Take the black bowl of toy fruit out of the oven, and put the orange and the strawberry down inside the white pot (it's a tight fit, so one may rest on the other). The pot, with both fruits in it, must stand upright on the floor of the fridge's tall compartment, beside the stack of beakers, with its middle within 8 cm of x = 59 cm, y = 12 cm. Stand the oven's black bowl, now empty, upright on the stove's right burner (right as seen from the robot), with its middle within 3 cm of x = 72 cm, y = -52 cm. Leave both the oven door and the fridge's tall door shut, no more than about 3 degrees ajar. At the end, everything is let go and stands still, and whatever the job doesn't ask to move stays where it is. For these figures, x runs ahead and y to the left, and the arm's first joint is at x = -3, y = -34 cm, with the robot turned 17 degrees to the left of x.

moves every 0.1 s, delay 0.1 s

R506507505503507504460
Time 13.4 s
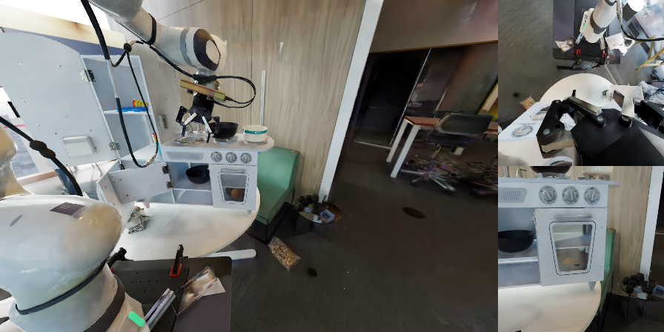C526 R449546389476592469404473494088e424468300

R511514509506514507460
R516521513508520510460
R519524514509524512463
R519525515509525513473
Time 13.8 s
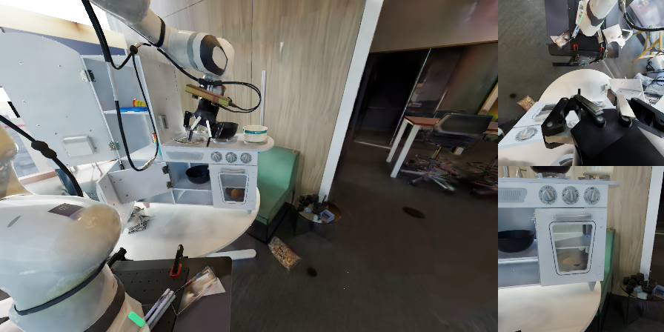C526 R452550391468592476405468503061e426469300

R518524517510525513482
R517524518510525512491
R516523518510525512500
R516523517510525512500
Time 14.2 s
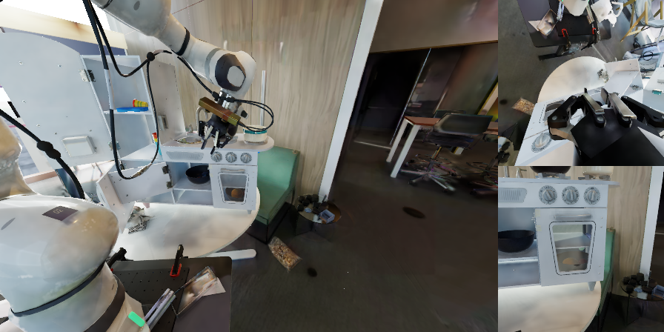C526 R458557395453588495413455521038e428469301

R516522517510525512500
R516522516510525512500
R516521515510525511500
R516521513511524510500
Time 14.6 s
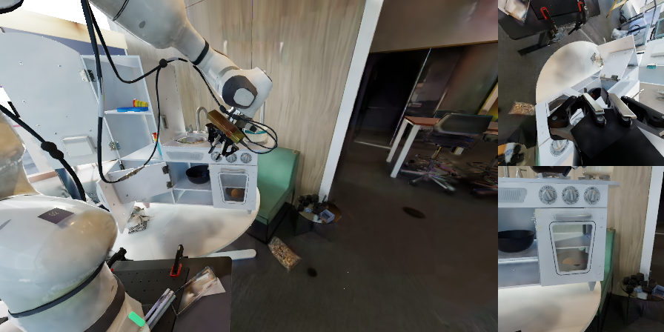C526 R463564400444582516427443537038e429469301

R515520512511524509500
R514519510512524508500
R513518509512525508500
R511516507512525507500
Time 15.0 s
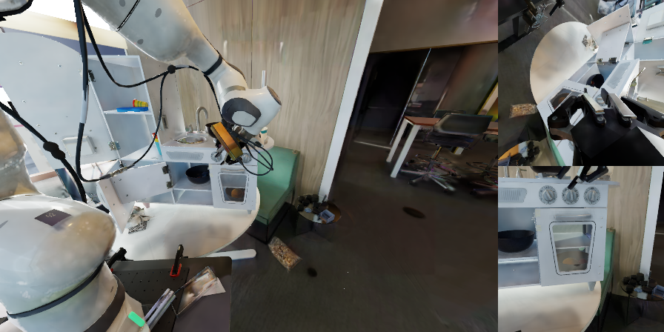C526 R468571404444574538443433547038e430469301

R510514504512525506500
R509512503512525505500
R507510501512525505500
R507509500512526505500
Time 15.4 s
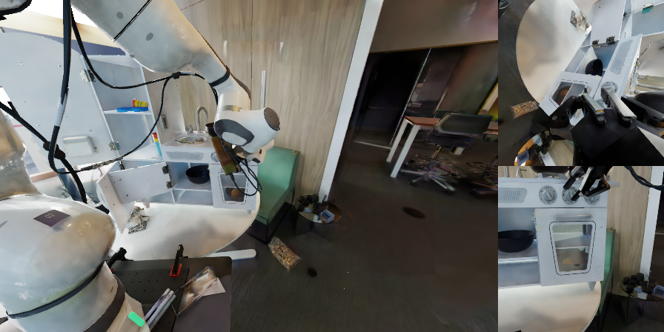C526 R472578407452565558461424552038e431469300

R506508499512526505500
R506508499512525504500
R505509500511525504500
R502504499508517502500
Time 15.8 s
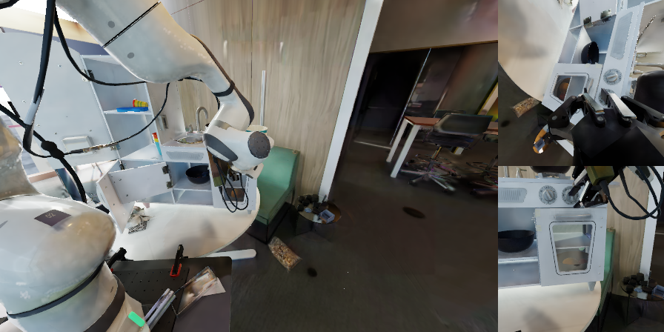C526 R475582408467555576479417551038e430469299

R502504499507516502500
R503502501507515502500
R504502501507516502500
R502502500505511501500
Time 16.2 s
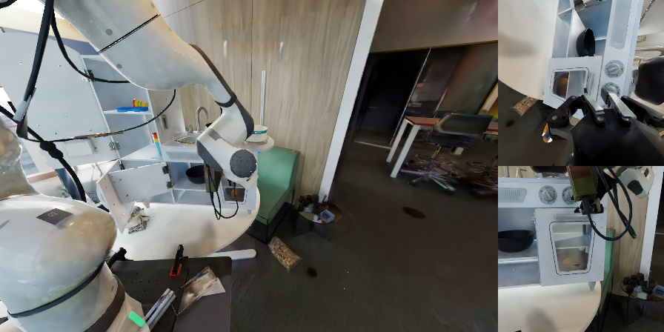C526 R476585408479549585491413548038e430469299

R502503500504510500500
R504504501504511500500
R504505502505513501500
R504508501505513501500
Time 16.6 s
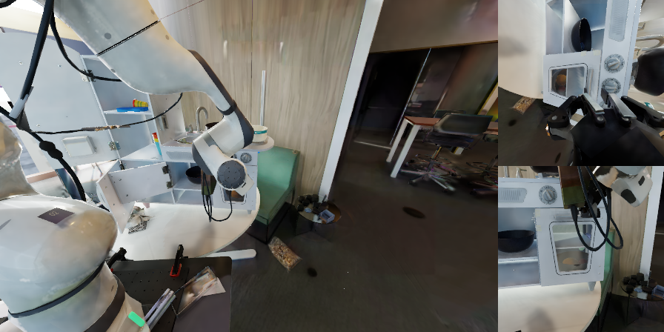C526 R477586408488544589498410544038e430469299

R502507501503509500500
R501505501501504500500
hold
R500499502
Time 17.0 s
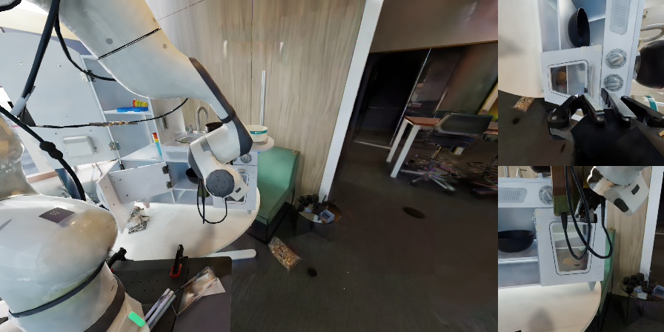C526 R478588408495541591503409542038e430469300

R500499502
R500499502
R500499502
R500499502
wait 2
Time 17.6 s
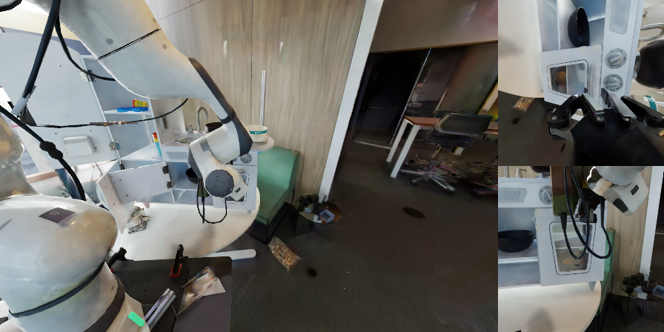C526 R478588408496541591503409541038e430469300

hold
hold
R499505514
R498510526501501499500
R497512528
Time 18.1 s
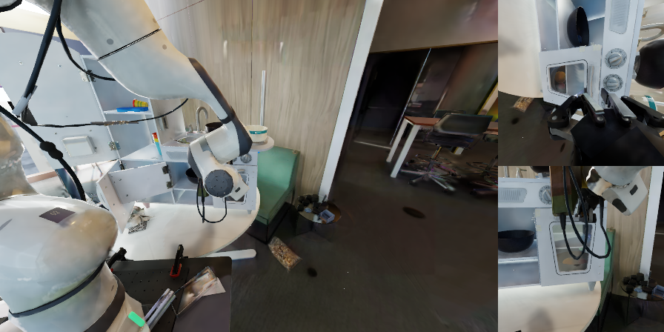C526 R478587410496540591503409540038e430469301

R498516529
R500516527
R503514524
R503511520
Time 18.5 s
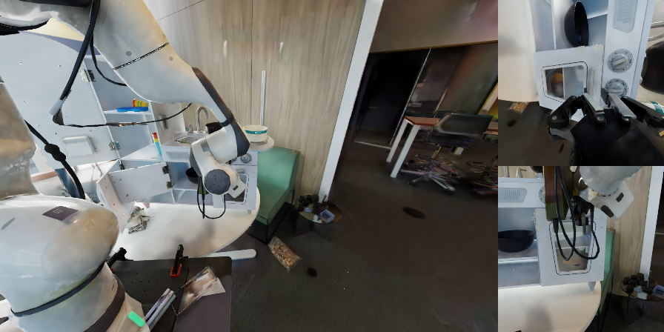C526 R476591417497540592503408540038e430471309

R503510517
R503508514
R503506513
R503506512
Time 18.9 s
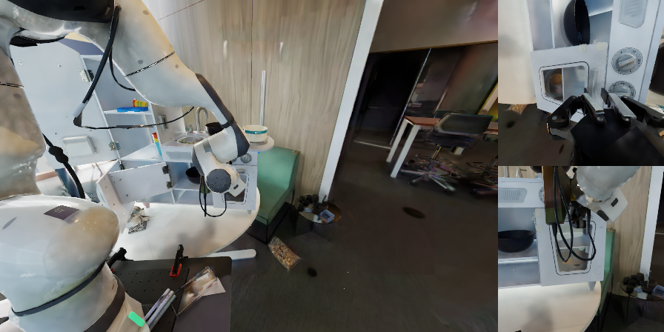C526 R476593422497540592503409540038e430473315

R503505511
R502505511
R502505509
R502503507
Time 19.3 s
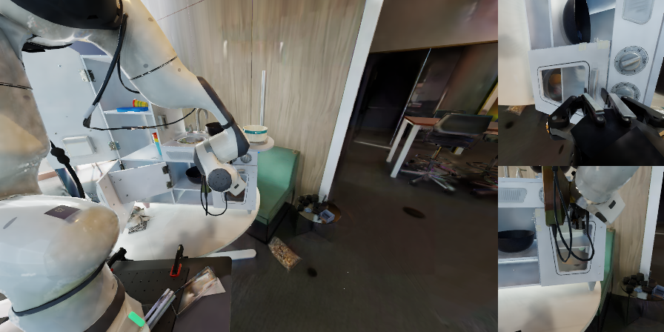C526 R476594425497540592502409540038e430474318

R502502504
R502501503
R502500502
R502500502
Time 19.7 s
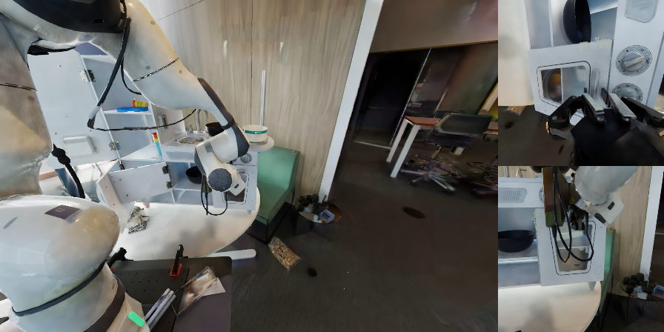C526 R476595426497540591502409540038e430474319

R502500501
hold
hold
R501500500500500501462
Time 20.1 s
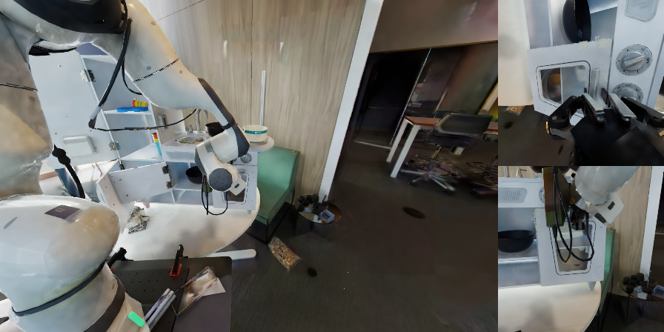C526 R476595426497540591502409540038e430474320

R501500500500500501462
R501500500500500501464
R501500499500500501474
R501498500500500501483
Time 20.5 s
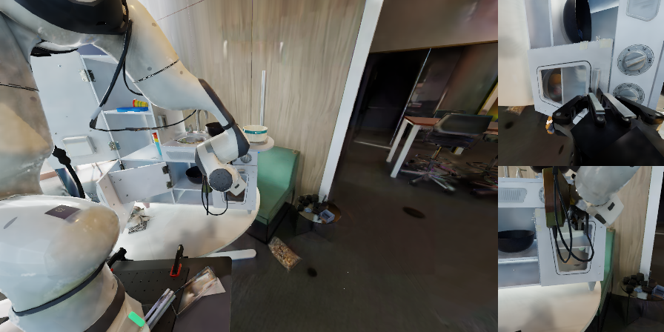C526 R476595426497540591502409541017e430475320

R501498500500500500484
R501498500500500500484
R501498500
R501498500
R501498500
R501498500
R502499494500496500490
R503499488500492499490
R506499477500485498490
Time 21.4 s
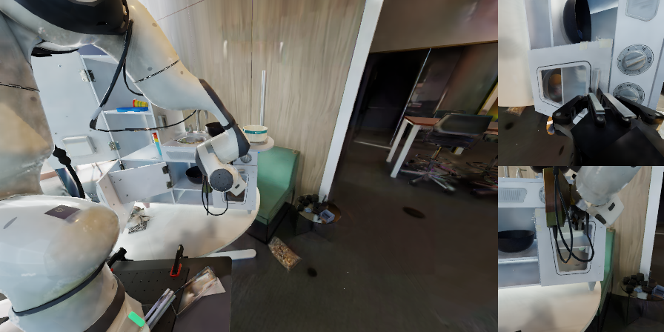C526 R476595426495541591502409541017e430475320

R510499469501480497490
R515499463501476496490
R519499460502475495490
R523499462502475496490
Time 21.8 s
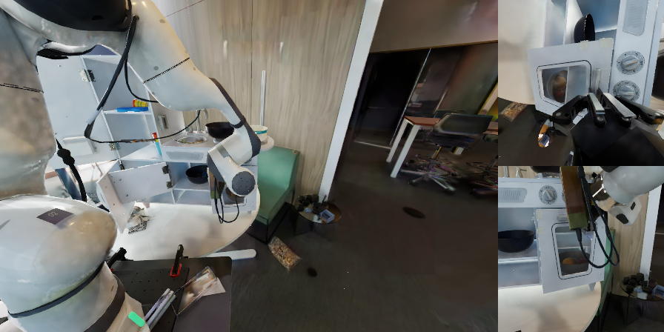C526 R479596417477541588492409540017e434475319

R525499466502474496490
R527499471503473496490
R529499475503472496490
R531499478504471497490
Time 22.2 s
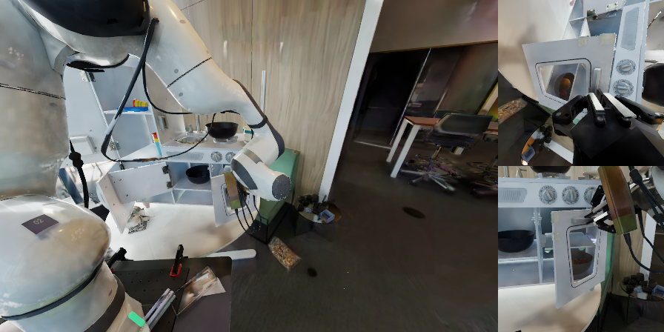C526 R486596406457542580479409536016e442479323

R534499480505471497490
R538499483505471497490
R541499485506470496490
R543499489506470497490
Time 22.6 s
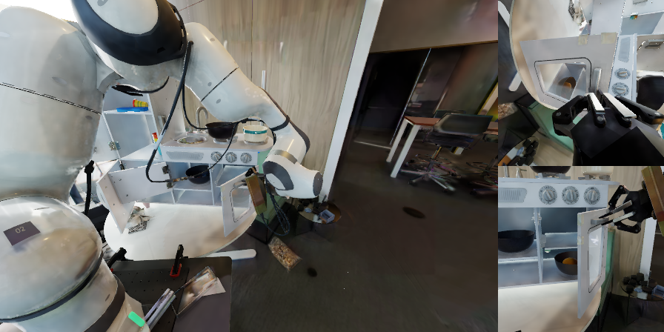C526 R496596399438542566468409527016e452488331

R543499493506469497490
R532499497505477498490
R530499501505478498490
R528499503505480498490
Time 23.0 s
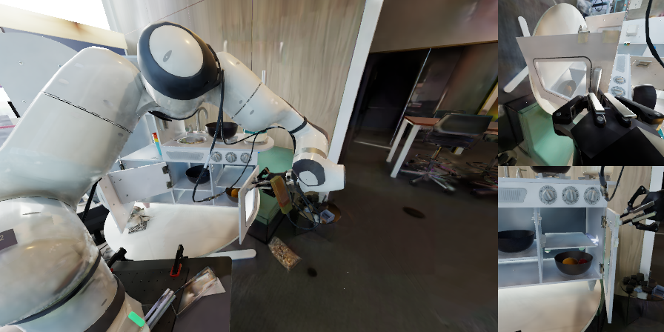C526 R506595396424542550461409516016e464501336

R528499504506480499490
R522499504506485499490
R520500506506487499490
R517500506505488499490
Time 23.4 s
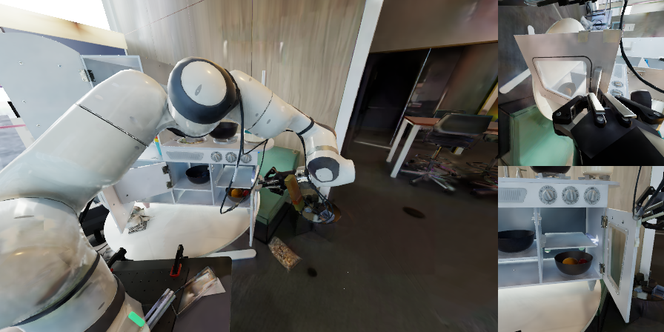C526 R513595396418541539459409509016e472511337

R515500507505488499490
R514500507505489499490
R513500507505490500490
R512500507504490500490
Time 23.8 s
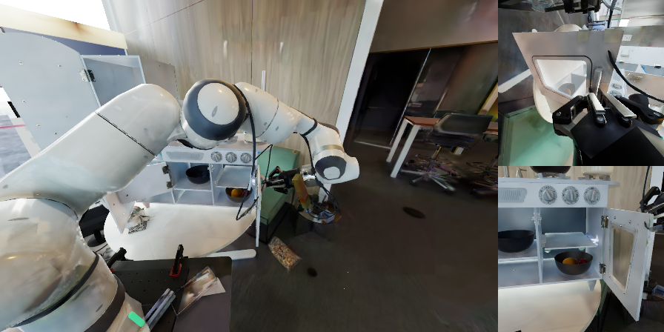C526 R517595396415541532457410503016e477519337

R512500507504490500490
R509500506504492500490
R506500506503494500490
R504500505503496500490
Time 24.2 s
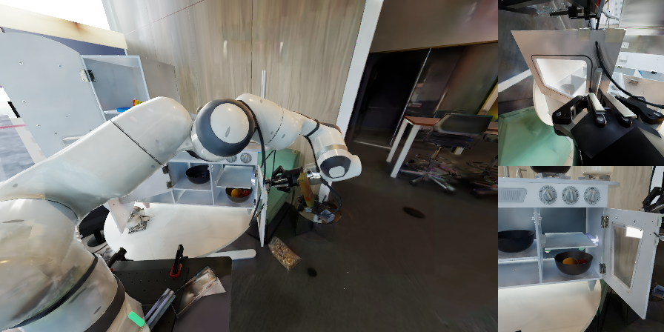C526 R519595397413541527457410499016e481526335

R502500504503497500490
R501500504503498500490
R500500504503498500490
R500500504
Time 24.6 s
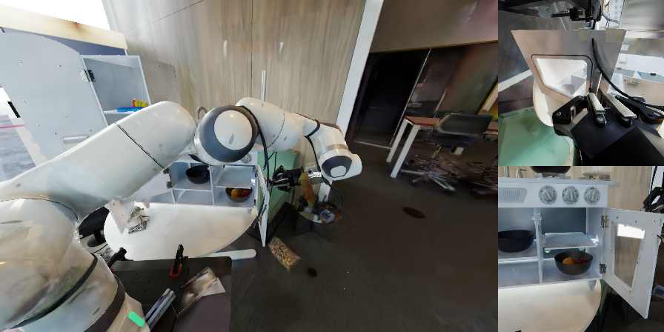C526 R520595397413541526457410498016e482528335

R499500504
R499500503
R498500503
R497500503
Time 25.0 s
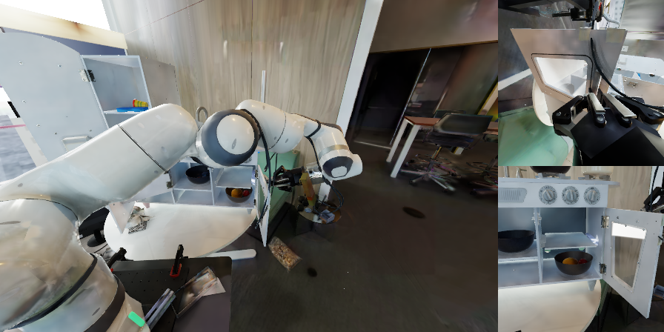C526 R521595398412541525457410496016e483530334

R497500503
R497500503
R497500503
R497500503501500500521
R497500503501500500521
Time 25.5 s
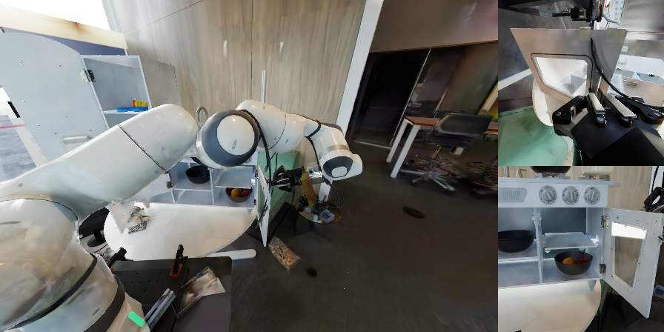C526 R521595398412541525457410496016e483530334

R497500503501500500521
R500501499499501500512
R504501496
R506501494
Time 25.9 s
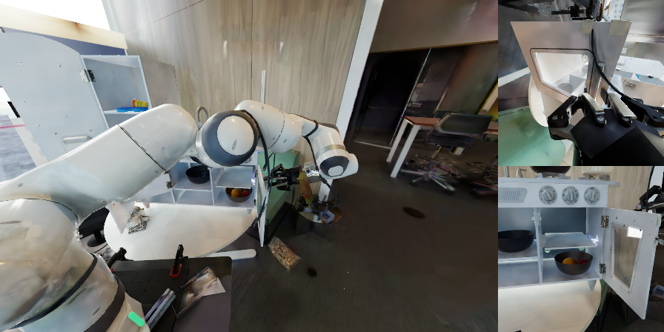C526 R519595400412540524457410494037e482530335

R506500494
R504500495
R502500497
hold
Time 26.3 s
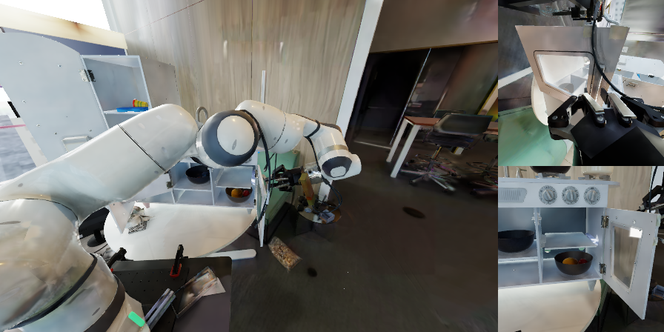C526 R521596398412541525457410495037e483530334

R498499501
R498499502
R512493503499502501500
R526487504498504502500
R528487502499503502500
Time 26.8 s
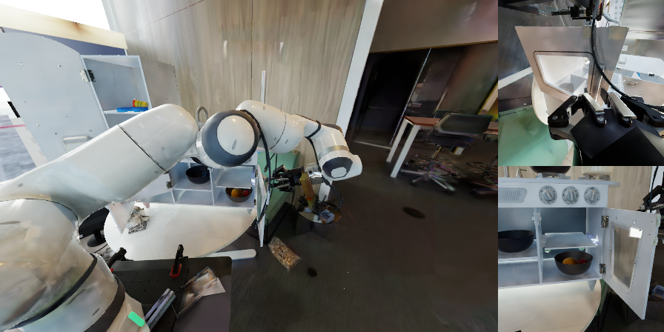C526 R522595399413540527457410497037e483530334

R523476497497508506500
R515468494495512510500
R506459494493517513500
R500450496493520514500
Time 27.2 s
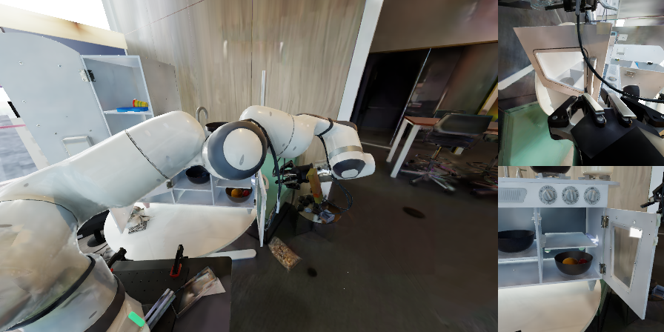C526 R529589399414538535462408505037e487532329

R489448496492522515500
R481451497491523515500
R468460498490524515500
R458468499490524516500
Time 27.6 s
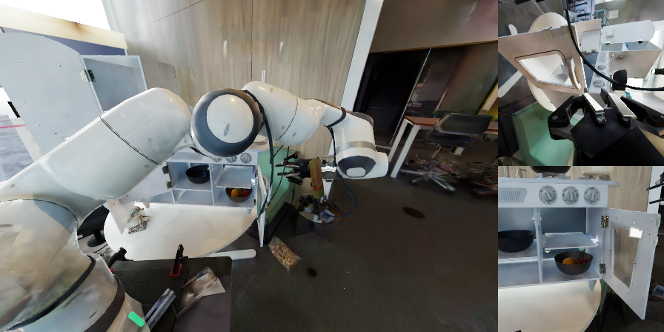C526 R529576398418530549476405519037e482518327

R448477499490524516500
R441483497490525516500
R450488496493519512500
R448491495493518512500
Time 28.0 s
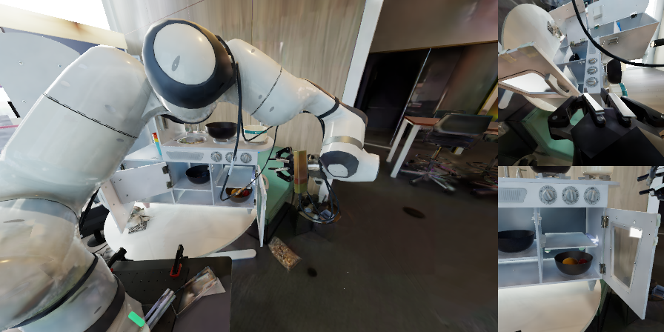C526 R519571398427526563494405532037e470500327

R448492495492518512500
R455493496493516510500
R452496498492517511500
R451499500491518512500
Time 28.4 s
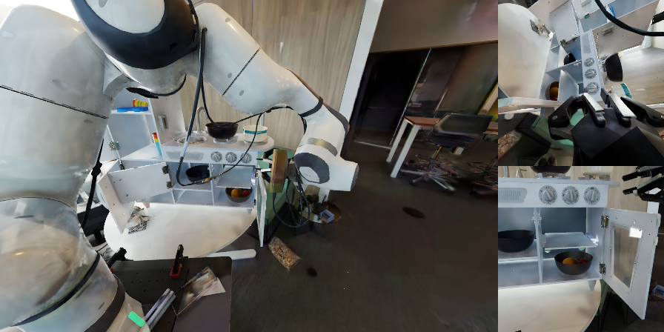C526 R507571397435523572510408539037e458487323

R460498500493514510500
R460504502493515511500
R462510504491516512500
R472508503493513510500
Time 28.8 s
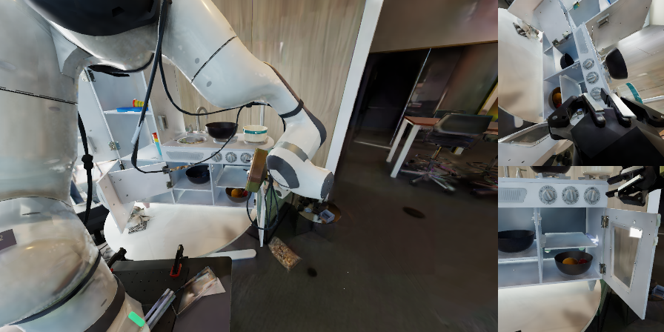C526 R496574398444523580526414543037e449479317

R472514506493513511500
R475519510492514512500
R479518510493511510500
R480524513493510510500
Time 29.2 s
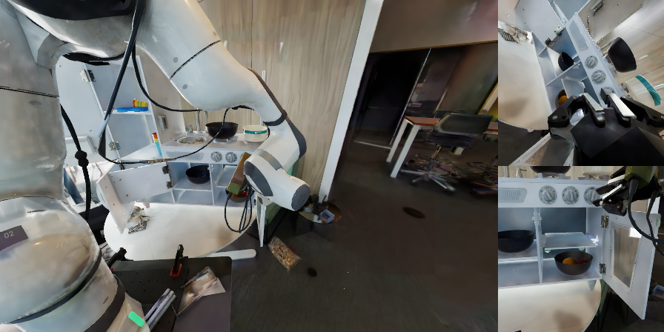C526 R488580400453523585543421545037e444476314

R483527515492511511500
R486529516492511511500
R488534518492510512500
R490539520492510512500
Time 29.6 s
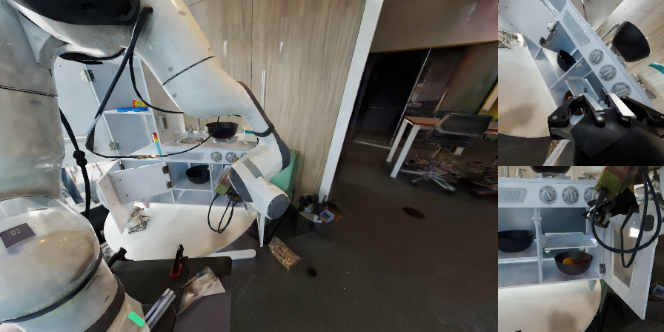C526 R483589403461525589557431544037e443477316

R492544521492509512500
R491548522492509512500
R491549523492509512500
R491549523492509513500
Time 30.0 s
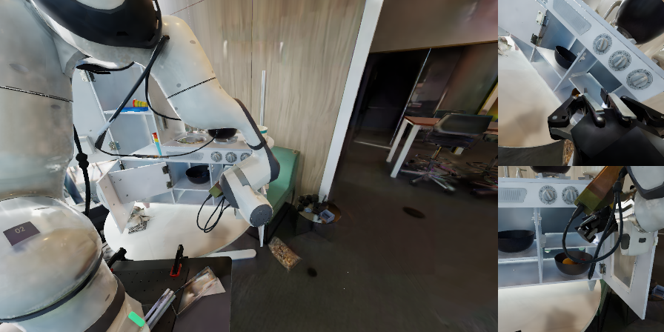C526 R479600408469527591570442541037e444480323

R492549524492509513500
R493548525492509513500
R494545526492509512500
R497534523494506509500
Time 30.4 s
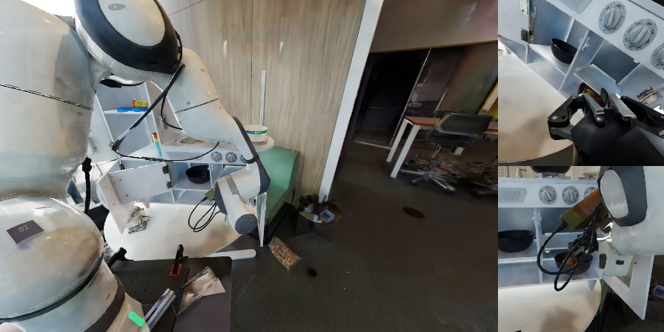C526 R476614412476530592582455536037e445486332

R498530522495504507500
R499525520496504506500
R500523519496504506500
R499521518497503505500
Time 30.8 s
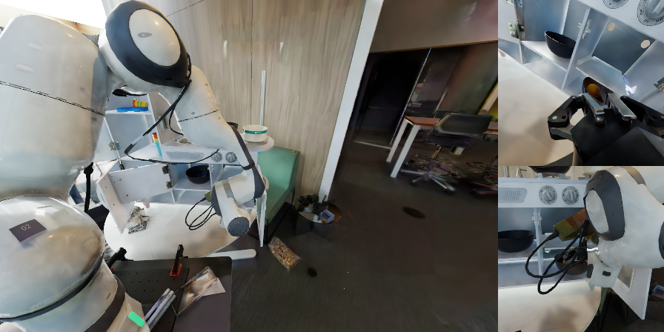C526 R475622415480533592587464532037e446490338

R498518518498502505500
R499516517498501504500
R499514516498501503500
R500513516498501503500
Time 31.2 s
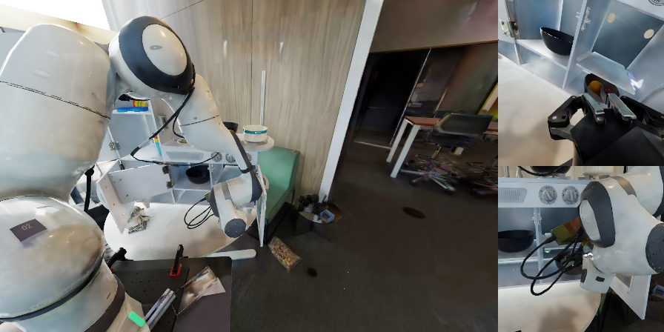C526 R474627416481535592590469530037e446493341

R499512516498501503500
R499512516499501503500
R499509515
R499507513
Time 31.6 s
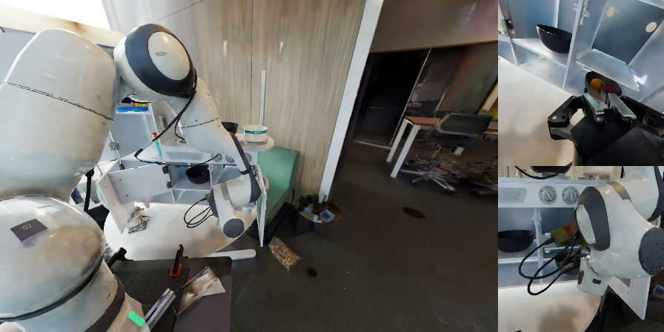C526 R474630417483536592592472528037e446494342

R500505512
R500503512
R500502512
R500502512
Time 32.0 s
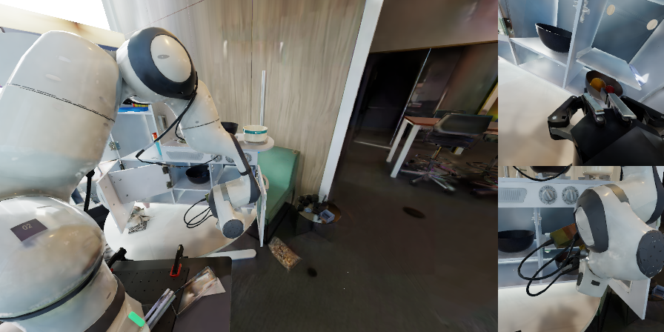C526 R473631418483536592592473528037e446495343

R500503511
R500503507
R501503503
R501501500
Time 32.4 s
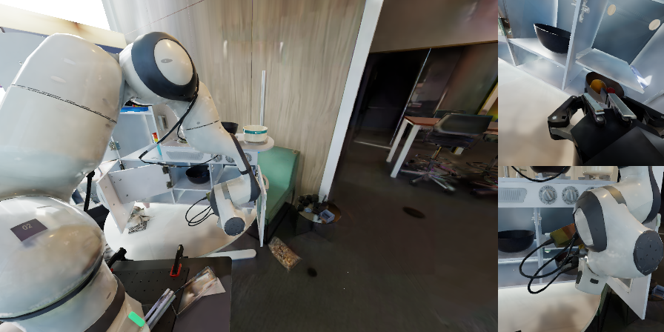C526 R473631421482535592592473529037e446496344

hold
R501499499
R501498499
R501498499
R501498499
R501498499
R500498499
R500498499
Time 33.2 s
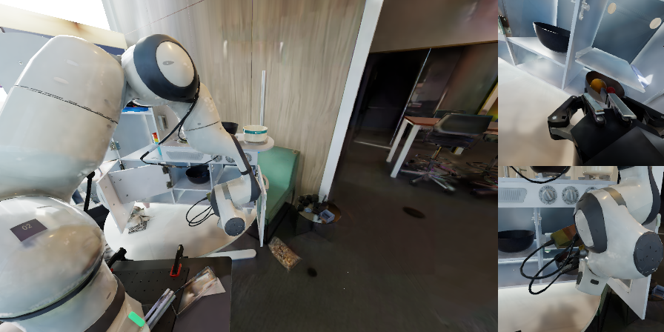C526 R474632421482536592592473529037e447497344

R499498500
R499498500
R493502513499498501495
R488506526497496502495
R487508529497496502500
R484513536496495503500
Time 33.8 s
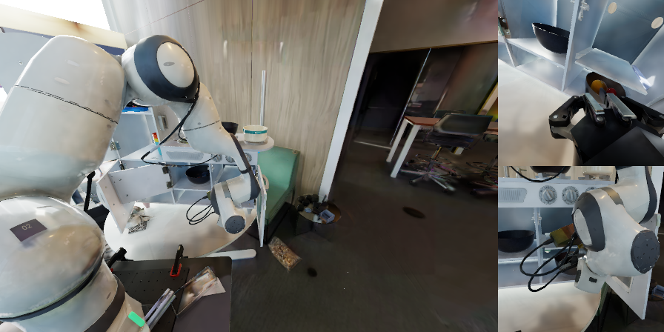C526 R472631424481536591592474530032e446497345

R482518539496494503500
R486520532496495502500
R487523532496495502500
R490525531497496502500
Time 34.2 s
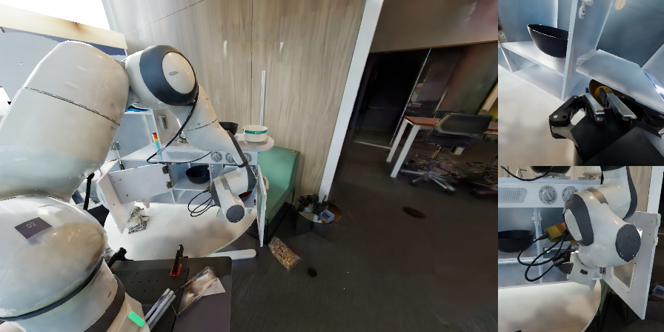C526 R468633434476538590591477534032e444499348

R493522525497497501500
R495523523498498500500
R496521522
R497520521
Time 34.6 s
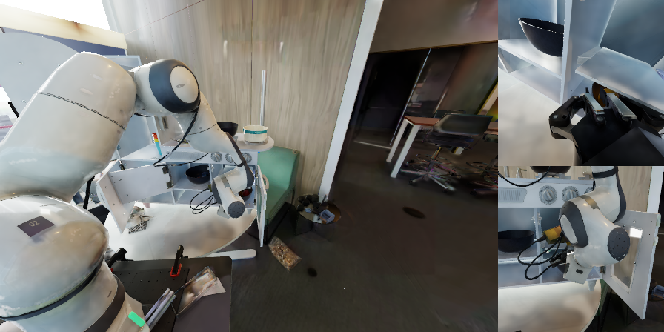C526 R466637441474539588591479536032e444504352

R497517517
R497515515
R498514514
R498513513
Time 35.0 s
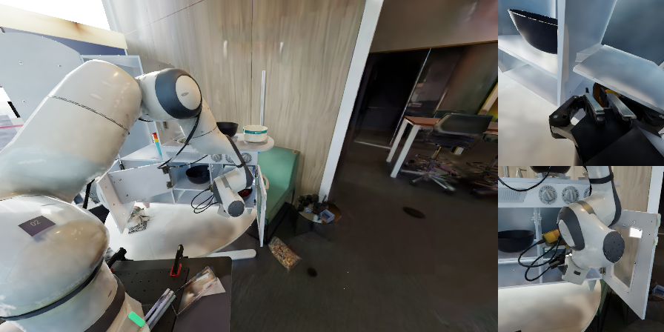C526 R466640445474539588591479536032e444507354

R498513513
R497513512
R497514512
R497513510
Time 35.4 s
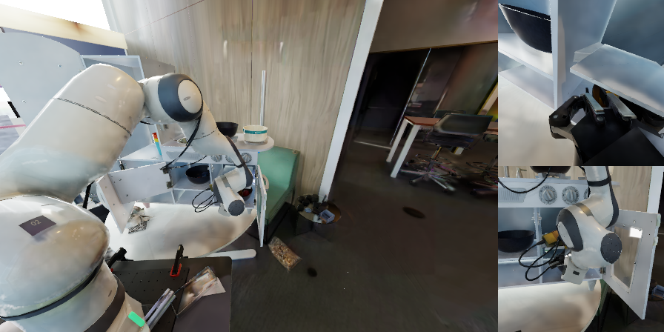C526 R466641448474539588591479536032e444509355

R497512507
R497511505
R498510503
R498509503
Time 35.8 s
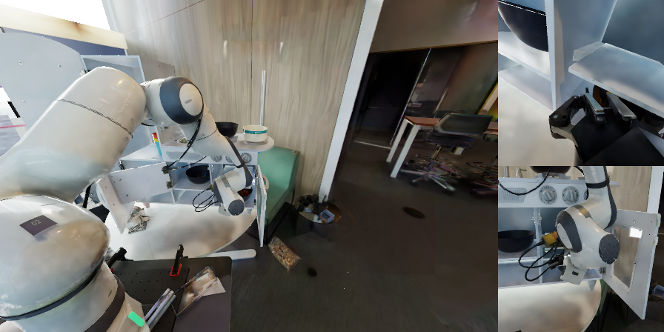C526 R465642449474539588591479536032e444510356

R498508503
R498507502
R499505501
R500503500
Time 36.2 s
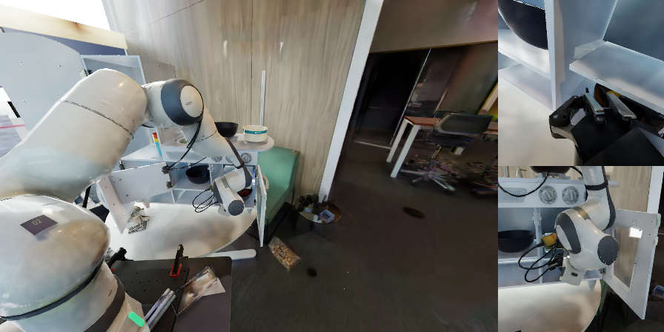C526 R465643450474539588591479537032e443511357

hold
R502501499
R501501498
hold
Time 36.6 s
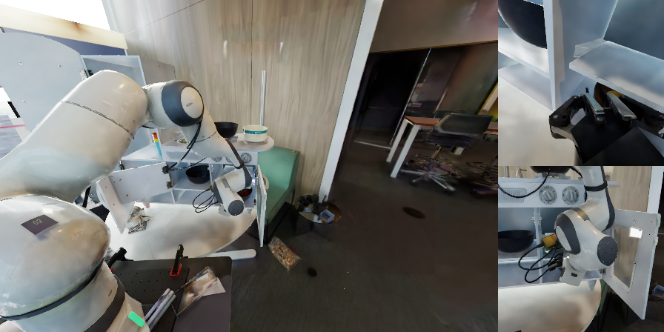C526 R465644450474540588591479537032e443512357

hold
hold
hold
R499500499500499501468
R499499499500499501468
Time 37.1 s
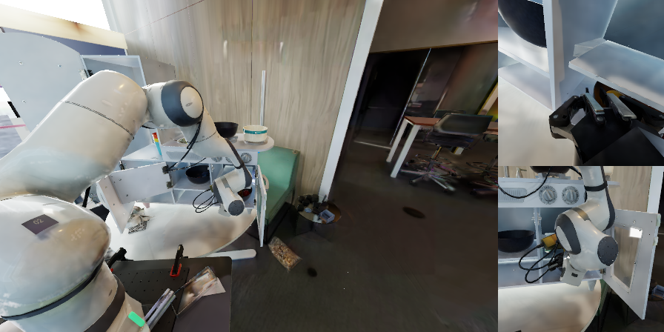C526 R465644450474540588591479537030e443512357

R499499499500499500471
R499499500500499500481
R499499500500499500490
R499499500500499500490
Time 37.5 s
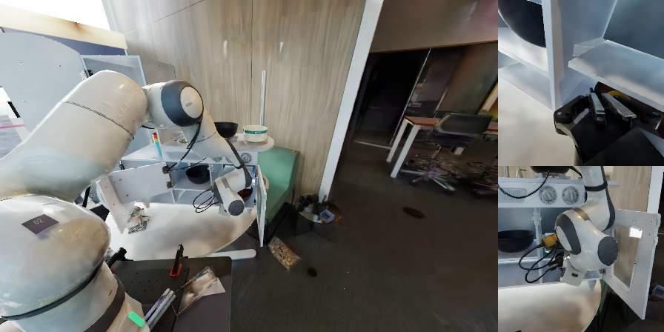C526 R465644450474540588591479537011e443512357

R499499500500499500490
hold
hold
hold
hold
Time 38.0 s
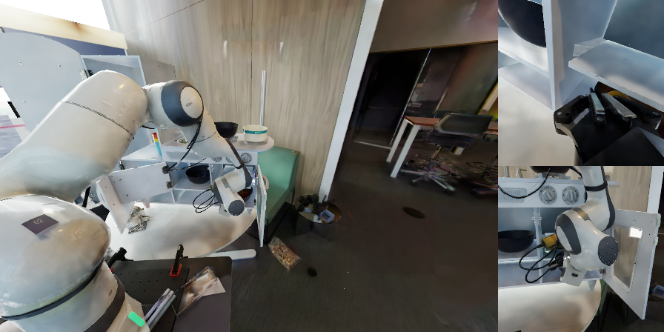C526 R465644450474540588591479537011e443512357

R495498489
R491496478
R486495464500498500490
R482495452500497500490
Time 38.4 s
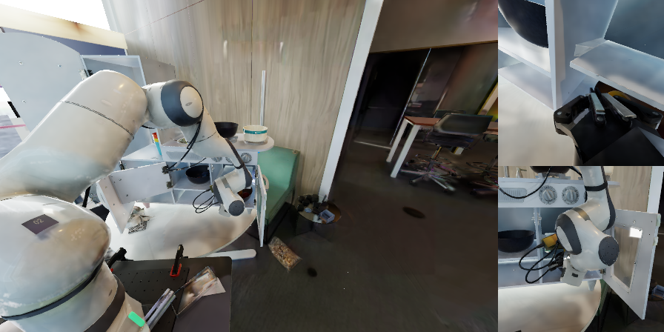C526 R464644449473540588590479538011e443512357

R481495443499493499490
R482495440499490499490
R486494445499490499490
R488494446499489499490
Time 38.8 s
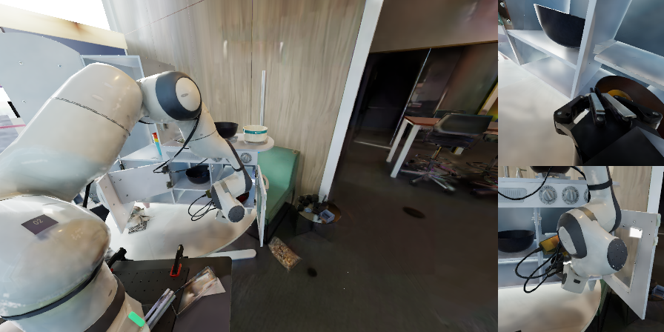C526 R459644436465541584587480545010e443508355

R487492447499488499490
R487490451500488499490
R486489451501487499490
R484489451501486499490
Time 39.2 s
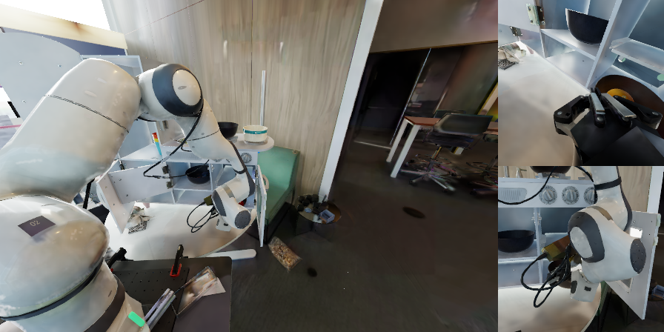C526 R456645422455544577580482557010e445506352

R485489455501486499490
R482491456501485498491
R479493456502483498491
R479493462502485499491
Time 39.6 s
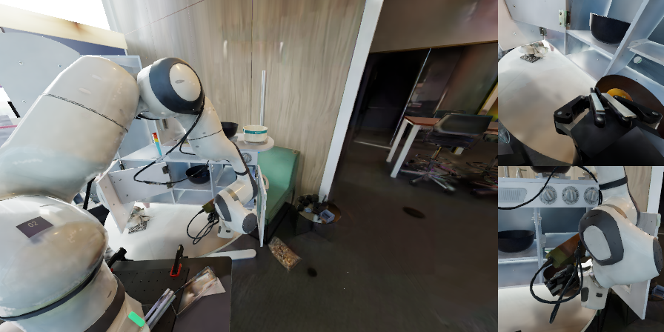C526 R452646408443547568570484570009e447504351

R475495466503483499491
R471498469503482499491
R476497477504485499492
R471503482503484499492
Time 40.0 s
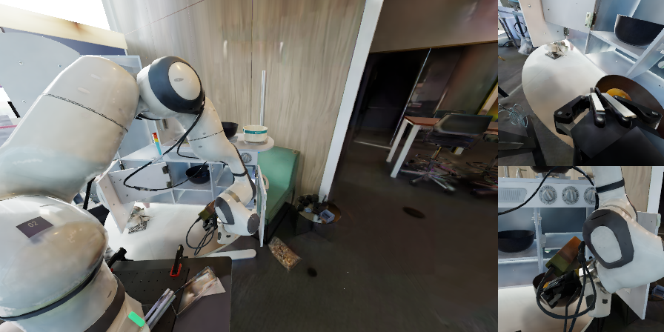C526 R445648397432549555556485582009e447504351

R466509484503481499492
R469509489503484499492
R467513492503483500492
R468515495503484500492
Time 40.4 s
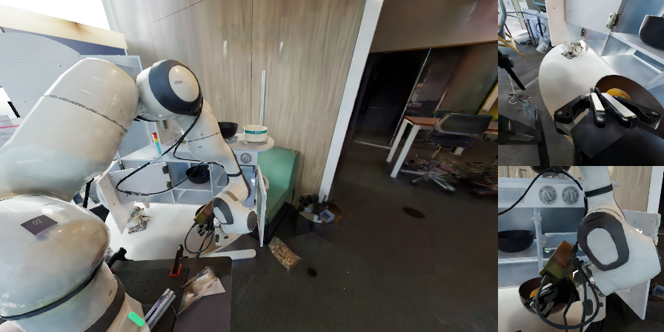C526 R436650391424550543542486590009e445506352

R470515496503484500492
R479512499504488500492
R486513501504492500492
R492514502504495500492
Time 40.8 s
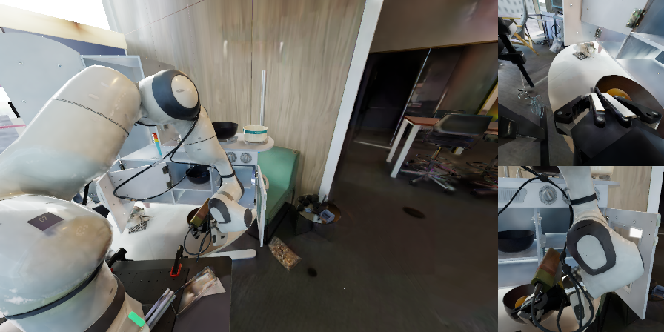C526 R428654389419550531529488595009e442509356

R495514502504496500492
R496514502504496500492
R496511503504497500492
R497510504505498500492
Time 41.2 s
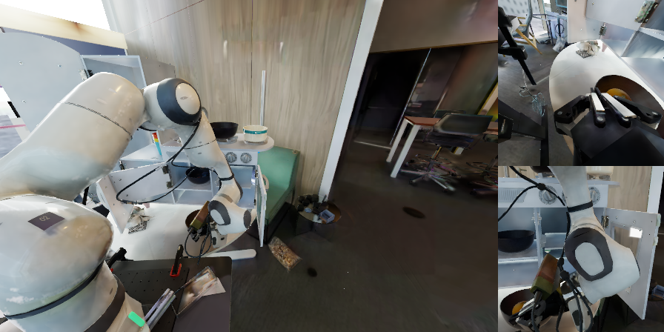C526 R427659388418550528526488596009e442513358

R497508505505498500492
R498508506505499500492
R498508506505499500492
R498506506504500500492
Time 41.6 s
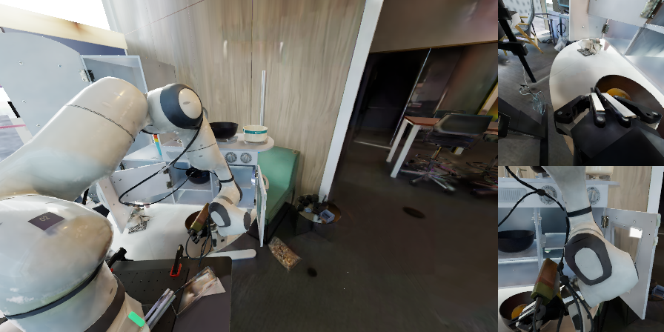C526 R426661387418550527524488596009e442515359

R498505506504500500492
R498504506504501500492
R498503506504501500492
R498503506504501500492
R498503506504501500492
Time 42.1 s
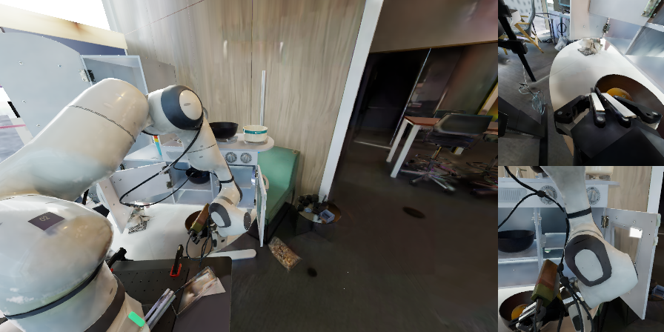C526 R426662388418550527523487596009e442516360

R499502506503501500492
R500502505
R501501504
R501501503
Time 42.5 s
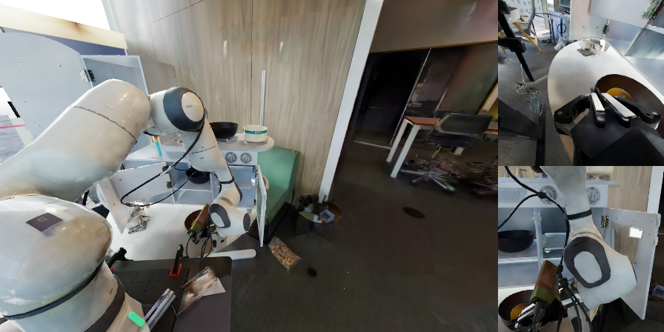C526 R426663388417549528523485596009e443517360

R501501502
hold
hold
hold
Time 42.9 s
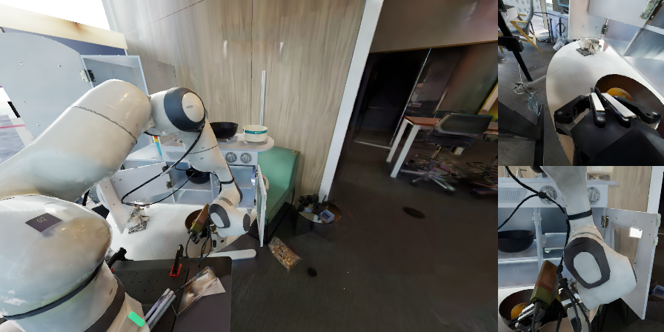C526 R426663389418549529524484596009e443517359

hold
R501500499500500500521
R501500499500500500521
R501500499500500500521
R500499500500500500512
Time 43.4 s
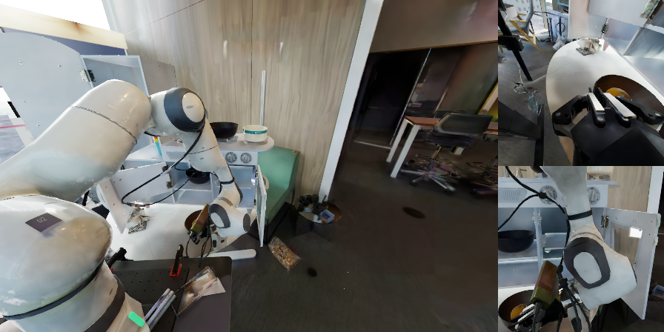C526 R426663389418549529524484596022e443517359

hold
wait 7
R503482499
R506466498500499499500
R507458498499496492500
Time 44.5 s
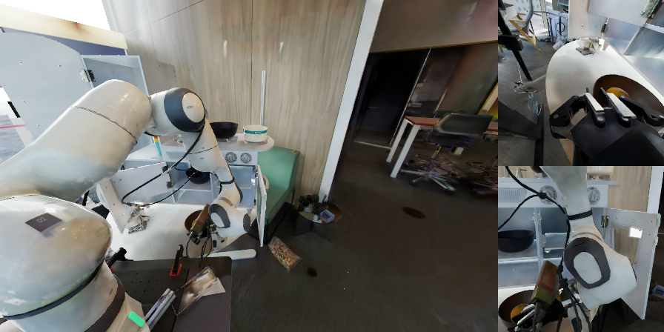C526 R427663390418549529524484596031e443516359

R505453497497493486500
R500458497494490480500
R494463498493489477500
R492470498494488476500
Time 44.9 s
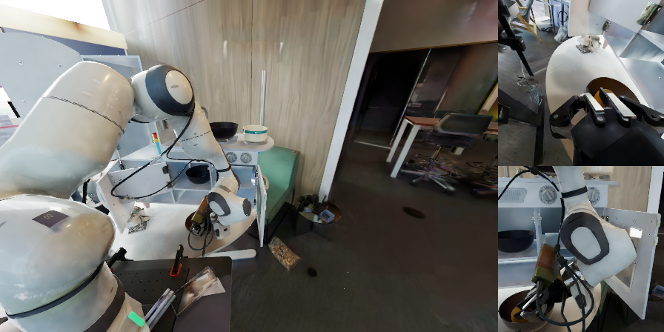C526 R431654392424560525517481597031e437505355

R494475498494488476500
R499480498495488476500
R503483499496488476500
R505486501497487476500
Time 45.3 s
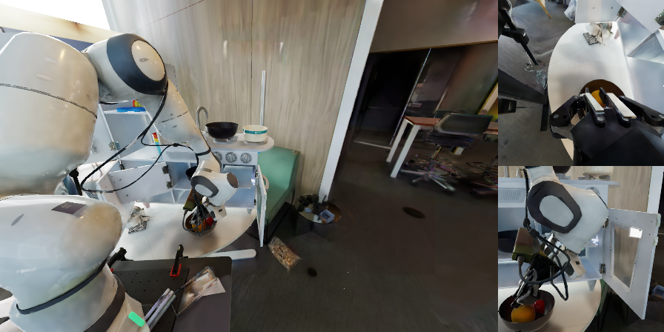C526 R429648395440578514501483598031e425494349

R506487503498487477500
R506488505499487477500
R507489506499487477500
R508490506499487476500
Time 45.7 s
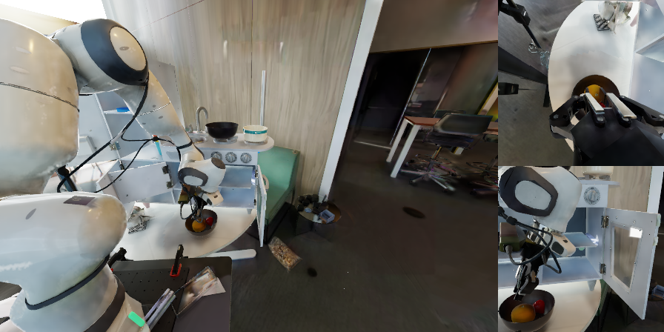C526 R431646399459591507484485598031e416490345

R508490507499487476500
R505492503499491483500
R505492502499492485500
R507493501500492486500
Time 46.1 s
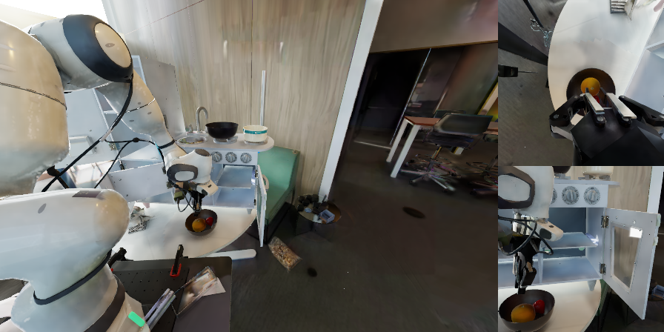C526 R432645403479598503470490595031e409489343

R509493502500492485500
R506494500499494489500
R504495500499494490500
R505496501499494489500
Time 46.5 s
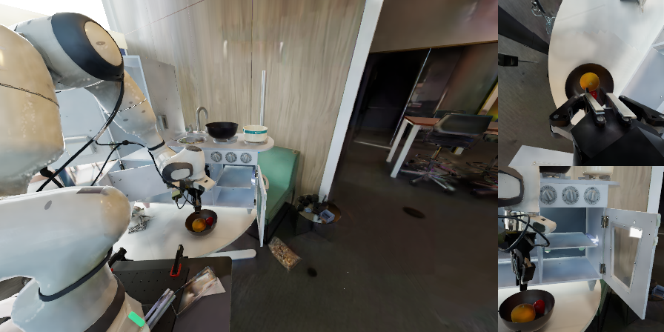C526 R433644405490599503463493593031e404488342

R508497503499493487500
R507498503499494487500
R505500501499495490500
R505502498499497493500
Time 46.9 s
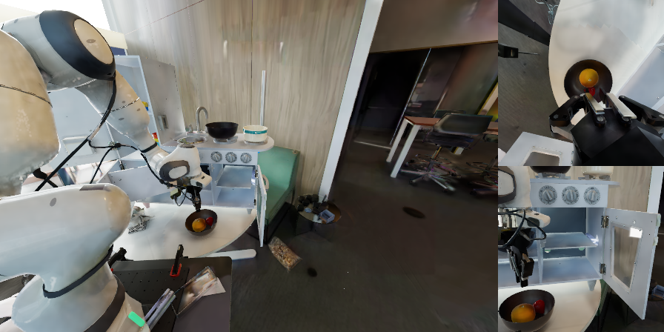C526 R434642407500600503457497590031e400489341

R506502496499498496500
R507501496498499497500
R507501496498499497500
R505500497499499497500
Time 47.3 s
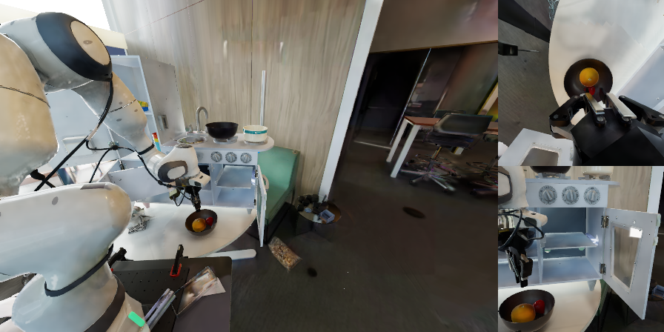C526 R434642407503600503456498590031e398489341

R503501497
R501501498
hold
hold
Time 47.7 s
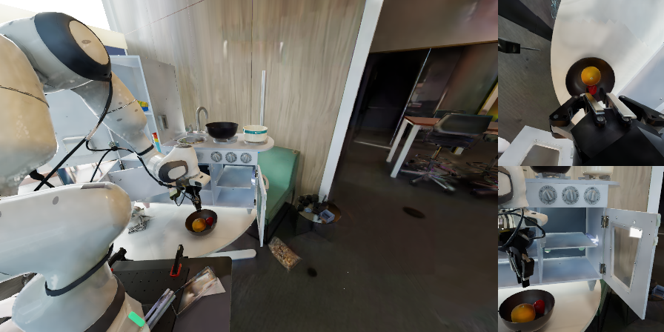C526 R435642406504600502455500590031e398489341

hold
hold
hold
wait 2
R497513499499508502540
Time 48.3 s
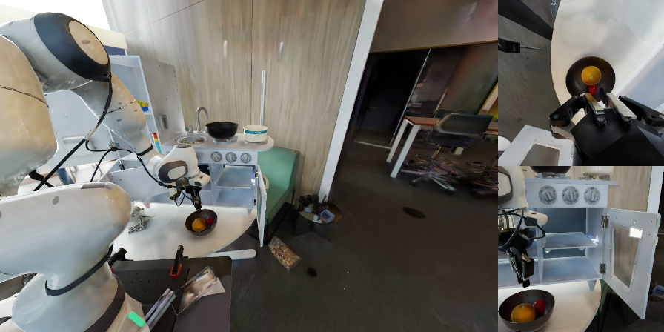C526 R435642406505600503455500589031e397490341

R495526499499515503540
R493538500499521504540
R491546503499524505540
R493549506500522504537
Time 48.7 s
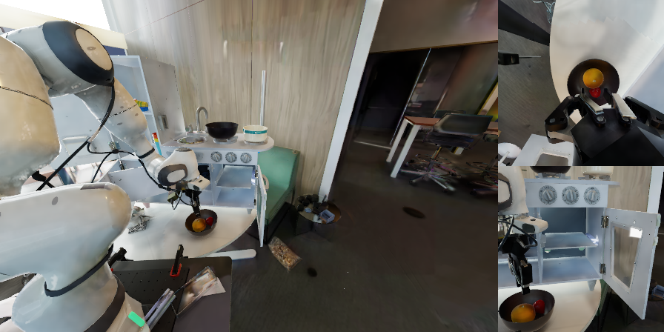C526 R434648404504600500468501595055e397493344

R494550509500519504528
R495538509501513503519
R496535510501509503510
R495530511501506502500
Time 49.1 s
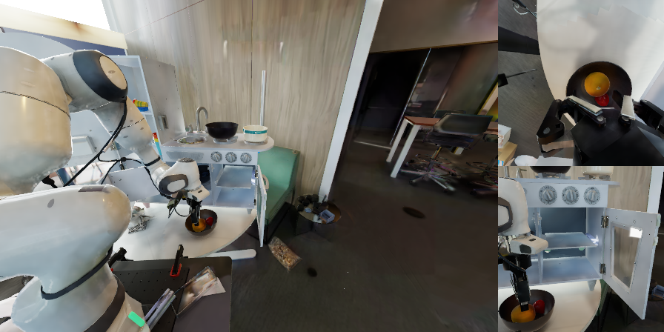C526 R433660403502600498484502599087e396501351

R495528510502505503500
R495522510502504503500
R495520509502503503500
R496518509502501503500
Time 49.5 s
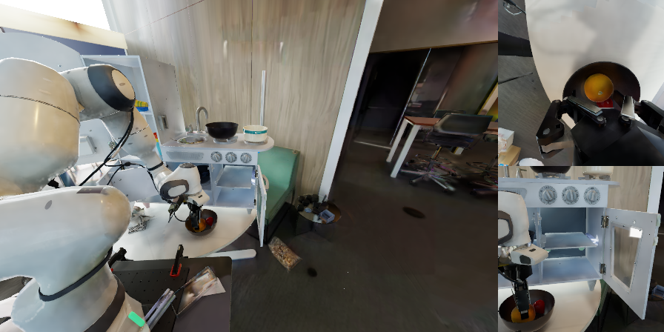C526 R433666403502600498488502599088e397507355

R495516508502501503500
R495516508502500503500
R495515507502500503500
R495515507502500503500
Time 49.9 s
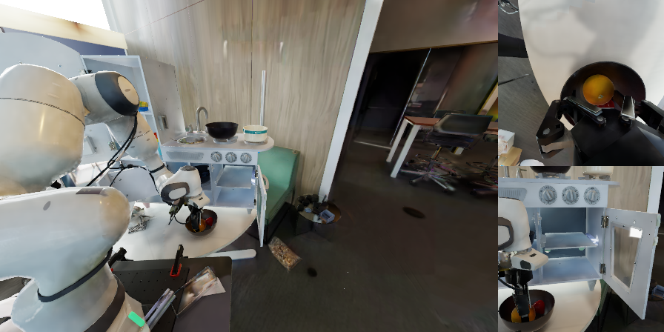C526 R433670404502600498489502599088e397509357

R496515507502500503500
R496513507502499503500
R496510507502499503500
R495507507502500503500
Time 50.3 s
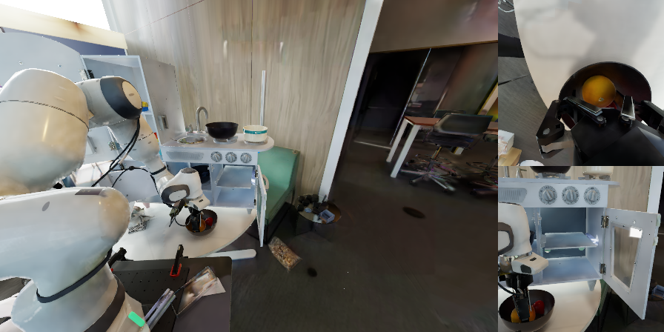C526 R433672404502600498489502599088e397512359

R495505507502500503500
R495504507502500503500
R495504506502500503500
R496504505
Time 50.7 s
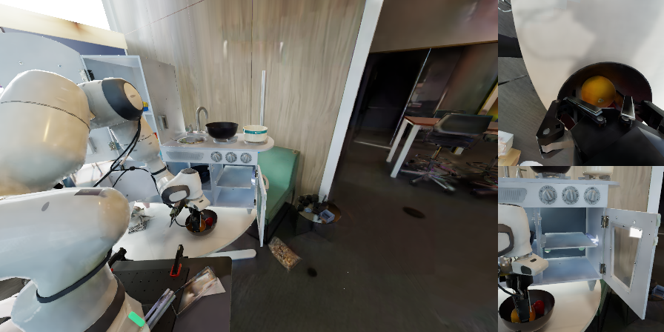C526 R433673405501600499489502599088e398512359

R498503503
R499502502
hold
hold
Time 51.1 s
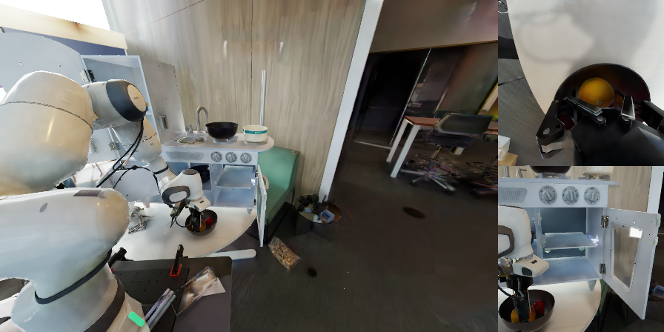C526 R432674406499600500489500599088e399513360

hold
hold
hold
hold
R500499499500500499460
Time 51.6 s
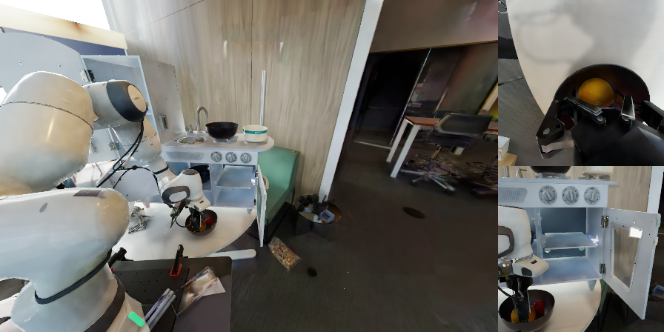C526 R432674406499600500489500599088e399513360

R500499499500500499460
R500499499500500500460
R500499499500500500460
R500499498500500500460
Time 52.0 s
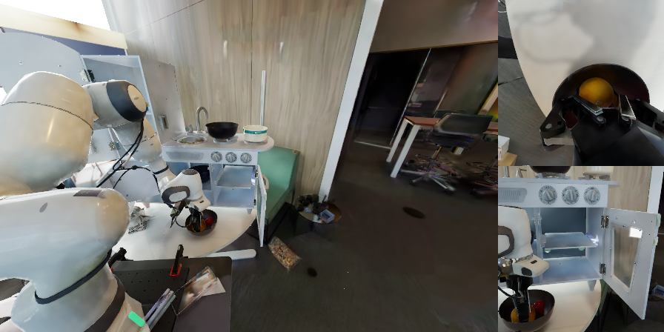C526 R432674406500600500489500599072e399513360

R500499498500500500460
R500499498500500500460
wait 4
R500480499
R500461499
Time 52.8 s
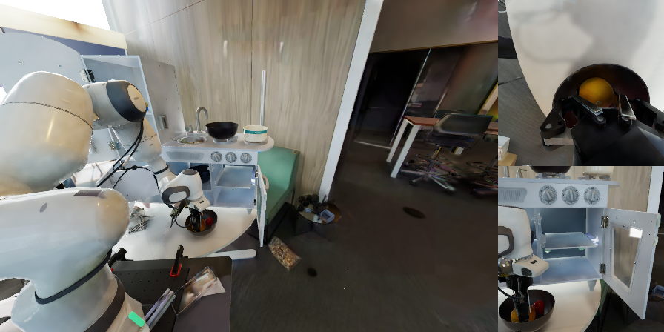C526 R432674406500600500489500599072e399512359

R502441499501499500490
R502427498502498502490
R506420494505495504490
R512418490508493506490
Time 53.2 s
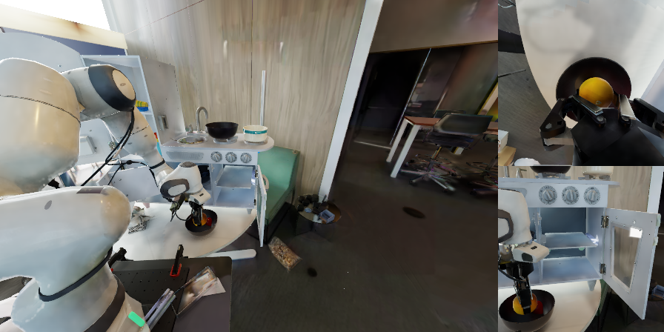C526 R435662408503600504486497599072e398504354

R520417488511490507490
R526417488514487506490
R529416489516485506490
R529416491517485506490
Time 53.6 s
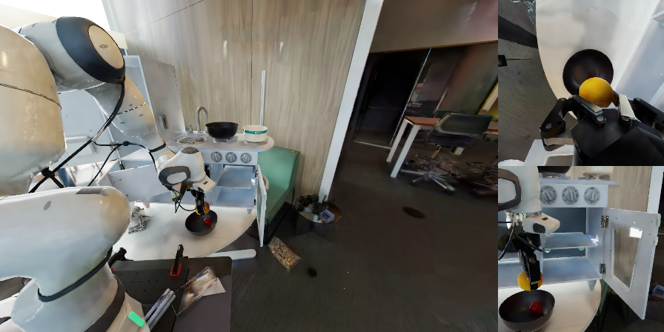C526 R442641407500599514476486596072e406488341

R528416493516485506490
R526416496515485505490
R523417497513485504490
R521418498511485504490
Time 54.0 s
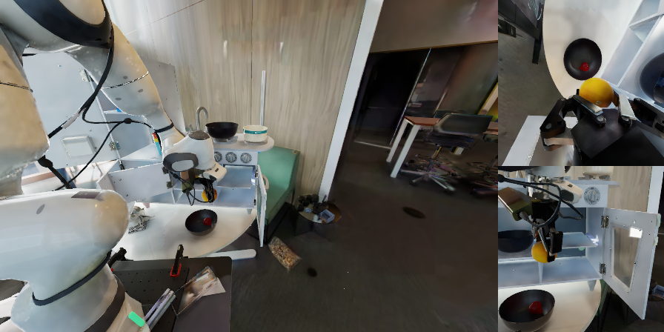C526 R453619406495596529463472589072e418475322

R521419500508486503490
R522420501506487502490
R523421503503489500490
R525421506500490498490
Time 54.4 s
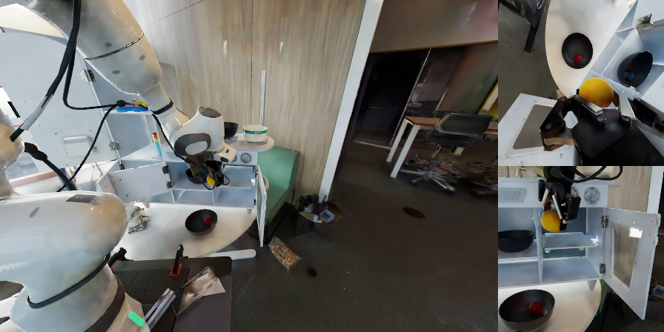C526 R461596408490593536450464579072e426469302

R528422510498491497490
R531423512497491495490
R533425513495491494490
R534427512494492493490
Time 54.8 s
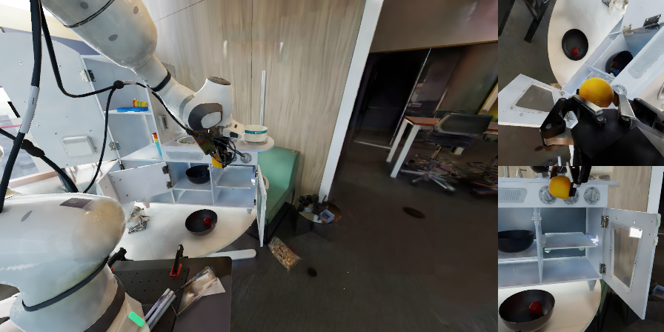C526 R467574411488592537439464571072e428468290

R537428513494492492490
R539429514493492491490
R543433518493491490490
R548437523492491488490
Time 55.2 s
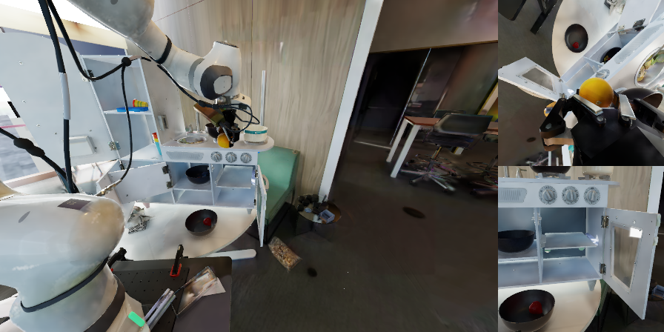C526 R475552416490593535431468565072e428468289

R555447532490492486490
R560455539489492485490
R559470542488494485490
R556482543489496486490
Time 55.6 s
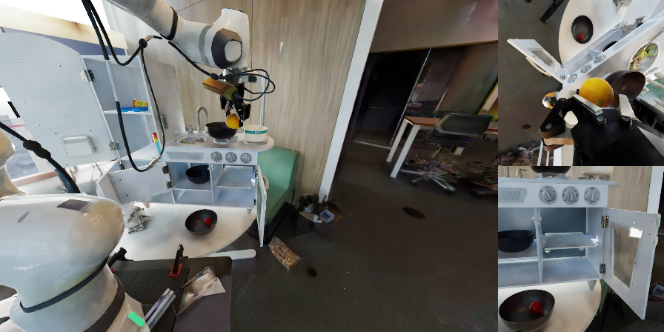C526 R485534424496595532422477557072e428469299

R551490542490497488490
R541495533491499491490
R536495527492499493490
R532494522493500494490
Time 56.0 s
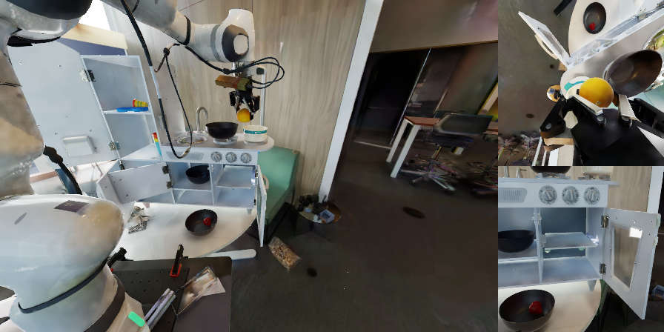C526 R495531436504596527417488555072e428473316

R530492519494500494490
R527492515495501495490
R524493512495501495490
R521495510496501496490
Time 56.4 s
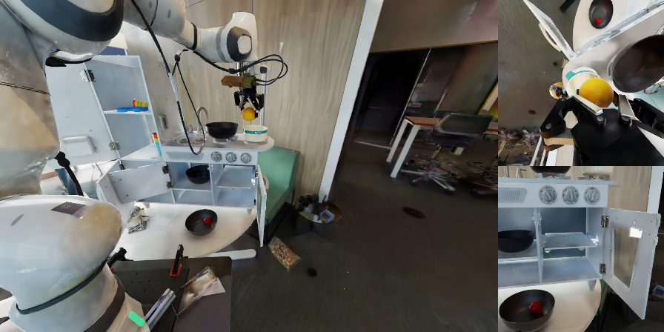C526 R501530442508597524416494553072e429477325

R519495508496501496490
R518496506496501497490
R517496505496501497490
R517496505496501497490
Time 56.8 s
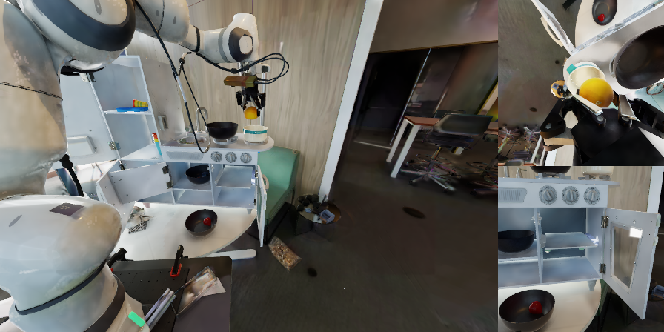C526 R503529445510597524415496553072e430480330

R515496503496501498490
R513497501496502498490
R512497499497502499490
R511498498497502499490
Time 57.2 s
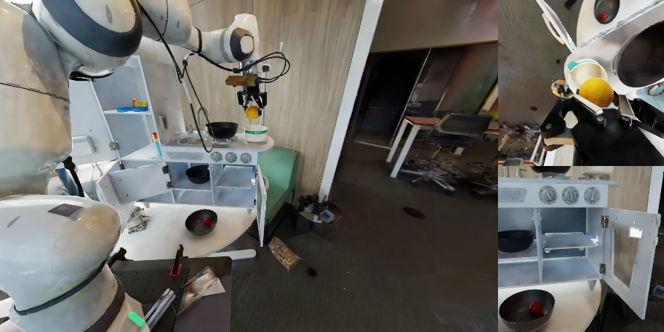C526 R505529447511597523415498552072e431481332

R510497497497502499490
R509497497497502499490
R509497498498502499490
R506498499
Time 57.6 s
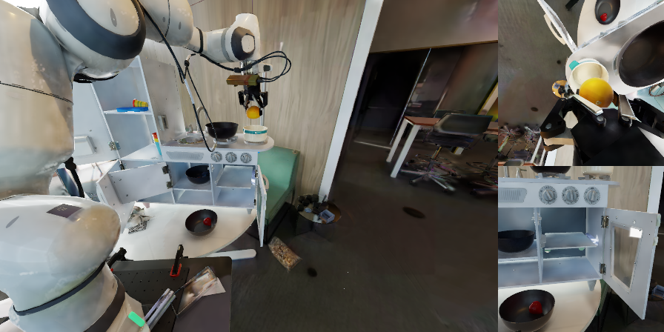C526 R506529446512597521415498553072e432482333

R504499500
hold
hold
hold
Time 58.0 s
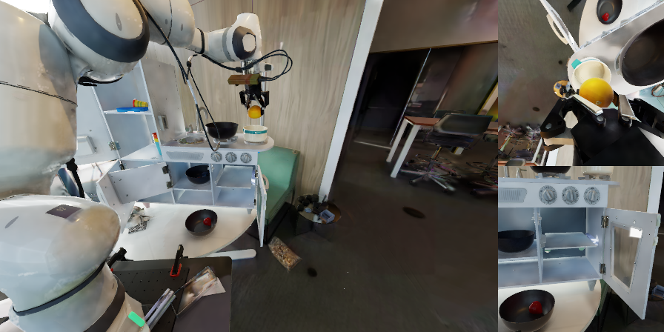C526 R508529446513597520415500553072e432483335

hold
hold
hold
hold
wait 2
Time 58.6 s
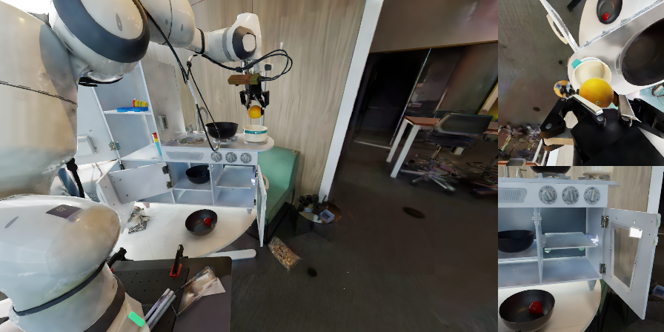C526 R508528446513597520416500554072e433483335

hold
R500513501
R501525504
R502537506
R503543509
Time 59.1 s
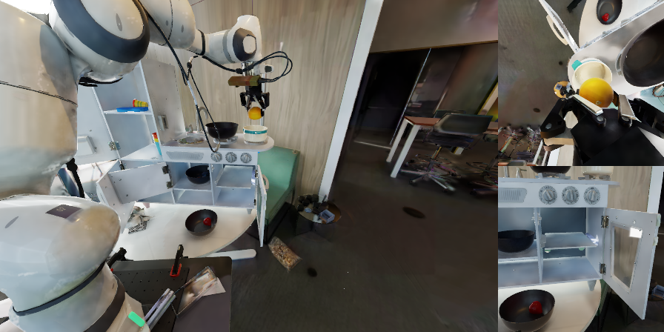C526 R508531446512597519416500554072e432483335

R501534509
R500530509
R500526509
R499519507
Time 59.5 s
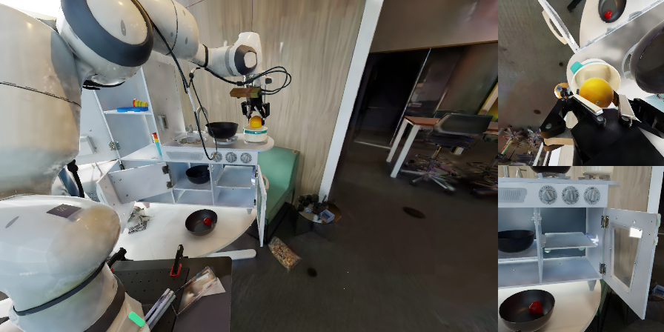C526 R509541447513597518416501555072e432485337

R500519507
R500518507
R500518507
R499515506502498499490
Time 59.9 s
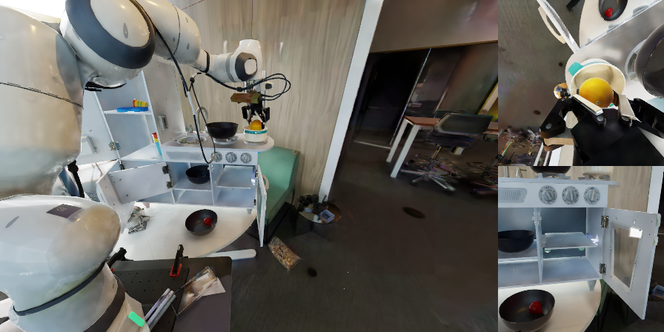C526 R510546448513597518417500555072e432485338

R499513506502497499490
R499512506502497500490
R499512506502497500490
R500513506502497500490
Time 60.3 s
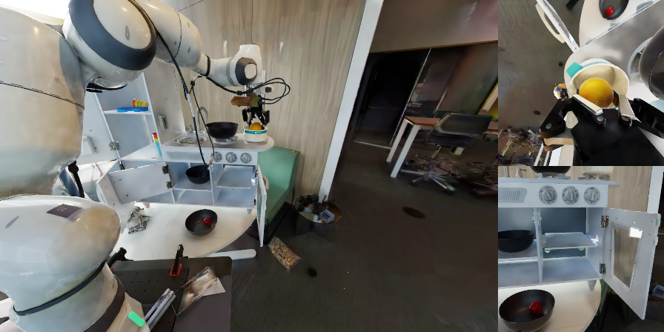C526 R510549449513597518417501556072e432486339

R500514506502497499490
R500512506502497499490
R500509505502497500490
R499506504502497500490
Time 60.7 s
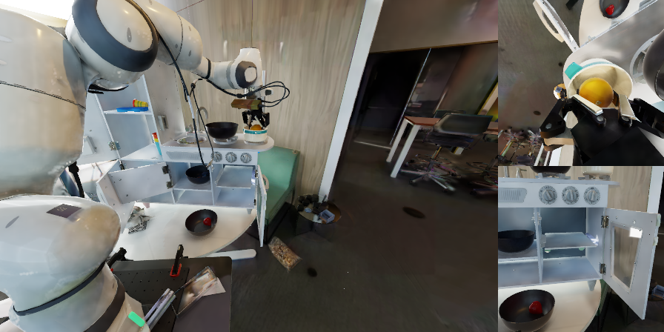C526 R510552449513597518417501556072e432486339

R499504504502497500490
R499504504502497500490
R500504504502497500490
R500503503501497500490
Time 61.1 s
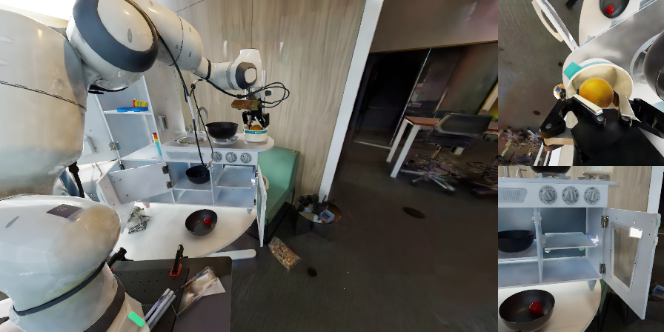C526 R510552450513597519417500555072e432487339

R500502501
hold
hold
hold
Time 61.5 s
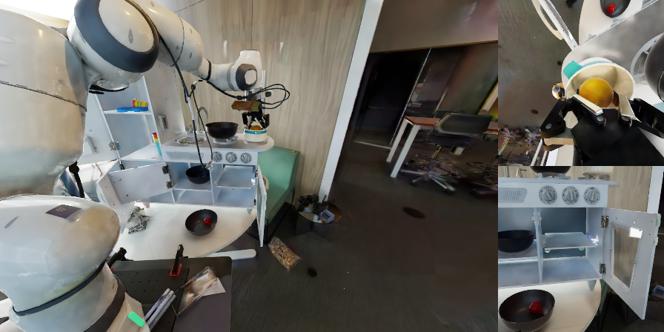C526 R510553451513597520416500553072e433487339

hold
hold
R499500500500501500514
R500500500500501500507
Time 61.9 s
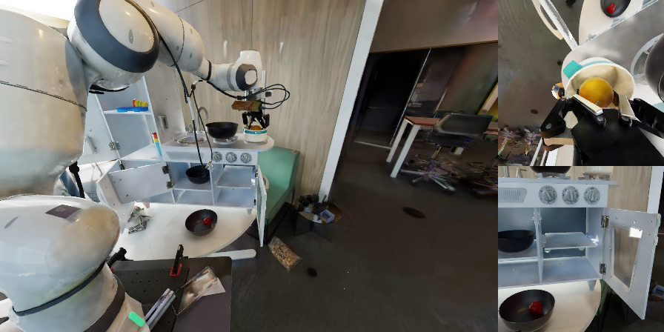C526 R510553451513597520415500553072e433487339

R500500500500501500507
hold
hold
hold
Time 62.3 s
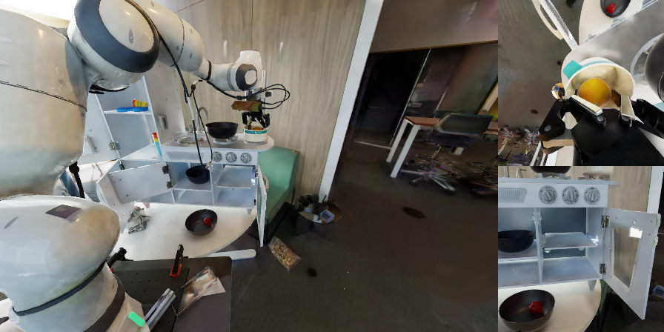C526 R510553451513597520415500553079e433487339

hold
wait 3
R498488497
R496476495
R494459491
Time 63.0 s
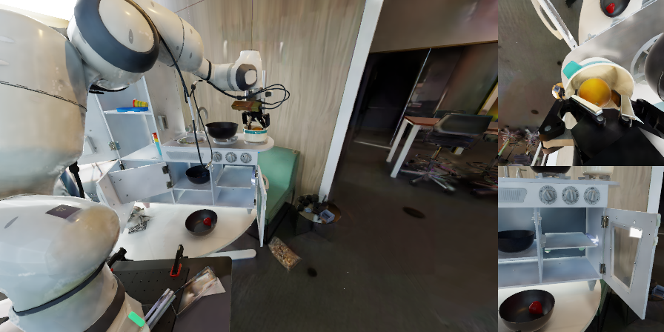C526 R510552451513597520416500554079e433486339

R492445487
R487453473498499500500
R484467460496499500500
R482482452495498500500
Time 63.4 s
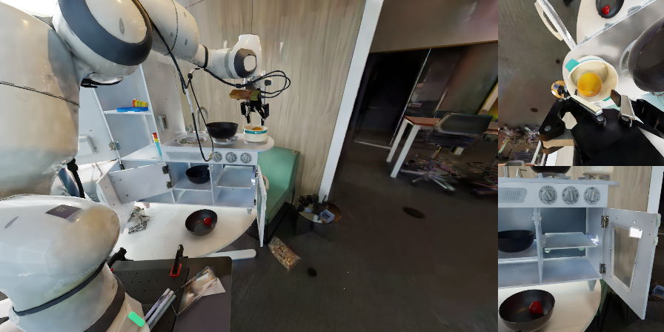C526 R508540449512597523416498553079e432483335

R478498447494498500500
R475507444494498501500
R473511443494498501500
R479509456496498500500
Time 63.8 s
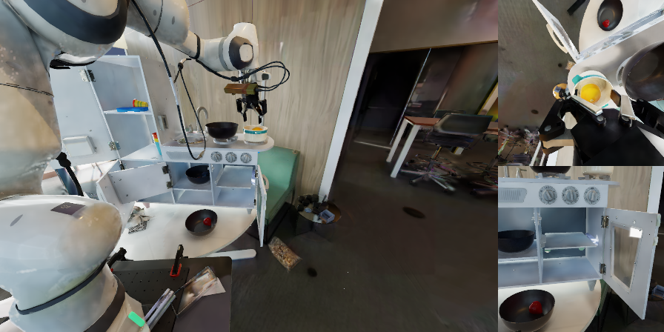C526 R503538437511598519415499552079e429477325

R478514460497499500500
R477519462
R474525460497499499500
R479519468
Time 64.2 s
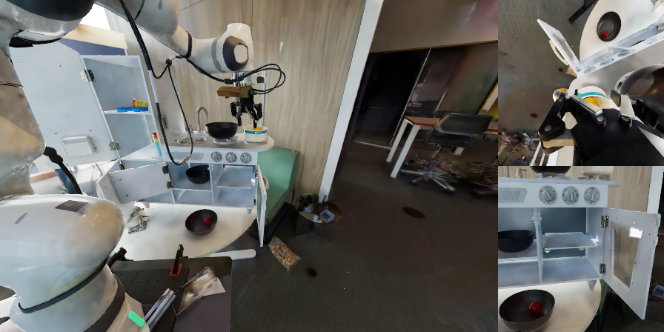C526 R497542427510598516414500552079e428472314

R476521471
R475524474498499498500
R472530473497500498500
R478523478
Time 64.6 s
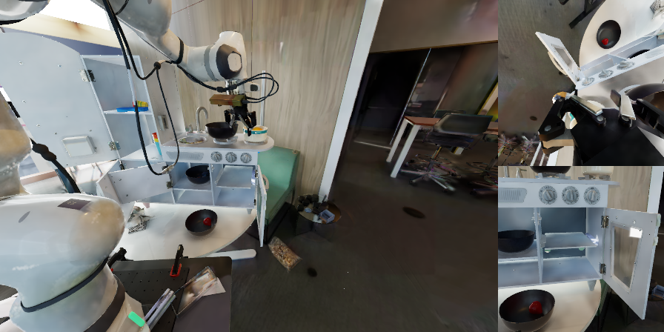C526 R491549420509599514414501551079e427470307

R478525481
R478527482499500498500
R476532481498500497500
R481524484498500497500
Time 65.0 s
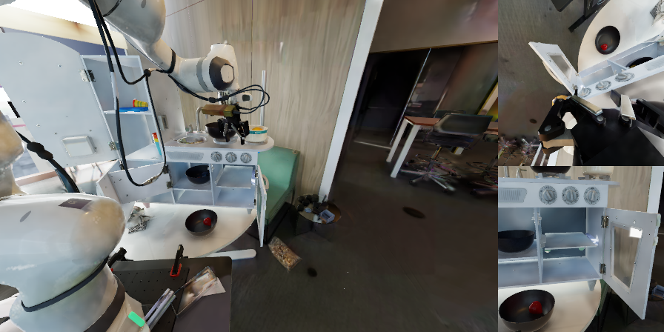C526 R483558416510599512415502552079e427469302

R480525485498500497500
R480527486
R477532486498501498500
R483525488
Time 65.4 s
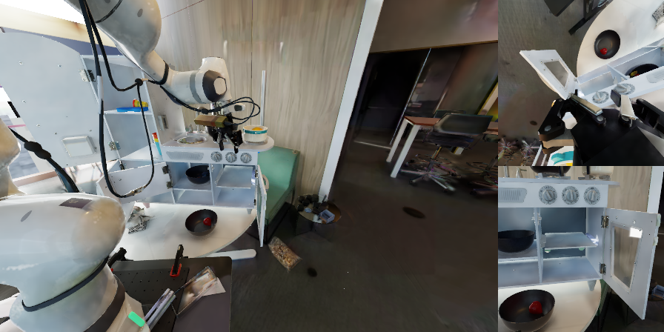C526 R477567414511599510415504552079e426469301

R482526488498501497500
R482527488498500497500
R479533487498500497500
R484525490
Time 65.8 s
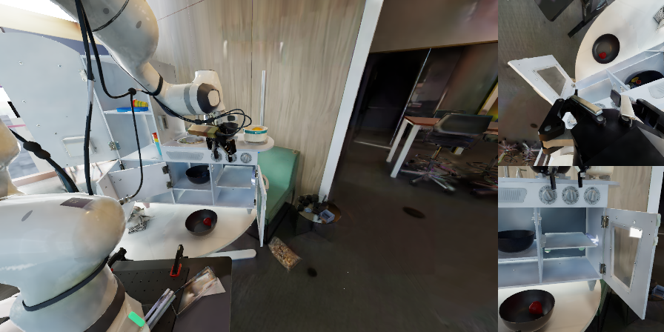C526 R470577411511599508416505553079e426469301

R484527490499501497500
R484530491499501497500
R481536491498501497500
R486529493498501498500
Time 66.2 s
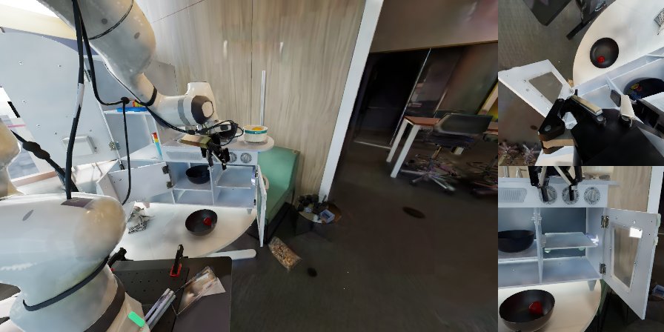C526 R463585408511599508416506554079e425469301

R486531495498501498500
R487533496
R484539496498501498500
R488531497
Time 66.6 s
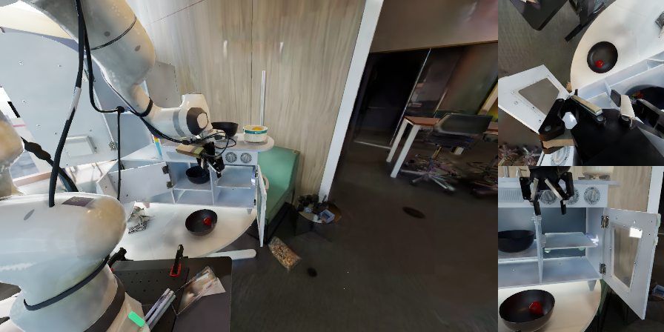C526 R458594407511599507417506555079e424469304

R487534497498501498500
R486536499499502499500
R483541498
R487533499
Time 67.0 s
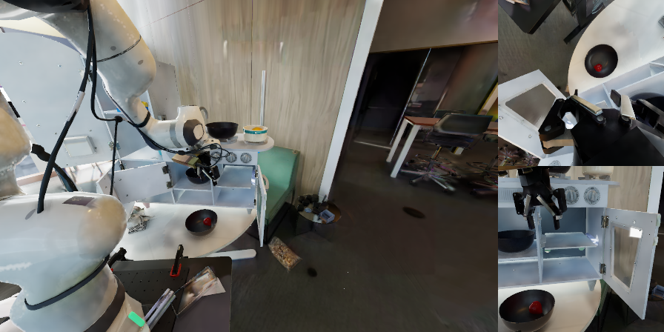C526 R452604405512599506418507556079e423470310

R486535499500502501500
R485537501500503502500
R483543501500504502500
R488534501
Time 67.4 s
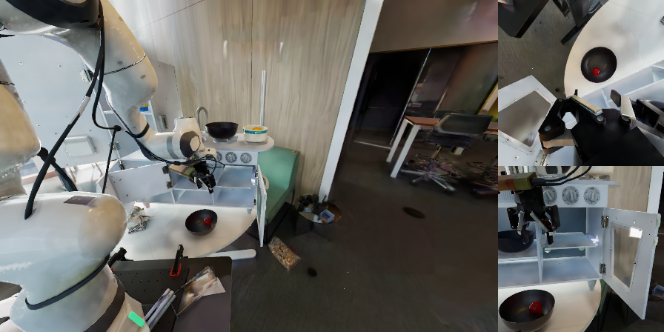C526 R447614405511599506419505558079e421472317

R487537501500502501500
R486539502500502501500
R485542502501503501500
R489535502
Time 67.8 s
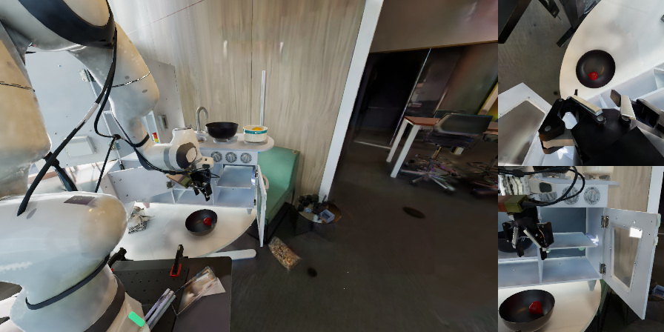C526 R442625405509599507421503561079e419476325

R491533501500501501500
R494528502
R495525503500501501500
R497522503
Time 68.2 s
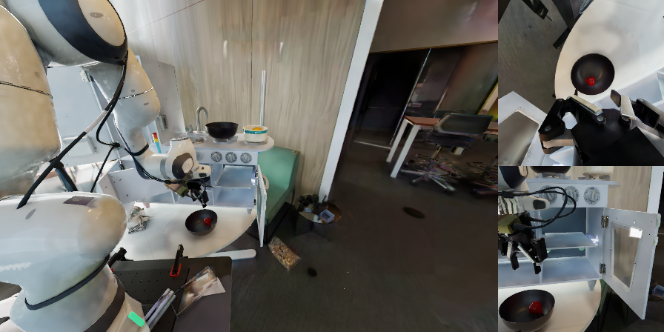C526 R438634404508599508422501563079e417480332

R498519504
R499516505500500501500
R499514505
R500513506
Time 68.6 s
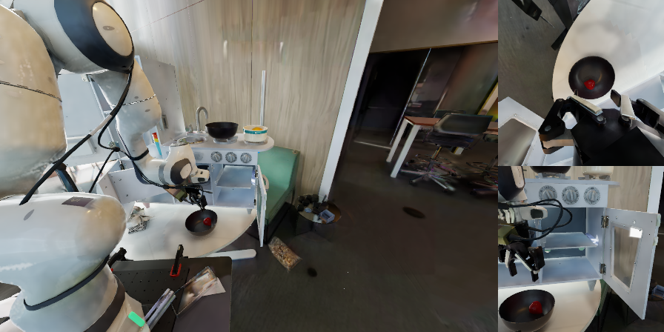C526 R436638404507599508423500564079e417482336

R500512506
R500513506
R501510506
R502508505
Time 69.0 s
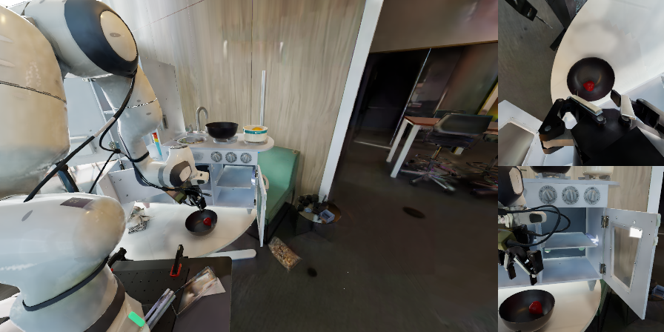C526 R435641404507599508424500565079e417484338

R503506505
R503504505
R503504505
R503504505
R503504504
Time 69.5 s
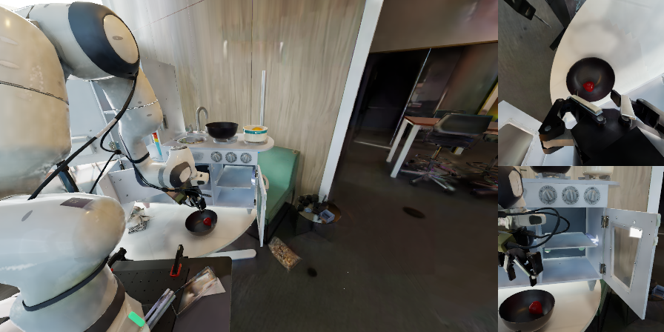C526 R435642404507599508424500564079e417485339

R502503503
R501502501
hold
hold
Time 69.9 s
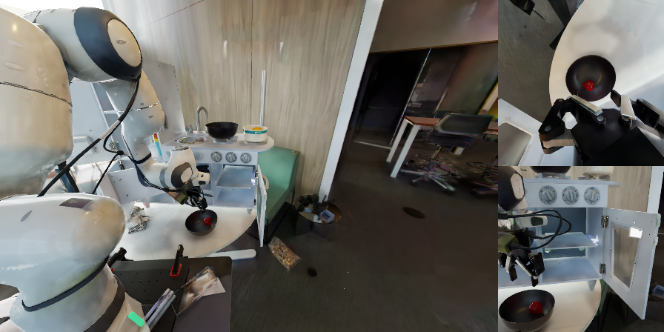C526 R436643405507599508423500563079e417486340

hold
hold
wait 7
R504511505500499500483
R508523510500497500483
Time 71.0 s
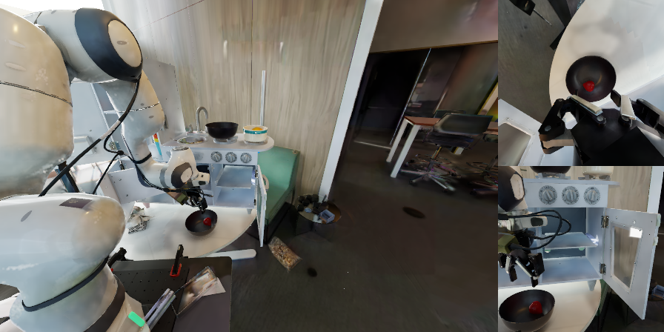C526 R436643405507599508423500563077e417486341

R511536514500496500485
R514546518500496500495
R514552519501496500500
R512553519502496499500
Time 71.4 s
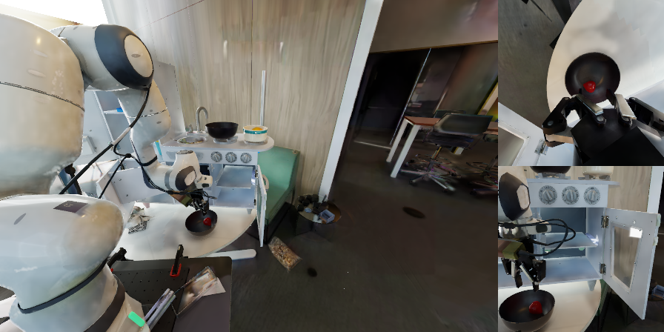C526 R438649407506600506421500561061e420491346

R508542515502497499500
R506538513
R503534511
R503531510
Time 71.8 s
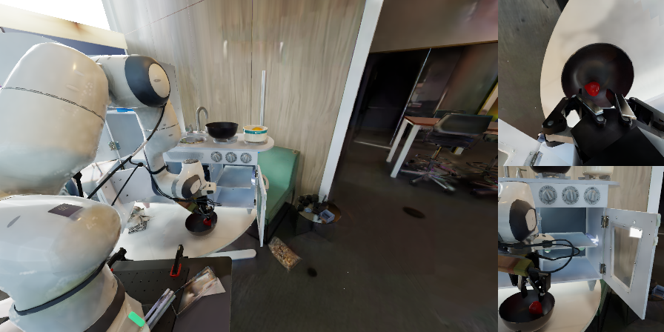C526 R441661410505600506419501559061e423500354

R503524508
R503522507
R503520507
R502519506
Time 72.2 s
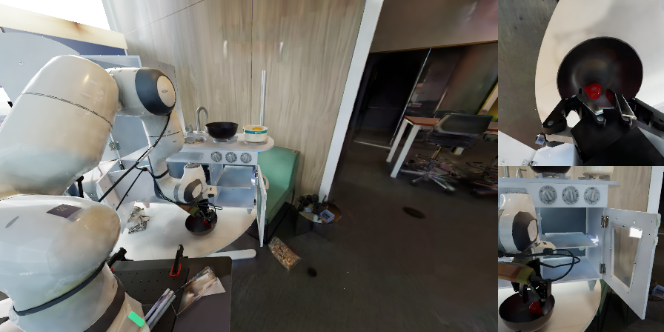C526 R441666411505600506419501559061e424505357

R502518505
R502518505
R502517505
R502517505
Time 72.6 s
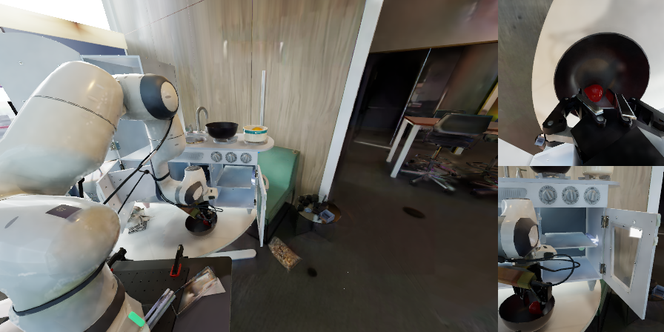C526 R441670412505600506419501559061e424508359

R502515504
R501512504
R501509503
R501507503
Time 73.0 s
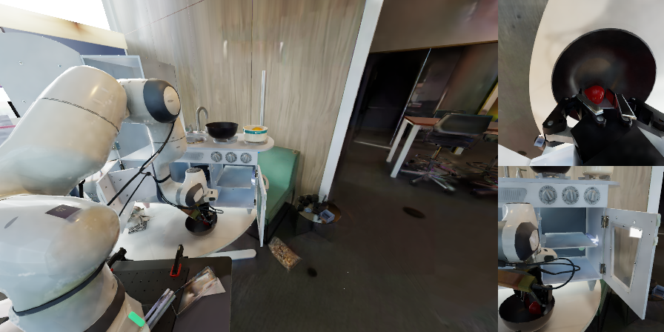C526 R441672412505600506419501559061e425510360

R501506503
R501506503
R501506502
R501505501
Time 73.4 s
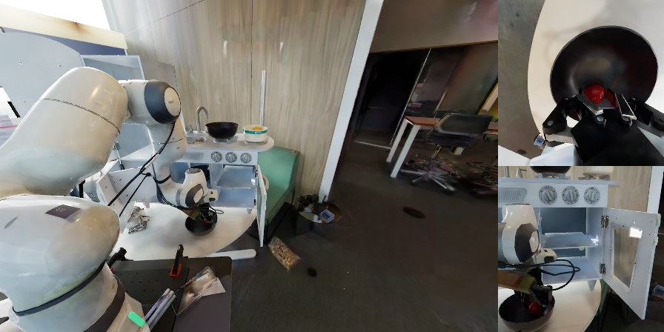C526 R442673413506600508419500558061e425510361

R500503501
hold
hold
hold
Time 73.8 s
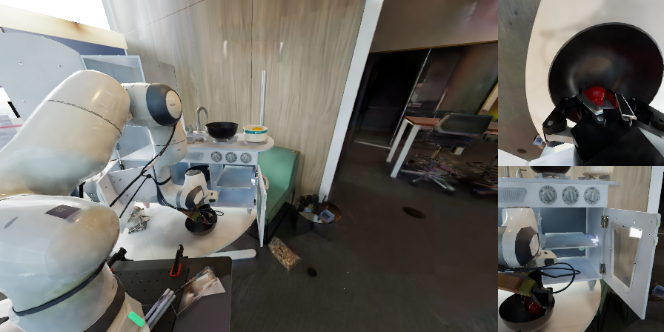C526 R442674413506599508419500558061e425512361

hold
hold
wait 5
R500499499500500500460
R500499499500500500460
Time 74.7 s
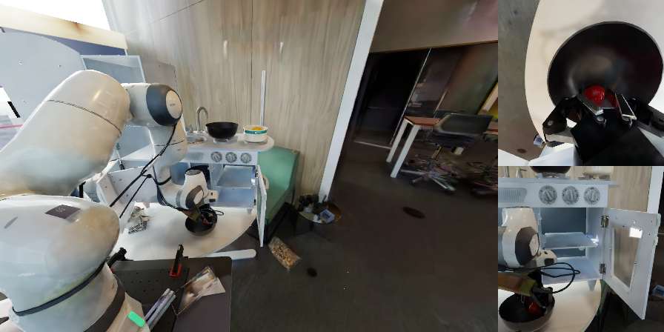C526 R442674413506599508419500558060e425512361

R500499499500500500460
R500499499500500500460
R500499498500500500460
R500499498500500500460
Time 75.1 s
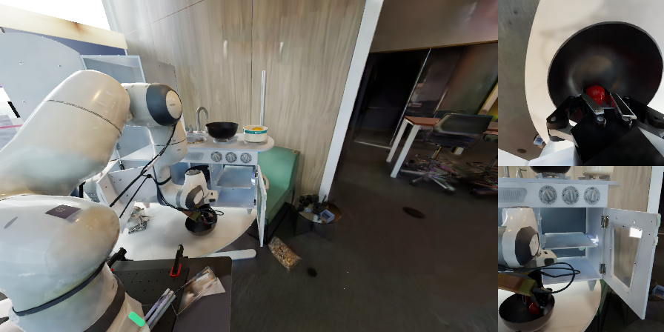C526 R442674413506599508419500558044e425512361

R500499498500500500460
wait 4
R500480499
R500461499
R502443499500499501490
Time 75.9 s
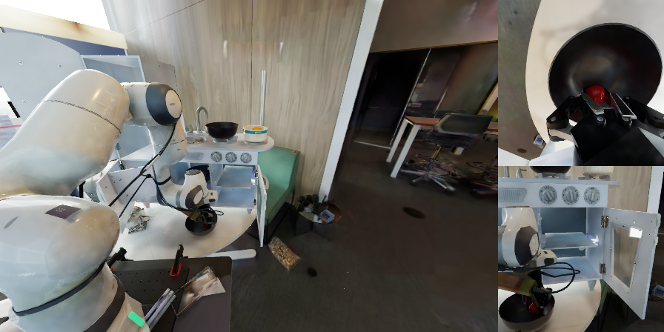C526 R442673413506599509419500558044e425510360

R504430496500499501490
R510423491502498503490
R515420487503497505490
R520420482505496507490
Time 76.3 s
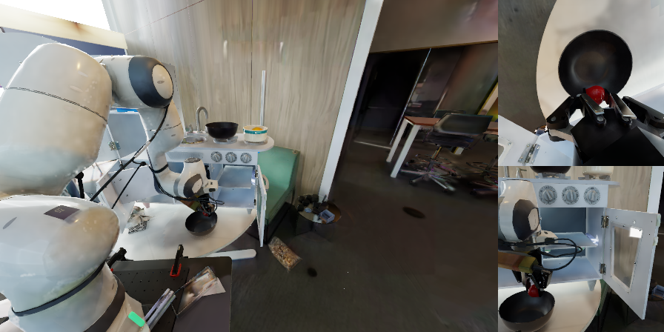C526 R443655414505599512418497557044e426497351

R523421480506495508490
R524421481506495508490
R524421482506495507490
R522421487505495506490
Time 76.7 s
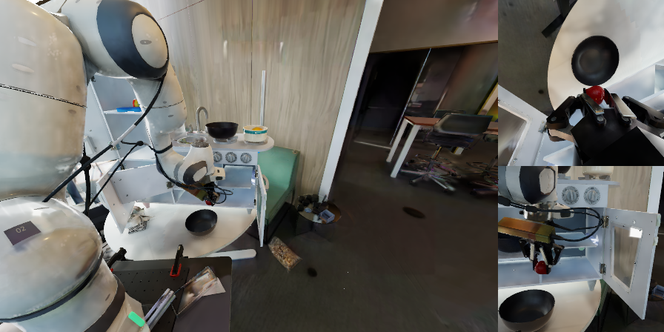C526 R450633411496598520416486553044e434482332

R520421490504495505490
R518421495503496503490
R518421499502497502490
R518421503
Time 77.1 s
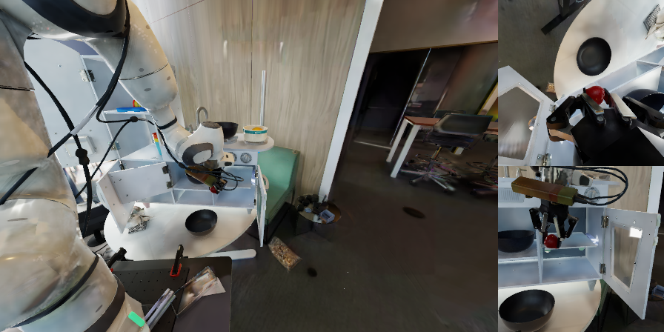C526 R458611408491597524415480549044e430473315

R519420508499499501490
R522420512
R525421513496500499490
R528423514495501498490
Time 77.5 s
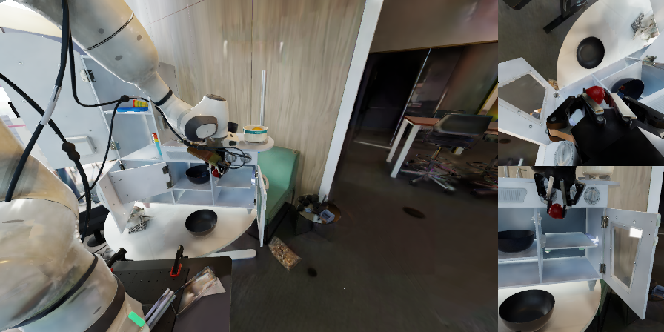C526 R463589409490596525414479546044e421469304

R530424514494503498490
R530425515493503498490
R532425515493504498490
R535426518493504497490
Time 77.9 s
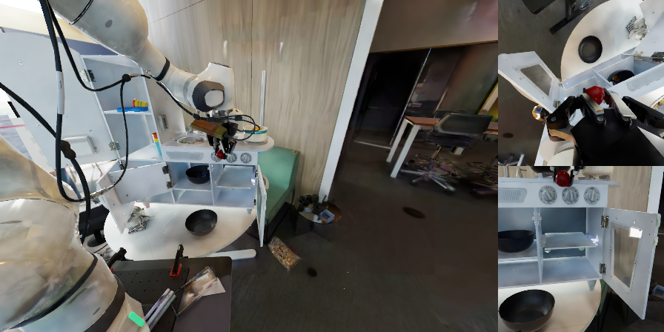C526 R469567412491597521413482546044e418468300

R538427521493504497490
R543433527494505496490
R548438534494505496490
R550454539495506496490
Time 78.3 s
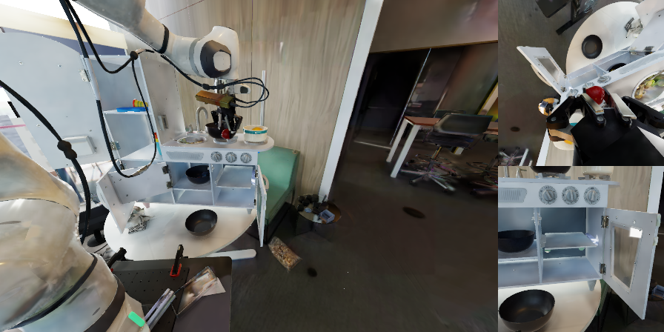C526 R476545416495598518412487547044e420469301

R550466541496506496490
R549476542496506496490
R539486533496505497490
R538490535497506497490
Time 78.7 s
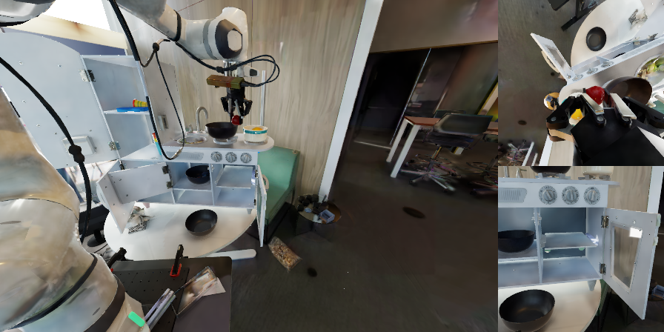C526 R487533425499599517413491548043e429471309

R539492537498506496490
R541491539498506495490
R536494533498506495490
R534495530498506496490
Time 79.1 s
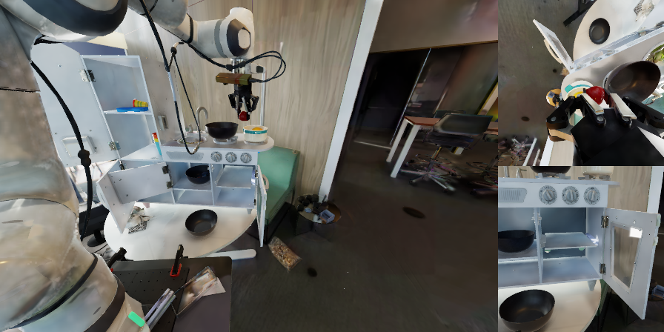C526 R494531434502598517413494548043e436474316

R532497527498506496490
R530497524498506496490
R528497522498506496490
R525498519498506496490
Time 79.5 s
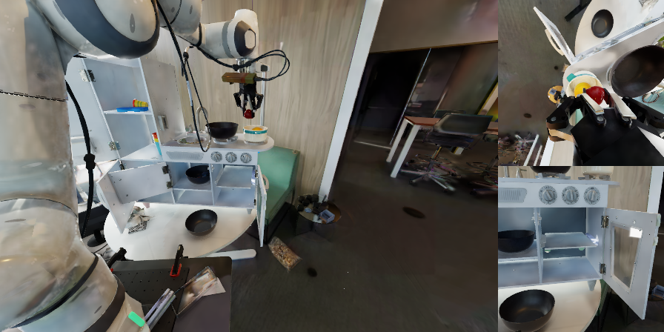C526 R500529440505598518413495549043e441478323

R523499516498506496490
R522500514498506497490
R521500512498506497490
R520500512498506497490
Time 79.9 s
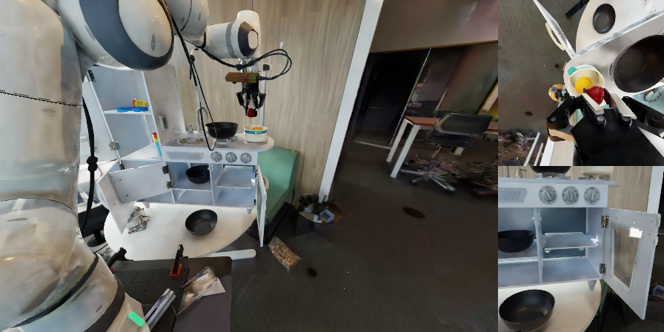C526 R503528444506598518413496549043e444481326

R520501511497506496490
R518502509497506497490
R516502507497506497490
R515502505498506497490
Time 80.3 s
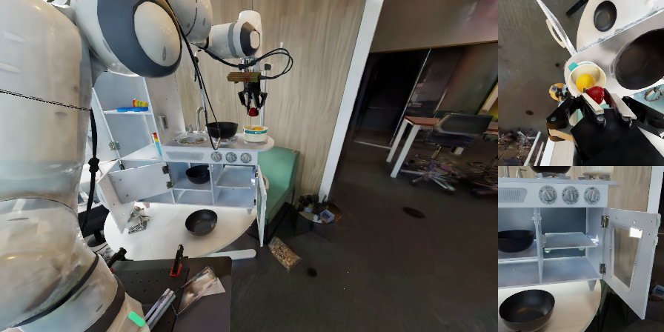C526 R504528446507598518413497549043e445483329

R514502504498506497490
R513503503498506497490
R513503503497506497490
R511502504498505498490
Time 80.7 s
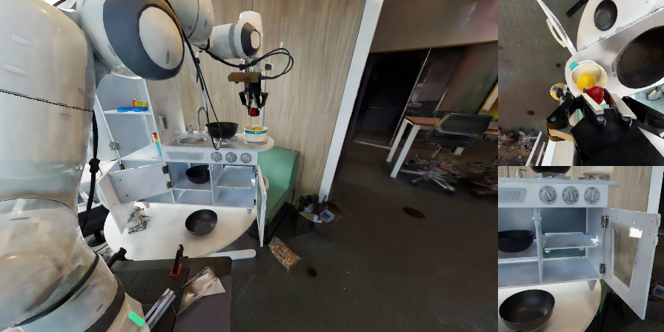C526 R506528446508598517414498551043e446484330

R508499504499503499490
R505497503
R503496501
R501496499
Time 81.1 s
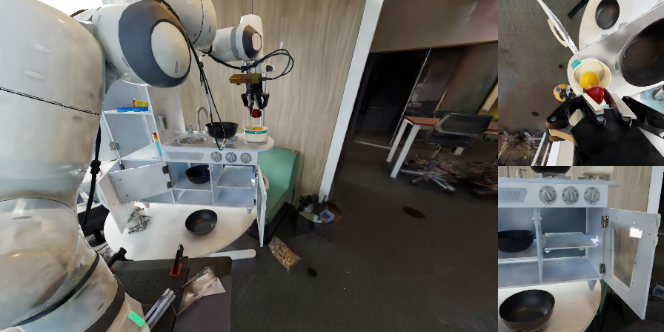C526 R508529447510598515416500554043e447487333

R499498499
R498499499
R498501499
R498501499
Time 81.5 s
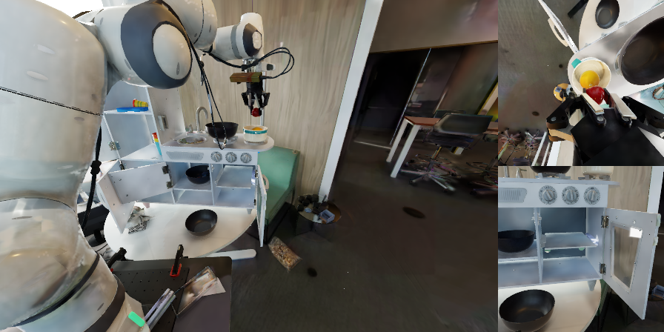C526 R508528447510598516416500554043e447487333

R499501498
R499501498
R499501498
R499501498
R499501498
R499501498
R494511492497503502490
R490521486494505504490
R487528482493507505490
R486528481493507505490
R488520484495506503490
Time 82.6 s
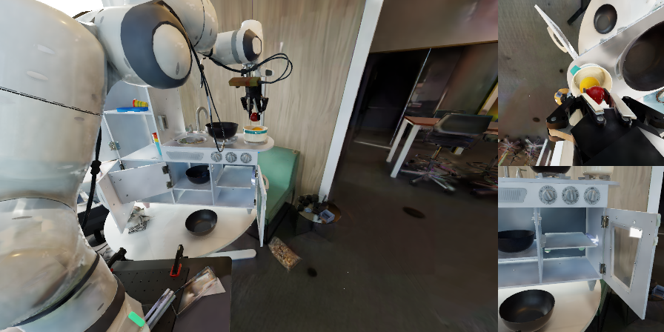C526 R506535444507599510418500557043e447487333

R489516487497504502490
R491513490498503502490
R492511492
R494508495
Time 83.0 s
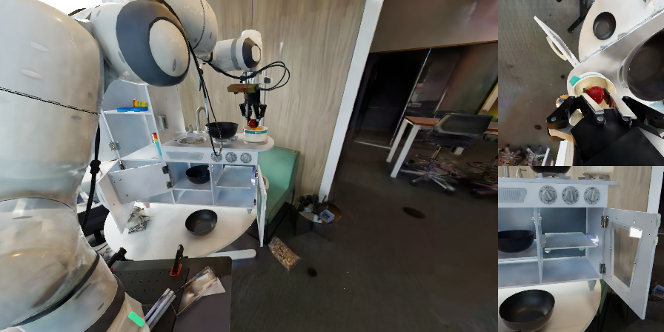C526 R504541441505600504420501560043e447486332

R495507497
R496506499
R496506500503502500490
R496507500503502501490
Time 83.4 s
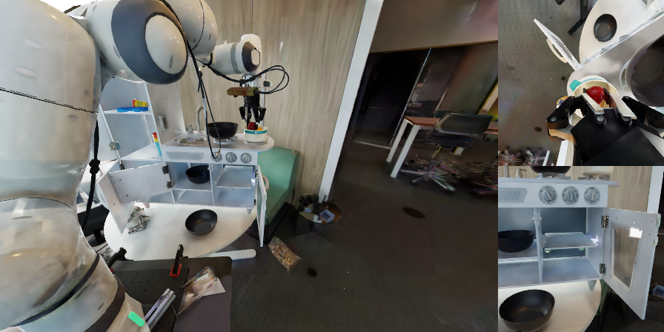C526 R504544440504600503420502560043e446485331

R495507500503501501490
R495504500503501501490
R496501501503501501490
R496499501503501501490
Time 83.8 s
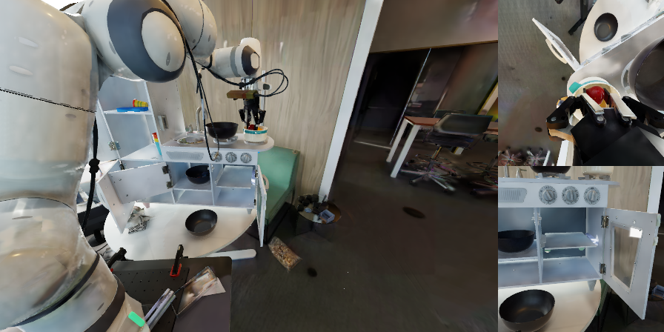C526 R503547439505600503420502560043e446485331

R496499502503501501490
R496499502503501501490
R496498503503501501490
R497499502
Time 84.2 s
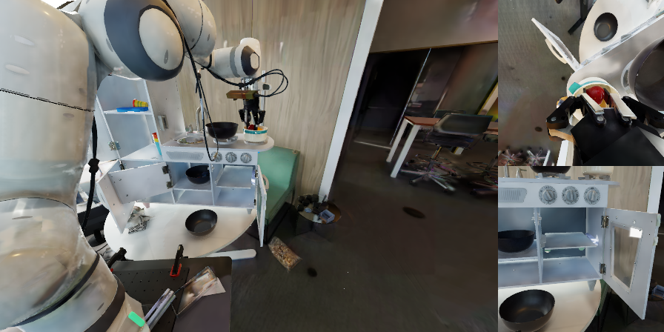C526 R503547439505600504420502560043e445484330

R498499501
hold
hold
hold
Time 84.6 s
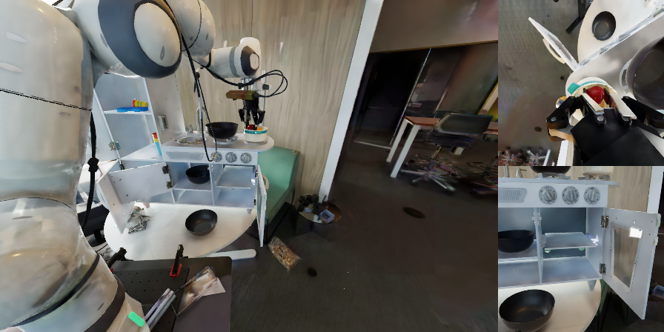C526 R503546440504600505421500561043e445484330

hold
hold
R500500501500500500514
R500500501500500500509
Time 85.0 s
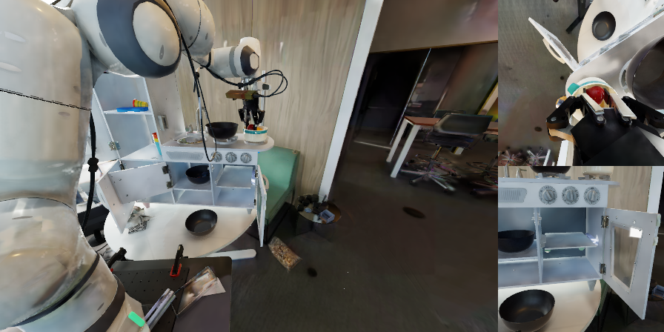C526 R503546440504600505421500561043e445484329

R500500501500500500509
hold
hold
hold
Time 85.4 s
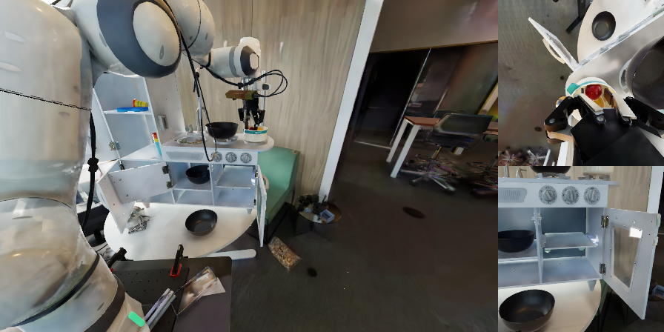C526 R502546440504600505421500561052e445484329

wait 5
R500483500
R501466500
R504458497505501495500
R506457494510501491500
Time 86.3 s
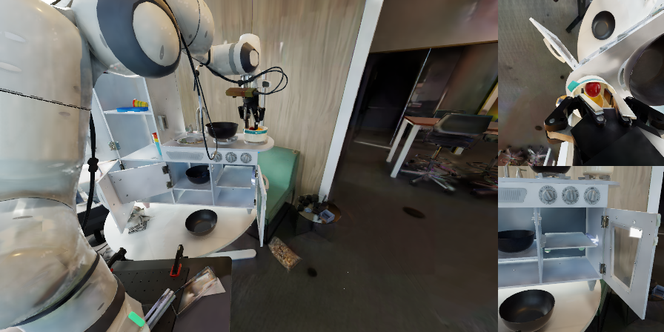C526 R503542440505600507421500561052e444483329

R508470490514502487500
R509484485516502484500
R508497479517502483500
R508503474517502482500
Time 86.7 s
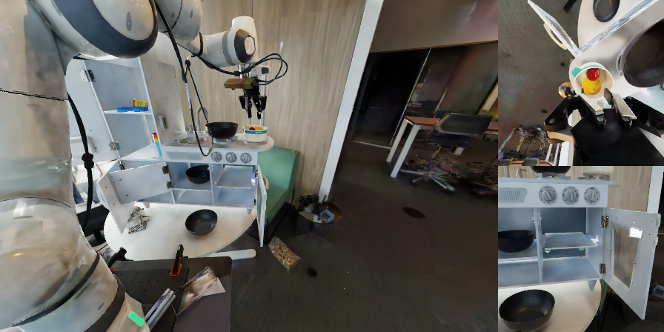C526 R507531442518596523422500562052e439477322

R507505471517502481500
R507504470517503480500
R502504473511502485500
R500504476510501486500
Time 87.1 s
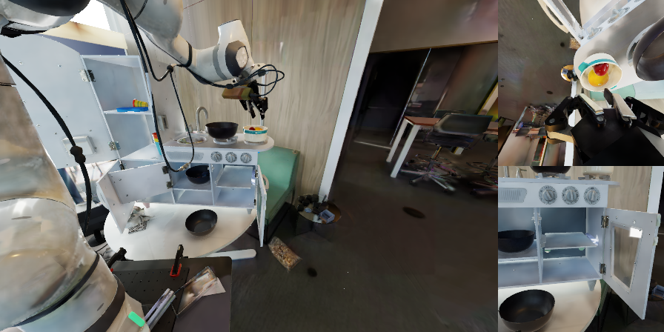C526 R511531439534585540424500565052e430471310

R501502480509501487500
R503501483510501486500
R503501484509500487500
R503501486510500487500
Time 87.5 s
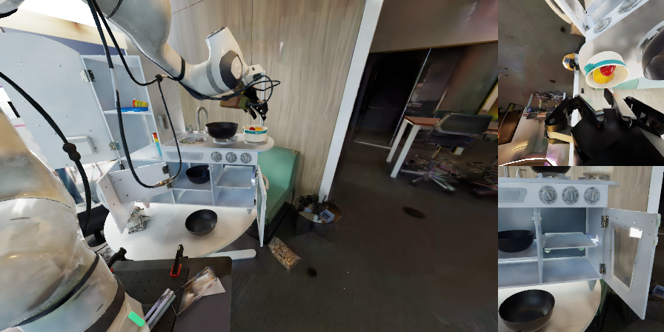C526 R513531435545574549426501567052e426469304

R503500487510500487500
R502501489507500489500
R498502491503500493500
R496501495500499496500
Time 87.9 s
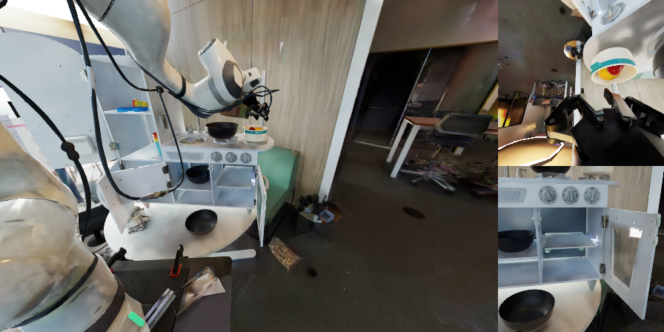C526 R515531432553563556427501568052e424469301

R494499498499499497500
R494499500499498497500
R495500499499498497500
R496501499498499497500
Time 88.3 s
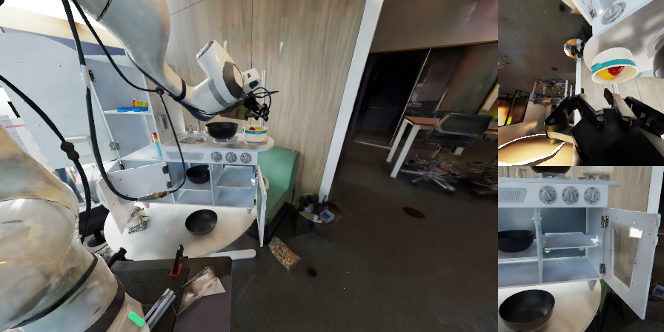C526 R515531432554562557427501568052e424469301

R497501498
R498500499
hold
hold
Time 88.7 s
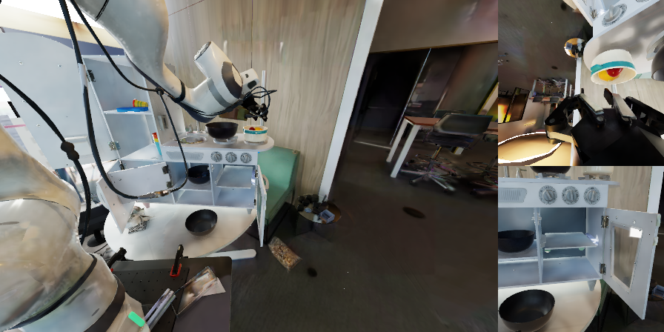C526 R514531431555561557426503568052e423469301

hold
hold
hold
R506508505500500501475
R511516511500500501475
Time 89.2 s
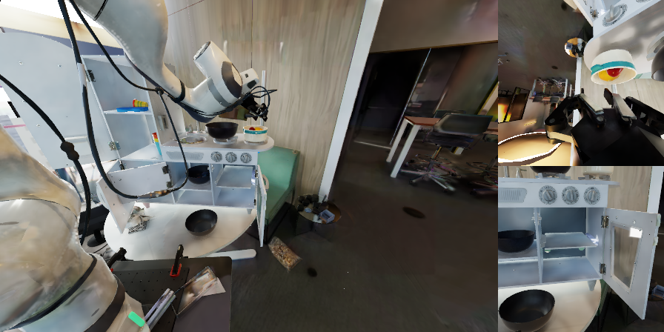C526 R514531431555561557426504568051e424469301

R515523516500500501477
R518527521500499501487
R516520523
R515517524
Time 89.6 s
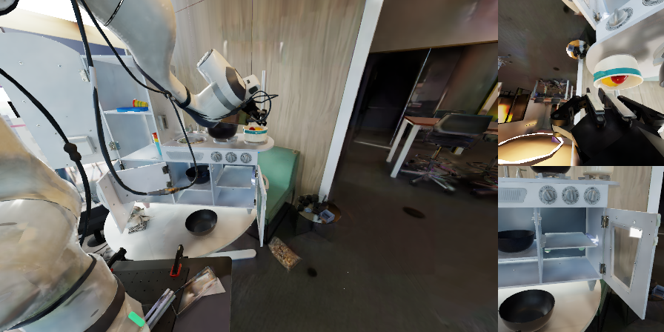C526 R516537431556563554427505569026e426469303

R513515524503498500500
R512514522503498500500
R510510519503498500500
R510509517502498501500
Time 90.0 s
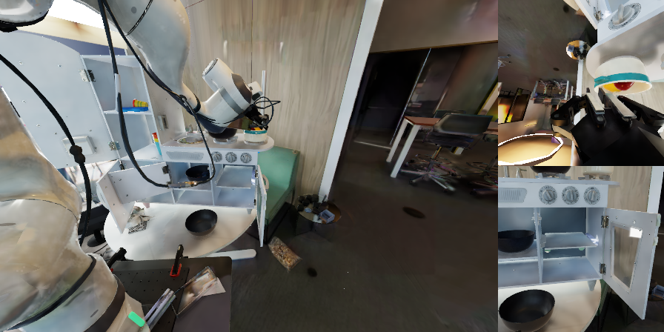C526 R518542434556563554427505569026e431470306

R509508516
R509508516
R509509516
R509510516502498500500
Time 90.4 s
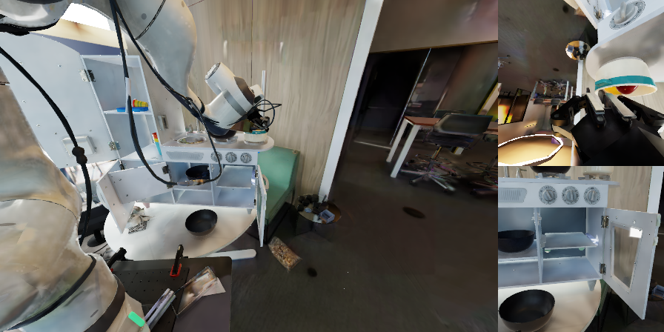C526 R520544435556563554427505569026e433471308

R508509515502498500500
R506507515503498500500
R504504514503498501500
R503503514502498501500
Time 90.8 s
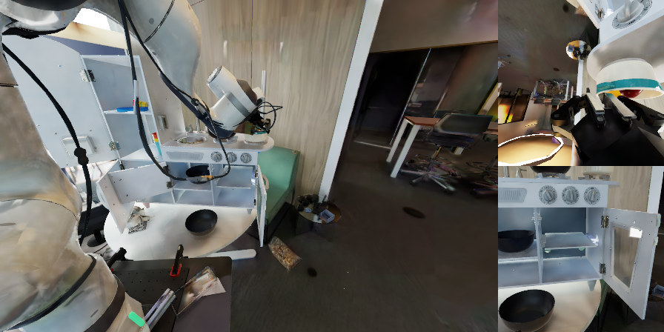C526 R521546436556562554428505569026e435472309

R503503513
R503503513
R503503511
R503502508
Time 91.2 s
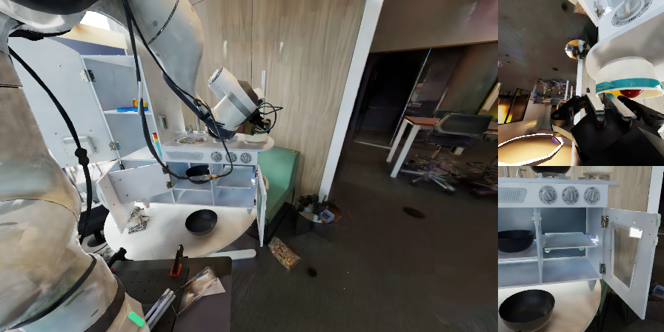C526 R521546438556562555427504568026e436472310

R502501505
R501499502
hold
R499498499
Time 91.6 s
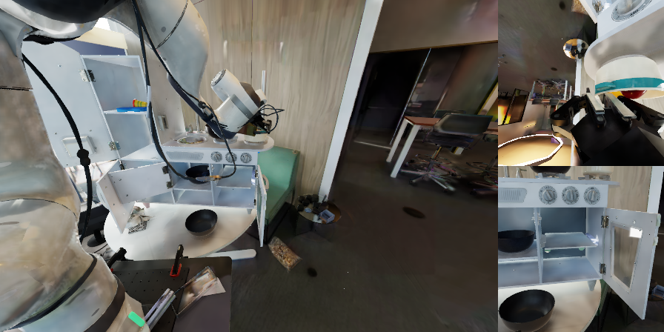C526 R522547440555562556427503568026e437473312

R499499498
R499500497
R499500497
R499500497
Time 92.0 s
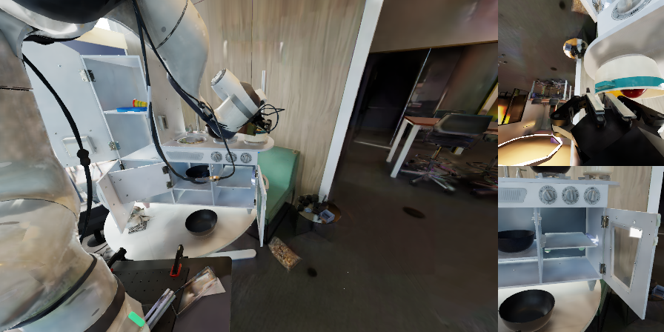C526 R522547440555562557426503568026e437473312

R499500497
R499500497
R499500497
R499500497500500500474
R499500497500500500474
R498500497500500500477
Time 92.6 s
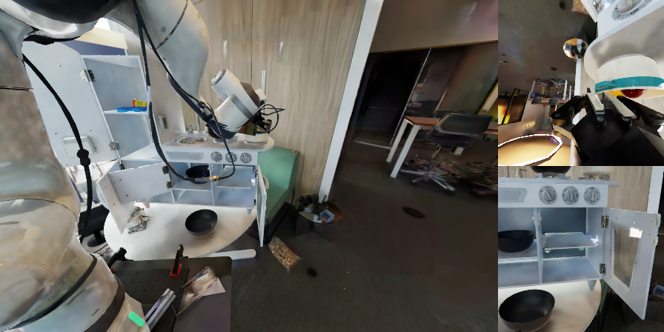C526 R522547440555562557426503567019e437473312

R498500497500500500486
R499500497500500500494
R499500498500500500494
R499500499500500500494
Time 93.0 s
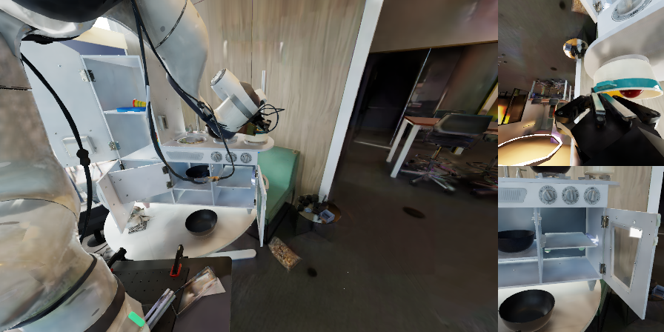C526 R522547440555562557426503567006e437473312

hold
hold
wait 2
R502488500
R504475500
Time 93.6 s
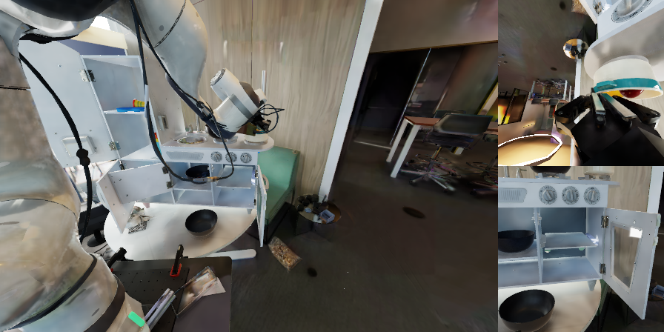C526 R522547439554562557426503567006e437473311

R503460502500504500494
R500450503500509499494
R492448506499516499494
R487449510499522499494
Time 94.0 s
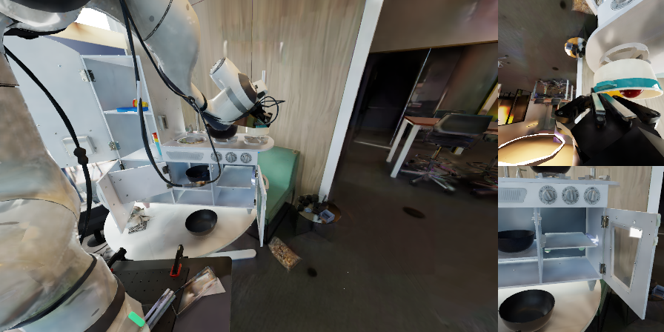C526 R523538439557562554429503571006e434472309

R480452513500526500494
R476453514501527499494
R472461509502524499494
R468468503502519498494
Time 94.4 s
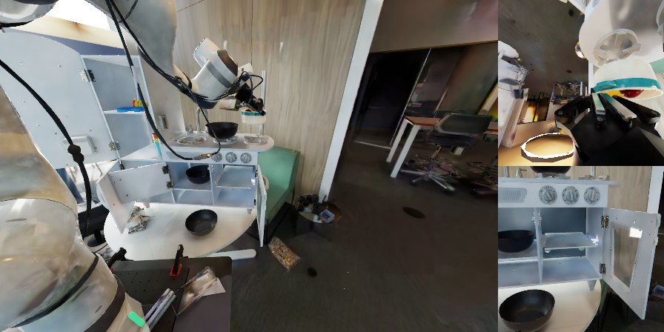C526 R515525441567563539447505585006e428470308

R467474498502516498494
R465481493502512498494
R463485489502508498494
R461489486502506498494
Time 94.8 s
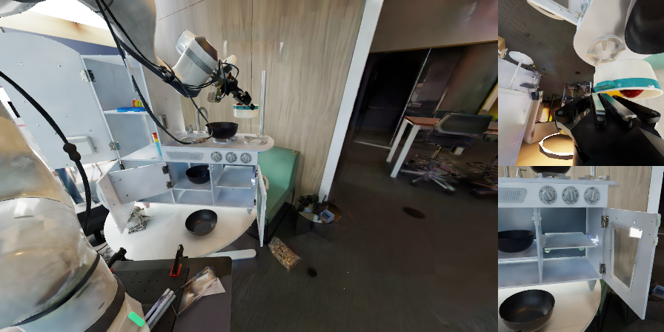C526 R503519440571564530458504591006e423470307

R459494482502504498494
R457498478501502498494
R456500477
R455501475501501499494
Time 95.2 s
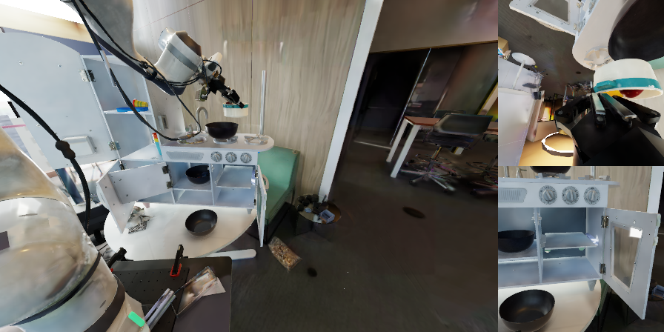C526 R490518437572563529459504591006e417468301

R454502475502500499494
R454502475
R453502475502500500494
R453502475502500500494
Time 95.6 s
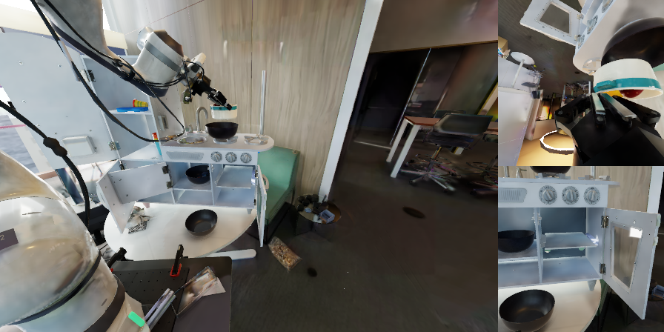C526 R477520431572562531457505590006e411468293

R453501475501499500494
R454501475
R454501476501500500494
R454501477502500500494
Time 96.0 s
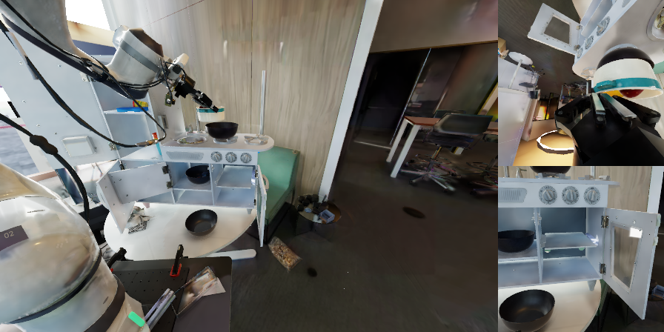C526 R463522425571562533454505589006e405469285

R454501478502499500494
R454500477
R454500477502499500494
R453500478
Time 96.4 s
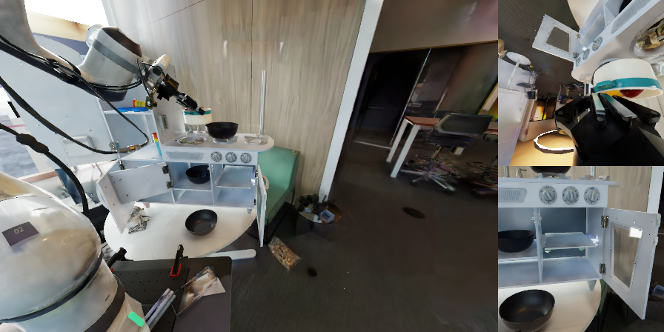C526 R449524419570562536451505587006e402470276

R453500478502499500494
R453500478
R467498485
R467498485502500500494
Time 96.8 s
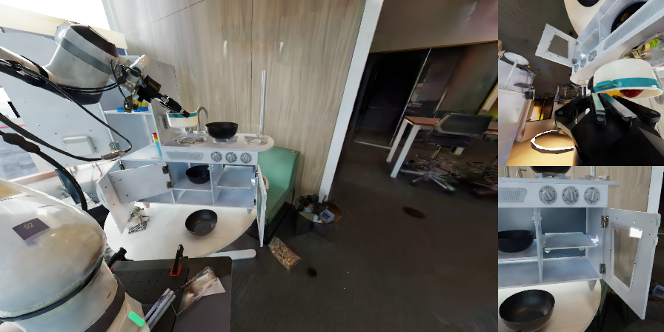C526 R436526413568562538448505586006e399472269

R465499486502499500494
R459501484
R453503484502498500494
R451504486502498500494
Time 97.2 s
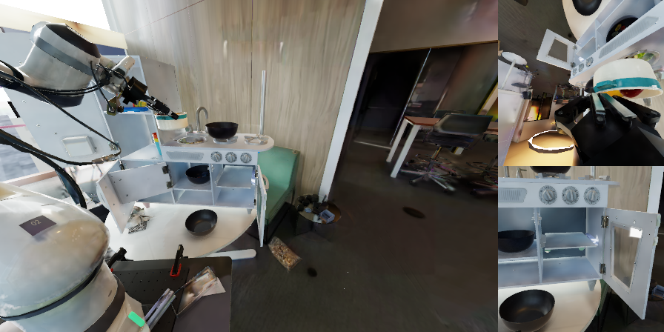C526 R426527409567562540446505584006e398474264

R451505487502497500494
R452508491502496500494
R453511495502496500494
R454513497502496500494
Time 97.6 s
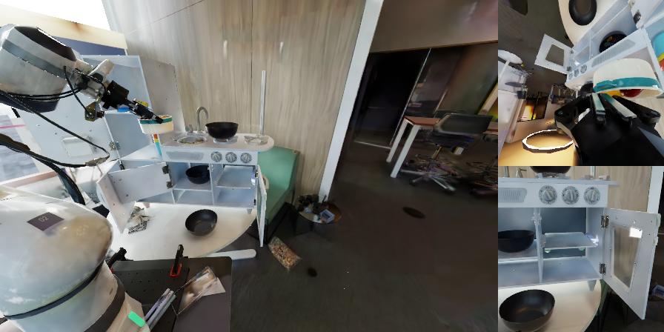C526 R412531405565562544441505581006e398475260

R454516502502495501494
R454519506501493501494
R454520510501492502494
R454524516501491502494
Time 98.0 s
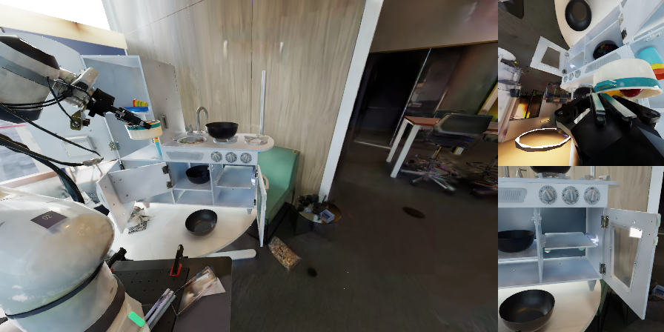C526 R400536404563561548436506577006e397476260

R455526520501491502494
R457526522502491502494
R459526526502491501494
R460527528502490501494
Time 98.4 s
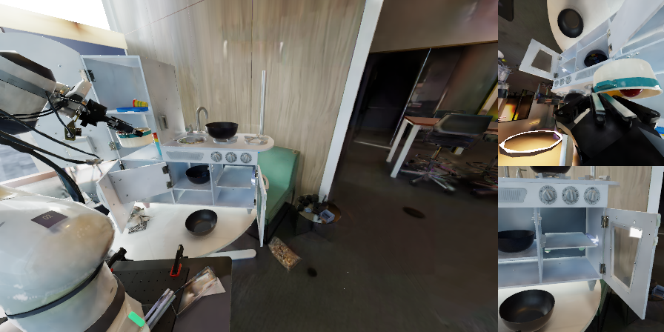C526 R389545406558562553429506570006e397474264

R461525529502490501494
R460526530502490502494
R459525531502490502494
R459522531502490503494
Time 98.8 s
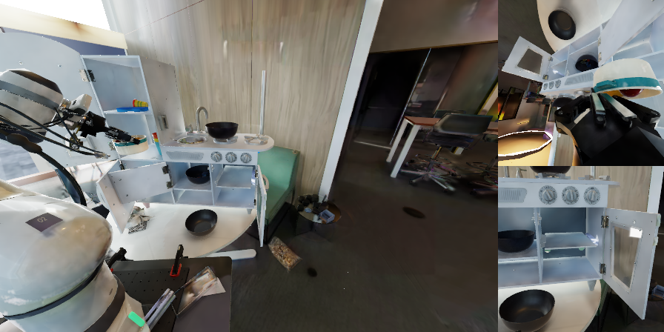C526 R380554410553561559422506563006e396472272

R465514527502493503494
R468510525502494503494
R470507524502494503494
R470506523502494503494
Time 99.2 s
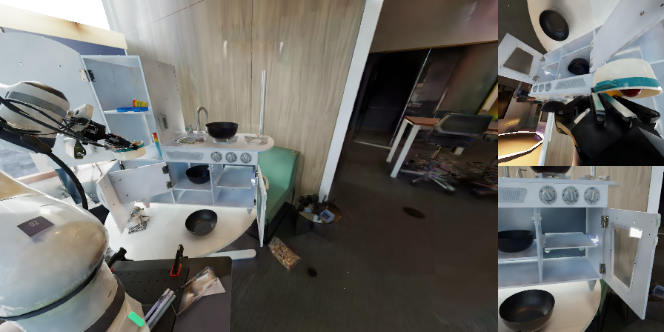C526 R374561414548562562418507557006e396471280

R472505522502495504494
R475503520502496504494
R477501519503497504494
R478499519503497504494
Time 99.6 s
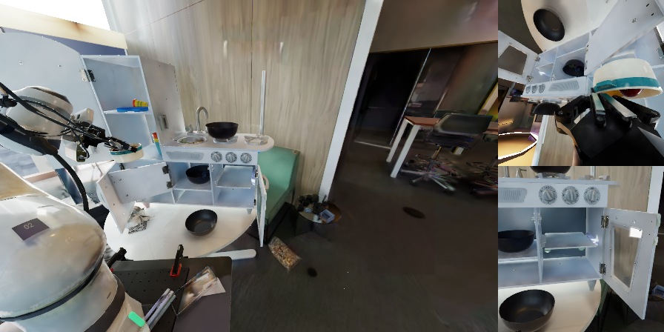C526 R370565416546562564416508553006e397470285

R478499518503497504494
R478498518503497504494
R480498517503497504494
R482496516502498503494
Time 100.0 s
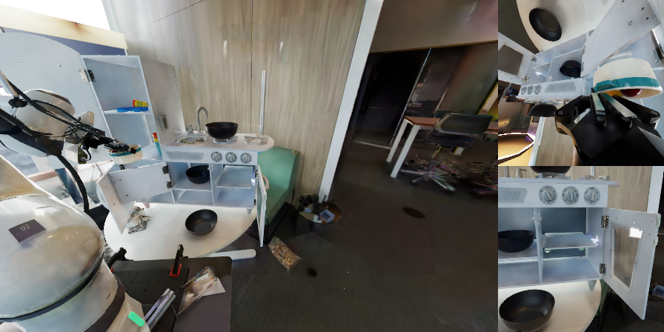C526 R368567418544562565414507551006e398470289

R484494515502499503494
R485492514503499503494
R487491513503500503494
R488490513503500503494
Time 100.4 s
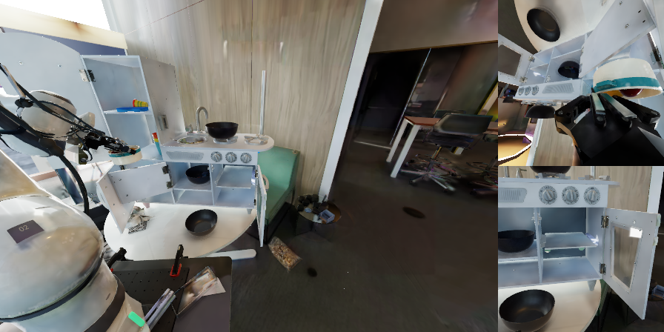C526 R367568418543563565414507550006e398470291

R488490512503500503494
R490492511503500502494
R493496507
R497499503
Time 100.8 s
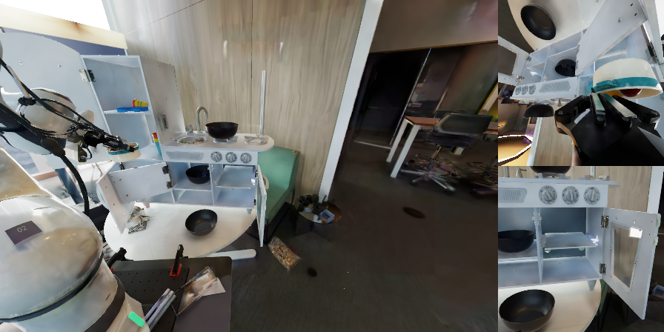C526 R364566421541561567413504550006e399470292

hold
hold
hold
hold
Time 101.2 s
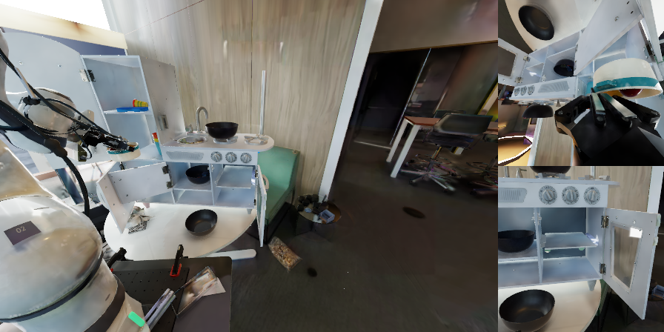C526 R363566422541562567413503550006e400470295

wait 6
R500501514
R498503529
R496505532
R492510541497500504494
R491514548496500505494
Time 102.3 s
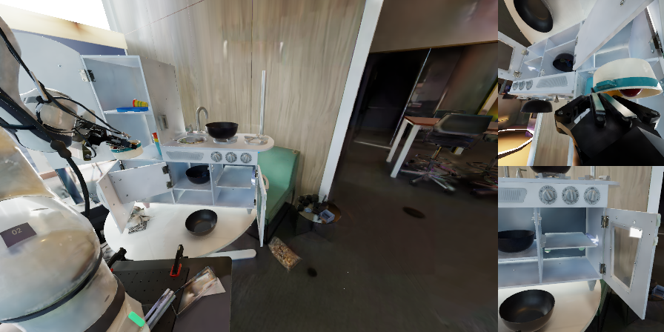C526 R364564427544557569413505550006e402470301

R491514543496500505494
R490517545496501506494
R489519547496501505494
R489517540496500504494
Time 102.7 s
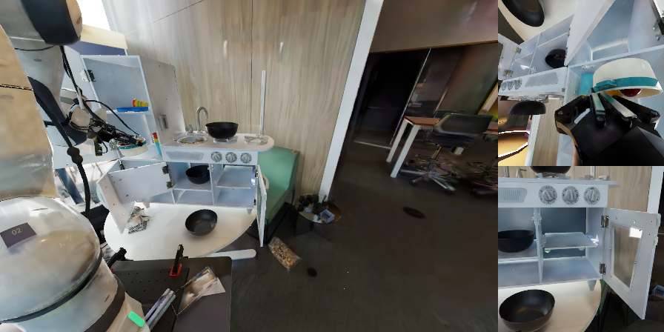C526 R364565439543558569413504550006e410473316

R488519542496500503494
R489519541496500503494
R489517539496500502494
R491518535496499501494
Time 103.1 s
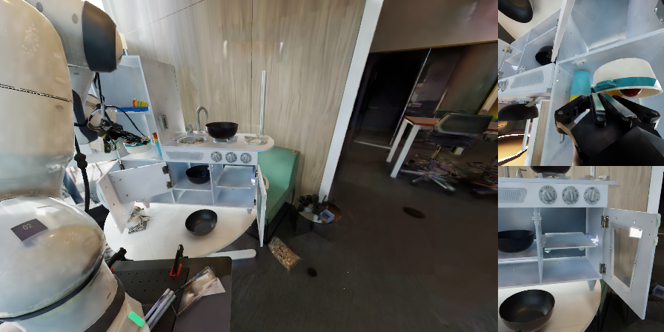C526 R362566450541559569414501551006e414478329

R492519530496499500494
R494518526496498499494
R494517521496498499494
R495515515496498499494
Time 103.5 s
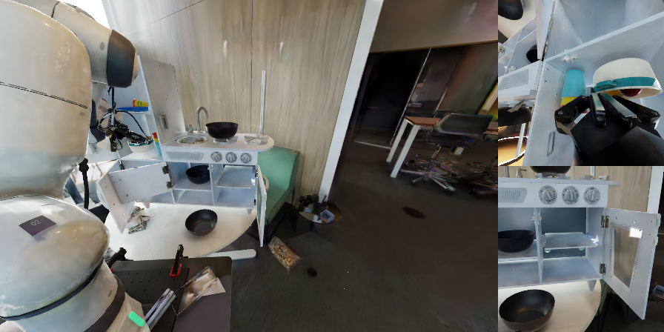C526 R361569458541560569414500551006e415483337

R496514513496499499494
R497514512497499498494
R497514512497498498494
R497515512497498498494
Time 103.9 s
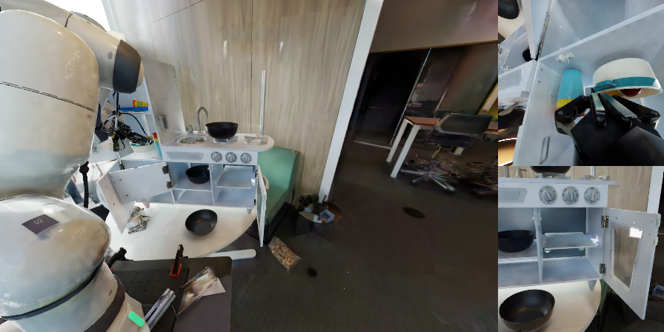C526 R361570461541560569414500551006e415485340

R497516512496498498494
R497514510496498498494
R497513507497498499494
R497511505497499499494
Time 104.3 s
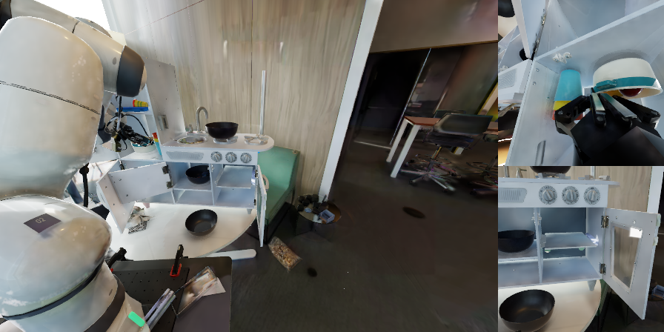C526 R361571463541561568414500551006e415487342

R497511504497499498494
R497510503497499498494
R497510503497498498494
R497510502497499499494
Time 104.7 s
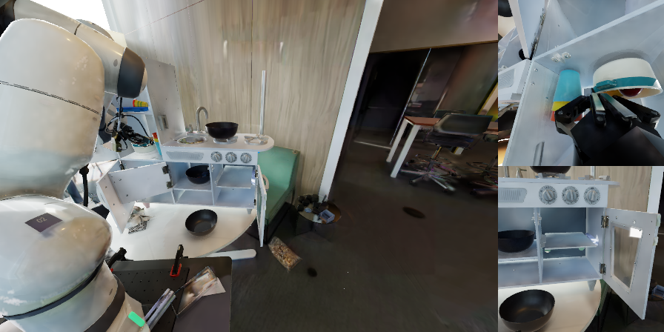C526 R361572464541561568414500551006e415487342

R499507502
R499504501
R500501500
hold
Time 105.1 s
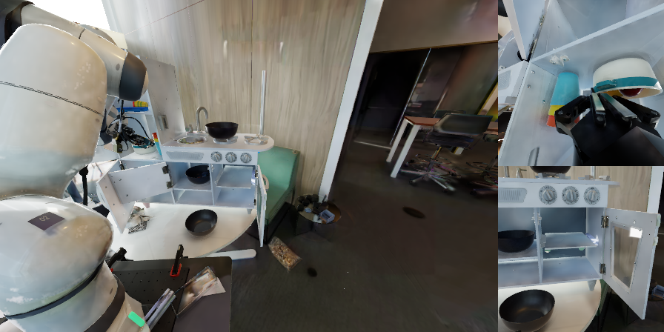C526 R360574465541562568414502550006e415489344

hold
R501500498
R501500498
R501500498
R501500498
R501500498
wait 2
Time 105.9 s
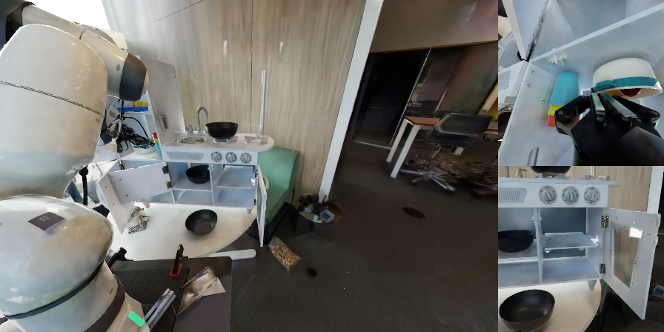C526 R360574465541562567414502550006e415489344

R500500498500500500515
R500500499500499500515
R500500499500499500514
R500499499500499500506
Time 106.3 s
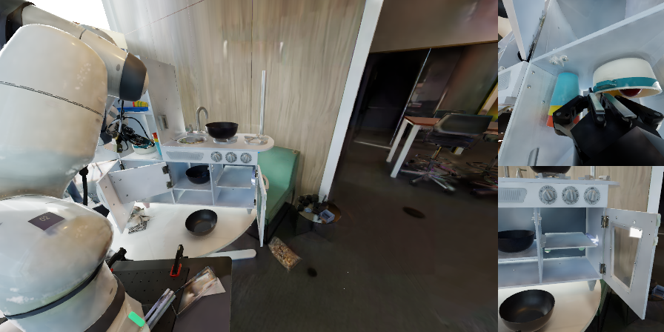C526 R360574465541562567414502550018e415489344

R500499499
R500499499
R500499499
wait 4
R498489492
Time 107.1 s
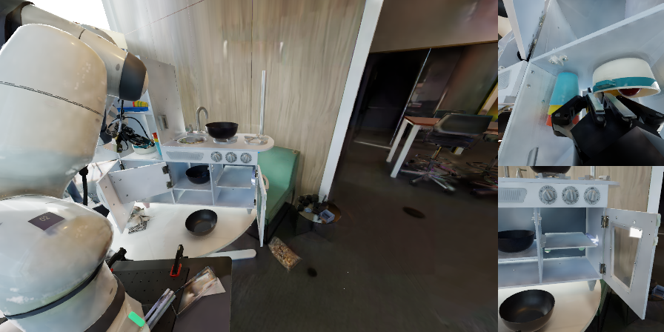C526 R360574464540562567413502550021e415488343

R494479485
R489470472
R486464460
R488470452
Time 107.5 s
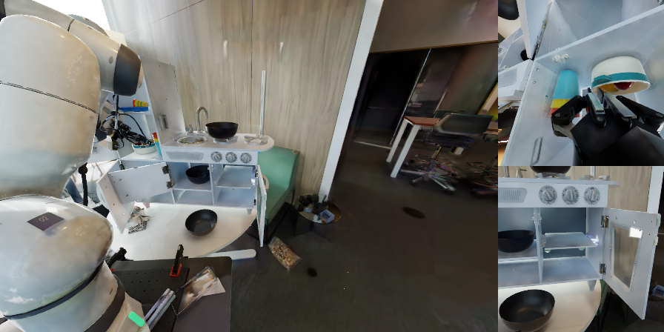C526 R357569460539563567413501550021e414485340

R493478449
R497485448
R501491461
R498492462
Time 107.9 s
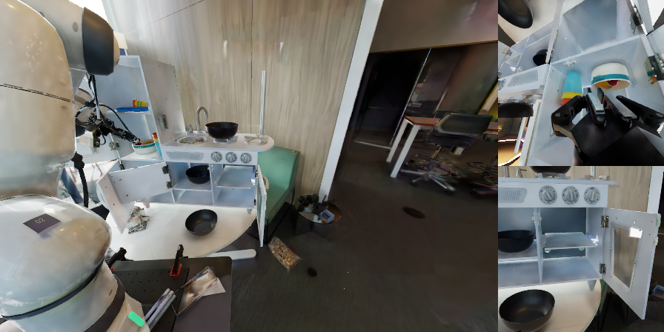C526 R353563446539563567413503549021e411478328

R493492462
R488492457
R489492466503501501500
R485492467503501500500
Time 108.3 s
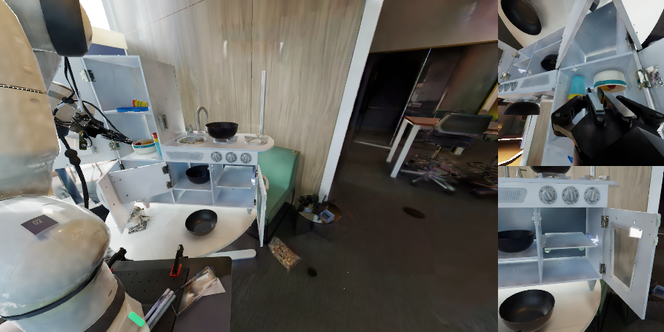C526 R351562435540564566413504549021e408474318

R480493467
R473495465
R476495472502501501500
R473495473
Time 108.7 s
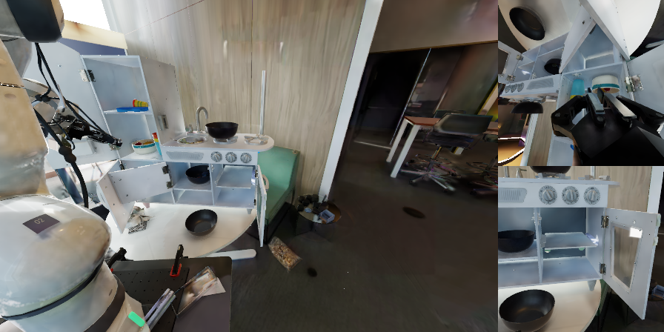C526 R345561425539563567412504548021e405472312

R470496474501501501500
R464498471
R469498477
R465499478500501502500
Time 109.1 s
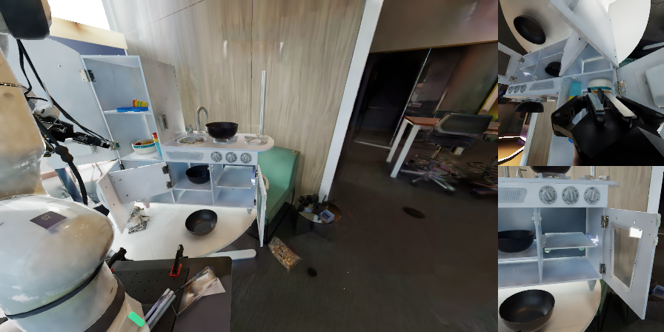C526 R338561417539562568412504547021e403471310

R461501479499501503500
R455502477498501503500
R461502483498502503500
R460503483498502503500
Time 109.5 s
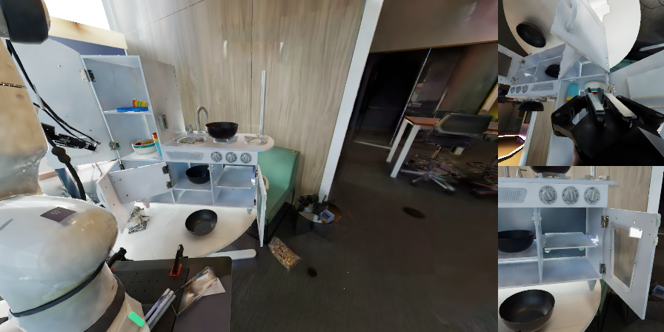C526 R329561409538562569411504545021e401472311

R458504483498502503500
R454504480498501503500
R460503486499501503500
R459503487
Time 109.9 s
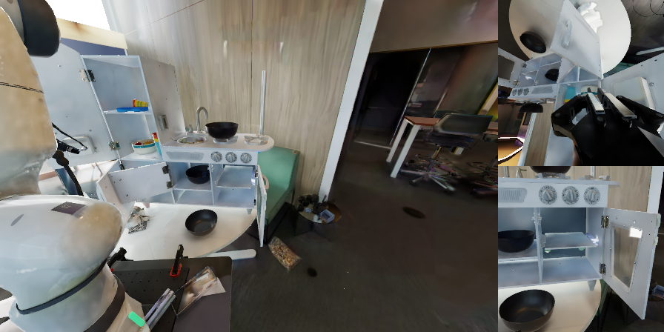C526 R319562401537564567411505545021e399474316

R457503488500501502500
R452503487
R459504491
R457504494501500502500
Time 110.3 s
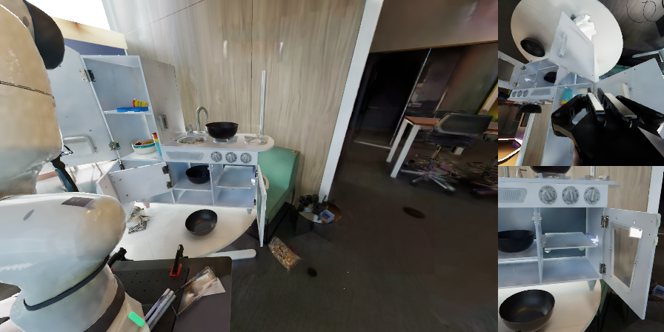C526 R309562394536565567410505543021e395477320

R454504496502500502500
R449503496503500501500
R457504498503501501500
R454504502504500500500
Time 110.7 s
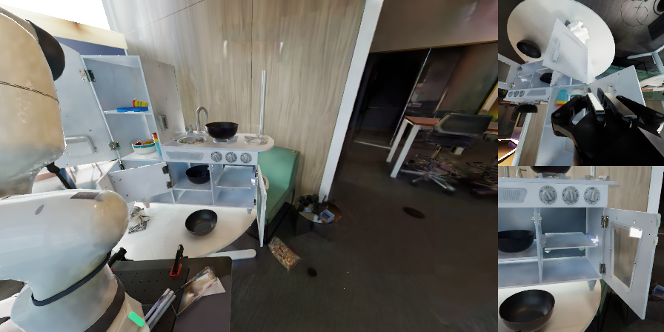C526 R298562390533564569409504540021e388481324

R452504508506500500500
R447503511507499500500
R456504510505500500500
R456504515506500499500
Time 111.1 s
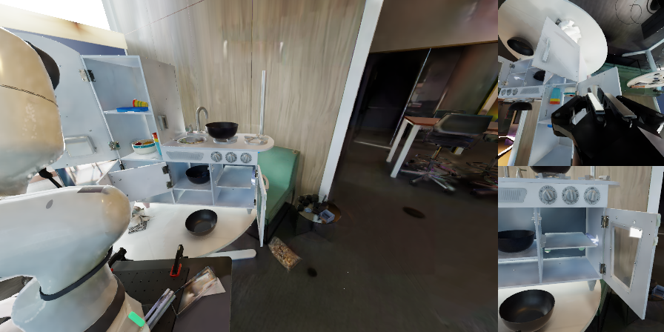C526 R286561390531560574407502537021e380487327

R455502522508499498500
R451500527510498497500
R461503522508499497500
R461504524508499496500
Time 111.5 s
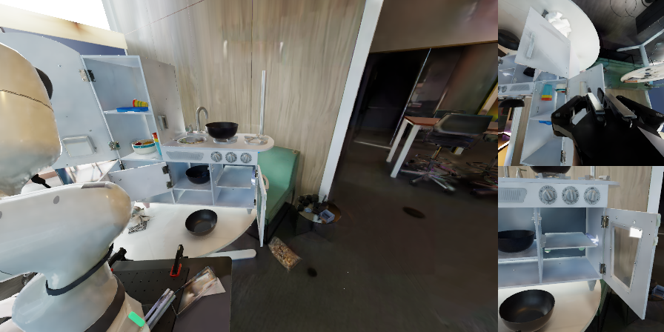C526 R275559394528554579406500533021e372494328

R460503527509499496500
R456501531510498496500
R464503525508500496500
R470506531508500497500
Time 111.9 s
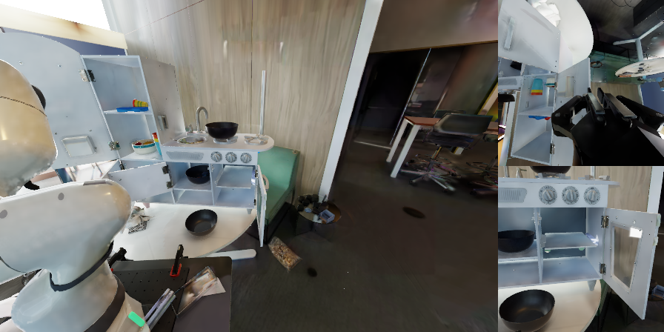C526 R264557400525547585404499528021e364501327

R476506539508500497500
R479505548508499497500
R496507546506500497500
R513509541504500498500
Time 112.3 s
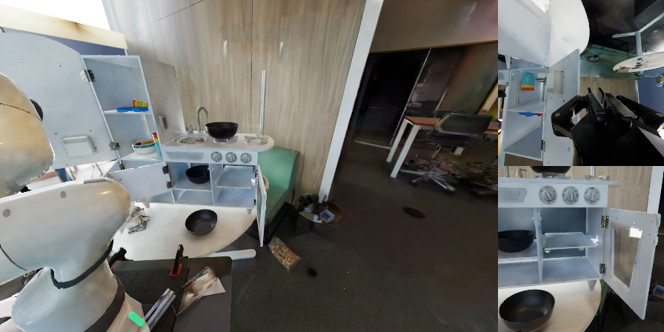C526 R259556409524540588404500526021e360507328

R520509532
R528507514
R535505496
R536504484
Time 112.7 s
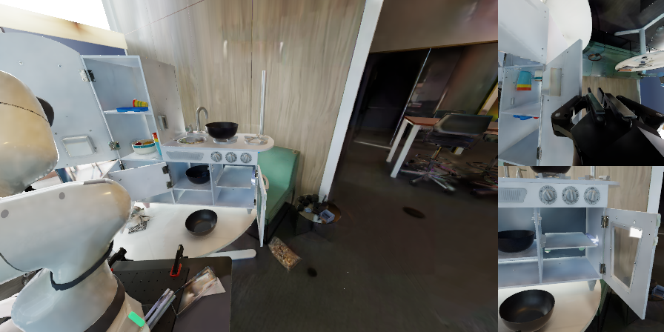C526 R264558419525540588404501527021e362507331

R539504471
R540504464
R542504464
R545503466
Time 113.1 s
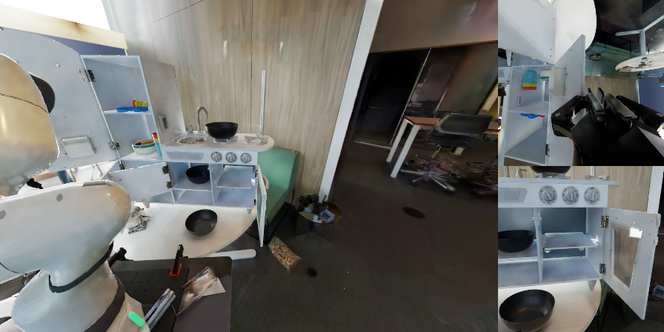C526 R272558411524539589403501526021e369497329

R547503467
R549503468
R539503478
R540502480
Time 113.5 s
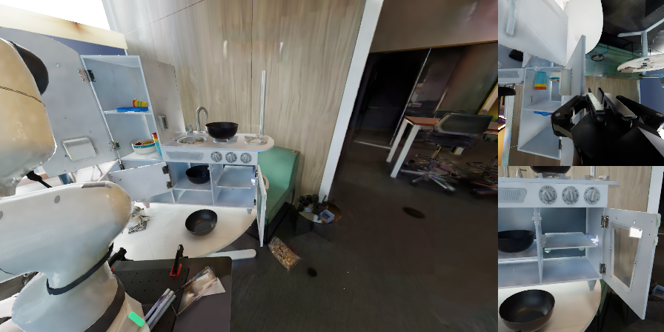C526 R283558401525539589403502526021e377488324

R541502481502499502500
R546502480
R537500485
R540499486
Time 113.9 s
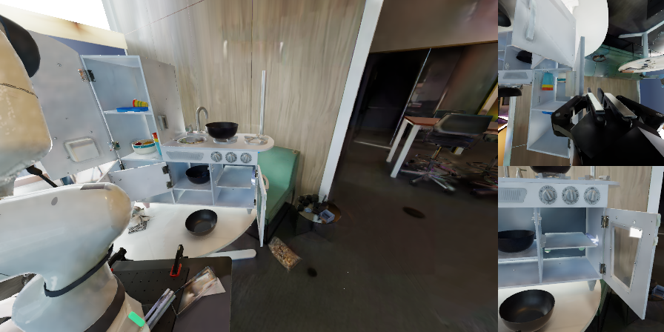C526 R293559395524539589403502525021e384480317

R541498486
R545499483
R534498486
R536496488502499502500
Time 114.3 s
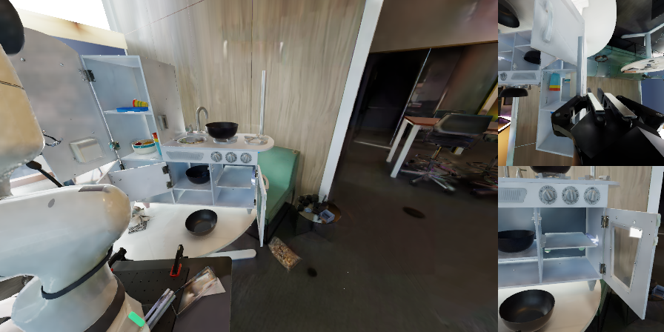C526 R305559392525539589403502526021e391474309

R538496489502499502500
R543497490502499502500
R533496493503499502500
R535495495503499502500
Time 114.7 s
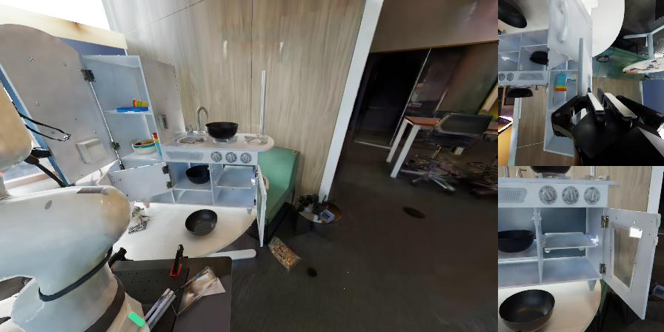C526 R317559390524539589403502526021e398471298

R537496498502498502500
R542497500502498502500
R533496500
R534495502
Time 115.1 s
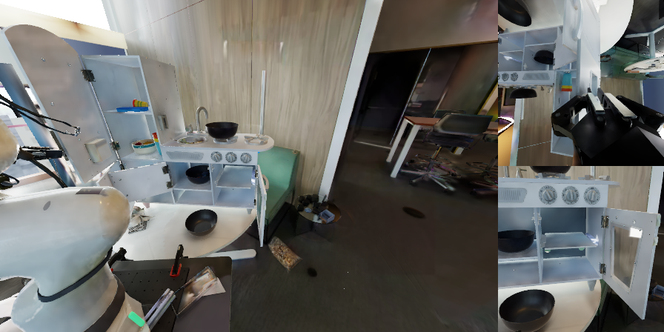C526 R328559390524539589403501525021e404469287

R534495505
R538496508
R528496507
R528496511502497500500
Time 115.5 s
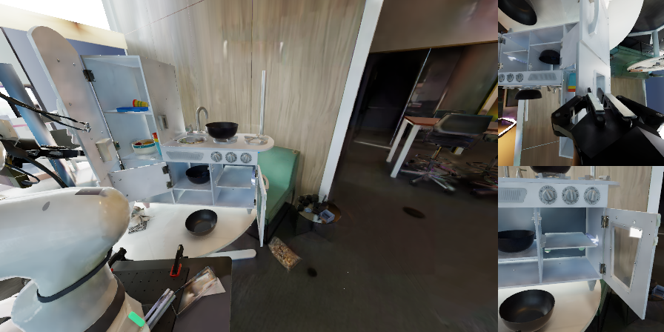C526 R340559392524540589404500526021e408469278

R527495516502496499500
R532496521502496498500
R523496518502496498500
R523496520502496498500
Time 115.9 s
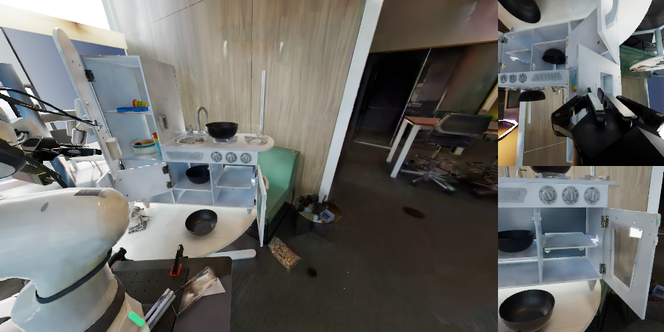C526 R351559396524540588404499527021e412469273

R522496524502496498500
R526496529503496498500
R518497523502496498500
R518499526502497499500
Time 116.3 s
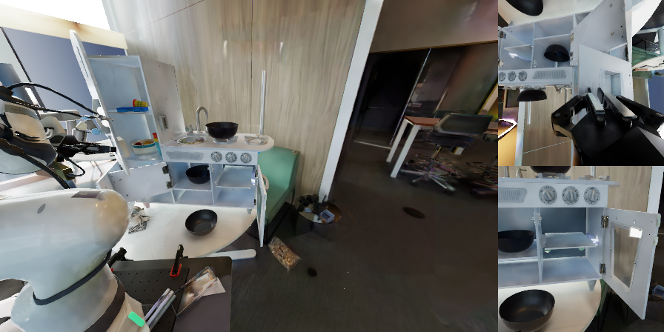C526 R361558402524540589403500526021e413470271

R516499530502496499500
R516499532502496499500
R517500538502497500500
R516502543501497500500
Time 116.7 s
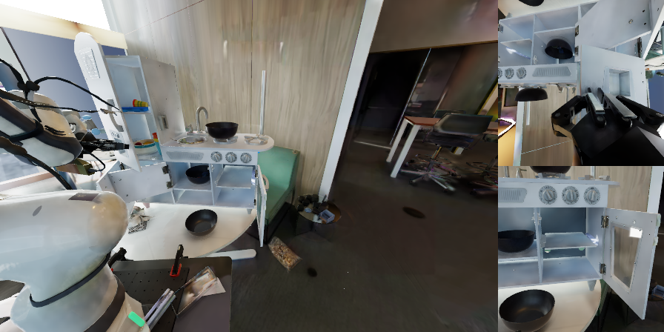C526 R369557409523539589403500525021e413469273

R506503537501497500500
R503504541501497500500
R499504541501497500500
R496504537501496500500
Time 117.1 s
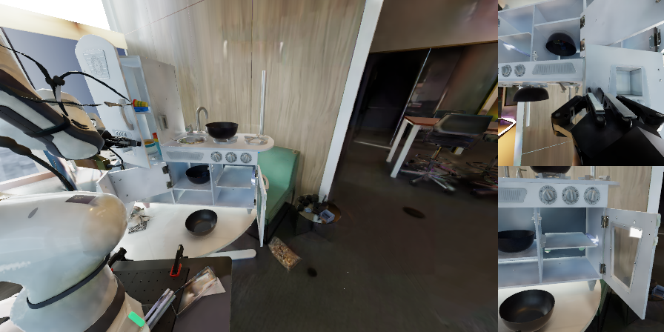C526 R376557417523538590403500525021e413469277

R495505537500496500500
R493505535500496500500
R492505533500497501500
R491505529501497501500
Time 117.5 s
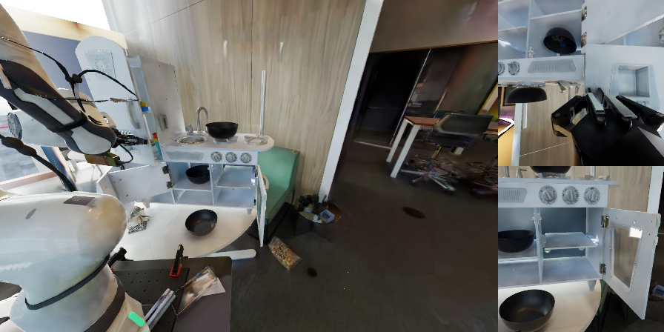C526 R379557423523538590403501525021e412468282

R490505527501497500500
R490505525501497500500
R490505525501497500500
R491504525501497500500
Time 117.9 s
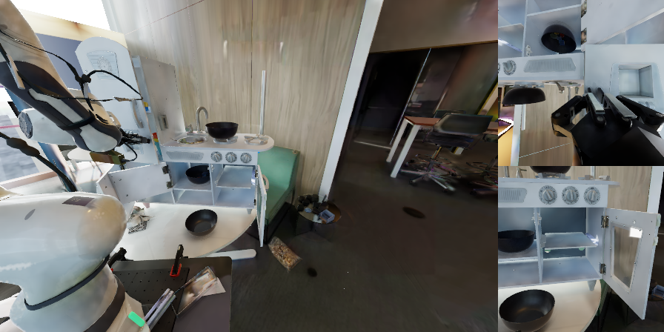C526 R380557427523538589403500525021e412468286

R491504525501496500500
R491504523501496500500
R490505520501497500500
R489505517501497500500
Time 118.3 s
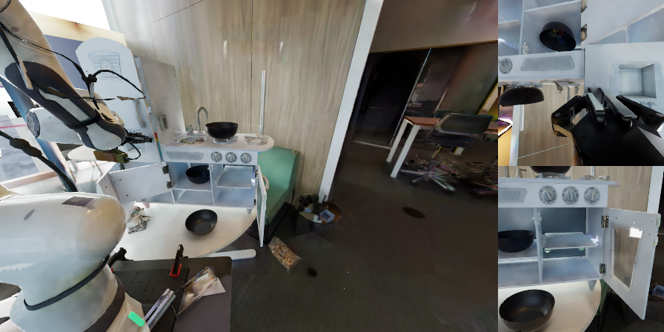C526 R380557430523538590403500524021e412468289

R488505515501497500500
R488504515501497500500
R489504514501497500500
R490504512
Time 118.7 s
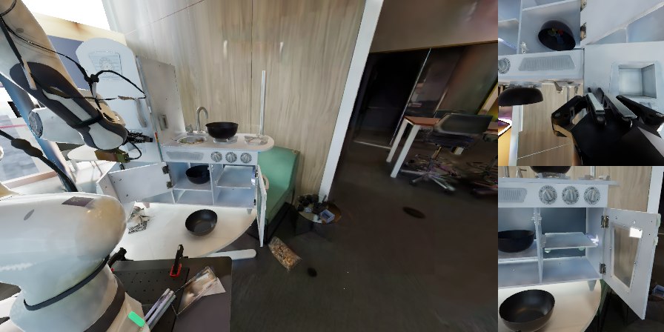C526 R380557432522538590403500524021e412468290

R492505509
R495503505
R497501502
R499498501
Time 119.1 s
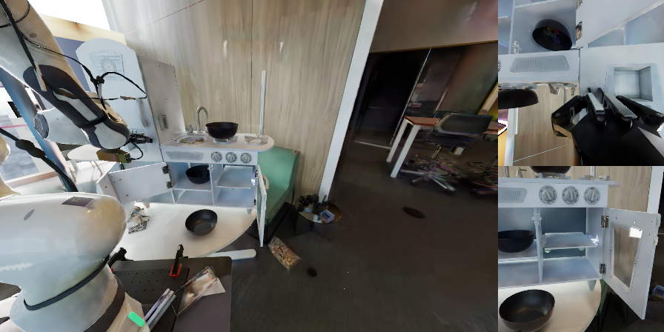C526 R378559434520538590402500522021e411468294

R500496501
R501496501
R501496500
R501496500
R501496500
R501496500
R501497500
R501497500
R505500486500501500510
R509503472499501501510
R511505464498501501508
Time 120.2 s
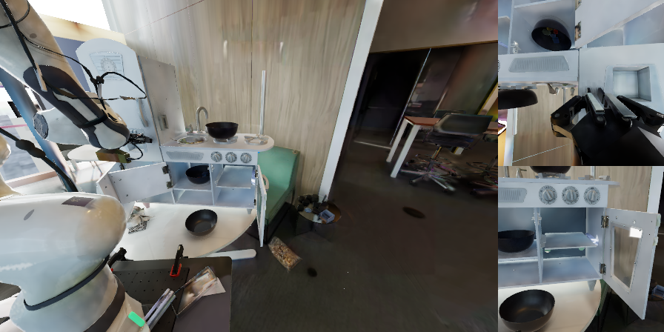C526 R377559434520538590402500522028e411468294

R519518460491503504500
R526529461483505506500
R532537466477506509500
R535540473474506509500
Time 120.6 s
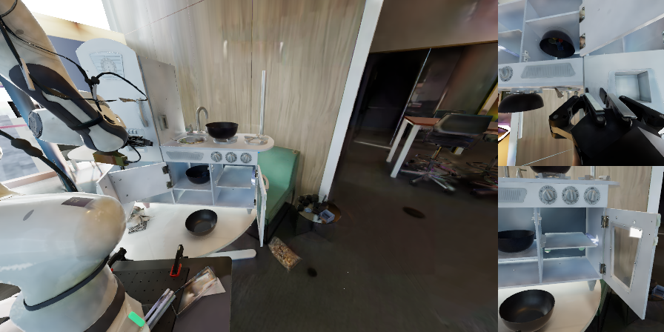C526 R381562428521545587403498525032e412468289

R534541477473506510500
R531542478473505510500
R528544479473505510500
R525545480473504511500
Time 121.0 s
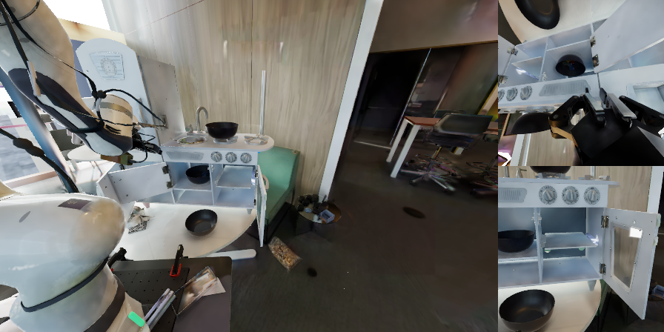C526 R392571424523566571406496533032e414468290

R525547480473504512500
R524548480474504512500
R523549479477505513500
R521549478479505513500
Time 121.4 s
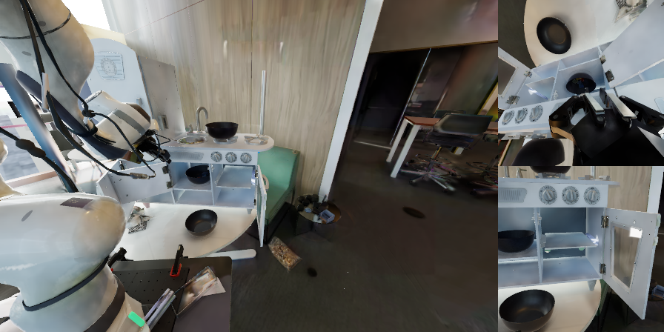C526 R402582421519584551409496542032e416468295

R516542480483504511500
R517541479485505511500
R518541478486506511500
R519541476487506511500
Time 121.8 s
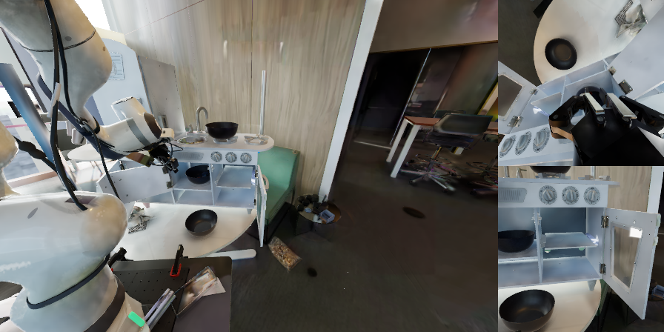C526 R409593417513593535413494549032e418468301

R521543475488507511500
R522544474490508512500
R522544474491508512500
R515534480494506509500
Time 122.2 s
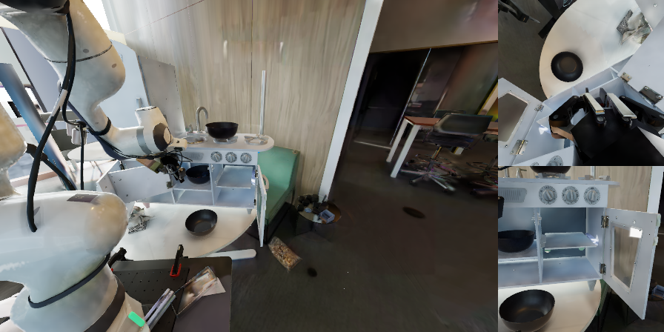C526 R416604412505597523418491557032e418470307

R516534480495506508500
R517535479495507509500
R521539477495509510500
R519532480497507508500
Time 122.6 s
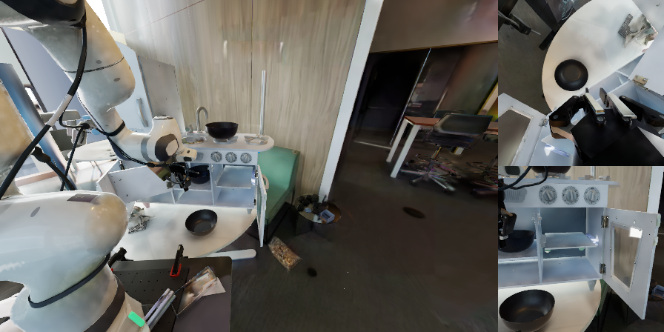C526 R421613408497599517424487564032e417471313

R522533480497507507500
R523535479496508508500
R525538478496509509500
R520531483496507506500
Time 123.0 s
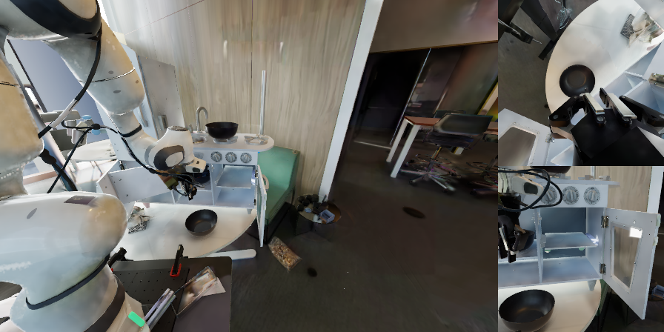C526 R428622403490599513431484570032e418473319

R520532484496508507500
R519534483495508508500
R519536482495509510500
R517531484496507508500
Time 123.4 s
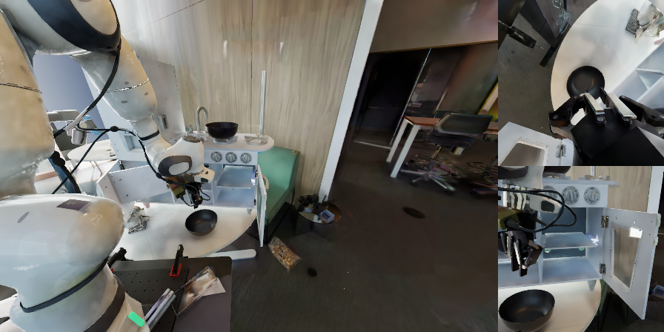C526 R434630398485598510438482576032e419477327

R516528486497507508500
R512525488497506507500
R509522489498506507500
R508519490498505506500
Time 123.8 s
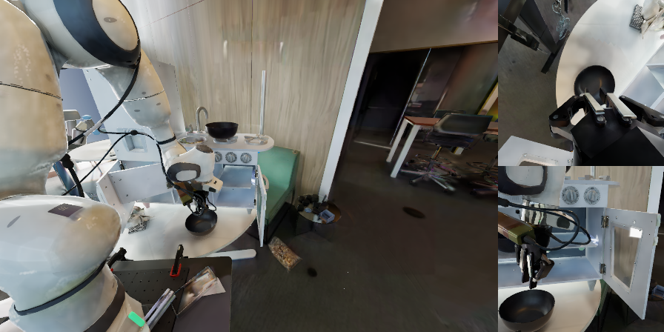C526 R440638395479597508444481581032e423481333

R507517491498504505500
R505514491499504504500
R504512492499504504500
R503511492499503504500
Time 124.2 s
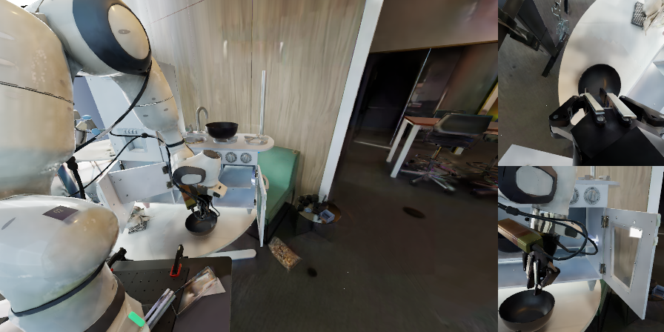C526 R442642393476597507448481583032e426483336

R503510492499503504500
R504510492500503503500
R503508492500503503500
R501506493500502502500
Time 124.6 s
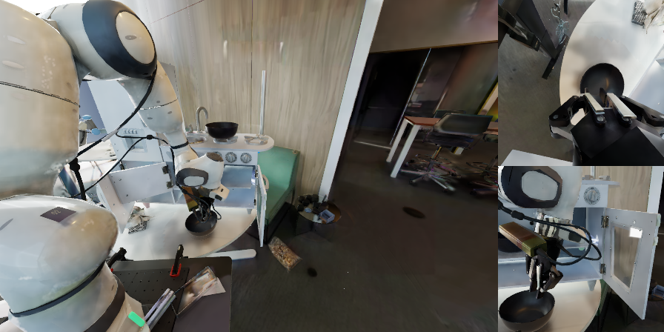C526 R444644393474596506450481585032e427485338

R499504494
R498503495
R498503495
R499502494
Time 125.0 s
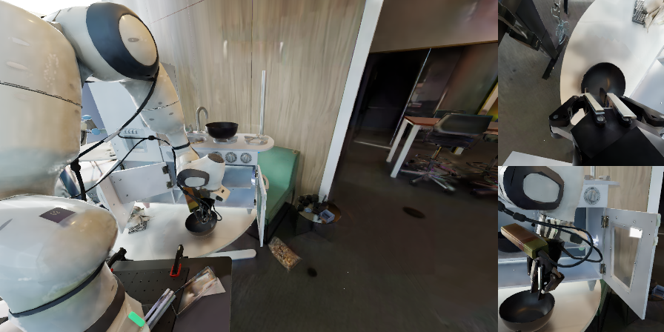C526 R444645392473596506451481585032e427485339

R499502494
R500501495
R500500495
R501500496
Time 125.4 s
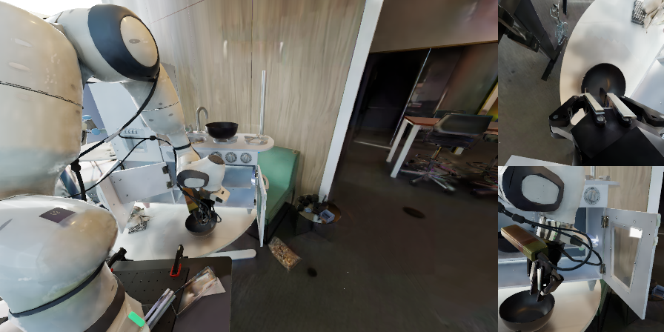C526 R444646392472596507452480585032e427486339

R501499497
R501499497
R501499498
hold
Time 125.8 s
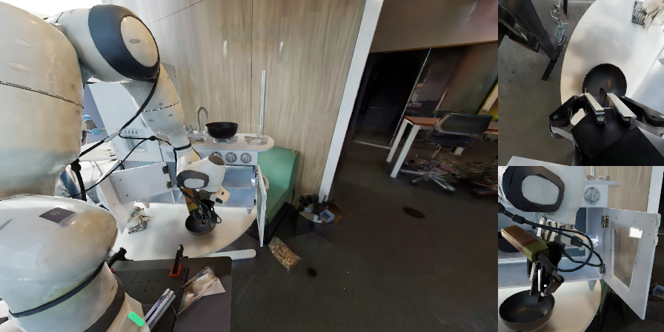C526 R444646391472596506452480585032e428486339

hold
R500498500
R499498500
R499498500
R499498501
R499498501
R499498501
R504512497
R508525494
R511532492
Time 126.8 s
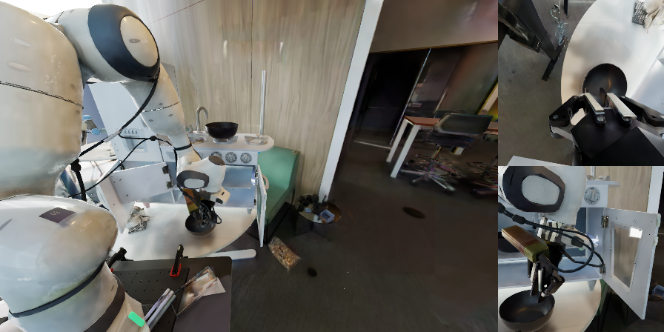C526 R444646391472596507452480585032e428486340

R511539493
R509541499
R506540504
R504535506
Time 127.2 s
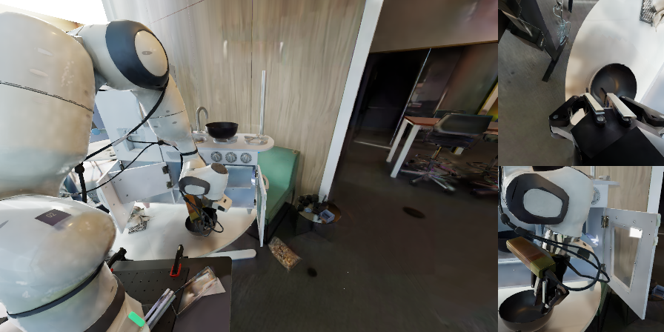C526 R446653387471595507452479585032e430490344

R503531507
R502526507
R502523508
R501522507
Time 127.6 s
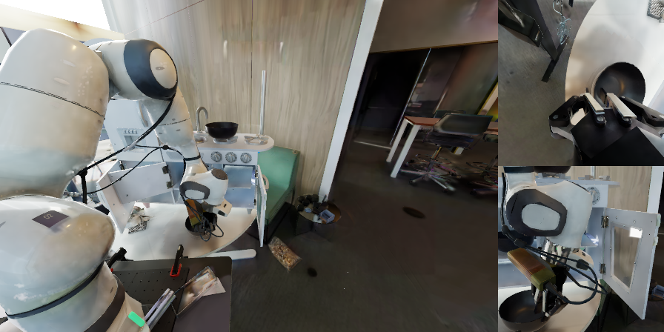C526 R445659387471595506452480585032e432494348

R501521507
R501522506
R502521506
R503518505
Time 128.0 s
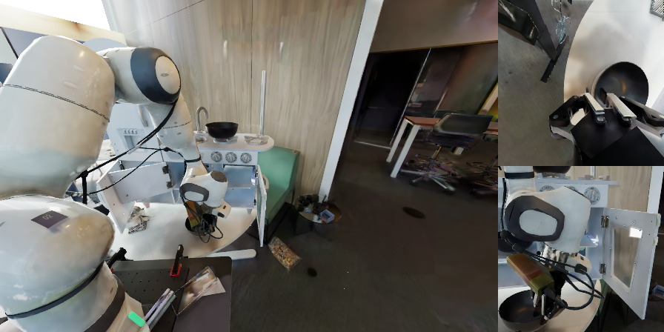C526 R444662387471595506451480585032e432497350

R503515505
R504513505
R503511505
R503511505
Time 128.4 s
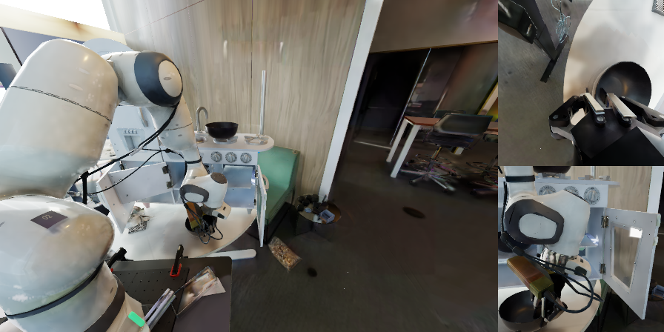C526 R444663388471596506451480585032e433498351

R502510503
R502508502
R501505501
R501502501
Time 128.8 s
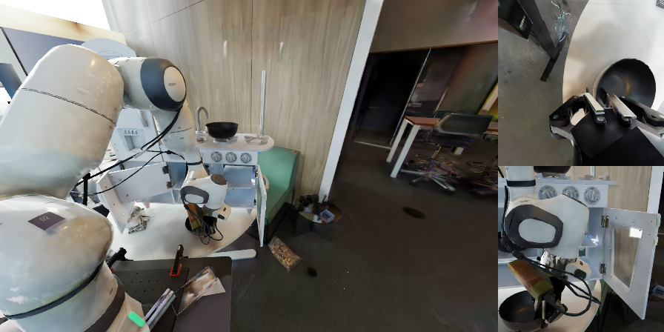C526 R445666389472596506452480585032e434500352

hold
R500497500
R500497500
R499497499
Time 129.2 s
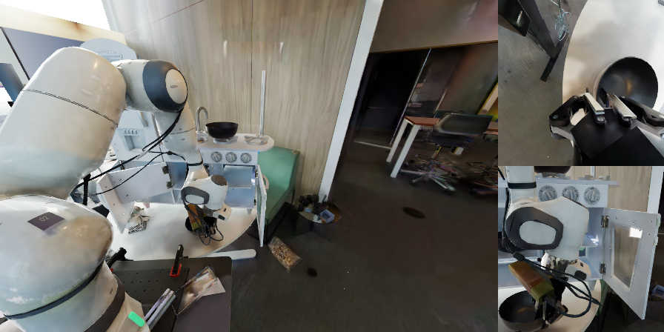C526 R445667389472596506452480585032e434501353

R499497499
R499497499
R499497499
R499497499
R499497499
R499497499500500500468
R499497499500500500468
R499498499500500500471
R499498498500500500481
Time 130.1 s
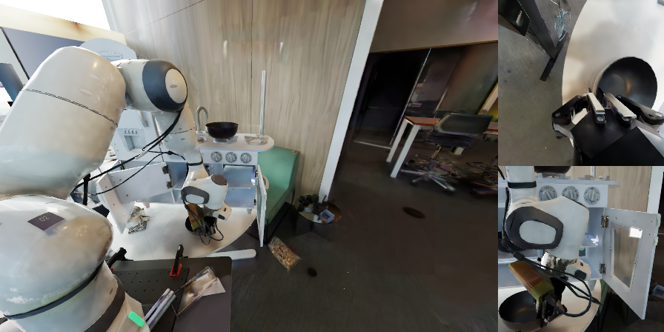C526 R445667389472596507452480585015e434501353

R499499498500500500490
R499499498
hold
hold
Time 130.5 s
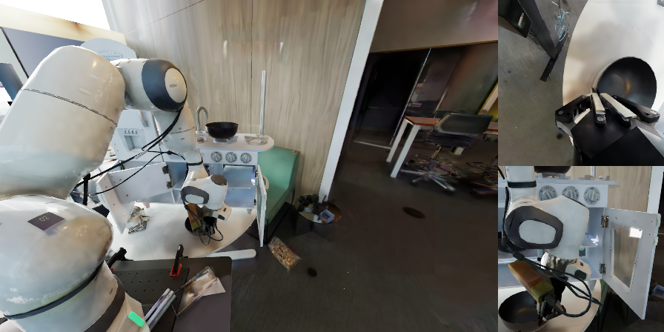C526 R445666389472596507452480585004e434500352

hold
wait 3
R500483498
R500467496
R501449492500501500496
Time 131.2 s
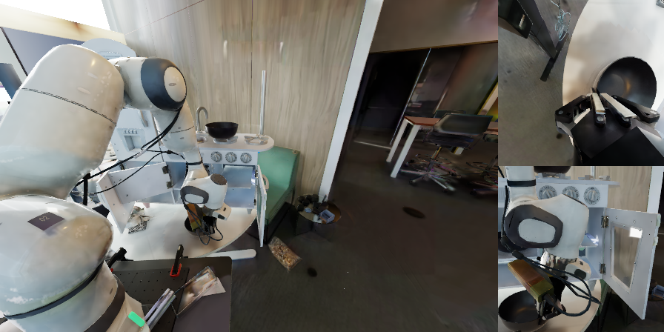C526 R445665389472596507452480585004e434499351

R502436489
R503426484498504502496
R504421480498506503496
R506418477498508503496
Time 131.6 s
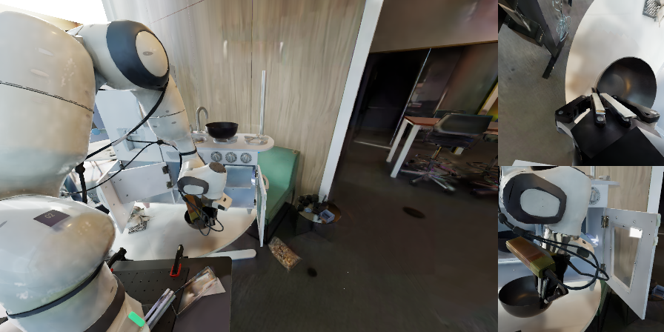C526 R448649388474596508452480585004e430487340

R506417475498508503496
R506417474499508503496
R505417474499509503496
R506418476499509502496
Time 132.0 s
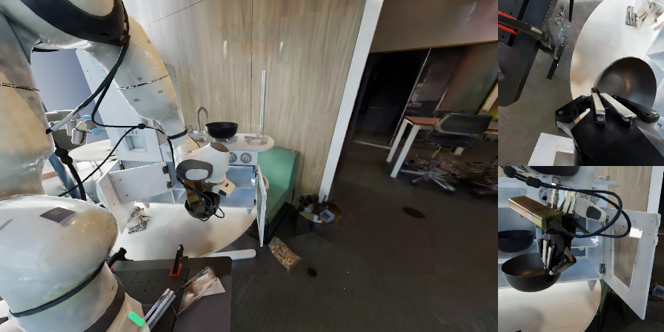C526 R452627383474596510458480588004e427474318

R508418478499510502496
R515419481499511502496
R521420483499512501496
R528422487498513500496
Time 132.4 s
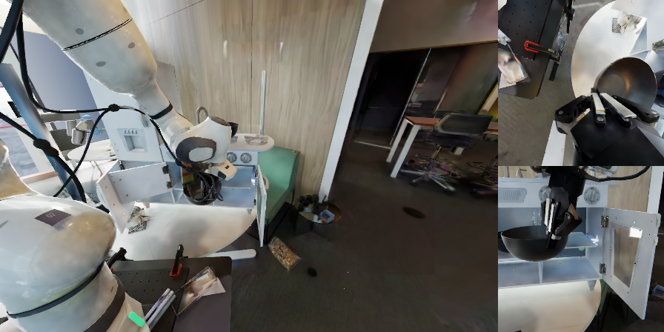C526 R454604379473596513465478591004e424468292

R533424491497514500496
R539426498496515500496
R544429502496516499496
R550433507495517499496
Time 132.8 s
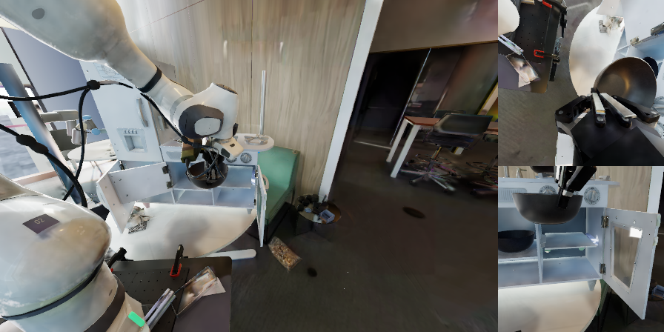C526 R462581378474595519477475594004e420469275

R553437510494518499496
R555439514493518500496
R557442517493518500496
R558447524492518500496
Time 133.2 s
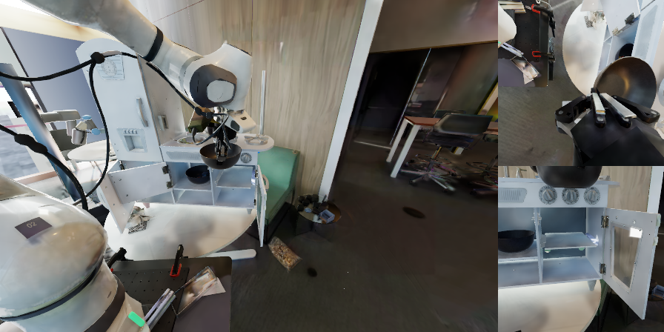C526 R473561382477594524492473596004e418469273

R559452531492519500496
R554464536492517500496
R548474539492515501496
R542481540492514501496
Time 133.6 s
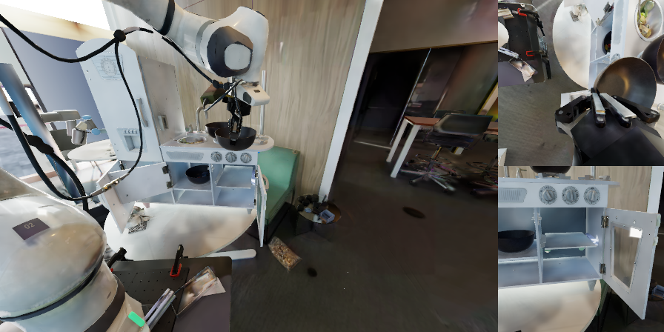C526 R485545390481594527506473596004e421468280

R537486544493513502496
R533489548493512502496
R530491550494511502496
R527495553494510502496
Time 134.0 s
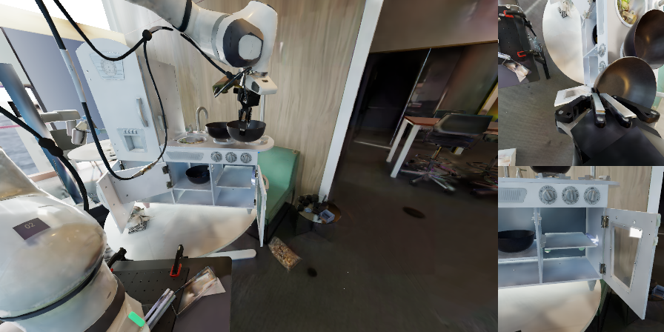C526 R493540401484595528515475596004e425468291

R525499554494510501496
R524501554494510501496
R523502554494510501496
R522503554494510501496
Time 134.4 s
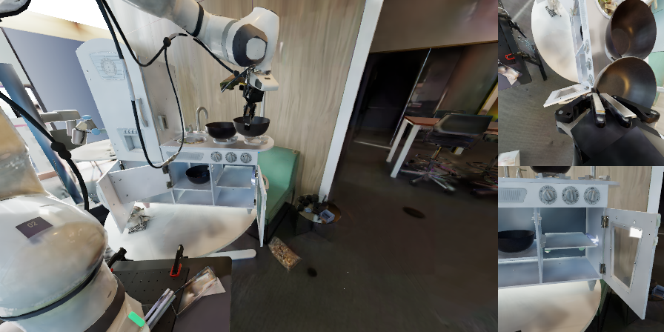C526 R497538415485595528522475594004e430470304

R522503554494509501496
R521506553495509501496
R519509550495508501496
R518511544495508501496
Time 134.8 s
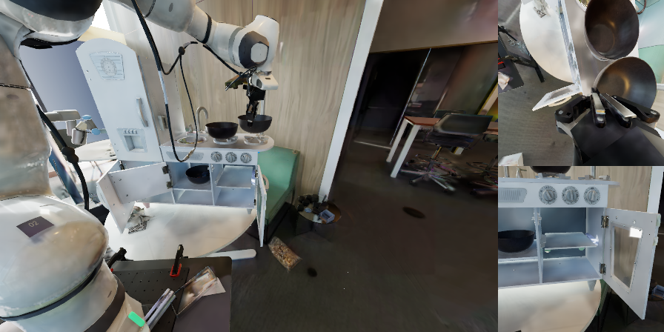C526 R501537429486595529528476593004e434474315

R515511534495507501496
R511515523495506501496
R507518514495505501496
R505519509495504501496
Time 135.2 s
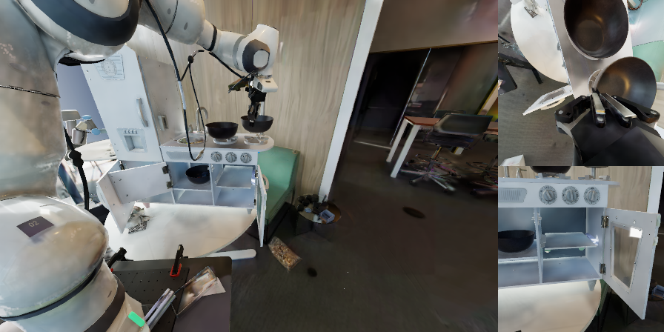C526 R503539437487595529531476592004e437478323

R504518507496504500496
R504516506496504500496
R505516506497504500496
R506518505497504500496
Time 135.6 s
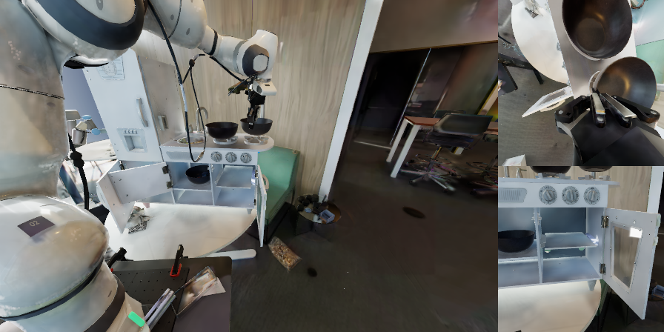C526 R502542438486595527532478592004e437478325

R507519504497504500496
R507520504497504500496
R507517504497504499496
R506514504498503499496
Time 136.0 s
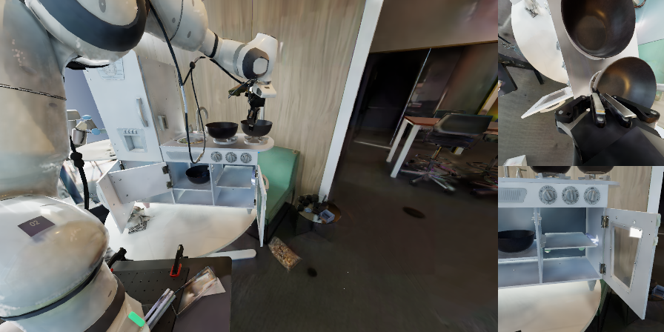C526 R502544439486595527532479592004e437479326

R506512504498503499496
R506511503498503500496
R506510502498503500496
R506510502498503500496
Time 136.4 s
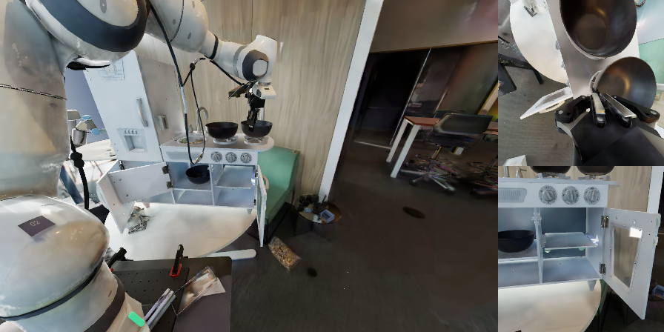C526 R502545439486595527532478592004e437479326

R506509502498503500496
R505507502498503499496
R505503501
R504501500
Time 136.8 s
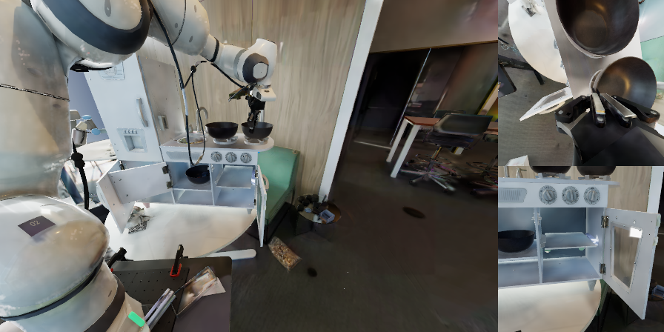C526 R503547440487595527534479592004e437479327

R503501500
R503501500
R503501500
R502501499
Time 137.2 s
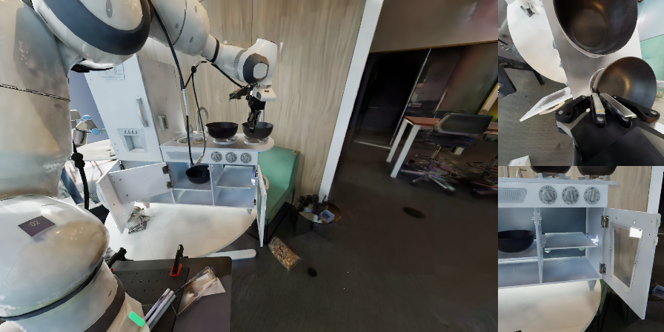C526 R503547440487595527535479591004e437480327

R501501498
R500501498
R499501498
R500501498
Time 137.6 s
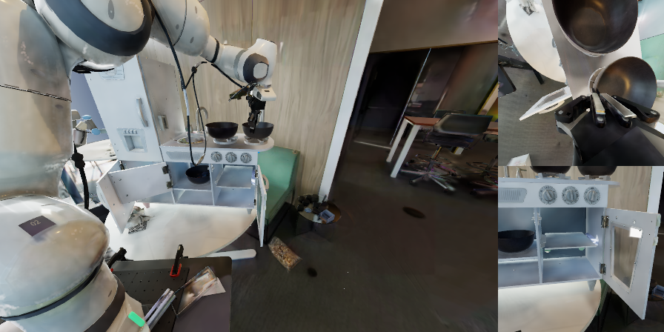C526 R504547440488596526535479591004e437480327

R500501498
R500501498
R500501498
R500501498499499501522
R499501498499499501522
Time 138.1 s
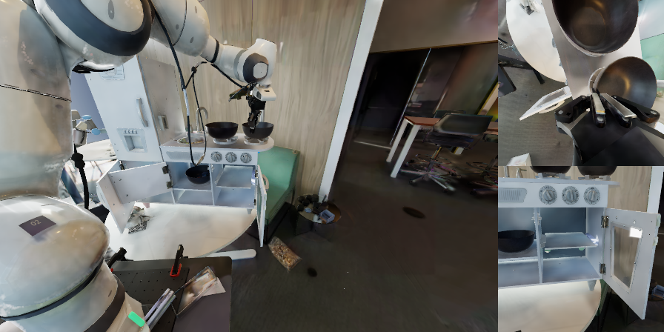C526 R504548440488596526535480592005e437480328

R499501499500499501520
R499498501501499500511
R499495502
R499495502
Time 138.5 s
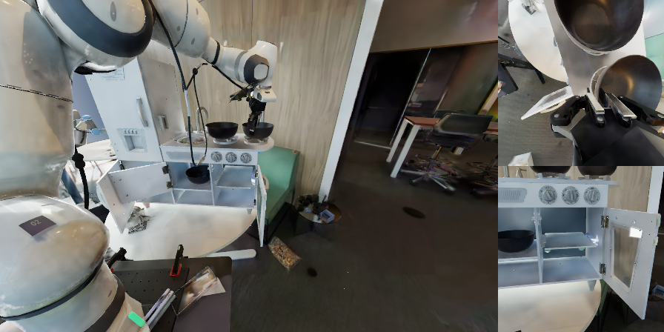C526 R504549439488596524535481592026e438480328

R498496501
R498498500
R498499500
R498499500
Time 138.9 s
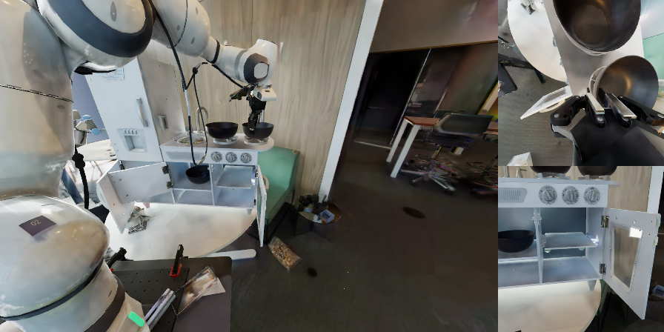C526 R504548440488596525535481592026e438480328

R498499500
R498499500
R500481495
R502464490
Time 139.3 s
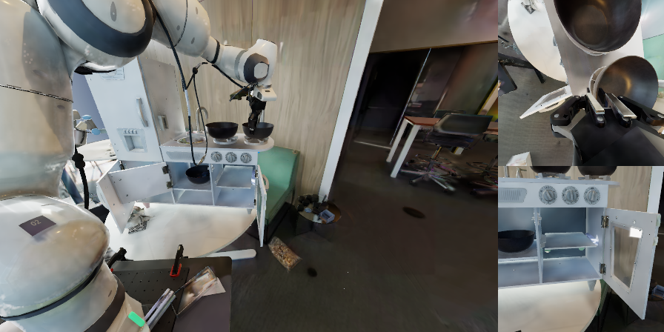C526 R504548440488596525534480592026e438480328

R502453477
R503449464
R505470454
R506492450500500500500
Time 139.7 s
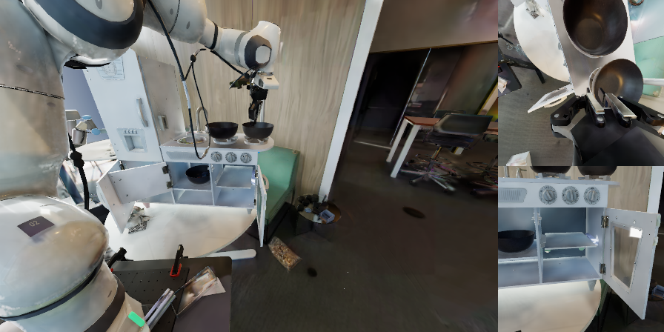C526 R504535435487596526534479592026e437478324

R506513448500499501500
R502519460
R508526465502498500500
R512530469503497500500
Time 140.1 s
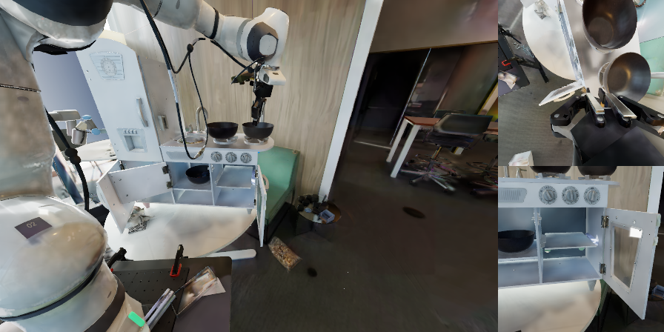C526 R507535422485595526533480592026e435474316

R517534468504497500500
R514528474504498500500
R513527475506498501500
R512528476507497501500
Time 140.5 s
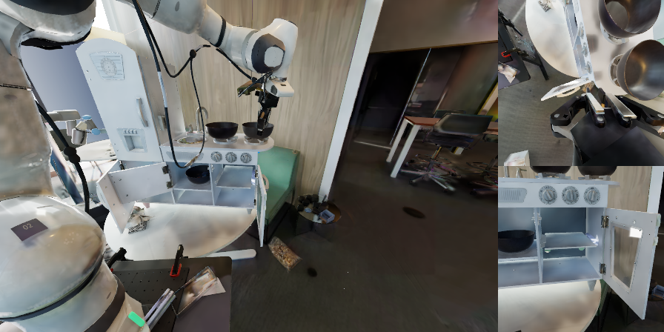C526 R512544414485595527529479593026e436473312

R514531473508496501500
R511525477507497501500
R510527476508497501500
R509529476509497501500
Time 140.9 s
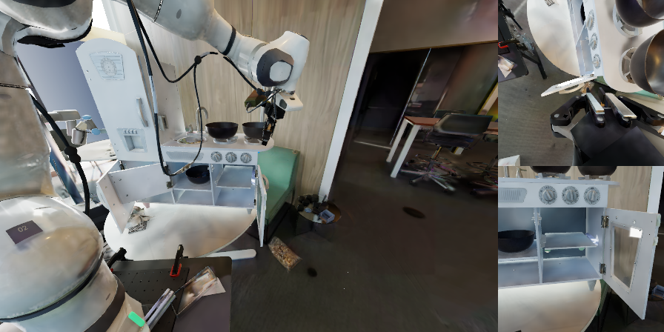C526 R516552407482594530525475593026e436473311

R510533473510496501500
R508526478508497500500
R508528476509497500500
R508529477510497500500
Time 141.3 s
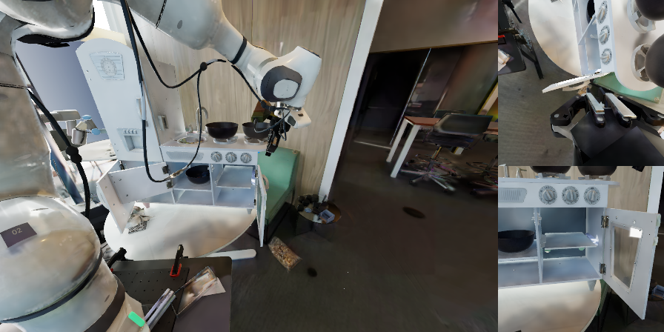C526 R520561400479591535521469593026e437472309

R509534474511496500500
R508528478508498499500
R509531477508497499500
R510534477509497499500
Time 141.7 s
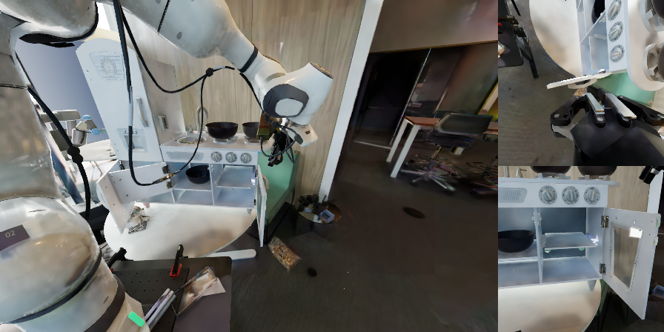C526 R522569393477588542516461591026e439473308

R511539475510496499500
R511534479508498499500
R512535477508497498500
R512536477508497498500
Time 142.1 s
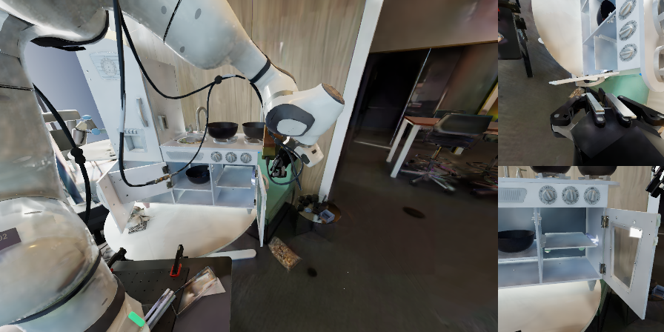C526 R523577386474584548511453588026e441473308

R513540475509496498500
R511534479507497499500
R500534479507498499500
R488533479507497500500
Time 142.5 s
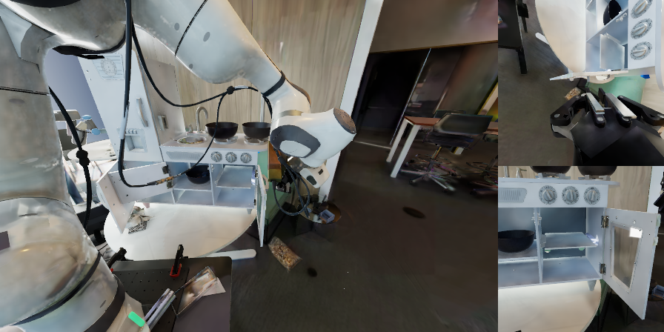C526 R526587379473580554506446584026e445475310

R483528482507498500500
R473521485506500500500
R464514489505502500500
R463508492503503500500
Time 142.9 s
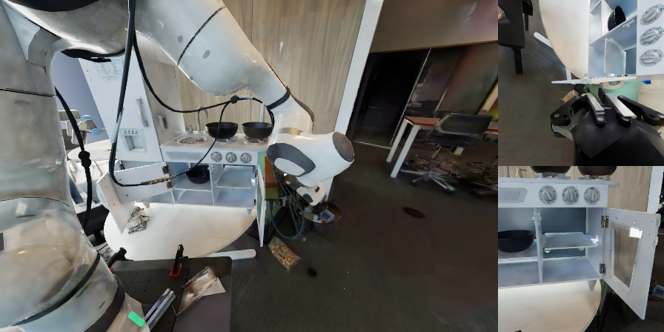C526 R520595375470576557503441580026e446475310

R457502495504504499500
R453498498505505498500
R450497499506505498500
R448498501506505498500
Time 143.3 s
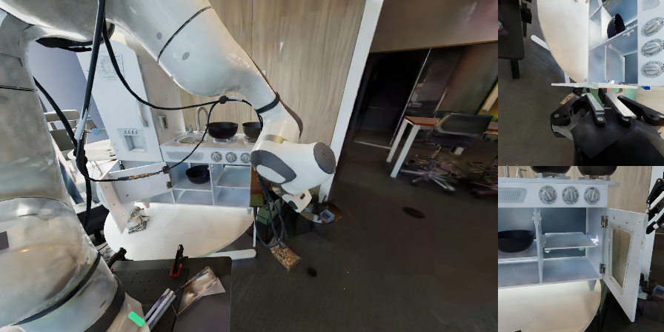C526 R509597374470574560505438578026e441473306

R447498503507506499500
R447498505507506498500
R461499502504505498500
R462499504504505498500
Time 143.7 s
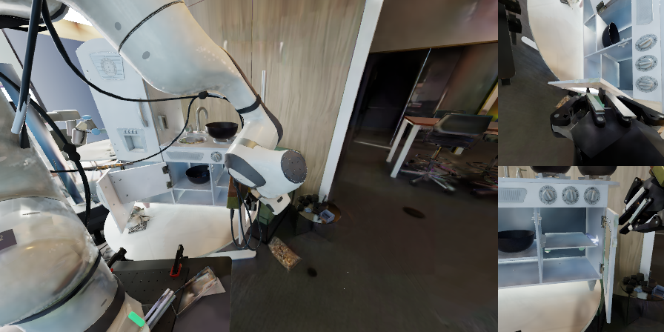C526 R495597377472569566507433574026e435470299

R462499508504505498500
R457500512505506498500
R466501508503505498500
R466501510503504498500
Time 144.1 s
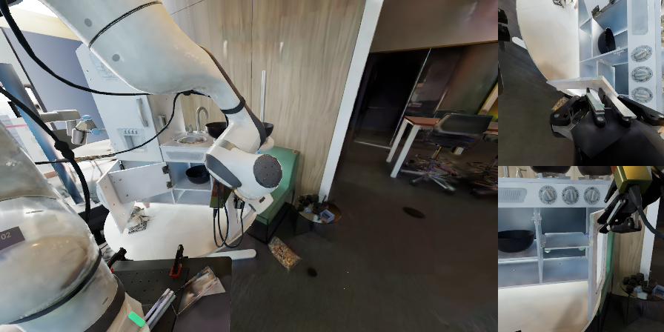C526 R484596381474566570508429570026e430469295

R467501513504505498500
R464501518504505498500
R472503512502504498500
R472503514502504498500
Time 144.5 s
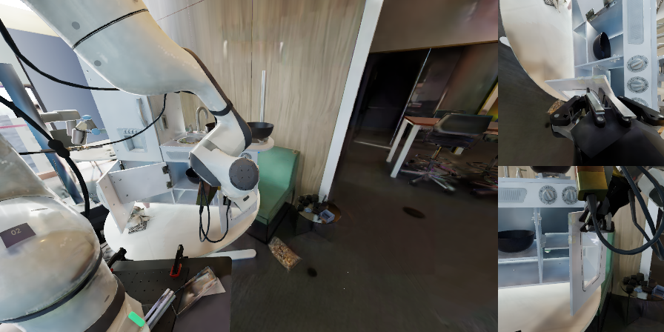C526 R474596388476562575510425566026e427468294

R473503518503505498500
R470503523504506498500
R477504515501504498500
R478506518501504498500
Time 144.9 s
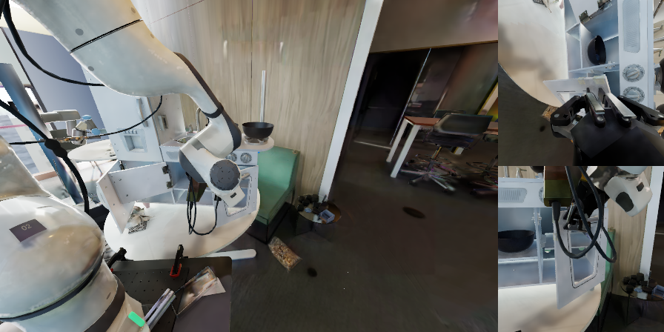C526 R466596396479558579511421561026e426468295

R481507523501505498500
R481508527502505498500
R482510532501505497500
R484512537501505497500
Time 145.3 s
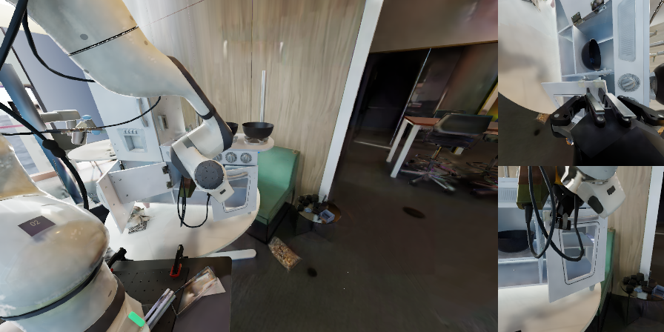C526 R458594404481553582512418556026e425468297

R491513530499504498500
R493515530499504498500
R497515529499504498500
R499514524498504498500
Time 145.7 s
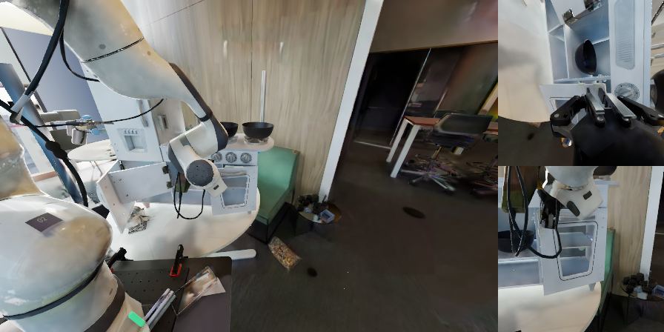C526 R453594414484550585512415552026e425469303

R499514522498504498500
R501514520498504498500
R501513518498504498500
R502513514497503498500
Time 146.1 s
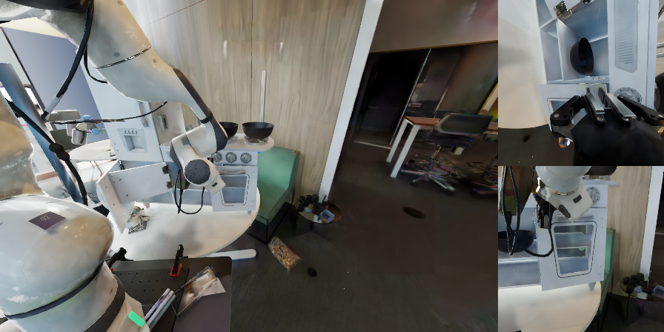C526 R451594421486548587512414549026e425470309

R502513511497503498500
R503512509497503499500
R503512508497503499500
R502512508497503499500
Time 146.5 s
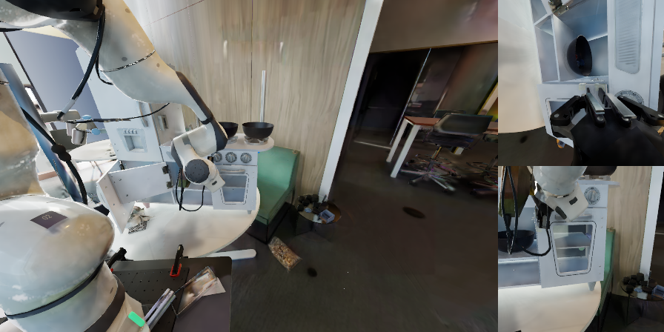C526 R451595426487546588512413548026e426471312

R502512508497503499500
R501512507497502499500
R502512504497502499500
R502512501496502499500
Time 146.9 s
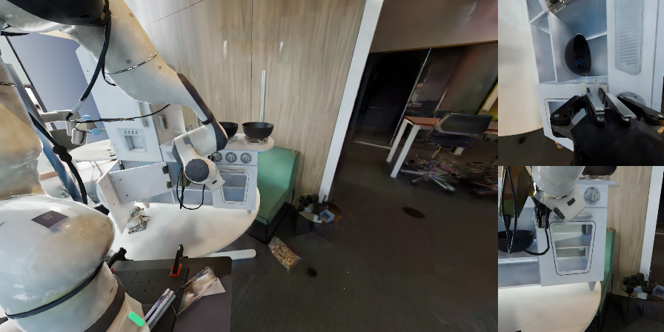C526 R451595429488546588512413547026e426472314

R503511499496502499500
R502511498496502499500
R502511498496502499500
R502511498496502499500
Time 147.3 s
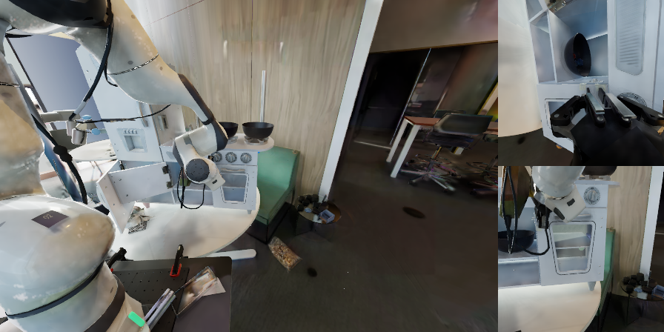C526 R451595429488546588512413547026e426472315

R502509498497502499500
R501507499
R501504499
hold
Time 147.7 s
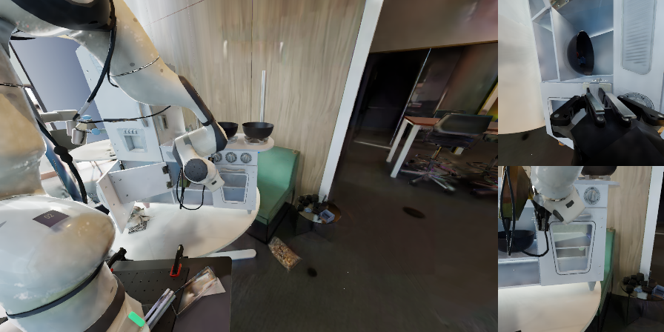C526 R451598429490548587512414549026e426473316

hold
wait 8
R499489485
R498480471
R497471458
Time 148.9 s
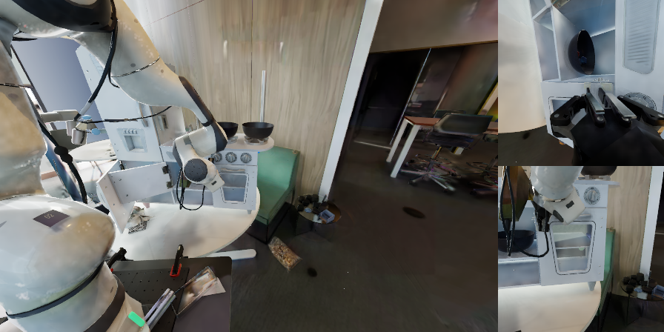C526 R452598428491549587512414550026e426472315

R496463448
R495459442
R493458440502499502500
R493467453502499503500
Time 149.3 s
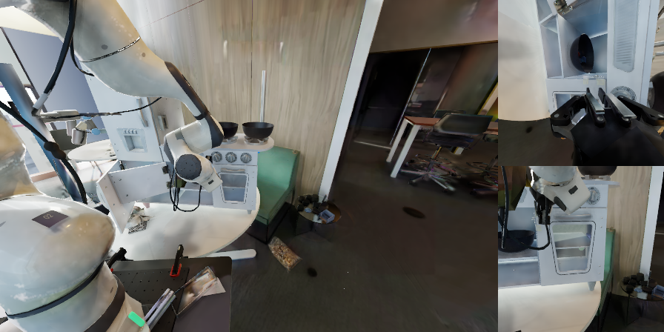C526 R452591417492550586510414551026e423469302

R492477468502499503500
R493487481501499503500
R494495488500498503500
R496499492500498503500
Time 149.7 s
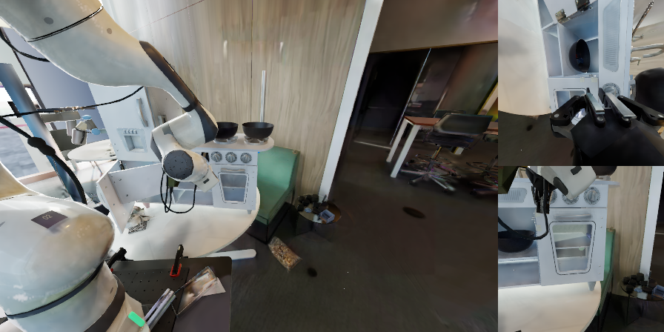C526 R451584409493548587511413549026e421468289

R496500493500498503500
R498499495
R498498497
R498497499
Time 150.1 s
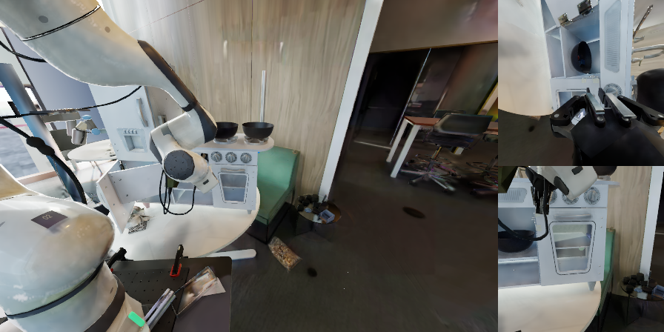C526 R450585408491550586511414550026e420468287

R499497500
hold
hold
hold
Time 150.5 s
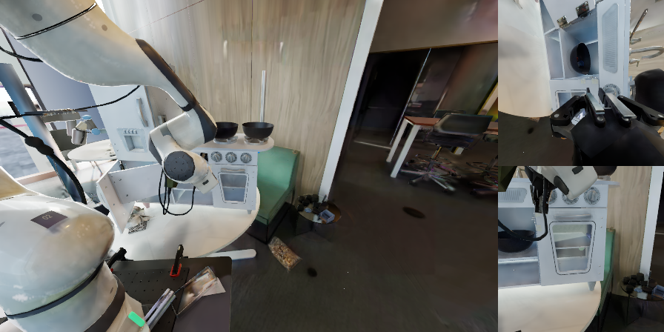C526 R450584407490548587512414549026e420468286

hold
hold
hold
hold
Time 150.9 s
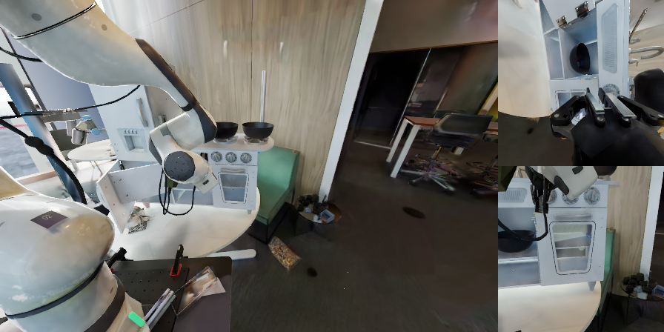C526 R450584407490548587512414549026e420468286

hold
hold
hold
hold
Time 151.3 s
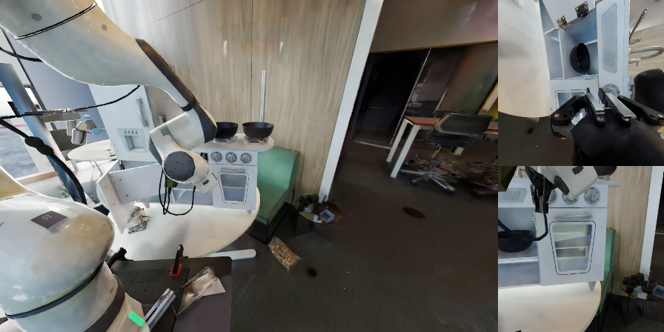C526 R450584407490548587512414549026e420468286

hold
hold
hold
hold
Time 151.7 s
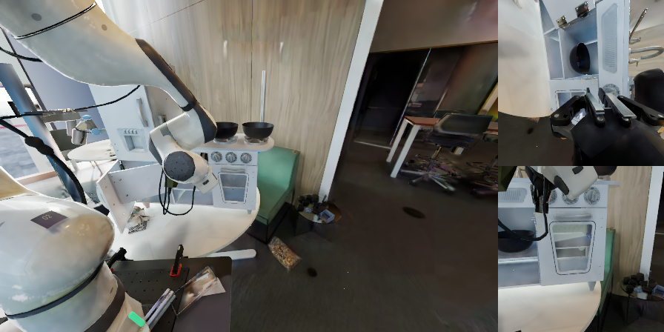C526 R450584407490548587512414549026e420468286

done
